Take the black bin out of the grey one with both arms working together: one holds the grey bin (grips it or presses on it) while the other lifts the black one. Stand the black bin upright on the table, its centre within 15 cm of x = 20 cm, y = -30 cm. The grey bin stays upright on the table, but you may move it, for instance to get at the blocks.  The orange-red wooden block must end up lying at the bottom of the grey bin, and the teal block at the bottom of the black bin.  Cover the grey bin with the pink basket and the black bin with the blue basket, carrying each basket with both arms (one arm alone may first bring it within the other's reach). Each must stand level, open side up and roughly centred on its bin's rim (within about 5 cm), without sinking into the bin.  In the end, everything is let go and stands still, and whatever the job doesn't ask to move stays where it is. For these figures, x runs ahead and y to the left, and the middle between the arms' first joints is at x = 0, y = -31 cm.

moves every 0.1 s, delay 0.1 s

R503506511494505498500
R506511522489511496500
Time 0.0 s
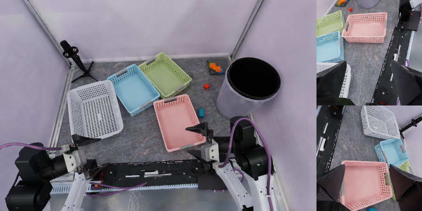C562 R524664298405528510491441580086 L450656287586525544540521411086

R511519536480519492490
R515525544474524490490
R520526548470529489485
R523525548470532488492
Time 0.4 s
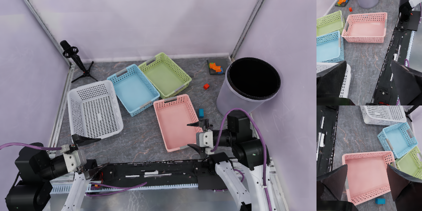C562 R526670307410538519501457590075 L450656287586525544540521411086

R526520545471534487487
R527514542472534487492
R528509540473535487488
R528509538472536487493
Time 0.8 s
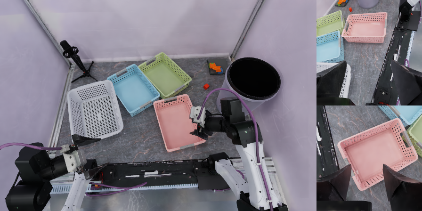C562 R532677320424559529524485596060 L450656287586525544540521411086

R528512535471536487489
R528513534471537487493
R527515534471537487495
R527516535472538487500
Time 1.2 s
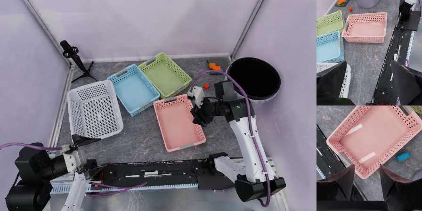C562 R538682333444578529553506585049 L450656287586525544540521411086

R527521536472538487500
R527523535473538487500
R527528536473538486500
R528533535473538486500
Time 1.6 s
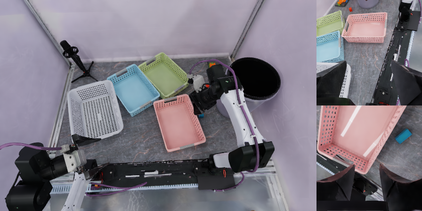C562 R544691345465592519579519558048 L450656287586525544540521411086

R529539534474537485500
R530544531474537484500
R530548528475536484500
R530550525476535483500
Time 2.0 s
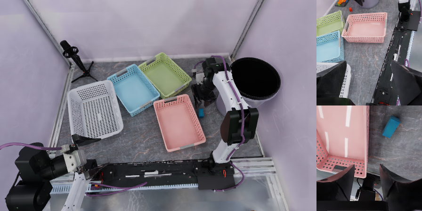C562 R551706358483598500596517522048 L450656287586525544540521411086

R527545518479530485500
R525538513482526486500
R517519505489518490500
R510504501495511493500
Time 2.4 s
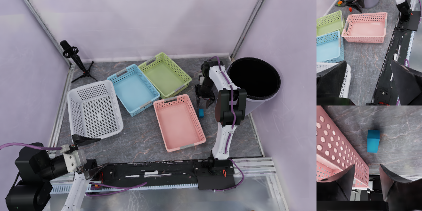C562 R558723365493598482600505493048 L450656287586525544540521411086

R505493497498506495500
R503491498499503496500
R503491498499502497500
R503491498499502497500
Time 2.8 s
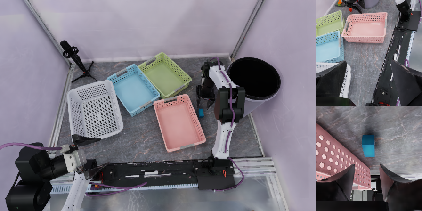C562 R559725365495598480599502486048 L450656287586525544540521411086

R503492497
R502494497
R501496497
R500497499
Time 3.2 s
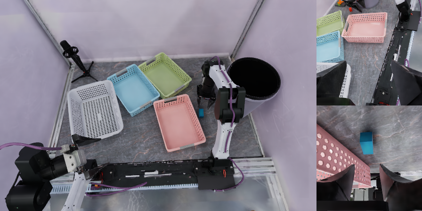C562 R560724365497598478599499485048 L450656287586525544540521411086

R500498501
R500498501
R500498501
R500498501
R499498501
R499498501
R500498501
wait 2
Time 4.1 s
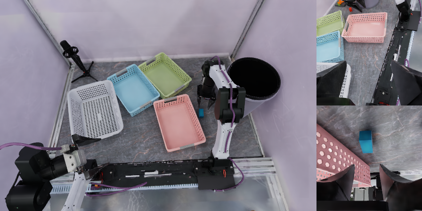C562 R560723364498598478599499485048 L450656287586525544540521411086

hold
R498511500500495501500
R497522499500491501500
R497529498500490501500
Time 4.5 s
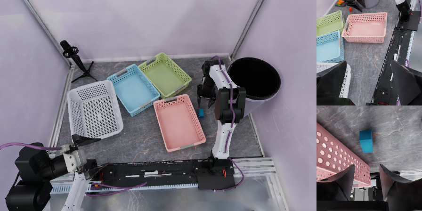C562 R560723365498598479599499485048 L450656287586525544540521411086

R497534495499491500500
R497534496500493500500
R498534497500494500500
R499533497500496500500
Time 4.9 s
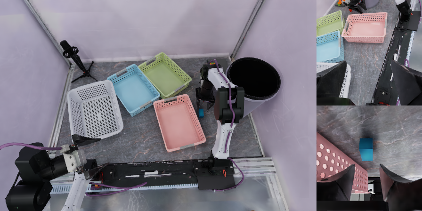C562 R560730364498598479600500490048 L450656287586525544540521411086

R499533498499496500500
R499527498499497500500
R499522497498497500500
R499519495497497500500
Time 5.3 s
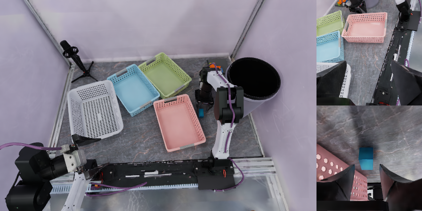C562 R560734364498598482600500491048 L450656287586525544540521411086

R499517494496497500500
R499517493495497500500
R499515493495497500500
R499512494496498500500
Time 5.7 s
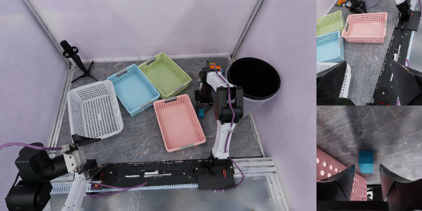C562 R560736364498598481600500492048 L450656287586525544540521411086

R499506496
R499500500500500500460
R500499501501500500460
R500498501501500500464
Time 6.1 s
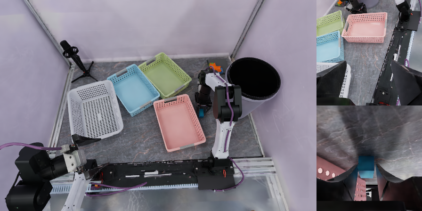C562 R559739363499598478600500494030 L450656287586525544540521411086

R500498501500500500476
R500498501500500500476
R500499501500500500476
hold
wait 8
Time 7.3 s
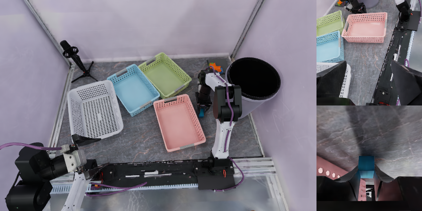C562 R559739363499598479600500494024 L450656287586525544540521411086

hold
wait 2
R500486501
R500472503
R501459508504498497490
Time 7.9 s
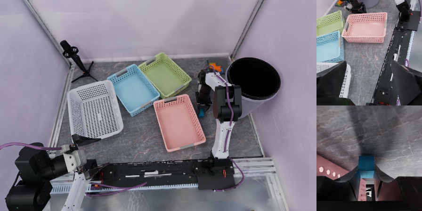C562 R559737363499598479600500494024 L450656287586525544540521411086

R502453509506497495490
R503443513514493490490
R504430519522490486490
R506414523531489483490
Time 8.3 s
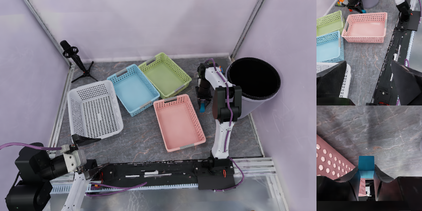C562 R559727368504599484600495498024 L450656287586525544540521411086

R508405524536490482490
R512401518537494482490
R515402513537497483490
R519404505536502486490
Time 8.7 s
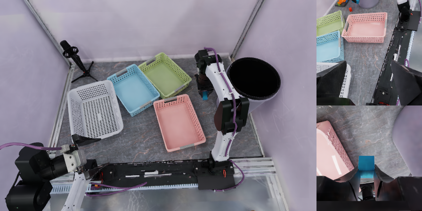C562 R559701374518597518598481505024 L450656287586525544540521411086

R522405500536504489490
R529406493535508493490
R533406489534511495490
R546415488531515500490
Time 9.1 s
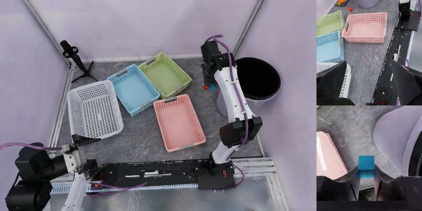C562 R563675373526585546596473496024 L450656287586525544540521411086

R558424489528519504490
R572448497520520508490
R575466505514518512490
R573490514508513514490
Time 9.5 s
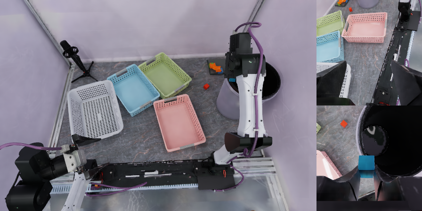C562 R582654369534573559593480470024 L450656287586525544540521411086

R569509522504508516490
R555519522501503515490
R545516520503501513490
R524504515505498508490
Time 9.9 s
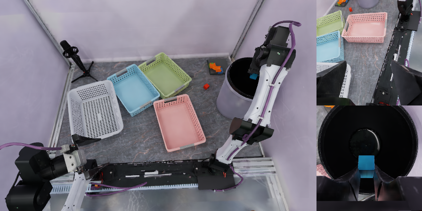C562 R607658373533579552589492455024 L450656287586525544540521411086

R508494511507497504490
R499489508508496501490
R499488507508497500490
R500489507507498499490
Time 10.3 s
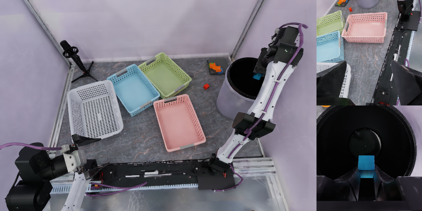C562 R611660375528581551590497456024 L450656287586525544540521411086

R501489507507499499490
R502489506507499498490
R503489505506500498490
R502491503505500498490
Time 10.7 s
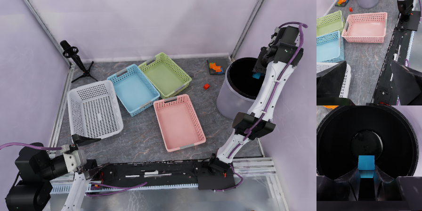C562 R610660376527580554590498457024 L450656287586525544540521411086

R501493501503500499490
R500496499
R501499499
hold
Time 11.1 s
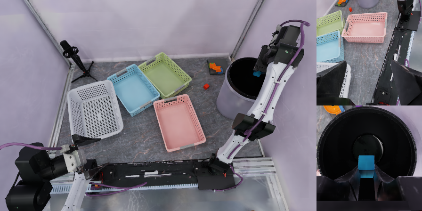C562 R610657377528577557591499458024 L450656287586525544540521411086

R501501499
hold
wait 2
R501516505
R502531510497500501490
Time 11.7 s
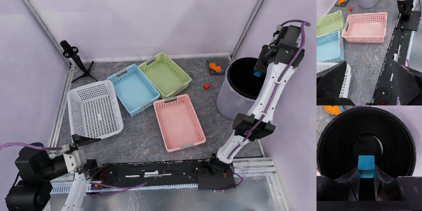C562 R610657377528577557590499457024 L450656287586525544540521411086

R502552509493500503490
R503560510492500504490
R503566507494500503490
R502566506497500502490
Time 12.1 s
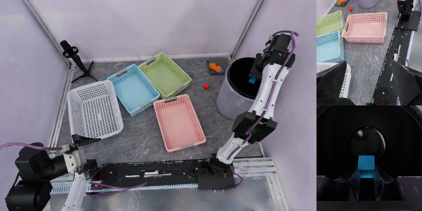C562 R610674377523584548590499457024 L450656287586525544540521411086

R499564501500500500490
R499559500503500498490
R498558498501500499490
R497558497498500500490
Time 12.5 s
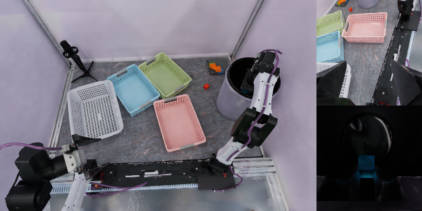C562 R609698374520589541591499457024 L450656287586525544540521411086

R497552498495500502490
R496549495492500504490
R495546492489500505490
R493549488485500507490
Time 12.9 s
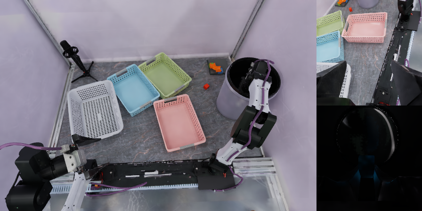C562 R608711373518591538590499457024 L450656287586525544540521411086

R489549482481500509490
R488547478479500511490
R486542474477500512490
R486536474476500512490
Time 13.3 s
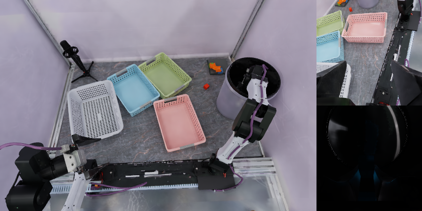C562 R607723370512596525591500458024 L450656287586525544540521411086

R489522480482500509515
R491512485488500506515
R492506487492500504515
R493504490494499503500
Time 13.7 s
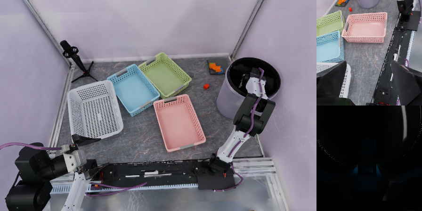C562 R605729367506599512591500458038 L450656287586525544540521411086

R494504491494500502500
R495504491494500502500
R496505492495500502500
R497505495496500502500
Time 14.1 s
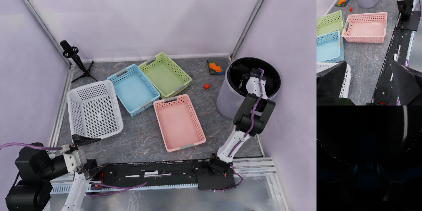C562 R605729366505599510591500458039 L450656287586525544540521411086

R498505496497500501500
R499503498
hold
hold
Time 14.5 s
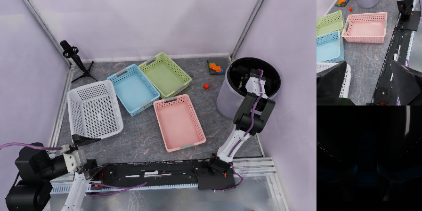C562 R604730364503600506591500458039 L450656287586525544540521411086

hold
R503491506506500496500
R506483511512500493500
R509471517519500490500
R511460521524500487500
R513446525526500486500
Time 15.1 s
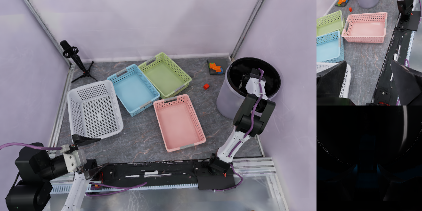C562 R605728366507599514591500458039 L450656287586525544540521411086

R514439527527500486500
R513430527524500487500
R513421527522500488500
R513409526518500490500
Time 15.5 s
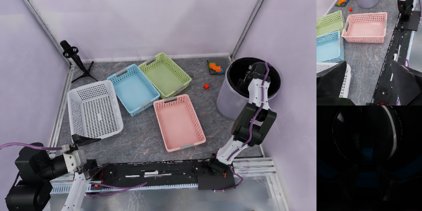C562 R608712372517592535591499457039 L450656287586525544540521411086

R510404520514500493500
R504405509510500495500
R499414500507500496500
R492430492505500497500
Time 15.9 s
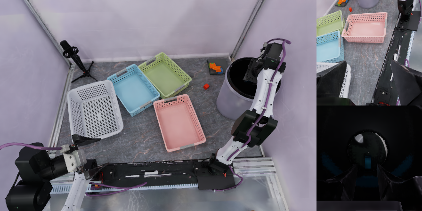C562 R612679381526581553590499457039 L450656287586525544540521411086

R487439488506500497500
R469452479505499498500
R454461473505498499500
R436477462503496500500
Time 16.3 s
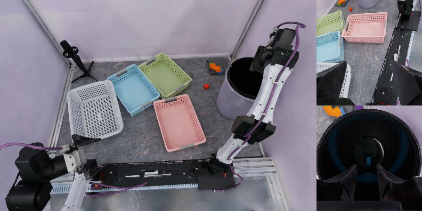C562 R608660379528576559591499459039 L450656287586525544540521411086

R426482452504495500500
R426498447504493500500
R431510451503491500500
R440533462500487500500
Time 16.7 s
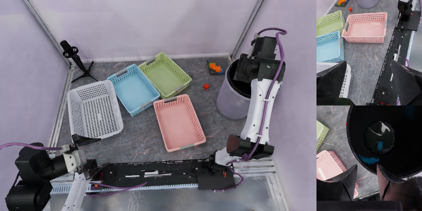C562 R584657363520576561595499470039 L450656287586525544540521411086

R446546476498484500500
R453560490496481499500
R456565500496479499500
R460569508495479500500
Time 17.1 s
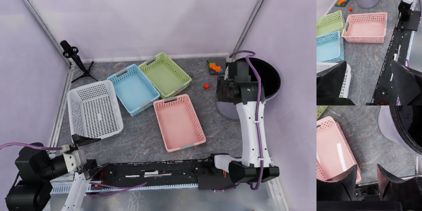C562 R566674349508583555599497490039 L450656287586525544540521411086

R462571512495478500500
R464570513494479501500
R464570513493480502500
R469562512493484503500
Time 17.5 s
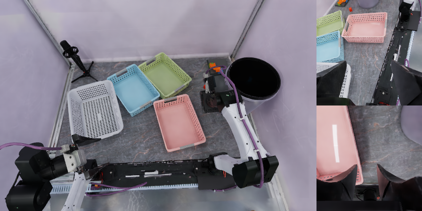C562 R556697347500590543599495511039 L450656287586525544540521411086

R473554510494487504500
R482532510499491504500
R488516510502494504500
R492505509504497503500
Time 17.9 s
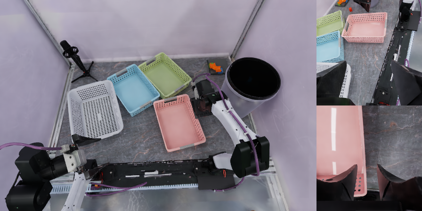C562 R550713347495594533597497522039 L450656287586525544540521411086

R494502506504498503500
R495503504502498502500
R495503503502498502500
R496503502502498502500
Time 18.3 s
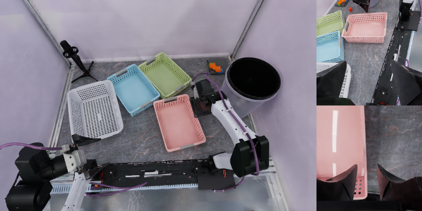C562 R549713349494593535597498523039 L450656287586525544540521411086

R497503501
R498501500
hold
hold
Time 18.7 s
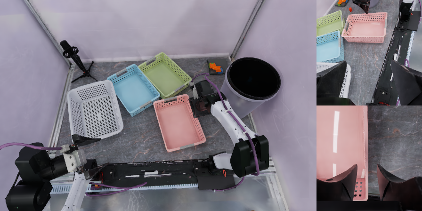C562 R548714349492593536597499525039 L450656287586525544540521411086

hold
hold
hold
hold
hold
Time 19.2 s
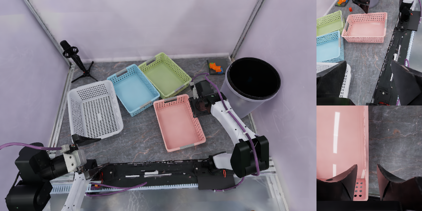C562 R548714349492593536597499525039 L450656287586525544540521411086

hold
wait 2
R500511501
R498522502
R498527504
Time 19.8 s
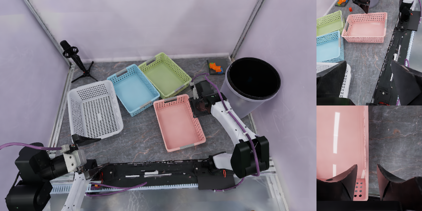C562 R548715349492593536597499525039 L450656287586525544540521411086

R497527507
R498525511
R498524511
R498517510
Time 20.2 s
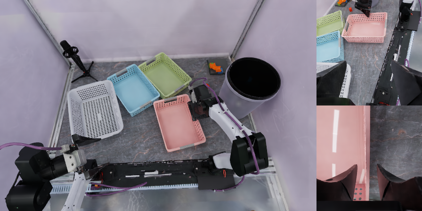C562 R548723348492593535597499526039 L450656287586525544540521411086

R498510509
R498504508
R499503506
R499504504
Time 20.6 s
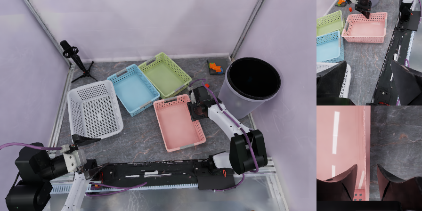C562 R547725350491593536597499526039 L450656287586525544540521411086

R499504503
R500504502499501500461
R500502501499501500461
R500500501500501500474
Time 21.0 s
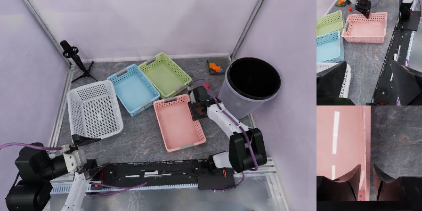C562 R547726350491593536597500525016 L450656287586525544540521411086

R503500500500500498494
R504500500500500498494
R504500500500500498494
R504500500
R503500500
R503500500
R503500500
R503500500
R503500500
R503500500
R503500500
R503500500
R503500500
R503500500
R503500500
R503500500
R511500508500493498494
R520500515500486498494
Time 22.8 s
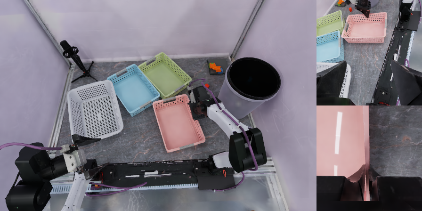C562 R546726351489593536597501525007 L450656287586525544540521411086

R525500521500478498494
R525501522500473499493
R517501519500469500493
R510500517500467501493
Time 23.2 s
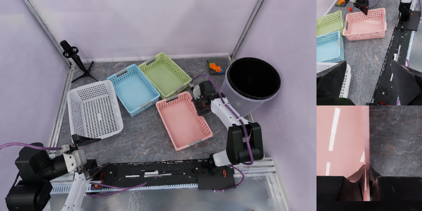C562 R553726358487593534592499538007 L450656287586525544540521411086

R503500515500465501493
R498500513499464502493
R492500511499464502493
R488500509500464503493
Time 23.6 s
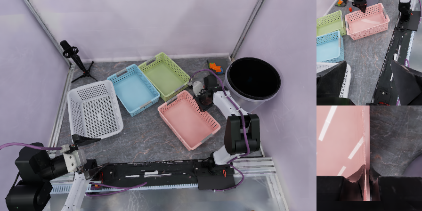C562 R556726364480594529579498561008 L450656287586525544540521411086

R484501505500464503493
R481500504500465504493
R478500503500465504493
R474499502501465505493
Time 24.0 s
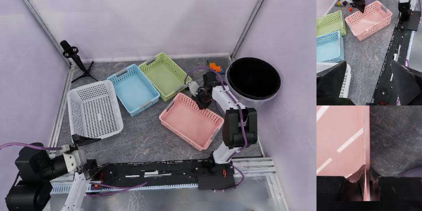C562 R555726366474594521559499580008 L450656287586525544540521411086

R469499500501464506493
R467498498501465506493
R466498496502465506493
R465498494502466507493
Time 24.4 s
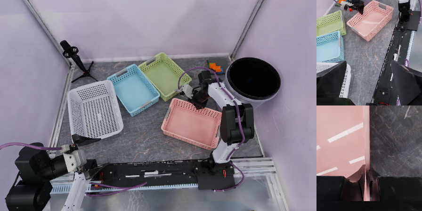C562 R550726365470595510534500594007 L450656287586525544540521411086

R467498490502466507493
R468498488502467508493
R476497482502468508494
R482497476502469509494
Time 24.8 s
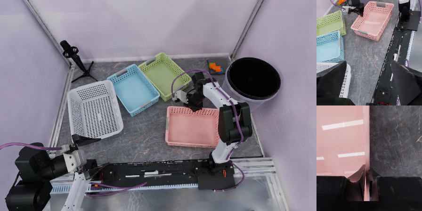C562 R544727360470595499505503600006 L450656287586525544540521411086

R496497473502474509494
R508497471503479509494
R506496480503486509494
R500496491503492509494
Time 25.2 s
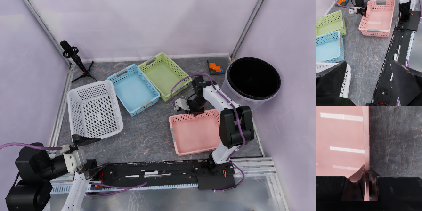C562 R546727352471595491483504598006 L450656287586525544540521411086

R491496499503495509494
R487496501503497510494
R487496501503498510494
R486496502503499510494
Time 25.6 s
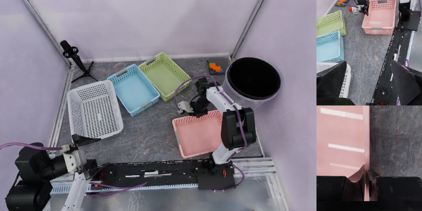C562 R549727351472595489478505597006 L450656287586525544540521411086

R486496502503499509537
R486496503503500509537
R487496502502501509532
R489496496498503507500
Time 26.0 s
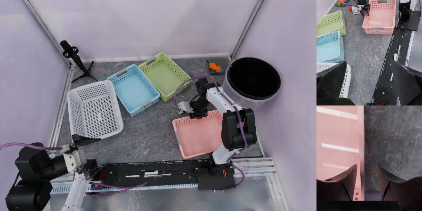C562 R548727353469595493474499596041 L450656287586525544540521411086

R492497492496504505500
R495499492496504503500
R498499492496504502500
R500500493496503500500
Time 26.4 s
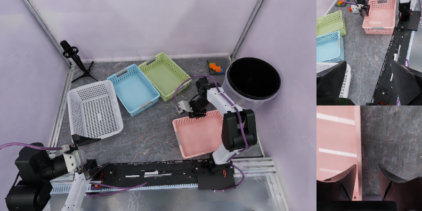C562 R545726353464593494474497597042 L450656287586525544540521411086

R501500495497502500500
R502500496
R501500498
hold
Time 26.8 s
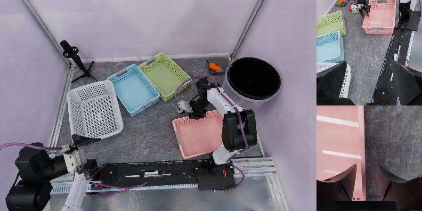C562 R545726351463593492476499597042 L450656287586525544540521411086

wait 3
R502495499 L501500517
R503490497 L501500535
R504478497 L502500553
R505466499 L503499566
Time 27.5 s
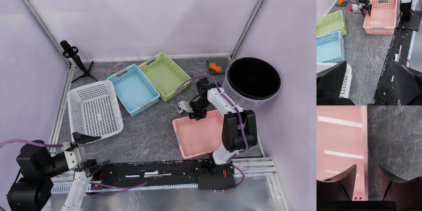C562 R546725350464593491477501597042 L450657291586526544540520410086

R507455501503502500500 L509497568499502498500
R510448501505504500500 L514496565498504497500
R517448493509513500500 L525496558494505495491
R522449486512521501500 L533496555490505493491
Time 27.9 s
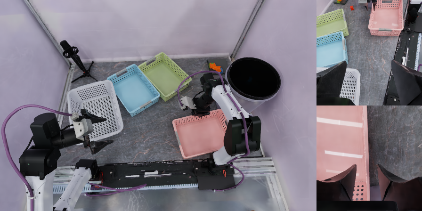C562 R548713350463593496481497598042 L452658310588527538536513408085

R526451482515530502500 L547499548483506491485
R528455481516535503500 L556499543479505490491
R527463481515538505500 L564500536476503490485
R527469484515539507500 L567499532474500490491
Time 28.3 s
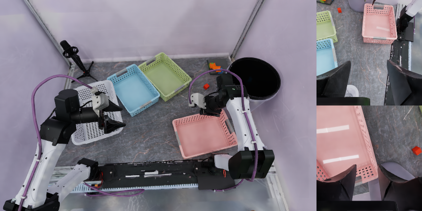C562 R557696345463590524509478597042 L466660324593528522526490404068

R527470490516539508495 L569498529474496489486
R528469496518539509495 L569494526475493489491
R528466503519539510494 L571491526475491488486
R529465506519539510500 L572489526475490488492
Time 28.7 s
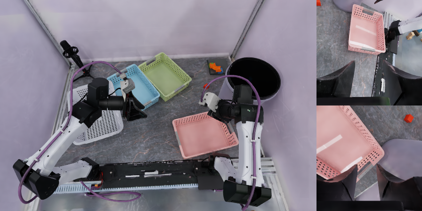C562 R566686337472581551548466581037 L487667331595529512523459412052

R531463511520539511500 L573484527476488486487
R534460513521539511500 L574479527477486485492
R540455518523539511500 L574477527478485483488
R545450521524539510500 L575476527478484483493
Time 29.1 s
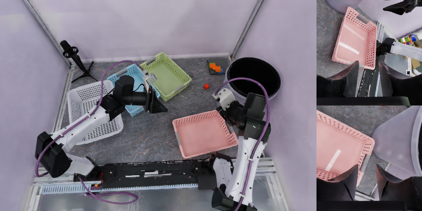C562 R574677335488569571578463550035 L509672338596527511527434429037

R552445526525540509494 L575477528478484481495
R557441528526540509494 L574477528478483480500
R566444532525541509495 L574477528478483478500
R574448534525541510500 L573476528478482477500
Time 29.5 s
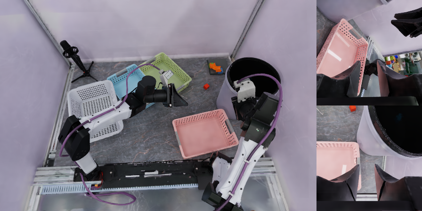C562 R586667338510556582595469509030 L531675345596521517527416452032

R582456536524541510500 L572475526478483475500
R587460535525542510500 L570476525478483474500
R588466533525541508500 L564476523479483473500
R587469531526540507500 L559477521480484473500
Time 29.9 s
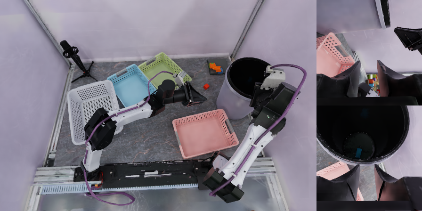C562 R605662347533549581594488469029 L554679352596512527518404477032

R577474526524535504500 L549476518483486474500
R567474522523531501500 L542474515485487475500
R548471516519522497500 L524471511491490480500
R534471512514514494500 L511468508496492484500
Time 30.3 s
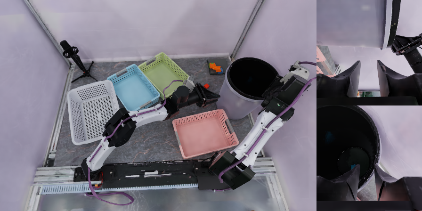C562 R623663354550546573581505441029 L570683357593502536504400496032

R524473508511509493500 L501466505500495488500
R519474507508506492500 L499465505502496489500
R518476506507505492500 L499468503503497491500
R517477506506505492500 L499470503503497492500
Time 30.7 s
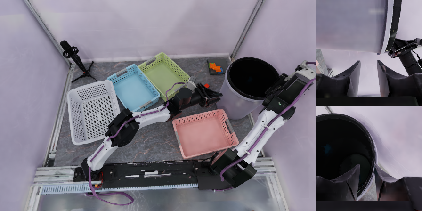C562 R626662355554543572577509437029 L572682358592499540499400500032

R516479506506504492500 L499473502503498493500
R512482505505503493500 L499480500503498495500
R507487504504502495500 L500488499502499497500
R504492502502501497500 L500494498
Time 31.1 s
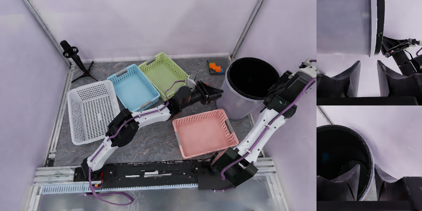C562 R629658356559537572575508434029 L571676360590493542493400498032

R501496502 L500496497
L500497497
R498503501 L500498498
R498503500 L499498499
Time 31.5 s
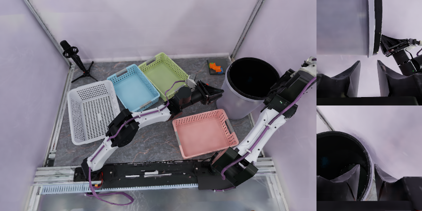C562 R631656357561534572574508433029 L572675359590492542492400497032

R498503499 L499498499
R498503499 L499498499
R498503499 L499498499
R499503499 L499498499
R499503499 L499498499
R498503499 L499498499
R498503500
R498503500
R499503499
R499502499
R499502500 L500502500
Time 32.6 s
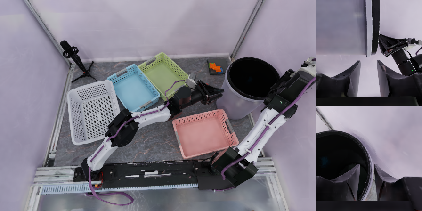C562 R631656357561535571574508433029 L571674359590491542492400497032

L500504500
L500505501
L500505501
R502505502 L510502504
R503509503 L519500508
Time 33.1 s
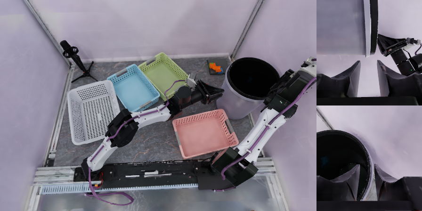C562 R631656356561535571574508433029 L571674359590491542491400496032

R505513505 L526499511
R507516507 L531509512
R508514508 L529532511496500507500
R508513509 L526546511494500510500
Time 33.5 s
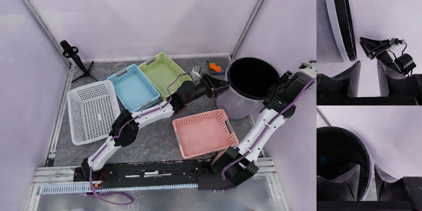C562 R631660357560537571574508433029 L576661361589482541484402492032

R508512509 L521547510494500510500
R507512508 L517539508496500508500
R506511508 L513532507497500506500
R506511508 L510529505497500505500
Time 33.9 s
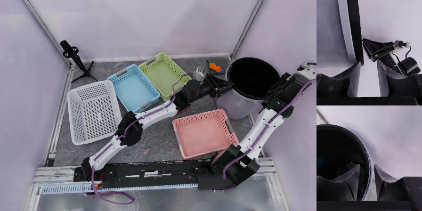C562 R632664358560537571574508433029 L581666363590487541488401494032

R505507507 L508530504497499505500
R504504506 L508530504497500504500
R503502505501499499481 L508530504497500504468
R503502505501499499481 L508530504497500504468
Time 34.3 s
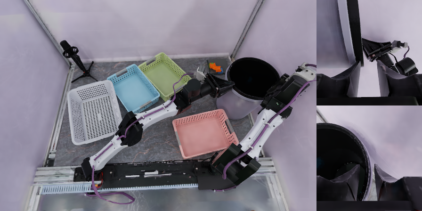C562 R633666359560536571574508433026 L581666363590488541489401495026

R502502504501499499487 L507528504497500504480
R503502504 L504520502498500503500
R502503503 L502512501
R501502503 L501510501
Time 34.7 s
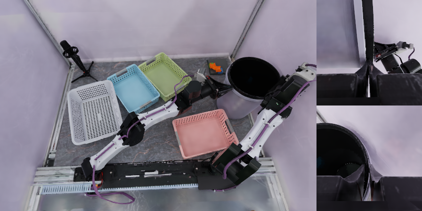C562 R633666359561535571574508433010 L582670364590489541490401496000

R501501502 L501510501
L501510501
R499503501 L501510501
R499507500 L501509501
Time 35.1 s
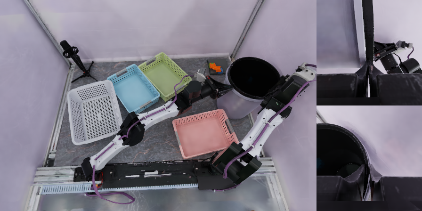C562 R634667360561535571574508433010 L582670364590489541490401496000

R499508500 L501509501
R498507500 L501509501
R498503499 L501509501
R497504498 L501509501
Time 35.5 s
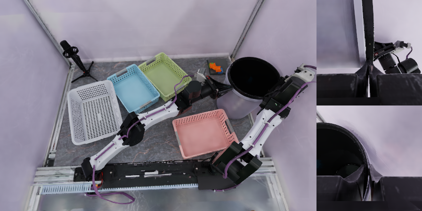C562 R634668360561534571574508433010 L582670364590489541490401496000

R497504498499500501489 L501509501
R496503498499500501489 L501509501
R496503497499500501490 L501508501
R496503498499500502490 L501508501
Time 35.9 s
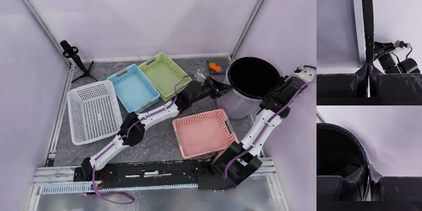C562 R634668360561534572574507433010 L582670364590489541490401496000

R496503498499500502490 L501508501
R497504498 L501508501
R497503498 L501508501
R497504498 L501508501
R497503498 L501508501
R497503498 L501508501
R498503499 L501508501
R499503499 L501507501
R499503499 L501507501
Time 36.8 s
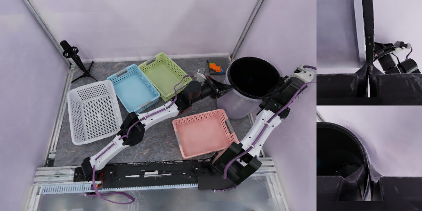C562 R634668360561534572574507433010 L582670364590489541490401496000

R499503499 L501506500
R499503499 L501506500
R499503499 L501506501
R499503499 L501505501
R499503499 L501505501
R499503499 L501505500
R499503499 L500505500
R499502499 L500505500
R499503500 L500505501
R499503500 L501505501
R499503500 L501505500
R499503499 L501505500499500502531
R499502500 L501505500499500502531
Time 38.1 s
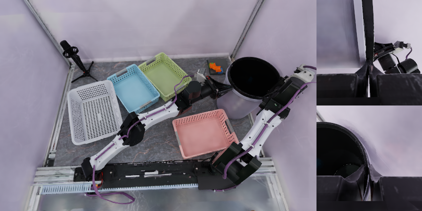C562 R634668360561534572574507433010 L582670364590488541489401496002

R499502500 L501506500499500502527
R499502500 L502518501498500506500
R499502501 L502519501498500506500
R499501501 L502518501498500506500
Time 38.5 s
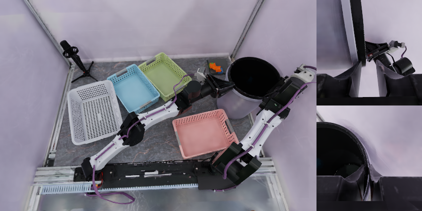C562 R634668360561534571574508433010 L582667364590484541485401494028

L502519501497500506500
L494520497498500506500
L486520494498500506500
L479520491498500507500
L476510490499500504500
R500502501 L478447491506500488500
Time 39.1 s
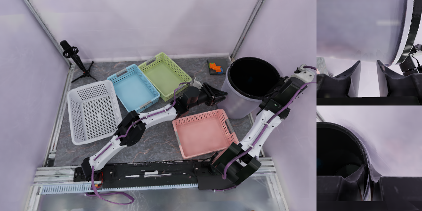C562 R634668359561534571574508433010 L579695362590510542508401506030

L486386496513500474500
L493352500517500467500
L495347501518500466500
L495354501517500467500
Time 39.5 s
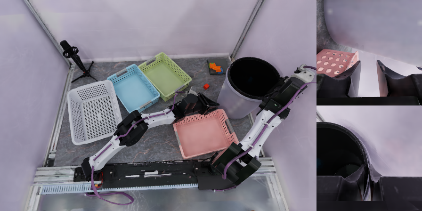C562 R634668359561534571574508433010 L576710360588524541520403513030

R500502501 L495362501516500468500
R500502501 L495368501516500469500
R500502501 L495380499514500471500
R500502501 L494402498512501476500
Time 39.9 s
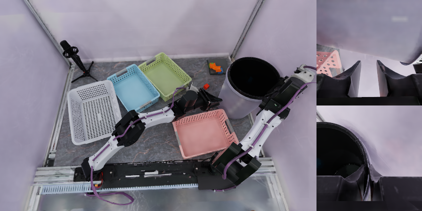C562 R634668359561534571574508433010 L576695360590513542511401507030

R500502501 L495433497509501482500
R500502501 L497464498505501488500
L500488498503501493500
L501502499501501497500
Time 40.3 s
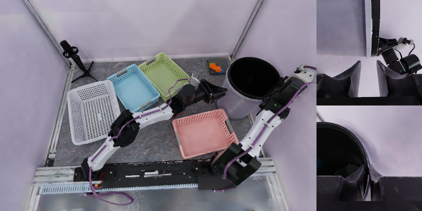C562 R634668359561534571574508433010 L575673360590494542494400497030

L501506499
L501510500
L502513500
L502515500498500503500
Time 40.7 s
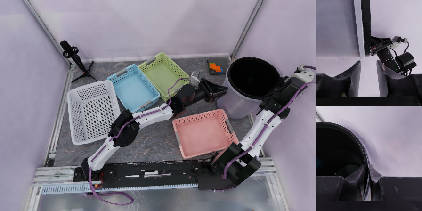C562 R634668359561534571574508433010 L575670359590489542490401496030

L502515501498500503500
L502515501498500503500
L502515501498500503500
L502515501499500503500
L502513501499500503500
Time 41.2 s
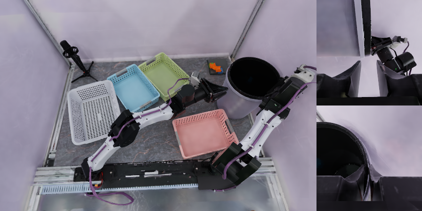C562 R634668359561534571574508433010 L575671359590489542490401496030

L501510501
L501506500
hold
hold
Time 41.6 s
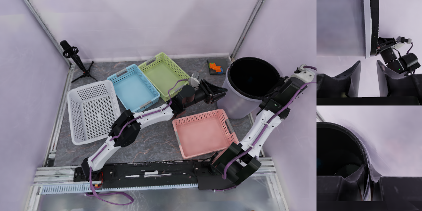C562 R634668359561534571574508433010 L575673359590491542492400497030

hold
hold
L507499505
L514500510
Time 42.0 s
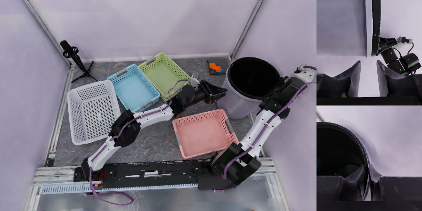C562 R634668359561534571574508433010 L575674359591492542492400498030

L520498513
L521494513
L515491509
L510488506
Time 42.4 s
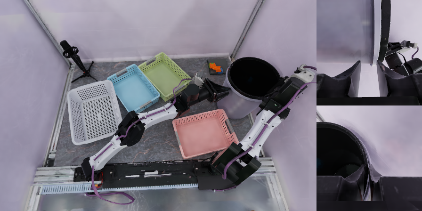C562 R634668359561534571574508433010 L581676363591492542493400498030

L507489504
L507492505
L504494505
R498501500 L503494504500495499500
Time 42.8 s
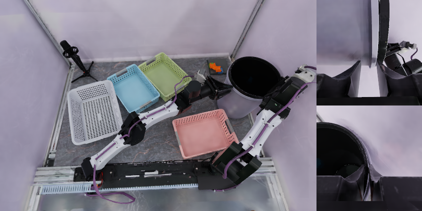C562 R634668360562534571573509432010 L583675365592492539493400497030

R497500500 L502496502500495499500
R497500500 L502496502500495499500
R497500500 L502496502500495500470
R497500500 L502496502500495500470
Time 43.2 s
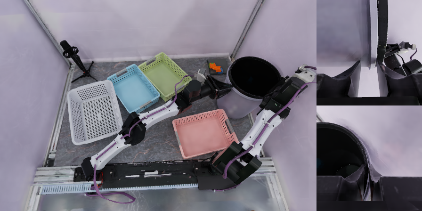C562 R635668360562534571573509432010 L583674365592491539492400497026

R497500500 L502500502499496501480
R497500500 L503506502498496502490
R497500500 L503505502498496502490
R497500500 L503505502498496502490
R497501500 L503505502498496502490
R497500500 L503505502498496502490
R497500500 L503505502498496502490
R497500500 L503505502498496502490
R497500500 L503505502498496502490
R497501500 L503505502498496502490
R497500500 L503505502498496502490
R497500500 L503505502498496502490
R497500500 L503505502498496502490
R497500500 L503505502498496502490
R497500500 L503505502498496502490
R497501500 L503505502498496502490
R497501500 L503505502498496502490
R497487500 L503505502498496502490
R497474500500499500491 L503505502498496502490
R497453500501499501491 L503505502498496502490
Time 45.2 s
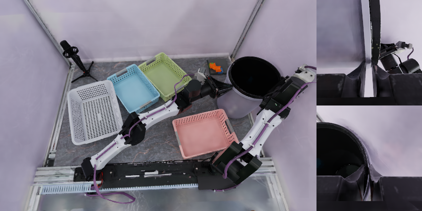C562 R635668360562535571573509432010 L583672365591489539490401496011

R497433499504499501491 L503505502498496502490
R497412500508499499491 L503505502498496502490
R497391501513499496491 L503506501498496502490
R496379499518500492491 L503506501499496502490
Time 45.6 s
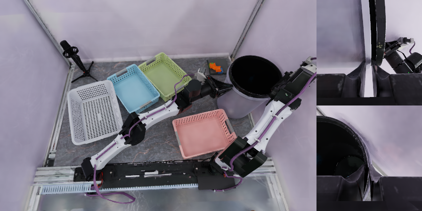C562 R634663359556549566573508432010 L583672365591489540490401496011

R496379496520501490491 L503506501499497502490
R492389490522502488491 L503506500499497502490
R490397485524503487490 L503506500499498502490
R486401480526504485490 L503506500
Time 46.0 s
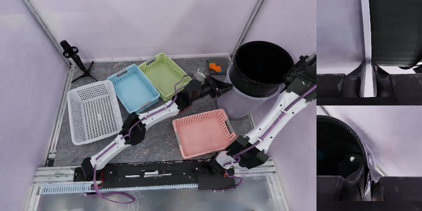C562 R631641359554546570575511435010 L583672366591490541490401496011

R484399477528504483490 L503506499
R480393474531504481490 L503506499
R476386470533504478490 L503506498
R471379466535504476490 L503506498
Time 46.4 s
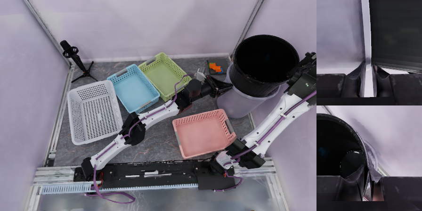C562 R628632354554542573575515436010 L583672366590490541491400496011

R468375464536504474490 L503506498
R466376464536503473490 L503506498
R466379466535503473490 L503506498
R459391476533499476490 L503506498
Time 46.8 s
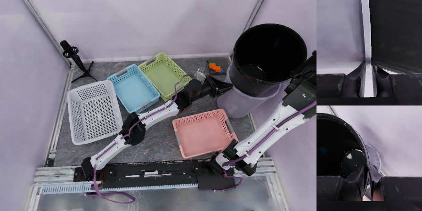C562 R620617347555529579577518439010 L583672366590490542491400496011

R451400486532496480490 L503506498
R446414494530493484490 L503506498
R441423500529490489490 L503506498
R457431494527495491490 L503505497500500501540
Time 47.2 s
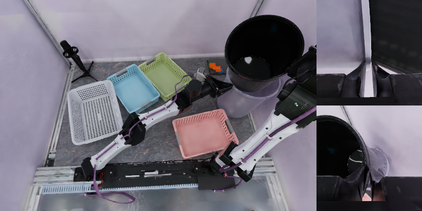C562 R608607347548518586584519449012 L583672367590490543491400497011

R476435488526500492490 L502505496500501501540
R491438484525505491490 L502503496500501501540
R495438484524506490490 L499494498501501499511
R495436484524506488490 L496487502502501497507
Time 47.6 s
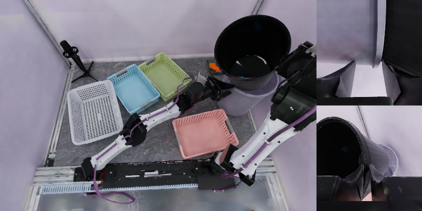C562 R600606348541518589586523455012 L585677365590495543495400499053

R496436484524506488490 L495485504502500496500
R496437485524505488490 L495485504502500496500
R497440488522504487490 L496485502502500496500
R501446493520504487490 L497487500502501497500
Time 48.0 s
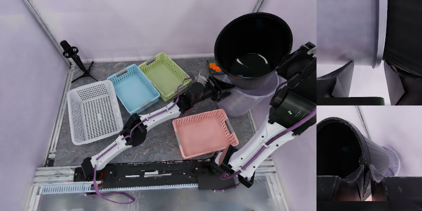C562 R598603345543514589585527455012 L585677365590495543495400499058

R506454500516503487490 L497488500502501497500
R511463506513503488490 L498490500
R513470509510502490490 L498492500
R512474509508502491490 L498494501
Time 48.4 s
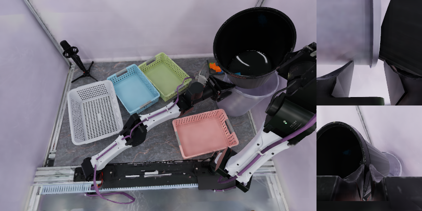C562 R596596342544504590585528456012 L585675364590493542493400497058

R510479508507501492490 L498494501
R507481505506501493490 L498495501
R503482501505501493490 L499495500
R500485499504500494490 L499495499
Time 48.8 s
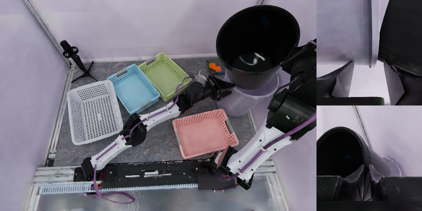C562 R599594345545500589586527456011 L585675365590492542493400497058

R500489499503500495490 L499496500
R499493499502500497490 L499496500
R498497499 L499496500
R498501498 L499496500
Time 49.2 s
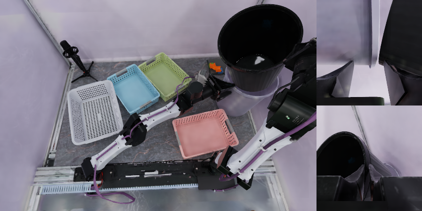C562 R599590345546494589587525457010 L585675365591492542493400497058

R499503498 L499496500
R499504498 L499496500
R498505499 L500497500
R498505499
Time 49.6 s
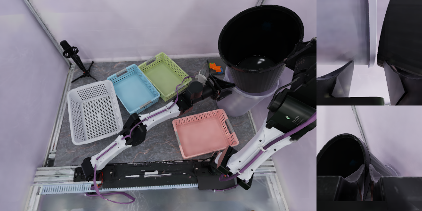C562 R599589345546493589587524457010 L584674365591492542492400497058

R498505500
R500506500
R500506501
R501506501
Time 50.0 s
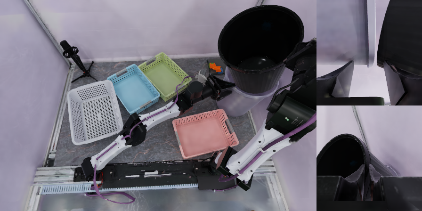C562 R599589344546492589587524457010 L584674365591492542492400497058

R500506502498499502491
R500506502
R501505501
R501504502
R501503501
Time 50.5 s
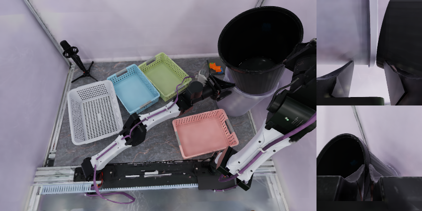C562 R599590344546494588587525456010 L584675365591493542493400497058

R500502502 L500498500
R500501502 L500498500
R499501502
R499500502
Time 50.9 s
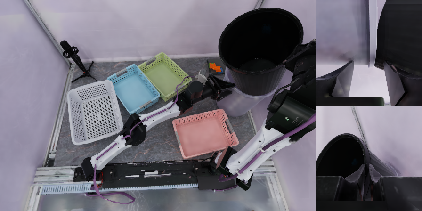C562 R599590344547495588586525456010 L584674365591492542493400497058

R499499502
hold
R499498501
hold
R500496499500501498491 L490500495
R501493498501501497491 L479499491
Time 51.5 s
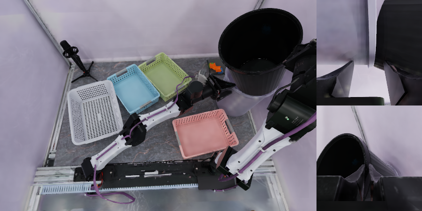C562 R599591344546495589586525456009 L584674365591492542493400497058

R501490497501502495491 L464498486
R501487495501502494491 L454487483
R501485493501503492491 L444484492505497500500
R501483492502504491491 L438488503508495504500
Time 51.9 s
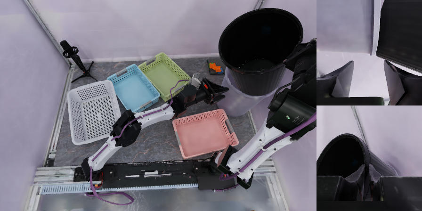C562 R600590345546495589587524456009 L575675360591496542496400499058

R500483491502504490491 L430502522513492512500
R500483492502503490491 L425516537517489519500
R493483495502500490491 L421529545519488525500
R486484500502496491491 L420538545520487528500
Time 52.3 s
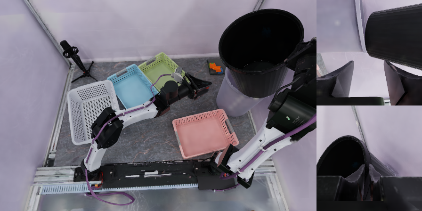C562 R599588344546493589588521457009 L552668366586496551503401487058

R479488505501492492492 L420545540519488531500
R476491508500490493492 L421549536517489533500
R475493509500489493492 L421550536516489533500
R474494510500489493493 L419550536515488534500
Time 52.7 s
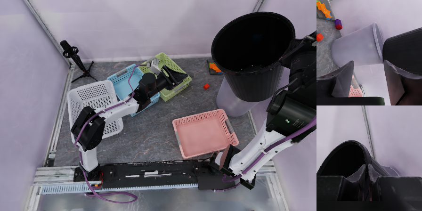C562 R592586346536491593592518466006 L526671380575502566528408471058

R473496510500488492495 L418552536514488534500
R471504510496487493500 L417552535514488535500
R470512511493486491500 L417550535513487535500
R500500500500500500500 L500500500500500500500
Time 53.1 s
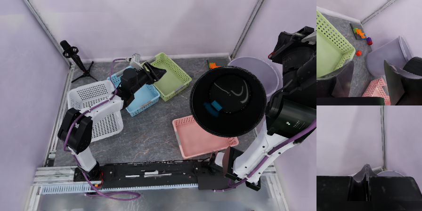C562 R582582348520484597597515482000 L499677393562508578555425464058

R500500500500500500500 L500500500500500500500
R507501499500503501500 L515499492498503497500
R500505501 L502510498
R501508501497501500500 L495516502497500503500
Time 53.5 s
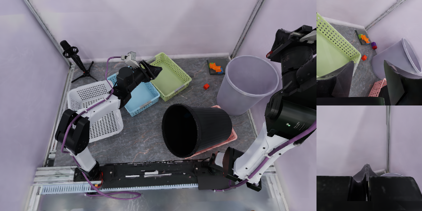C562 R580580348517481597598514486000 L497674394560505580557427462058

R502510502495501500500 L497516501497500503500
R503512503495501501500 L498516500497501503500
R504513504494502501500 L499516499497501503500
R503514504494502501500 L499515499497501503500
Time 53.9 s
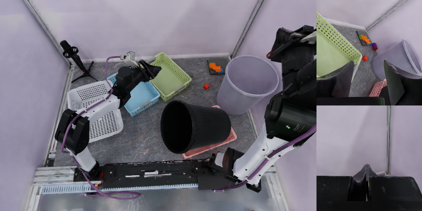C562 R579579347516479596598514487000 L496674395559505580557427462058

R504514505494502501500 L499515499497501503500
R505510502496502500500 L500515498497501503500
R507506501497503500500 L500515498497501502500
R506504502 L501514498497501502500
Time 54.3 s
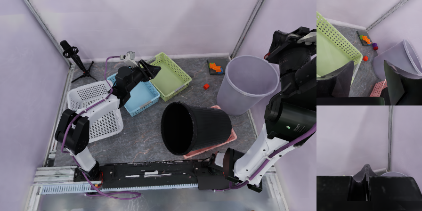C562 R578581348515483597598515487000 L495674395559506580558428462058

R504502502 L501511499
R502497498 L501506500
R500496497 L501505501
R500496498 L501504501
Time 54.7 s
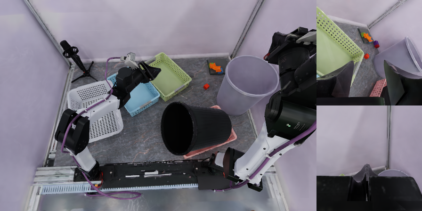C562 R579583348517485597598514485000 L496676394560508580558428463058

R499496498 L500503501
R500497500 L500503501
R499497499 L501503501
L501503501
L500503501
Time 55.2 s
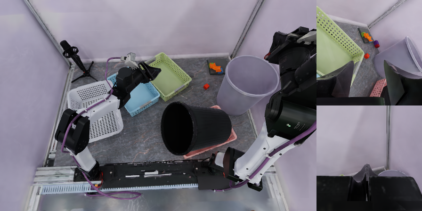C562 R580583348517485597598514485000 L496677395560509580559428464058

hold
hold
hold
R491511510496497502514 L485504506502497504500
R482523519492495504507 L469509513504494509500
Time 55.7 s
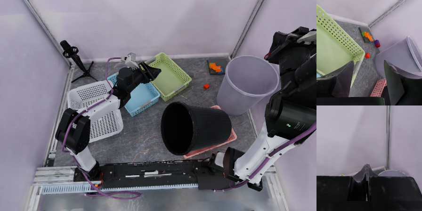C562 R580583348517485597598514485000 L496678395560509580559428464058

R469540528486492504508 L447517521506490516500
R465554532480492504500 L433518526508488521500
R460560525477494500506 L424517528510487524500
R457559516477495497500 L421513528512487526500
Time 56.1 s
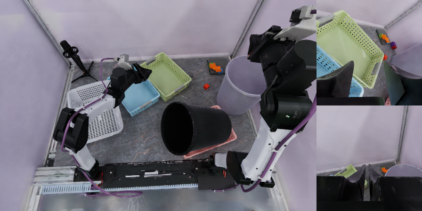C562 R567592356504497600599517496008 L480687401550517585572438470058

R453560509477495492507 L420510527513487528500
R454562504477496488505 L419509527513487529500
R455560496479496483507 L422509527512488528500
R456557491481496480505 L424510528511487528500
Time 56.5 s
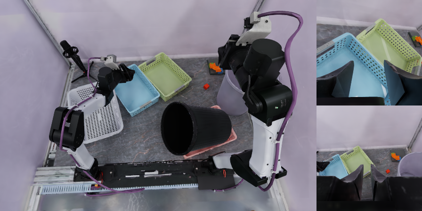C562 R548607358491517598599510507016 L454695409534522591589461477058

R460552484484495477507 L435510525510489525500
R463547479487495475500 L446512522508491522500
R470545477489496473506 L468505515506494515500
R475545477491496471500 L483497509506497509500
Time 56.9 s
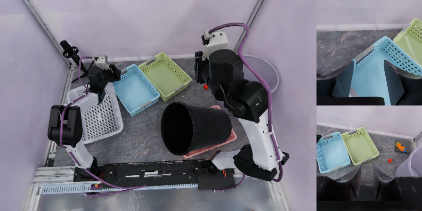C562 R531620353483531593598493520024 L434701415519524595597484485058

R484547480492497470505 L494491506505498504500
R489548482492497469500 L497488505505498502500
R492545482494497469500 L499490504504498501500
R493541480496496469500 L499490504504498500500
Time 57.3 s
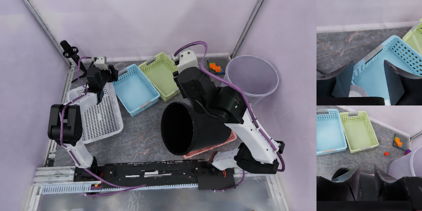C562 R522633346484541590591471529029 L431702416517524596598489486058

R494539479497494469505 L499490504504498500500
R496536479499494469505 L499492503503499500500
R499532479501493469505 L500494502
R499529479503493468500 L501496501
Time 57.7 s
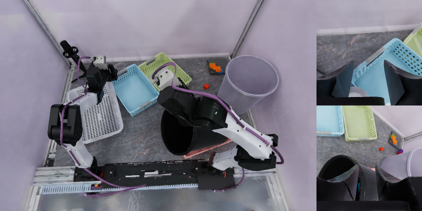C562 R516644339487547587578450538033 L430701417515522596599490487058

R502525480504493469500 L502497501
R504522481505493470500 L502497500
R511522487504497474500 L502497500
R517521491503500477500 L502497500
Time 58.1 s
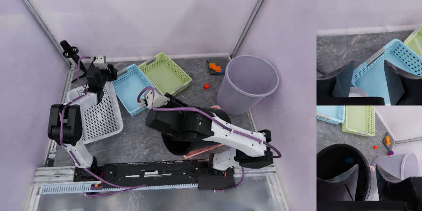C562 R513651332489547587560433544035 L430701417515522597599490487058

R525521498501505482500 L502497500
R528522500499508485500 L502497500
R524516501499507489500 L501497500
R520509500500506492500 L501497500
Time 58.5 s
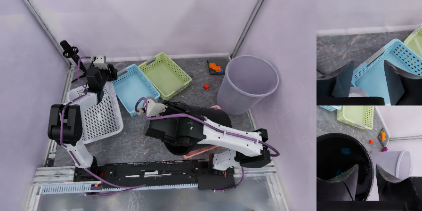C562 R516658331496549587550425544035 L430701417515522597599490487058

R515504500501504494500 L501497500
R513503499501503495500 L501498501
R512502500501503495500 L501498500
R512502500501503495500
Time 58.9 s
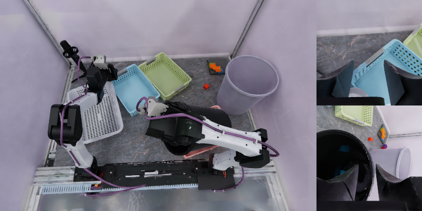C562 R517659331498549587550425544035 L430700417515521597599490487058

R511501500502502495500
R508500500502502496500
R505499500
R503497500
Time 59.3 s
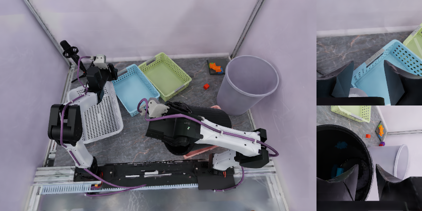C562 R520660331502549587547422542035 L430700417515521597599490487058

R500498500
hold
hold
hold
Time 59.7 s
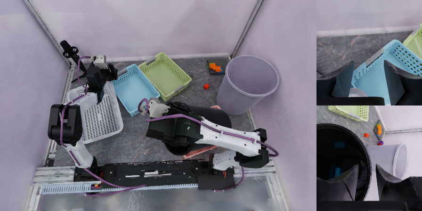C562 R520660331504548588547422541035 L430700417515521597599490487058

R502503504498504499500
R506508509496508497500
R509511511495510495500
R509513511495511495500
R510512506495506497500
R511511503496503500500
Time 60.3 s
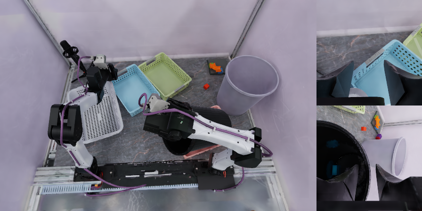C562 R523662335515549586546420538035 L430700417515521597599490487058

R513511501497501501500
R514513500497499501500
R509509500497498502500
R502506500497498502500
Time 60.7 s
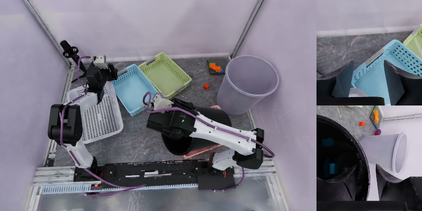C562 R528665336519549585546419536035 L430700417515521597599490487058

R496505500497498502500
R495506499496498501500
R495506499496498501500
R496506499496498501500
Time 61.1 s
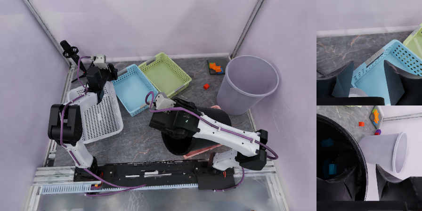C562 R529665337518549585547420536035 L430700417515521597599490487058

R496505499497498501465
R497504499497499501465
R499503499498499500477
R499502500499500500489
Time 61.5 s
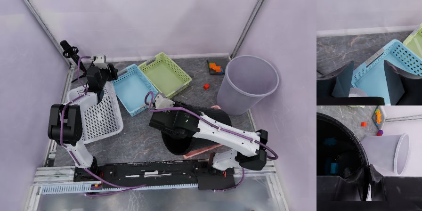C562 R528666336517551584547421538011 L430700417515521597599490487058

R499502499499500500489
R499502499499500500489
R499502499
R499502499
R499502499
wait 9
R508493500499500504490
R515485500499499509490
R523477500499499513490
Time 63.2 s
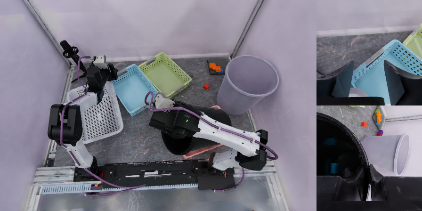C562 R528666337517552584547421539011 L430700417515521597599490487058

R530471500499499516490
R531466500501498517490
R529464500502497518490
R521461499504496518490
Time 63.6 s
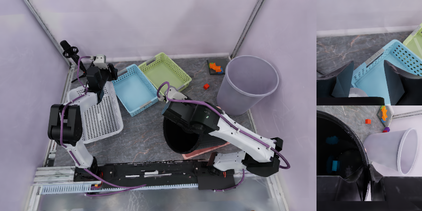C562 R537662337511559580559431543011 L430700417515521597599490487058

R517457499505496517490
R513455499507496516490
R514456499508497516490
R515458497508497515490
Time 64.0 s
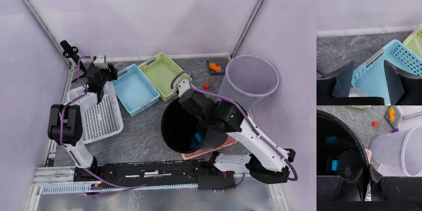C562 R540656336499563578569445546011 L430700417515521597599490487058

R515458496508497516490
R509455495509497516490
R503454494510497517490
R496454495510498518490
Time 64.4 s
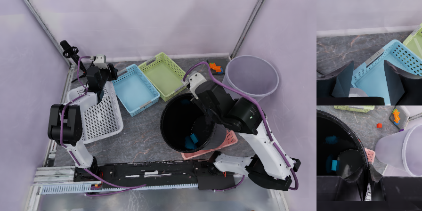C562 R543649334490564576576456547011 L430700417515521597599490487058

R493456498510499518490
R486461500508500518490
R482464501508501519490
R486469502508502516490
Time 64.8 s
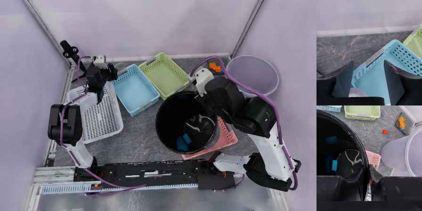C562 R541642332479563575579466550011 L430700417515521597599490487058

R492473502510502513490
R499474502511503511490
R502474503511503509490
R502474503511503509490
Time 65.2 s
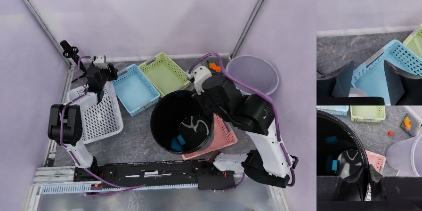C562 R537642332476563574580470551011 L430700417515521597599490487058

R502474503511503509490
R502475504511503509490
R502477505510503508490
R501482506509503506490
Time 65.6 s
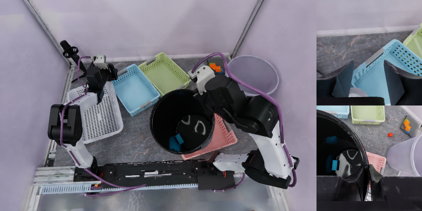C562 R538639331474560576582472550011 L430700417515521597599490487058

R498488507506502503490
R496495506503501501490
R496500504
R497502503
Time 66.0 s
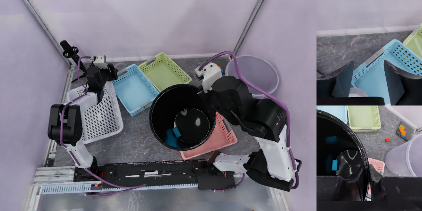C562 R539635332474553581585473546011 L430700417515521597599490487058

R497503502
R498503501
R499503500
R500502500
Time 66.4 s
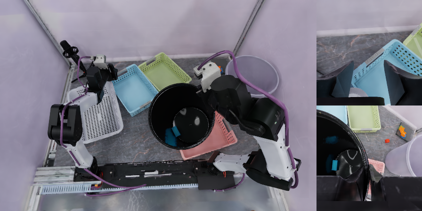C562 R538635333474553581585473546011 L430700417515521597599490487058

R500502499
R500502499
R500502499
R500502499
R500502499
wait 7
R484501502499494500490
R467501504498489501490
R449500506498483502490
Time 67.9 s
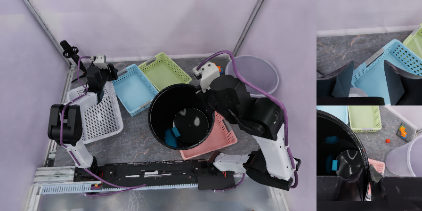C562 R537635333472554580584473548011 L430700417515521597599490487058

R436496507499479505490
R431491508500478507490
R430487508501478509490
R434484505502479510490
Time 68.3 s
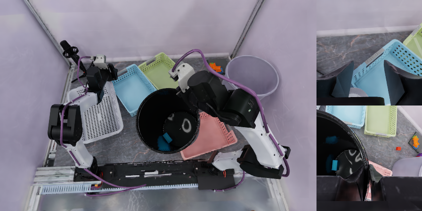C562 R520639335460560570573474564011 L430700417515521597599490487058

R437486504502480510490
R437490503502481508490
R437492503501481507490
R438492503501481508490
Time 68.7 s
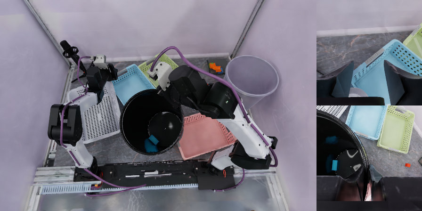C562 R502640336447560560561478576011 L430700417515521597599490487058

R441492503501482508490
R457501501501485509490
R471510499501487508490
R484519499501490508490
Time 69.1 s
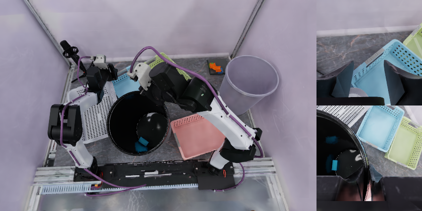C562 R487645338439561551550480584011 L430700417515521597599490487058

R494522499501491508490
R498515502502494510490
R498509505503496512490
R495505506503497512490
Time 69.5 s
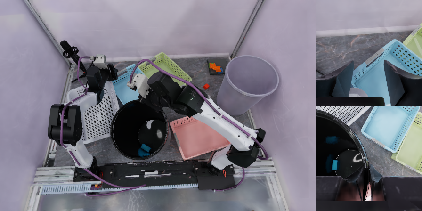C562 R486660339438565544544483588011 L430700417515521597599490487058

R494507506502497512490
R495503507500497511490
R496500508499497511490
R497502508497497508490
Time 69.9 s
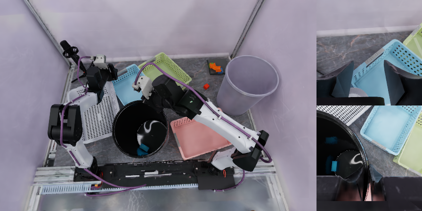C562 R486667342434561544545486588011 L430700417515521597599490487058

R498506509496497507490
R499507510495497506490
R500509511494497505490
R499510512493497505490
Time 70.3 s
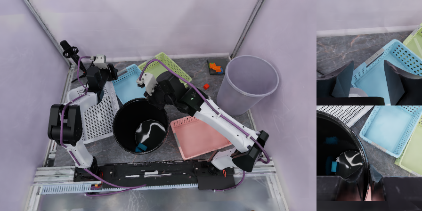C562 R487669346431560541546492588011 L430700417515521597599490487058

R499512514492497504490
R498512513492497504490
R498512512492497504490
R498512510492497504490
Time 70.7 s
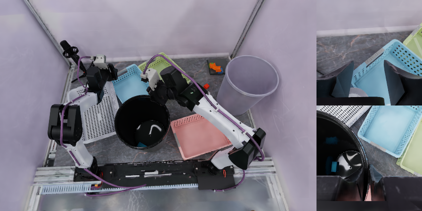C562 R488672351430560538547499588011 L430700417515521597599490487058

R498512509492496503490
R498512509492497503490
R498512509492497503490
R498509504494497502490
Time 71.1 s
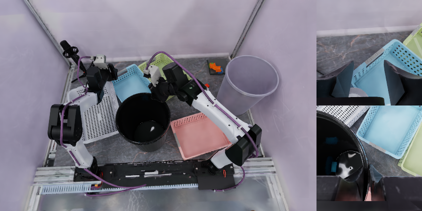C562 R489675356428560534546506588011 L430700417515521597599490487058

R498507500495497501490
R498504497497497500490
R498504496497498499490
R498504496497498499525
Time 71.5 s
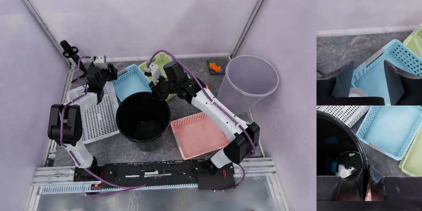C562 R489676357427560532546508589011 L430700417515521597599490487058

R498504496497498499525
R499504497497498499523
R500503497497498499500
R501500496
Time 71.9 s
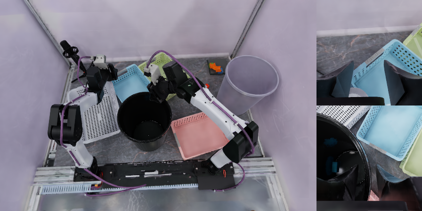C562 R488677357426560531545509589035 L430700417515521597599490487058

R502500496
R502502496
R502503498
R502502499
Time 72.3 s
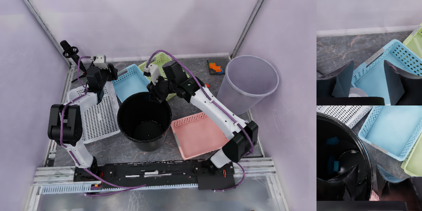C562 R488677356426561529544511589035 L430700417515521597599490487058

hold
hold
hold
hold
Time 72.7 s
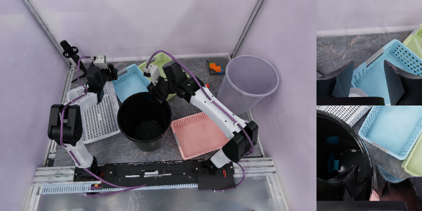C562 R488677356426562528543511589035 L430700417515521597599490487058

R500489502
R501478504
R502463504
R503456503
R513464504497507499500
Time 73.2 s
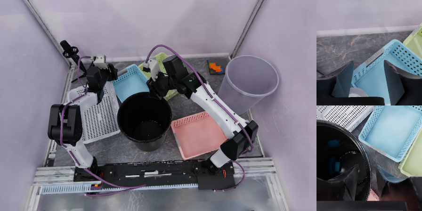C562 R488668358425559530543509590035 L430700417515521597599490487058

R523475507494513497500
R542500516490526496500
R555516527488536495500
R566532535486544494506
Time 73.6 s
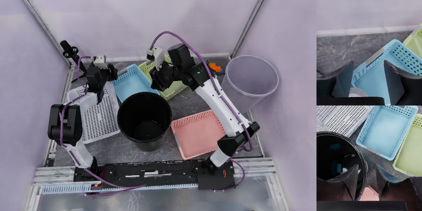C562 R493658362428559537552510585035 L430700417515521597599490487058

R571537536487548493506
R573538534489549493506
R573538533490550493500
R574540533491550492500
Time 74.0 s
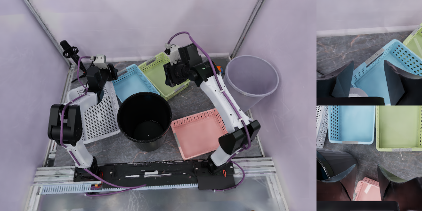C562 R512670374454571553583514554041 L430700417515521597599490487058

R574542536492550491500
R572549537490550490505
R571559537487550489505
R570563535486550489500
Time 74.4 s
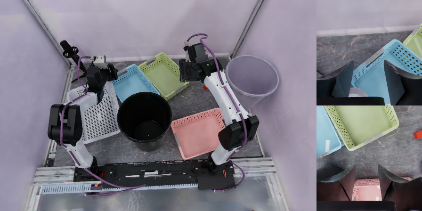C562 R532682385485579559599510512045 L430700417515521597599490487058

R570558533486550489500
R567551531487550490500
R565549529488550491500
R560551522487549492500
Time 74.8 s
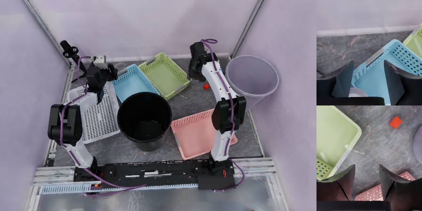C562 R550701398515588545595500467047 L430700417515521597599490487058

R556554515486547493500
R546547507487542494500
R538540499489537494500
R525522490492525494500
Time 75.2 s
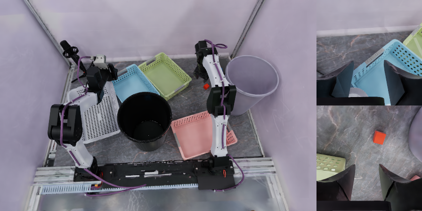C562 R563718409531592524574493433047 L430700417515521597599490487058

R516508486494516494500
R511498486496509493500
R510496490497507493500
R510497492498505493500
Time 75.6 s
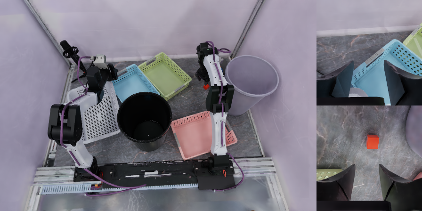C562 R567723408534593515564489424047 L430700417515521597599490487058

R510498492498504494500
R509501493497503494500
R506502493497502496500
R504502495498501497500
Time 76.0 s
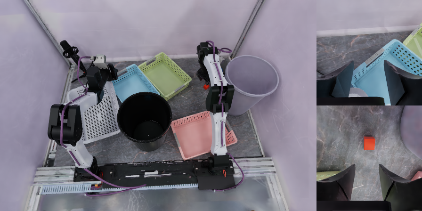C562 R568721407538591514561487422047 L430700417515521597599490487058

R502502498
R500503499
R499502500
hold
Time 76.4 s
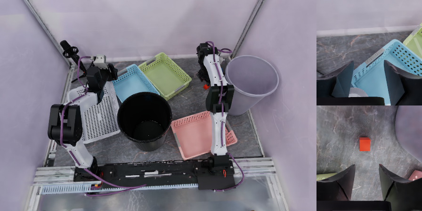C562 R570722406541591512559484421047 L430700417515521597599490487058

R499499502
R499498503
R499498502
R499498502
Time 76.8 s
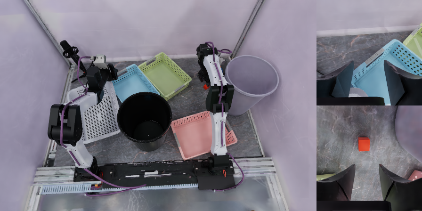C562 R570723406541591511559483421047 L430700417515521597599490487058

R499498502
R499496501
R499496501
R499496501
R502505504500503501500
R505515508500505501500
R507522509500506501500
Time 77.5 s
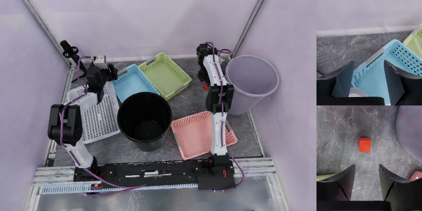C562 R570722407541590513559484421047 L430700417515521597599490487058

R506532505498505501500
R508536501497504501500
R509535501498503500500
R508534502498503500500
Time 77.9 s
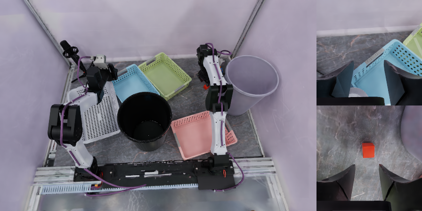C562 R571728408541591512557485419047 L430700417515521597599490487058

R507530504
R506523505
R505521501
R504518499
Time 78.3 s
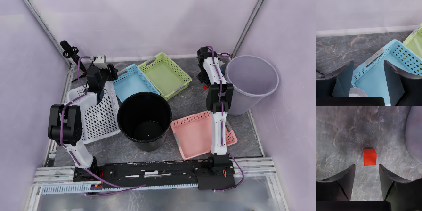C562 R572732410541590512556486418047 L430700417515521597599490487058

R503517498
R503517497497501500500
R503517496497501500500
R503515496497501500500
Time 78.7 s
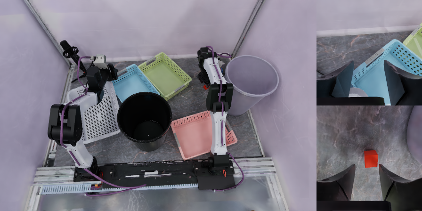C562 R572733410541590512556486418047 L430700417515521597599490487058

R502510498
R501504500499501500460
R500499501501500500460
R500496501501500500465
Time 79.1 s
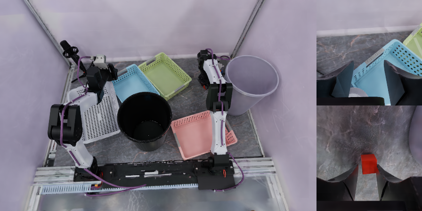C562 R573738409541591509555483418030 L430700417515521597599490487058

R500496501501500500476
R500496501501500500476
R499496501501500500476
R500497501
R500497501
R500497501
R500497501
R500497501
R500497501
R499497501
R500497501
R500497501
R500497501
R500497501
R500497501
R500497501
R496483500
R491468499
R486450497503498499490
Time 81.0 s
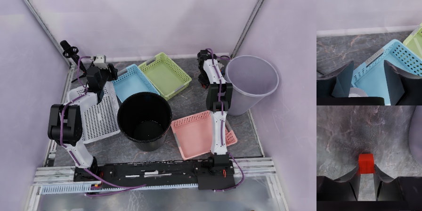C562 R573737409541591510555484418024 L430700417515521597599490487058

R482438493505497498490
R474428483507493496490
R469409479513490494490
R470389475520488493490
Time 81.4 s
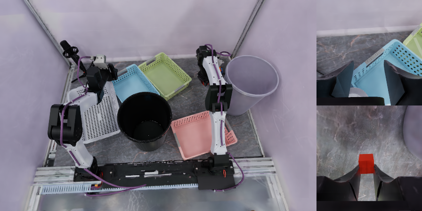C562 R569727408541590512557485419024 L430700417515521597599490487058

R475381474526488493490
R486385473529487494490
R494396471529486494490
R509404476527484495490
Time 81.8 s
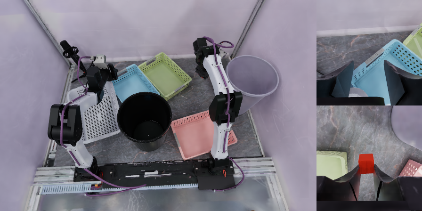C562 R562695398541584536565500424024 L430700417515521597599490487058

R520406482527483495490
R538412488523481494490
R552421489517481493490
R564441486508481492490
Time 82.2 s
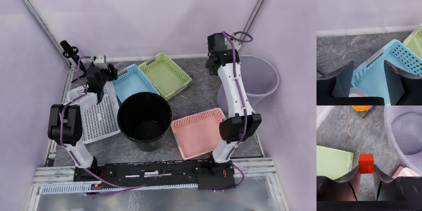C562 R570669390538571559573515434024 L430700417515521597599490487058

R567456484501480491490
R565474482494478493490
R563489480488476494490
R550505484484475497490
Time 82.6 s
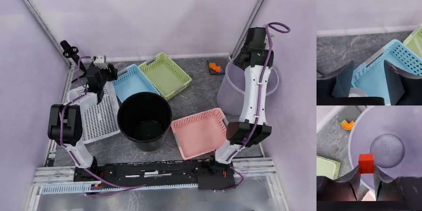C562 R596658385538568562579511440024 L430700417515521597599490487058

R538518488481474499490
R514514492486477500490
R498504496493481500490
R487494497499486500490
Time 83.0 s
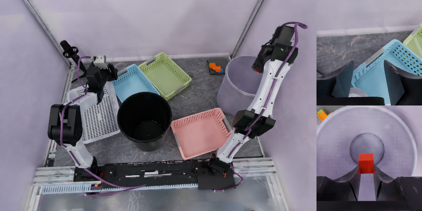C562 R613664382532578553586499449024 L430700417515521597599490487058

R488487500503490499490
R491486501504493499490
R492485502505494499490
R493485502505495499490
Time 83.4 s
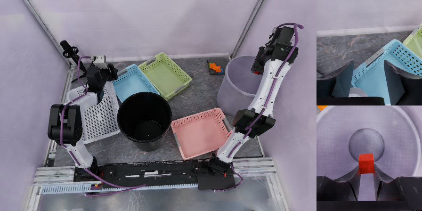C562 R612665382527580553590499456024 L430700417515521597599490487058

R494487501504497499490
R496490500503498499490
R497493499
R497495499
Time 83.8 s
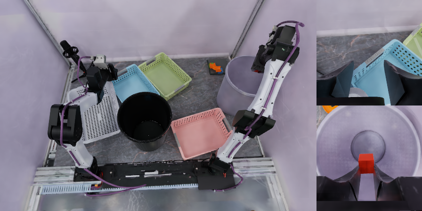C562 R611662382526579556591500459024 L430700417515521597599490487058

R498498499
hold
hold
R501503500
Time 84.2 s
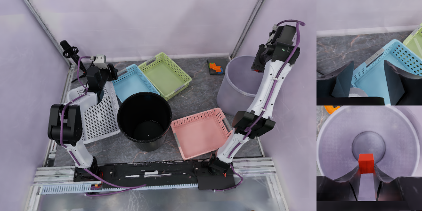C562 R610661382526578558591500459024 L430700417515521597599490487058

R501503501
R501503501
R501503500
R501503501
R501503501
R501502501
R500518503498500501490
R500534505496500502490
R501553508494500503490
R504557514497500502490
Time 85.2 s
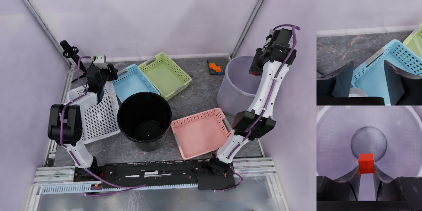C562 R609669381523582553591500460024 L430700417515521597599490487058

R506559516499500501490
R507559515499500500490
R505557512501500499490
R503556509503500499490
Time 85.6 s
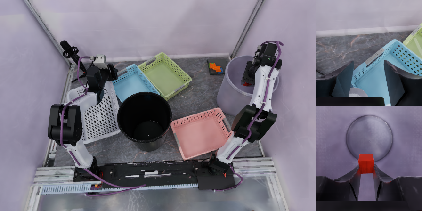C562 R609692381519588543592500460024 L430700417515521597599490487058

R501558503500500500490
R500556500498500501490
R500546500496500502490
R498544497493500503490
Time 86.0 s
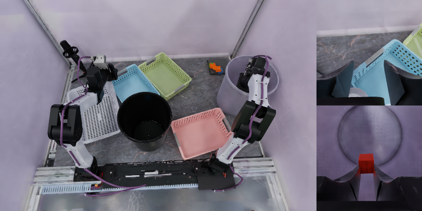C562 R608711379517591538592500460024 L430700417515521597599490487058

R497543494490500505490
R495546490486500507490
R493545485482500509490
R491543481480500510490
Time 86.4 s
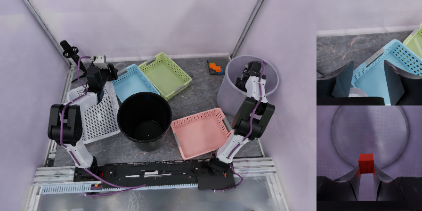C562 R607722378514594532592500460024 L430700417515521597599490487058

R489537479478500511490
R490529480479500510490
R493517486484500507516
R494510488489500505516
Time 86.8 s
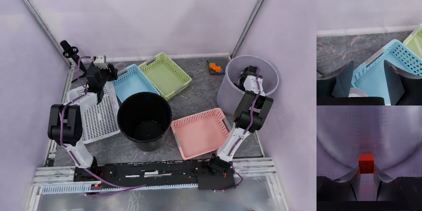C562 R605732374506599515592500460024 L430700417515521597599490487058

R495505491492500503515
R497503493494500502500
R498503495495500502500
R499504495495500502500
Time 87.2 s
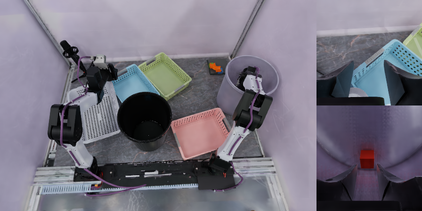C562 R604733372504599510592501460039 L430700417515521597599490487058

R499504496496500502500
R499504496497500501500
R499503496
R500500498
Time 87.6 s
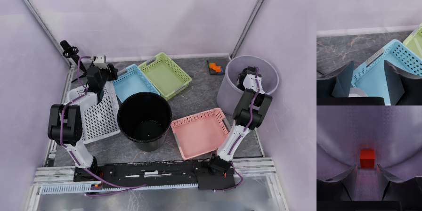C562 R604734371502600507592501460039 L430700417515521597599490487058

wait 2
R504492505506501497500
R506484510512501494500
R509473516518501491500
R512460521523500488500
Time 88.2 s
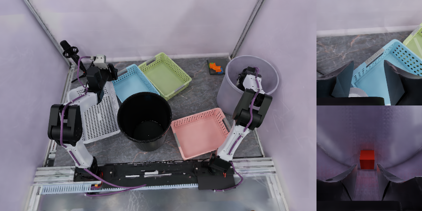C562 R604734371503600509592501460039 L430700417515521597599490487058

R515444528527500486500
R517437531528501486500
R516428529526501487500
R515422526523501489500
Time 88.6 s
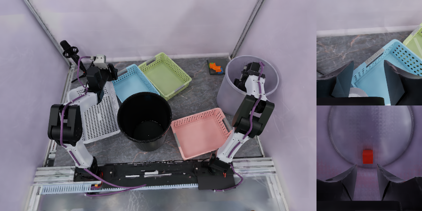C562 R606721377513595530592500460039 L430700417515521597599490487058

R514412523519501490500
R512403520516501492500
R507400507514501493500
R501404496511501495500
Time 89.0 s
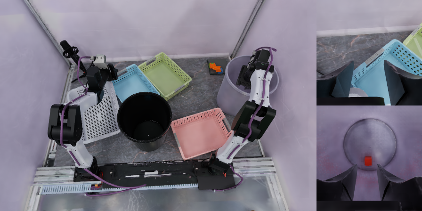C562 R610697386520586547592500460039 L430700417515521597599490487058

R494416488508500496500
R489420487508500496500
R472440498509497495500
R455462509509494495500
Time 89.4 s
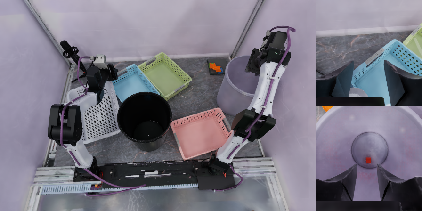C562 R609668385525577558592499461039 L430700417515521597599490487058

R439490522507490495493
R435497528509489493493
R449496529511492491495
R465494529512496489500
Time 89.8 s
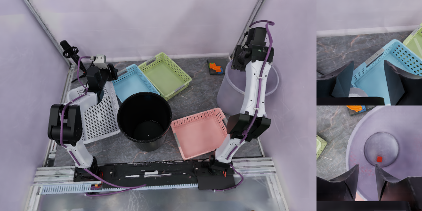C562 R589668389519577561597496474033 L430700417515521597599490487058

R486488523512501491500
R500485515511503494500
R507482509511504496500
R507483507510504498500
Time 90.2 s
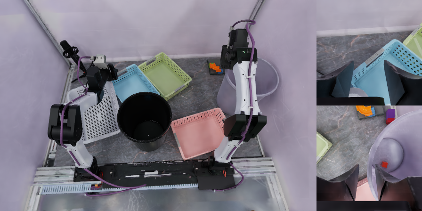C562 R581670394521574564597490479032 L430700417515521597599490487058

R506485505509503498500
R505484504509503499500
R504485504508502499500
R503487503506502499500
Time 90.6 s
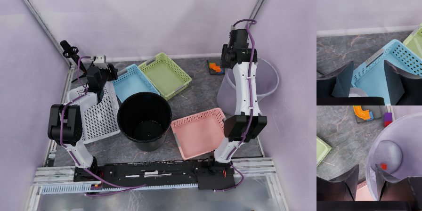C562 R582668395523571567597490477032 L430700417515521597599490487058

R502493503503501500500
R501500502
R500502501
R499502501
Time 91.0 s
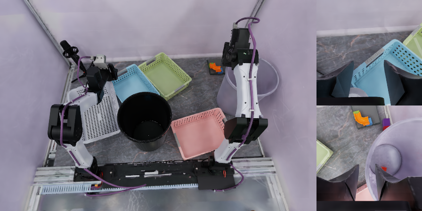C562 R582665395524567570596491475032 L430700417515521597599490487058

R500502501
R500502501
R500502501
R499502501
R499502501
R500504501
R499505500
R499505499
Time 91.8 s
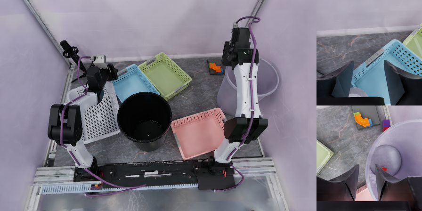C562 R582664396524567570596491475032 L430700417515521597599490487058

R499503499
R499502499
hold
hold
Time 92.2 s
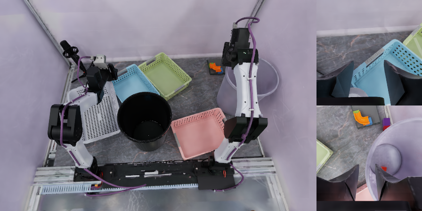C562 R582665395524568569596491475032 L430700417515521597599490487058

hold
R500511499
R500522497
R500528497
R500521498503499500500
R500506502508499499500
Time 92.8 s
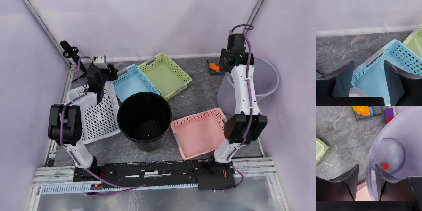C562 R582677394524574563596490476032 L430700417515521597599490487058

R501500503510500499500
R501494503509500498500
R501490503508500499500
R502487503507500499500
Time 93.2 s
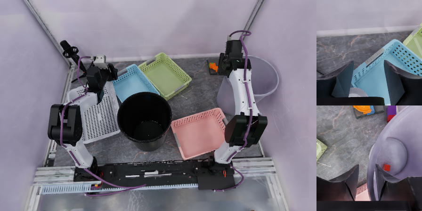C562 R582681394524572565597490476032 L430700417515521597599490487058

R501488501506500499500
R501489499505500499500
R501490499505500499500
R501490499504500499500
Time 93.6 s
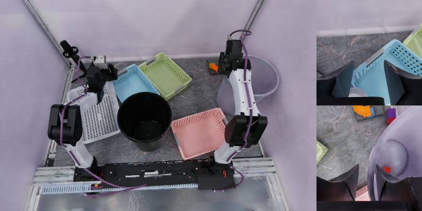C562 R582680395524571567597491476032 L430700417515521597599490487058

R501493499503500499500
R501497500502500499467
R501501500500500500467
R501503500499500500479
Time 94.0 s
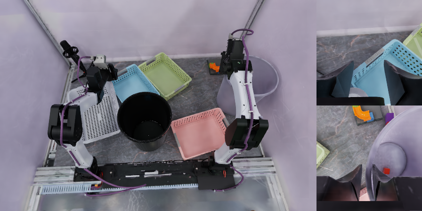C562 R582677395524567570596491475016 L430700417515521597599490487058

R498504501499499500489
R498504501499499500489
R498504500499499500490
R499503500
R499503500
R499503500
R500503500
R500503500
R500503500
R500503500
R500503500
R500503500
R500503500
R500503500
R500503500
R500503500
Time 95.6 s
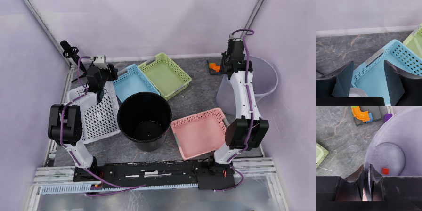C562 R583677394525567570596491475011 L430700417515521597599490487058

R490502507499499501490
R479501515499498501490
R467501522499497501490
R457500527499496501490
R451499525500496502490
R448499521500497504490
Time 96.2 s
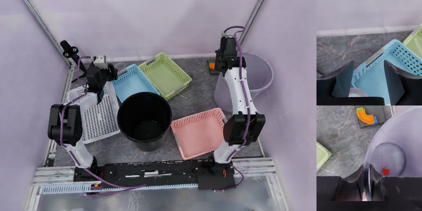C562 R576678400525567570597487478011 L430700417515521597599490487058

R449499515500498505490
R450498512500498505490
R455498507499499505490
R459498505499499505490
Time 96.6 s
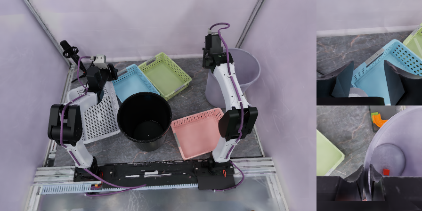C562 R562678405521566572598487483011 L430700417515521597599490487058

R462498502499500505490
R464499500499500504490
R473499499499500504490
R481499498499501504490
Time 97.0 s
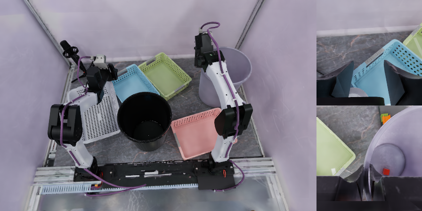C562 R553678406519566572598487485011 L430700417515521597599490487058

R488499498499501504490
R491499498499501504490
R491499498499501504490
R490499498498501504490
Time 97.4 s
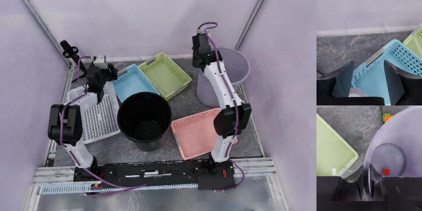C562 R551678406519566573598488485011 L430700417515521597599490487058

R491499498498500503524
R492499498499500502524
R495499498500499501522
R502495500
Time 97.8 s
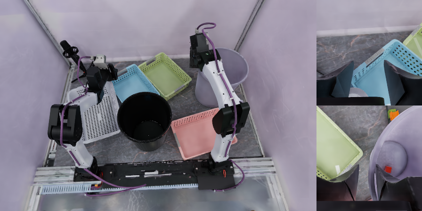C562 R548679405516569570599491486033 L430700417515521597599490487058

R506493501
R506493501
R506493501
R506494501
R505494501
R504494501
R503494500
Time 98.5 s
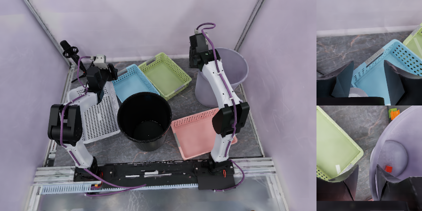C562 R547679405516569570599491486034 L430700417515521597599490487058

R502495500
R502495500
R502496499
R502498499
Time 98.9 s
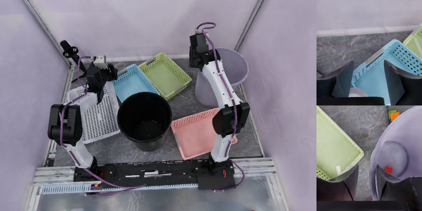C562 R547678406516568571599492486034 L430700417515521597599490487058

hold
R501502500
R501502500
hold
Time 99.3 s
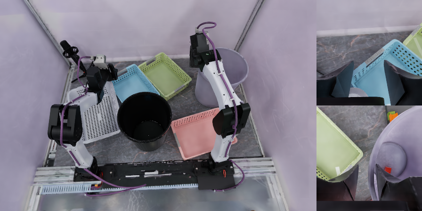C562 R548677405517567572599491485034 L430700417515521597599490487058

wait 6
R500493500 L511485496502502503500
R501484500 L522469491503504507500
R501474498 L538449482506507512500
R501469497499501501500 L548431475508509515500
R502476491496501502500 L552422467511510516495
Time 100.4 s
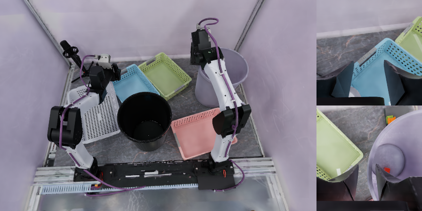C562 R548669405516565574599492485034 L438695414519521596598496481058

R503483485493502502500 L551426461510510517495
R504492470491503504500 L549440453509510517494
R506496458490505507500 L548451449507509518500
R508503446489507510500 L546459443507510517500
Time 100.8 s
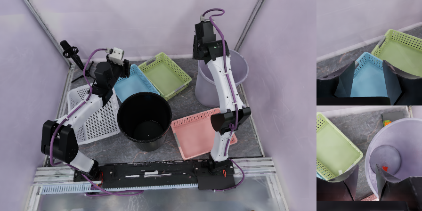C562 R549660402516565574599493484034 L458670402531511594594512468052

R509498436491508513500 L545460440508510516500
R509497431493509515500 L541462435509511515495
R507499431494510516500 L538463432510511514495
R507510434493510516500 L535468429511512514494
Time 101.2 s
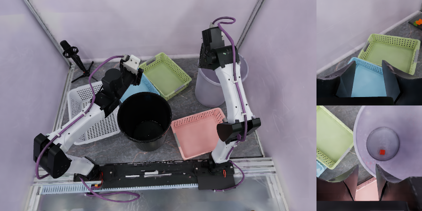C562 R554659385517571568597499477034 L477658382544508589585527455049

R507519437491510516500 L533473426511513513500
R507528440490511516500 L530481424511513513500
R507531443489512516500 L527490422511514514500
R507534445489512516500 L524503421511514516494
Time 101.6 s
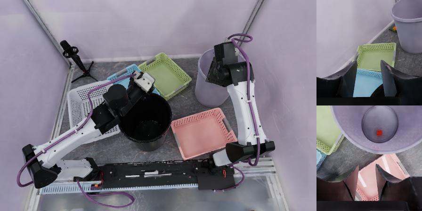C562 R560663365516577562594508466034 L491646357560501580573540445045

R507535447489513516500 L523513420512514518494
R507539449488514516500 L521523421513514520493
R507541451488515515500 L520529422515514521500
R508544453487516515500 L519541427517512523500
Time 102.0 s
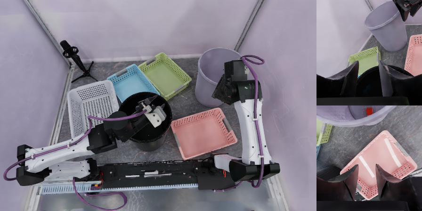C562 R566673349515584553587514453034 L502645328576500565555555436038

R508546454487518514500 L519548431519510525500
R508546456487519513500 L519560442523507528500
R508546456487520512500 L520568451526504529500
R509546457487521512500 L521582469528500533500
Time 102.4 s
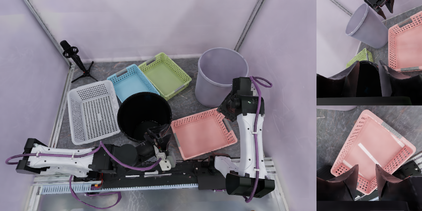C562 R572686335517590540575515436034 L510658303585509552528575440037

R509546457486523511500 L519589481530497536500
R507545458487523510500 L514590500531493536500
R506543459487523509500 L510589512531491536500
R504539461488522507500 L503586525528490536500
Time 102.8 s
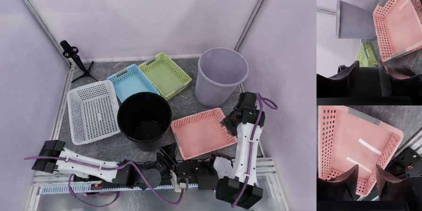C562 R578700322519595525557510418034 L516686296579527555495592462037

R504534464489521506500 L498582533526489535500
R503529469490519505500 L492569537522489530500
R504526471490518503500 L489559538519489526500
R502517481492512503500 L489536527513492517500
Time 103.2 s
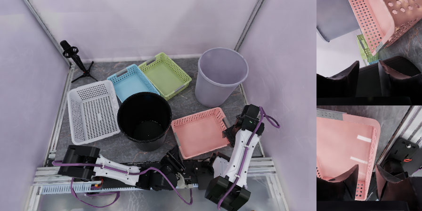C562 R581711311520597512538504408034 L517711303563539567464591481037

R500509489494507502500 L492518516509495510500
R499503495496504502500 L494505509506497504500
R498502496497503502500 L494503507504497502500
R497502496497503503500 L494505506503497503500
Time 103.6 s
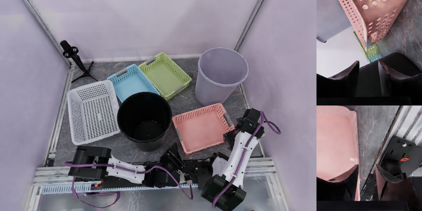C562 R582713308521597509533501406034 L516716307557540572456589485037

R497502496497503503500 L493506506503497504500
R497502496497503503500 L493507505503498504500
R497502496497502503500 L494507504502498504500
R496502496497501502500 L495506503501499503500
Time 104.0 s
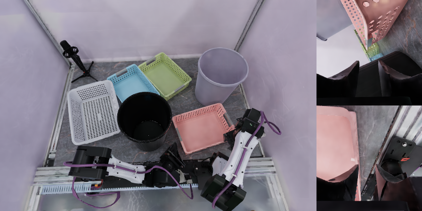C562 R582714308521597508531501405034 L515716308555539573456589486037

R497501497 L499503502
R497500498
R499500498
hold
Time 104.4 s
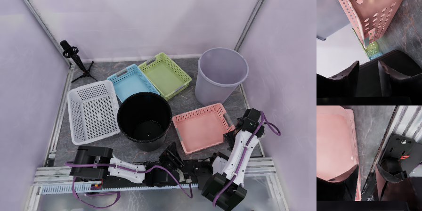C562 R581714308519598506529500404034 L515717309554539574455588486037

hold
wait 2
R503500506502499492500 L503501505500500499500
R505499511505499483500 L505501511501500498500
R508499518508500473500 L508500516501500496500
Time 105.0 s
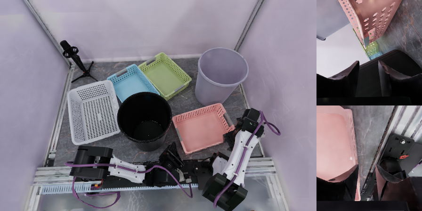C562 R581714307521598505531498405034 L514718309554539575454588487037

R514497523512504466500 L511499518501501494500
R518495524513508466500 L514497516500502493500
R521494523513511467500 L516496515500503492500
R520494517511512476500 L514496508499503493500
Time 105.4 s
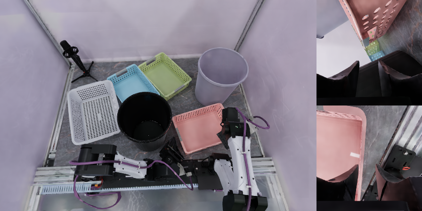C562 R580715312545588515538496408034 L515719316552537577455589487037

R517495511509511484500 L512496502499504494500
R513495507508509491500 L510496497499504495500
R509496504506506494500 L509496496498504495500
R507497504504504496500 L507497496498503496500
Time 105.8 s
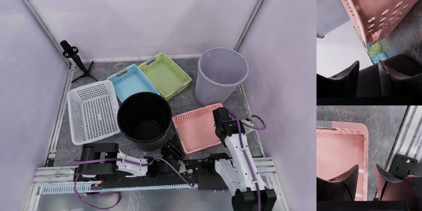C562 R583714315558580516532497405034 L516718319553535577457590488037

R505498503504503497500 L507498496498503497500
R504498503503501498500 L505498497499502497500
R502499502 L504498498499502498500
R501499501 L503499499
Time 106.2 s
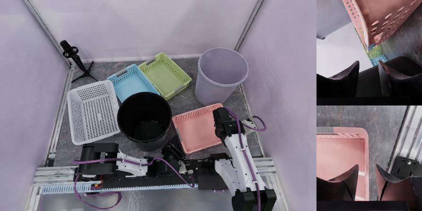C562 R584714316561578518529499404034 L518718318555535576459591488037

hold
hold
hold
hold
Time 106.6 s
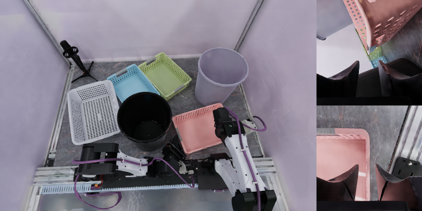C562 R585713316561577518529500404034 L518718318556535575460591488037

R501510501 L504503506
R503519502 L509506511
R504525502 L512507514
R504523504 L515505516
R503520507 L518498514500500497500
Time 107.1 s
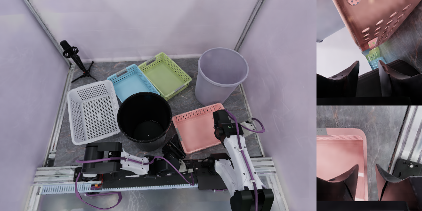C562 R586719315562577516528498404034 L518722321555537575457589488037

R503519508 L521494513500500495500
R501512507 L517492508500500495500
R500506507502498501500 L513492505500500496500
R498501506502498502500 L509491502500500496500
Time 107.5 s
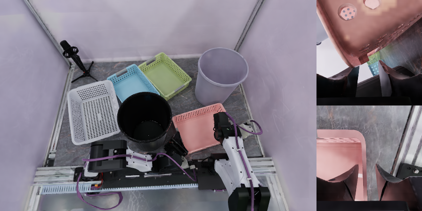C562 R587725316562577516528498404034 L521724324555537575457589488037

R498500504 L509491501500500496500
R498501502 L509491501500500496500
R497501501 L508491502500500497500
R497502501 L507492501
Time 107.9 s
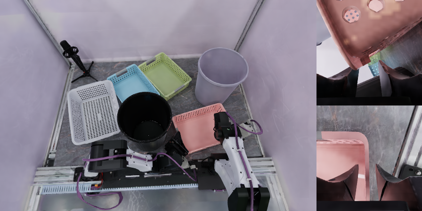C562 R587724317562576518528499404034 L522723324555536575458590488037

R497501501 L504495501
R497501501500499502466 L501499501500500499463
R498501501500499501466 L500500501500500500463
R499500501500500500478 L499501501500500500477
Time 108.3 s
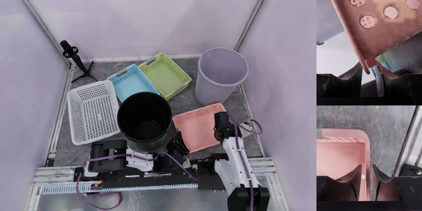C562 R587725317561577519529500404014 L524721325556535575460591488020

R499501498498499500494 L500501499500500501484
R500501495497500500494 L500500498501500501484
R500501495497500500494 L500500499501500501484
R500501496497500500494
R500501497
R500501496
R500501497
R500501497
R500501497
R500501497
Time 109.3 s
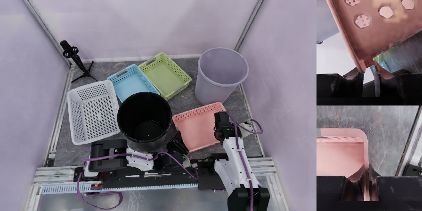C562 R587725318561577520529502404006 L523721325556535576461591487017

R500501497
R500501497
R500500497
R500500497
R500500497
R500500497
R504484494499500497494 L503484499500501499490
R509467491499502495494 L508467499501503497490
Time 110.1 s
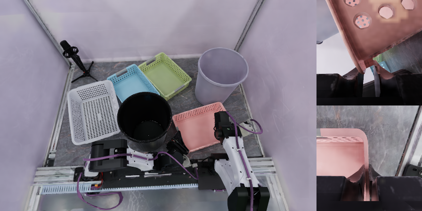C562 R587724318561577519528502404007 L523721325555534576461591487017

R514449487500503492494 L513450498501504494490
R517436488503503490494 L515436496502506493490
R519434488504503489494 L516431495502507493490
R520437487503503488494 L517431495502507493490
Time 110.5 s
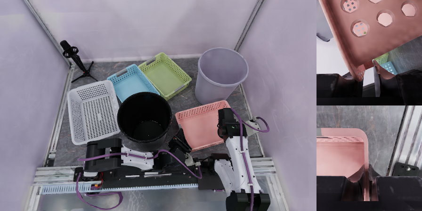C562 R589712315564575517525500403006 L526711326557531576465593489017

R520443487502503488494 L518434494502507492490
R520446487502502487494 L517436494502507492490
R519449488501502488494 L516438493502507491490
R519451489501501488494 L515438493502507491490
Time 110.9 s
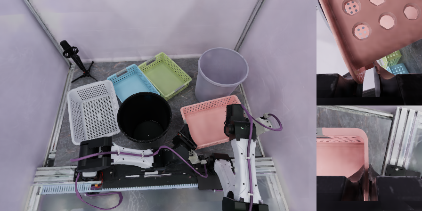C562 R594696313570570516522501402006 L531697326561527575469595491017

R519451490500501488494 L515437493502507491490
R519452491500501488494 L514436493501507490490
R519452492499501488494 L514434493501506489490
R519452492499501487494 L513433493501506489490
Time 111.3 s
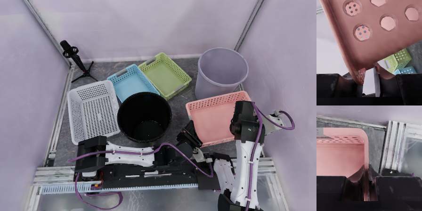C562 R598683310575565516519502402006 L536686325563523574472596493017

R519451493499501487494 L513431493502506488490
R519451492499501487494 L513429493502507487490
R520449493499501487494 L514426494502507486490
R521447494498501487494 L515424495501507485490
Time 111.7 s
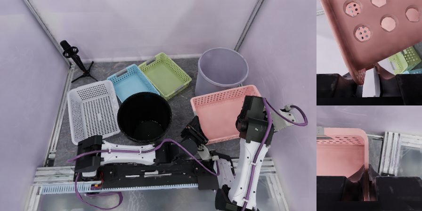C562 R601670310579560516517503402006 L539674326565521573475597495017

R522444498498500487494 L515421498501506484490
R522443501498500487494 L516423500501506483490
R522443506498499487494 L517430504501505485490
R522444511498499487494 L517438507501505487490
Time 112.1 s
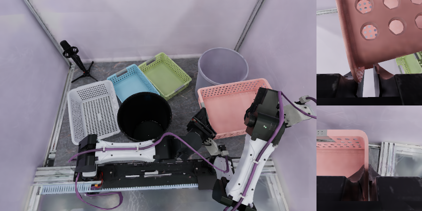C562 R606655310583554515516503401006 L544655326568512573486599497016

R520448520498498488494 L516445514502505489490
R519451526499498488494 L515448519502505490490
R515461537499498489494 L511456529502504491490
R512467545499497490494 L508461536502503492490
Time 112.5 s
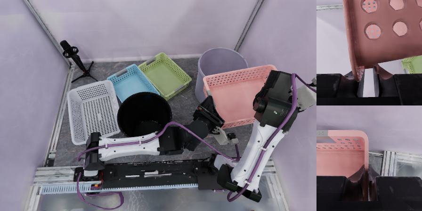C562 R610643318585550517518502402006 L548644333566507575493600497015

R508478551499497491494 L504471541502503492490
R505485552500498492494 L502477543502504493490
R503491550500500492494 L500483543503504493490
R502492549501501491494 L500484543503505493490
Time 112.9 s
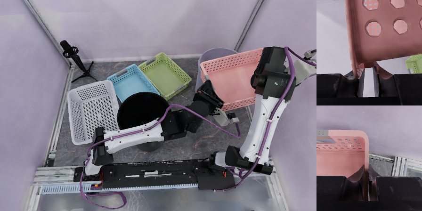C562 R611641339583550523526500403006 L547641350562506578495600496015

R502491548502501490494 L500485543503505493490
R502491549502501490494 L500486544504505493490
R501490550503501489494 L499485546504505492490
R500489552504501489494 L498484547505505492490
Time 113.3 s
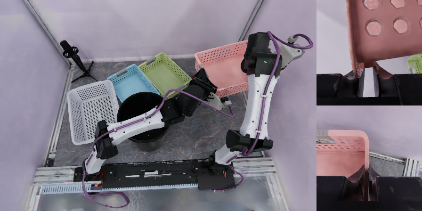C562 R608645358582551525529499404006 L544645366560507580495600495015

R501488548504502488494 L499482545505506492490
R501485545504503488494 L500480543505506491490
R504481525504504488494 L502476525506507491490
R505479506504504489494 L504473508506507492490
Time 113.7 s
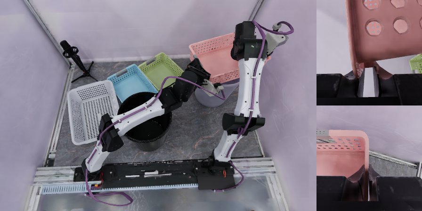C562 R605648377583549527532498405006 L541649384558507581496600494015

R507478490504505490494 L505471494505508493490
R509474485504505490494 L505468490506507492490
R508473486504504490494 L504467490506506492490
R508473486504504490494 L504467490506506492490
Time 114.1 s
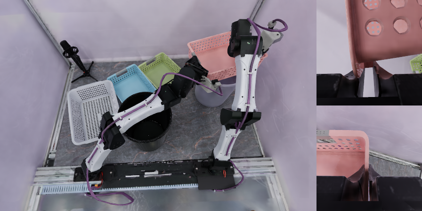C562 R604650380583549527532498405006 L540650387558508581495600494015

R508474487504504491494 L504468491506506492490
R506479489503503492494 L502470492505505493490
R504486494502502494494 L500475493504503494490
R503494499500501496494 L497479495503501496490
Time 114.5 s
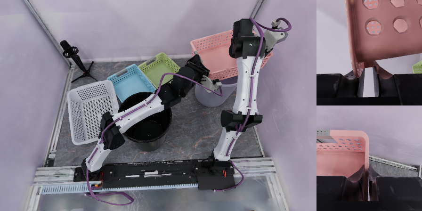C562 R606644376587543526529500404006 L542647386562503578499600496015

R502500503 L496484496503500497490
R501505505 L495487497
R501506505 L495488498
R501506504 L495489498
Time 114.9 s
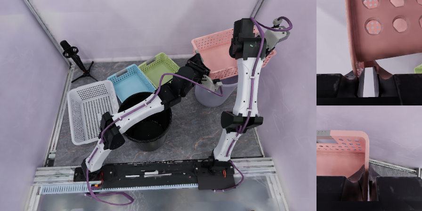C562 R606641376588539526528500404006 L543645386563501578500600498015

R501507504 L495490498
R500506504 L496491498
R500507503 L496492499
R500506502 L497495499
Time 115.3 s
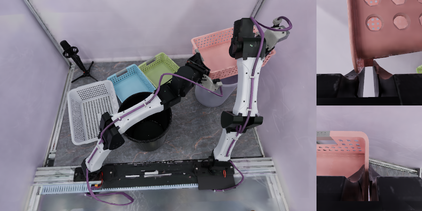C562 R606641377588539526528501404006 L542644385563500578500600499014

R500504500 L498498500
R500504499 L498499500
R501503499
R501502499
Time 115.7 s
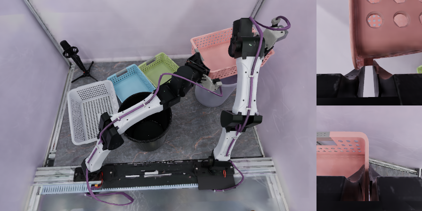C562 R606642377588540526529499404007 L542643385563500578500600499014

R500502499
R499502500
R499502500
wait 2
L500498501
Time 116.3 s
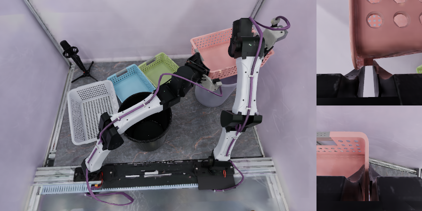C562 R606642377588540526529499404007 L542643385563500578501600499014

L500498501
R502509501 L502506503
R504517503 L504514504
R504520504 L504518504
R503513504504499500493 L503513504
R502505504506499499493 L502507503503500497490
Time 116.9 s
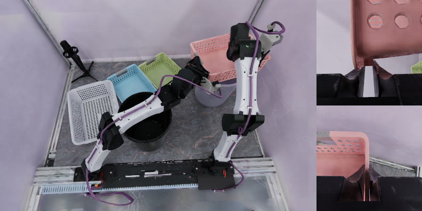C562 R607650377588542523528494404007 L542650385563504578499600496014

R501502503507499499493 L501504502503500497490
R500501503507499499493 L500504502503500497490
R500503502506499499493 L500505501503500498490
R500501502504499499493 L499504501
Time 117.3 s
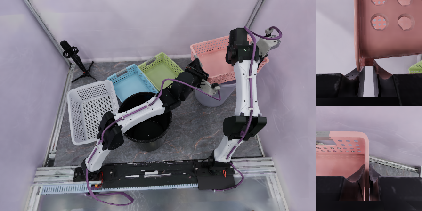C562 R607654378588541524528496404008 L543653386562501578501600498014

R500499501503499499493 L499502501
R500497502
R500497501
R500497501 L500501501499500500516
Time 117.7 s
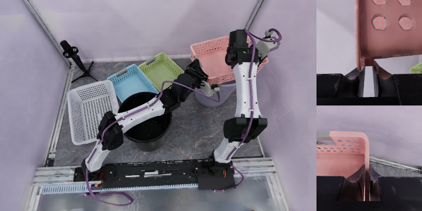C562 R607655378588541525528498404008 L543654386562499578501600500014

R500497501 L500501501499500500516
R500497501 L500501501499500500515
R500497500 L500508501
R500498500 L500508502498500502500
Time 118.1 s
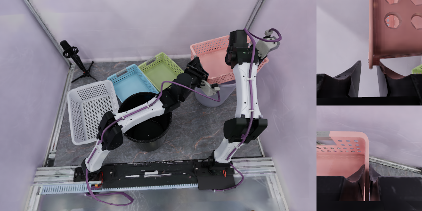C562 R607655378588540526528499404008 L543652386563497578503600501030

R500498500 L501508501
L501508502
L498507499
L496505497
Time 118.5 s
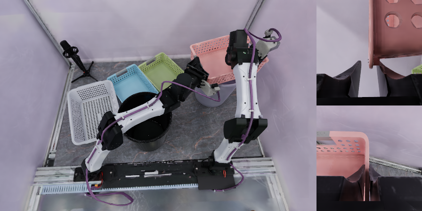C562 R607655378588540526529499404008 L543652386563497578503600501030

L494505494
L492505492
L492505490
R501498499 L492505489
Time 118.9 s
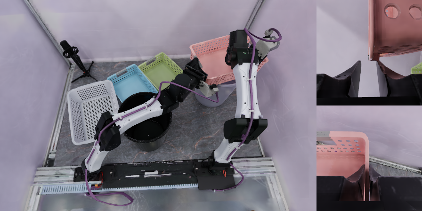C562 R607655378588540526529499404007 L541651384563498578503600501030

R501498499 L494510489
R501498499 L498531491496500506500
L503551492493499511500
L504562492492499514500
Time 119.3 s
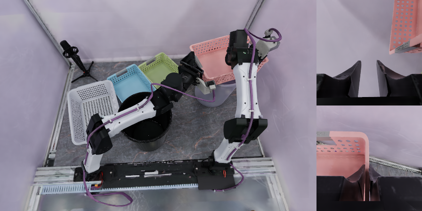C562 R607655378588541526529499404007 L535637379563485577514599507030

R500498499501500500539 L507560495492499514500
R500498499501500500539 L508553498493499513500
R500499501502500501533 L509547503493499511500
R497497507507500503500 L510548504493499512500
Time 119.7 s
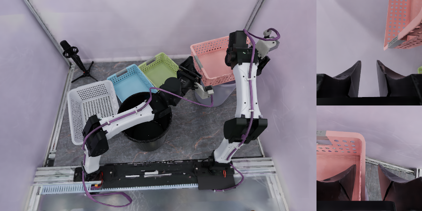C562 R608655376589539523528491404044 L534640376563488577512599506030

R497497509509499503500 L511551504493499512500
R497497509509499503500 L511551505493499512500
R497497509508499503500 L511549504493499512500
R497498508507499503500 L511543504494500511500
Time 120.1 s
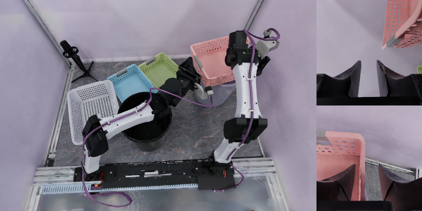C562 R608655376589539523528492404045 L533643376562489577510599505030

R497498506505499503500 L510536504495500509500
R497498504504499502500 L509530504496500507500
R498498502503499501500 L506520503497500504500
R499498501 L502507501
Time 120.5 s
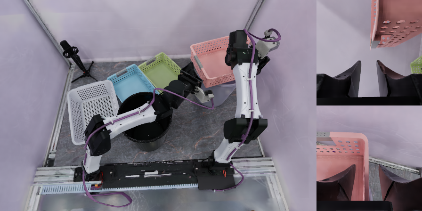C562 R607655377588540525528497404045 L536652377563498578502600500030

R500498500 L499496499
R500498498 L498492499
R500498498 L498492499
R500499497 L498492499
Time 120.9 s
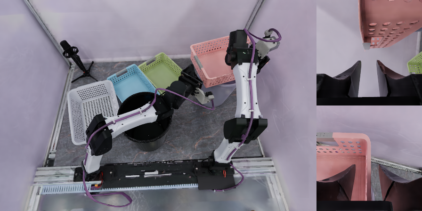C562 R607655378588540526529499404045 L536654377563501578500600499030

R500499497 L498492499
R500499497 L498492499
R500499498 L498492499
L498492499
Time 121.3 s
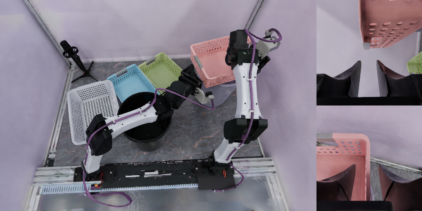C562 R607654378588540526529500404045 L536654377563501578501600499030

L498493499
R501502500 L498494499
R501502500 L499495499
R501502500 L499495499
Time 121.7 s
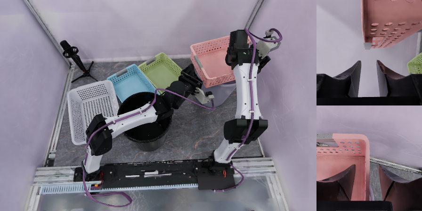C562 R607654378588540526529500404045 L536654377563500578502600499030

R497492500 L490493498497500498500
R493482500 L481492498494499496500
R489469499500500496500 L469491499489498492500
R485464499499500493500 L461491503485496490500
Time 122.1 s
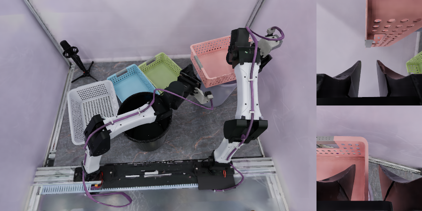C562 R607650377588539527529501404045 L534653376563500578504600497030

R475472498496493493500 L454496508480495488500
R469477498494488494500 L449502514476493487500
R458486499491477498500 L445512517472491487500
R449485498490469501500 L444519516470491486500
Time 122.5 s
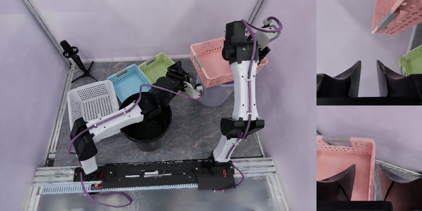C562 R599641378587535535538501407045 L521646376559501581521596484030

R442485499491461504500 L446526514469490486500
R438487502491456505500 L448531513468489486500
R436494508490454504500 L451534512469488486500
R433499514490452502500 L452537510469487486500
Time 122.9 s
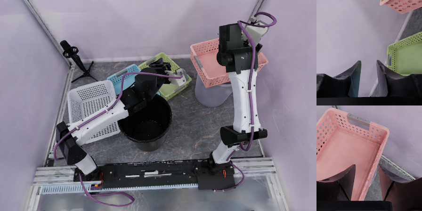C562 R583635375569541560567495426045 L503646380550510586542584466030

R430504517489451500500 L453538509469486486500
R429505517490450498500 L453539507469485486500
R429504516492449497495 L455539506470483485500
R429503515494449496495 L457538505471482485500
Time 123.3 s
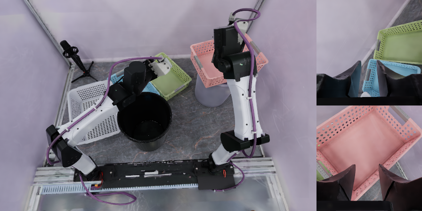C562 R565636377538549578592488462045 L488653382538524589562565456030

R429504514495449495495 L459535503473481484500
R429505514496449495500 L459532503474479484500
R429510514496448494500 L460528502476478484500
R429515516496448494500 L461525501477477484500
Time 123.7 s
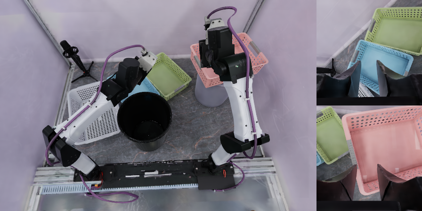C562 R548638378504554584598482507040 L475663384525539588579544458030

R428523518496448493500 L463529500477476485500
R427531520495448492500 L464533499476476485500
R428536518495448493500 L467539498476475487500
R430539516496447494500 L469544498475474488500
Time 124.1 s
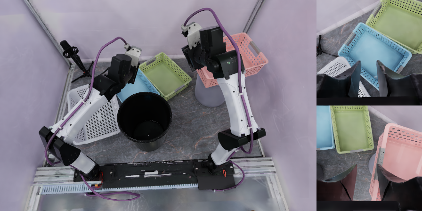C562 R532644380472560575583476550040 L464667384513550585594522473030

R433542513497447496500 L473549496475474489500
R434544511498447497500 L474551494474473490500
R436551507497446499500 L475551491475472491500
R437558505497446501500 L477549490475472491500
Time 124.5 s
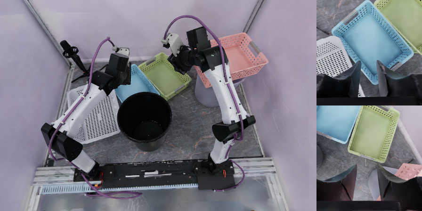C562 R516657384448568552550475583040 L457677383501565576600505494030

R441564500496446504500 L479551485475471492500
R444568494496446506500 L481552482474471494500
R447573486495446510500 L485553476474471495500
R450577479495446512500 L489553472474472497500
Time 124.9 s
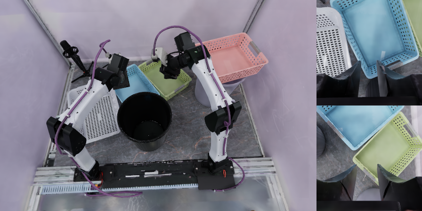C562 R503676386432570521507478597040 L452689380490578562598496521030

R454579471494448516500 L491551468475474498500
R458576466494451519500 L492549466475475499500
R464564463494458521500 L494546465476478501500
R469552463494465522500 L494545463476481502500
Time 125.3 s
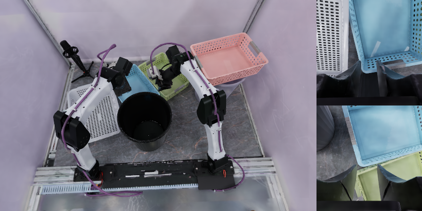C562 R493701381427566484464482592040 L452699375483588545590495544030

R476528470495476518500 L493537469480487504500
R482511477495486514500 L492528475483492504500
R487499483495493511500 L493520481487496504500
R489497485493496509500 L494517484488498504500
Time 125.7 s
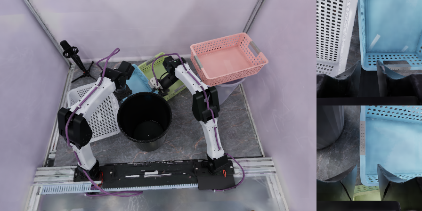C562 R489712377426559467446477581040 L451705370480592534583497556030

R490497486492497507500 L493516485489500505500
R491496487492498506500 L493516485489500505500
R492497489493499505500 L493514486490501505500
R493499492494499504500 L495509489492501504500
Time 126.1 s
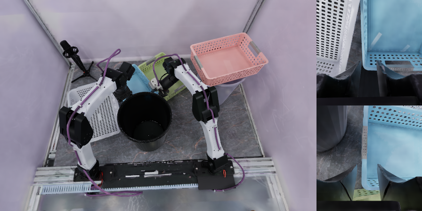C562 R488712374425555464445476580040 L451708369478593530582501557030

R495501496496500502500 L496504493496500502500
R498502498497500501500 L498500496
L499498499
R500498502 L500498501
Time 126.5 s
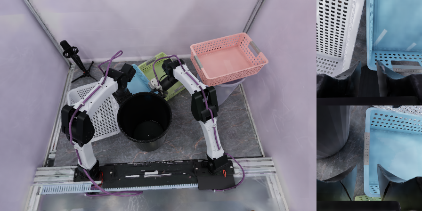C562 R487712372423551461445479581040 L450710366476594524582506557030

R501498502 L500498501
R501498502 L500498501
R501499502 L500498501
R501499502 L500498501
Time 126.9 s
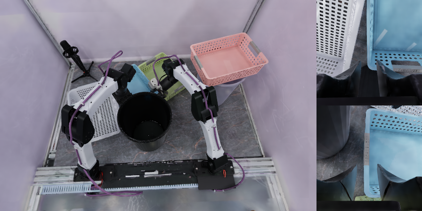C562 R486712372423551461445479581040 L450710366476594524582506557030

R501499502 L500498501
L500498501
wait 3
R499508501 L502509499498500500500
R498516500500501499500 L504521497497499500500
R496522500 L504528498497499500500
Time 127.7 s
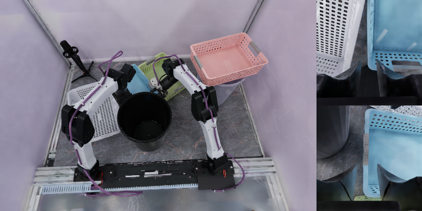C562 R486711373423551461445478581040 L450711366476594523582507557030

R495527499 L505532500497499499500
R493524499 L506531504
R491523500 L506531506
R491525499 L504532507
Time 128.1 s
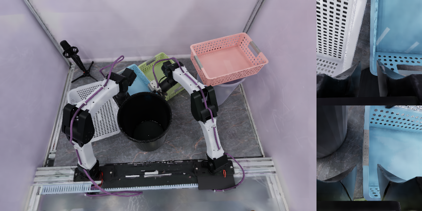C562 R485717373423551462445478581040 L450717364476595521582509557030

R492526499 L503533507
R494523498 L503526507
R497518497 L503519507
R498513497 L503512507
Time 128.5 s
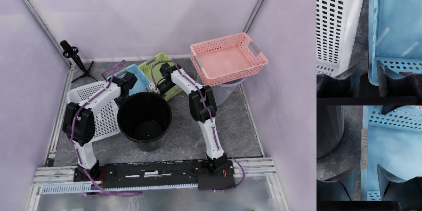C562 R483721373423551462445477580040 L450724364476595521582508557030

R499511497 L502510506
R500510496 L501510504
R500510496 L501510503
R500509496 L501509502
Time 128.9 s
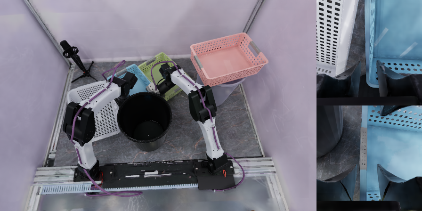C562 R483722373423551462446477581040 L451725365477595522582507557030

R500506497 L501506501
R500504499500501499460 L501501501500500500470
R501503500500501499460 L500499501500500500470
R501501501501500500474 L500499500500500500481
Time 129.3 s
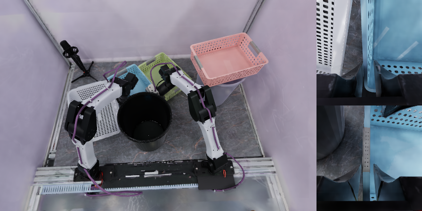C562 R483724372423551462446479581019 L451727365477595520582508557014

R501499500501500500487 L500499500500500500491
R501499500501500500487 L500499500500500500491
R501499500501500500487 L500500500500500500491
hold
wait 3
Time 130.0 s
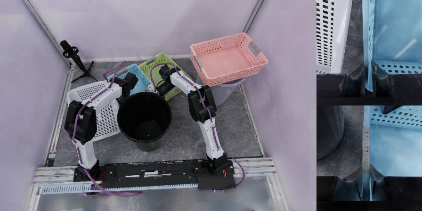C562 R483724372423551462446479582013 L451727366477595521582508557010

R500497503501497500490 L499497500500498500491
R500495505501495500490 L499495500500496500491
R499494507501494500490 L499495500500495500491
R498493508501493501490 L499493501501494501491
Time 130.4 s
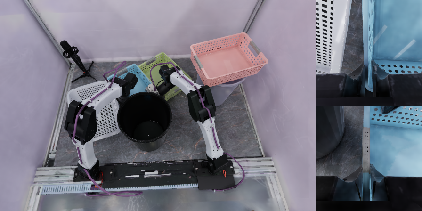C562 R483724373424552461445480581013 L451726366477595520581507558010

R498493505501494502490 L499494501500495501491
R498494504502495502490 L498495500500496502491
R498495501502497503490 L497497500500498502492
R498495501503498503490 L497498500
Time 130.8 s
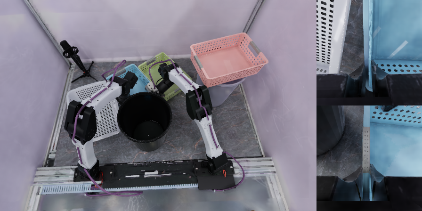C562 R483723374426552458442482580013 L452725366478595520579506561009

R499494500503500503490 L498498502500501502492
R501493498503502503490 L499497502500503502492
R503492497502504503490 L501496503500505502492
R505491496502505502490 L502496504500506502492
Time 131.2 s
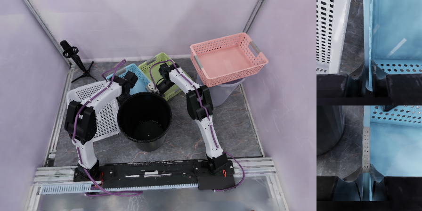C562 R483723374425551459443480580013 L452725366478595520580506560008

R505491496501505501490 L502496505500506502492
R505490498501505500490 L502496505501505502493
R503490499501503500490 L501497505501504502493
R501490500 L500498505501503502493
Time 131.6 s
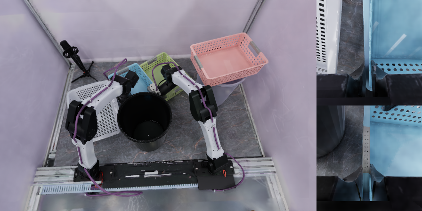C562 R485723373422551463447479582013 L453724366478596520582507557008

R501491500 L499498505
R501491500 L499498505
R501491500 L499499504
R501491500 L499499504
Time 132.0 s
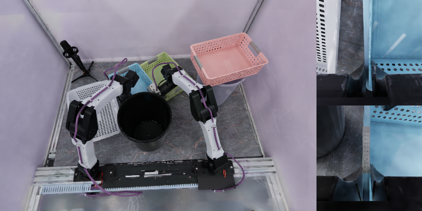C562 R485723373422551463448480583013 L453724366478596520583507556008

R501491500 L498499503
R501491500 L498499503
R501491500 L498500502
R500492499 L498500501
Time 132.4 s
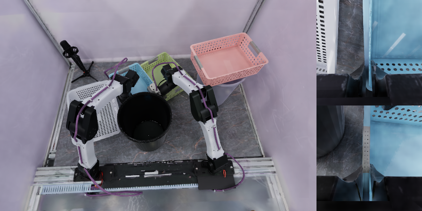C562 R485723373422552464448480583013 L453723367478595520583507555008

R500492499 L497500501
R499492499 L497500500
R499492500 L497500500
R498493500 L497501500
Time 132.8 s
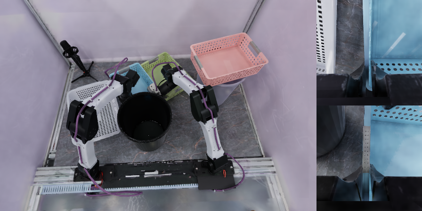C562 R486723373423553464448480583013 L454723367479595521583507555008

R498493500 L497501500
R498493500 L497501500
R498493500 L497501500
R498493500 L497501500
R498493500 L497501500
R498493500 L498501500
R498493501 L498501500
R498493501 L498501500
R495486502 L495493503503500500493
R493479504500501503490 L493486505504500499493
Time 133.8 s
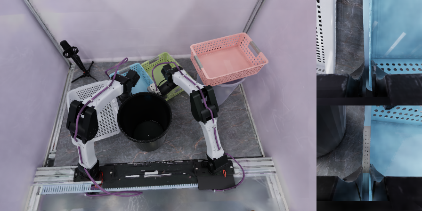C562 R486723373423553464448481583013 L454723367479595521584507554008

R490472506500501504490 L490479508506501498493
R487468507500502505490 L488475509507502498493
R484467506499503505490 L486473510508502498493
R483468504497503506490 L484472509508502498493
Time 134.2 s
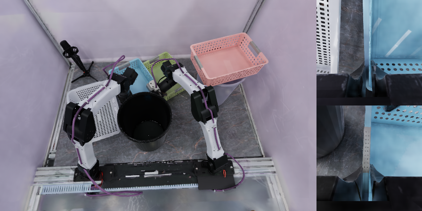C562 R485716374423553465448479583013 L453718369481594528585502552008

R482467503496504506490 L483470508508502500493
R481466503495504507490 L482468508508502501493
R480464503495504508490 L481467508509503503493
R480461503494505509490 L480463510510503504493
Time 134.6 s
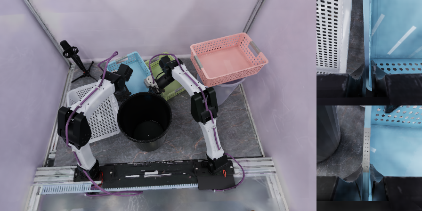C562 R482708375421552467450478584012 L450710372483592536587497550007

R478457501494505509490 L477459510511504506493
R476454500493506510490 L475456510511505507493
R477448497494507509490 L476451509513506508494
R479443494495508509490 L477447508515507509494
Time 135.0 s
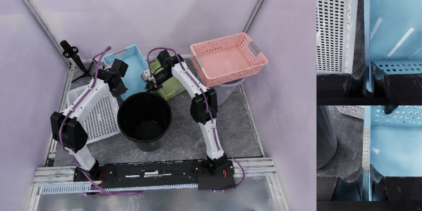C562 R479698377418549471456478587012 L446700375482587546589494545006

R485438491496509508490 L484442507517508510495
R492436491497510507490 L490438508519508509495
R496435494498512506490 L496436512518510509495
R497437497499514505490 L498438515517511508495
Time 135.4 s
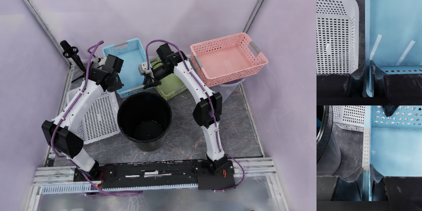C562 R477682373414546477465481592012 L445684376482578560593494535006

R495439500500516505490 L498439519515513506495
R495441501500517504490 L497441520514514506495
R493442501501518503490 L497442520512515505495
R493444500500520502490 L499444520511516503495
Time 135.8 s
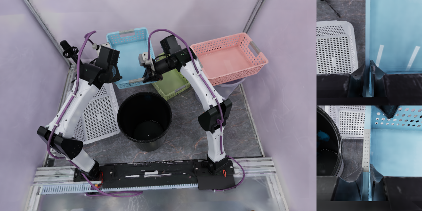C562 R478664371411543489479479596012 L446665380488566574598494521006

R493449495498521501490 L501451515508518502495
R492453490497521501490 L501457510506518502495
R492459482497520501490 L501463501505518502495
R493464476497520501490 L502467494504517501495
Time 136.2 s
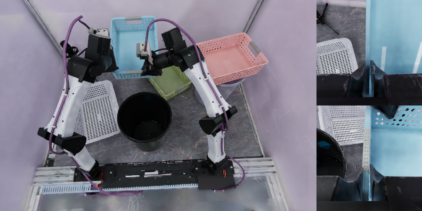C562 R478648368410543505495477597012 L448649382499559581600495505006

R493471468497519501490 L502475485503516501495
R492476464497517502490 L501478479502515502495
R491482460498515503490 L499484472503513502495
R489483457500514504490 L496483467504511502495
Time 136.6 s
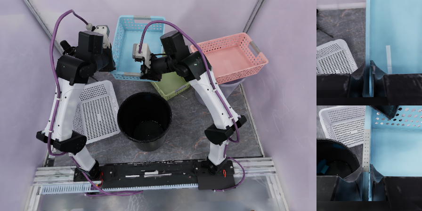C562 R479640356413546518509479597012 L452642375513559580599492490006

R488486453501512505490 L494485463506509503495
R487488453502512505490 L493487462506508502495
R488493455501512504490 L494492464506507502495
R487495457502512504490 L493495466506506502495
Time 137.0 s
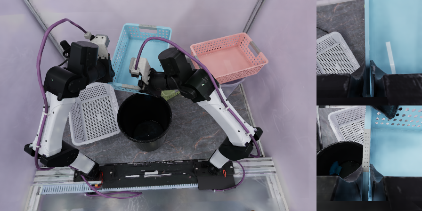C562 R479638338415546525518480596012 L453640360522559578597492478006

R487498458502512504490 L493497467506506502495
R487499458502513505490 L493498466506505502495
R486500458502513505490 L492498466506505502495
R484501458502514505490 L490499466506504503495
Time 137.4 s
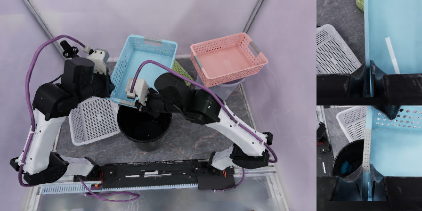C562 R479639321417547531524479595012 L455641345530559575595491469006

R482502458502515505490 L488501466506505503495
R480503456502516505490 L487502465506505503495
R479505457501517505490 L487505466506506503495
R478506459501517505490 L488506467506507503495
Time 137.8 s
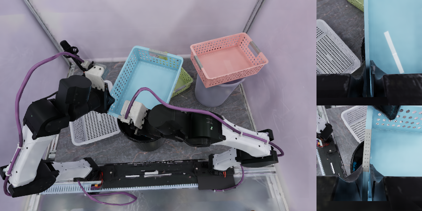C562 R478640305420546539532478592012 L456643331539557573591490460006

R479506475501515504490 L486505481505504505495
R479505489500512504490 L483502493506501507495
R481502499500510504490 L482499502505499507495
R482502501500508504490 L483499504505498507495
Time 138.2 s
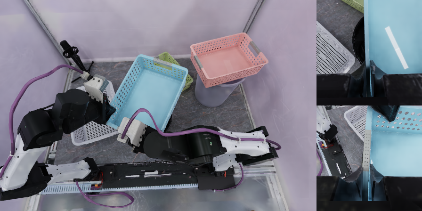C562 R477641296422545545538477590012 L458644323545556570588487454006

R482502501500508504490 L483499504505498507495
R482502501500508504490 L483499504505498507495
R482502501500508504490 L483499504505498507495
R482502501500508504490 L483499504505498507495
R481502501500507504490 L483499504505498507495
R481502501500507504490 L483499504505498507495
R481502501500507504490 L483499504505498507495
R481502501500507504490 L482499504505498507495
R481502501500507504490 L483499504505498507495
R480509500498506506490 L481508503501499509495
R479517499495504509490 L479517501497500510495
R478523498492503512490 L478525499494501512495
R479526497490501513490 L479530497491502511495
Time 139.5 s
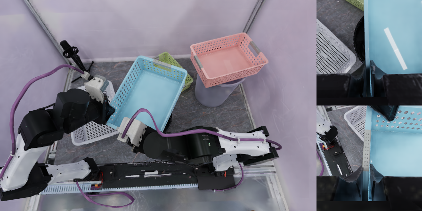C562 R476643297422544545540480589012 L457646324543558569588489454006

R482517496493501511490 L482520496494502509495
R483509495495501508490 L483511497497502507495
R484503495497502506490 L485504497500502506495
R485502496498502504490 L485502498501502505495
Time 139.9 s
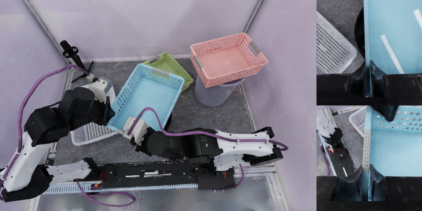C562 R475648297419541541540488591012 L455652323541565564589488455006

R485502496498502504490 L486502498502502505495
R485502497499502504490 L486501499502502505495
R486502497499502504490 L486501499502502505495
R486502497499502504490 L486501499502502505495
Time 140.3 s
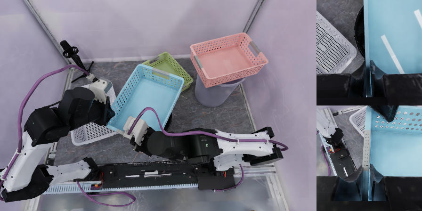C562 R475648297419541541540489591012 L455652323541566563589488455006

R486502497499502504490 L486501499502502505495
R486503497499502504490 L486501499502502505495
R486503497499502504490 L486501499502502505495
R486503497499502504490 L486501499502502505495
R486503497499502504490 L486501499502502506495
R484509496498502505490 L484506498502502507495
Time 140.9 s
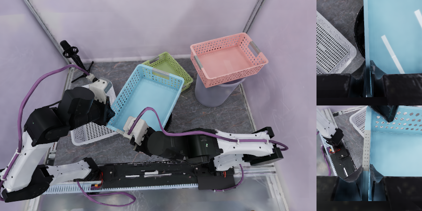C562 R475648297419541541540489591012 L455652323541566563589488455006

R481514496498502507490 L482511498502502508495
R481518496498502507490 L482515498502502509495
R481517496498502506490 L481514498502502508495
R482514497499502505490 L482511499503502507495
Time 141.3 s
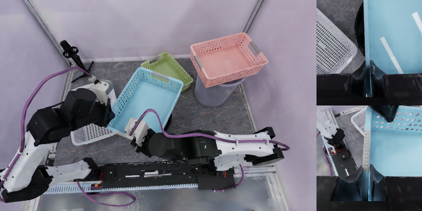C562 R474652296418540540541492591012 L454656323539568562589489455006

R483514498500502504490 L483510500504502506495
R484511498500502504490 L485507500504502506495
R486507499500502504490 L486504501504502505495
R486504499500503503490 L487501501504502506495
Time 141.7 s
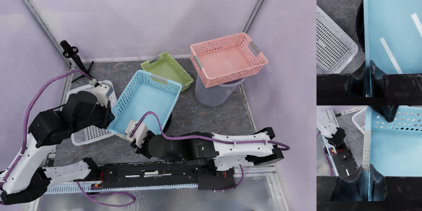C562 R474654296417539540540493591012 L453659322539569562589490456006

R486504499500503503490 L487501501504502506495
R486504499500503503535 L486501501504502506540
R486504499500503503535 L487501501504502506540
R486504499500503503531 L488501500502502505535
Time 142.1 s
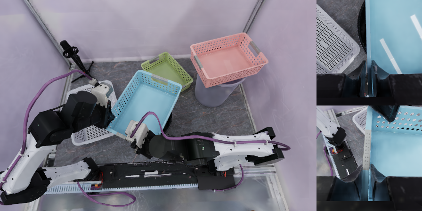C562 R474654295416539538538493592029 L451659323535569564590495457027

R482509506500506502500 L502498493499505497500
R481513509501507500500 L508498491497505495500
R483512509501507500500 L511498491497505494500
R489507508501506501500 L512499492496504494500
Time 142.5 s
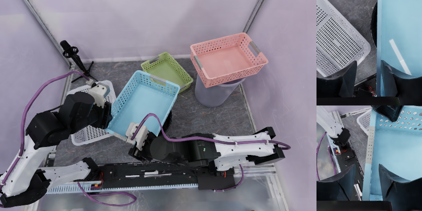C562 R472654293415538537538494592046 L447659324530568567590502457046

R495504506500504501500 L511499494496503494500
R500503503 L510499496497503495500
R501504502 L508499497498502496500
R501505501 L506498499499501497500
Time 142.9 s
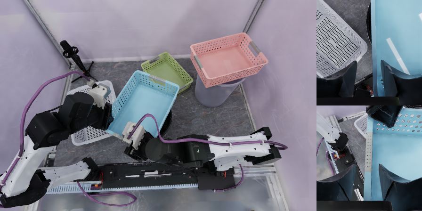C562 R470654295416535541542495591046 L448659323533569564589499455046

R501504501 L504498500
R501504500 L502498502
R501504500 L501498502
R501504499 L501498503
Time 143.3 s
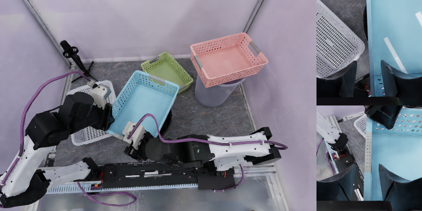C562 R470654295416535541542495591046 L449660322535570563589496454046

R501504500 L501498503
R501504499 L501498503
R501504499 L501498502
R501504499 L500498502
R501504500 L500498501
R501504499
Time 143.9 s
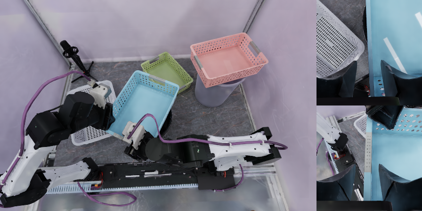C562 R470654295416535541542495591046 L450659323535569563589496454046

R501504499
R501504499
R501492500 L499487500
R501481499 L499476500
R509468496 L497464501505499497500
R516455492 L493464499508499496500
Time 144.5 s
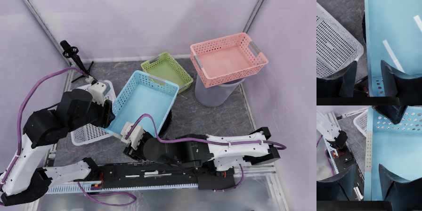C562 R470655295418540541541493591046 L451653324537566565589495454046

R526442488500500506500 L488466498512499496500
R532435484500501509500 L486465498515499495500
R525449490500502509500 L488476499511499497500
R518465498500503508500 L491485500508499498500
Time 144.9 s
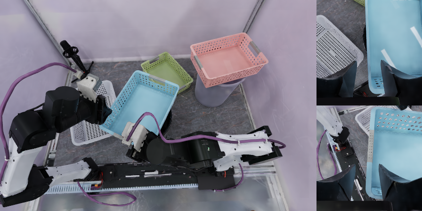C562 R476645290418542538538491592046 L450643324541556572589494454046

R510477504500504507500 L495493502505499500500
R506477504500504509500 L498497503503499501500
R504474503499503511500 L498499502
R502472503499503512500 L498499502
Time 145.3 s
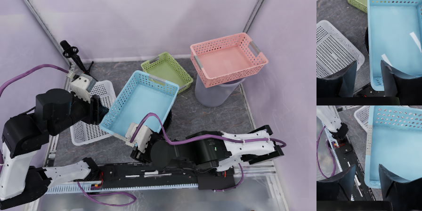C562 R479645290419544539539489592046 L448640324541552574589494455046

R502473502499502511500
R501474501499502511500
R500478500499501509500
R499487499499500505500
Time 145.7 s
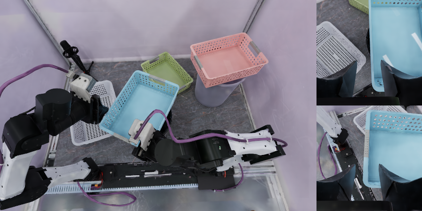C562 R480640291418539541541492591046 L448640324541552575589496455046

R498497499
R498503499
R498506499
R498506499
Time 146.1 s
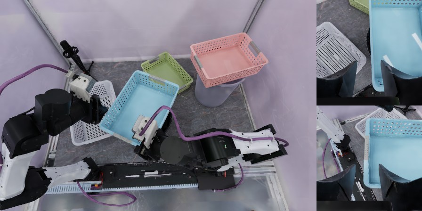C562 R480636291416535541542495591046 L448640324541551576589496455046

R498506499 L501502499
R498506499 L501502499
R498506499 L501502500
R499505499
R500504499
R500503500
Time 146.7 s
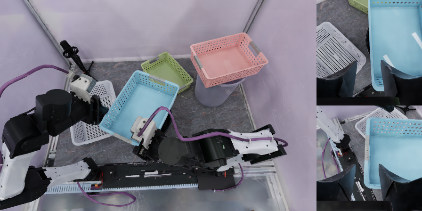C562 R479637291416536541542495591046 L448640324541552575589496454046

R501503500
R501503500
R501502500
hold
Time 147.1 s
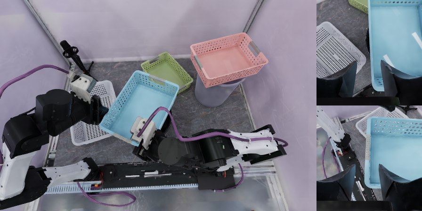C562 R479637290416537540541495591046 L448640324541552575589496454046

hold
hold
hold
hold
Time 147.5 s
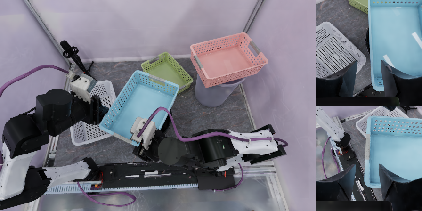C562 R479638290416537540541494591046 L448640324541552575589496454046

hold
hold
hold
hold
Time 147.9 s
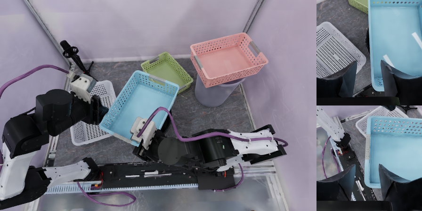C562 R479638290416537540541494591046 L448640324541552575589496454046

hold
hold
hold
hold
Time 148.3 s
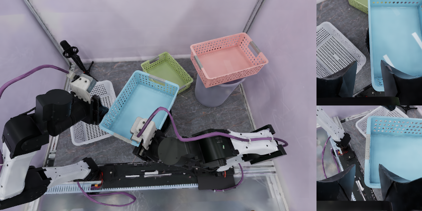C562 R479638290416537540541494591046 L448640324541552575589496454046

hold
hold
hold
hold
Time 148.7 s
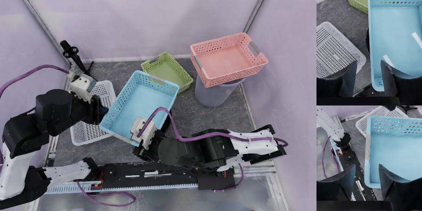C562 R479638290416537540541494591046 L448640324541552575589496454046

done
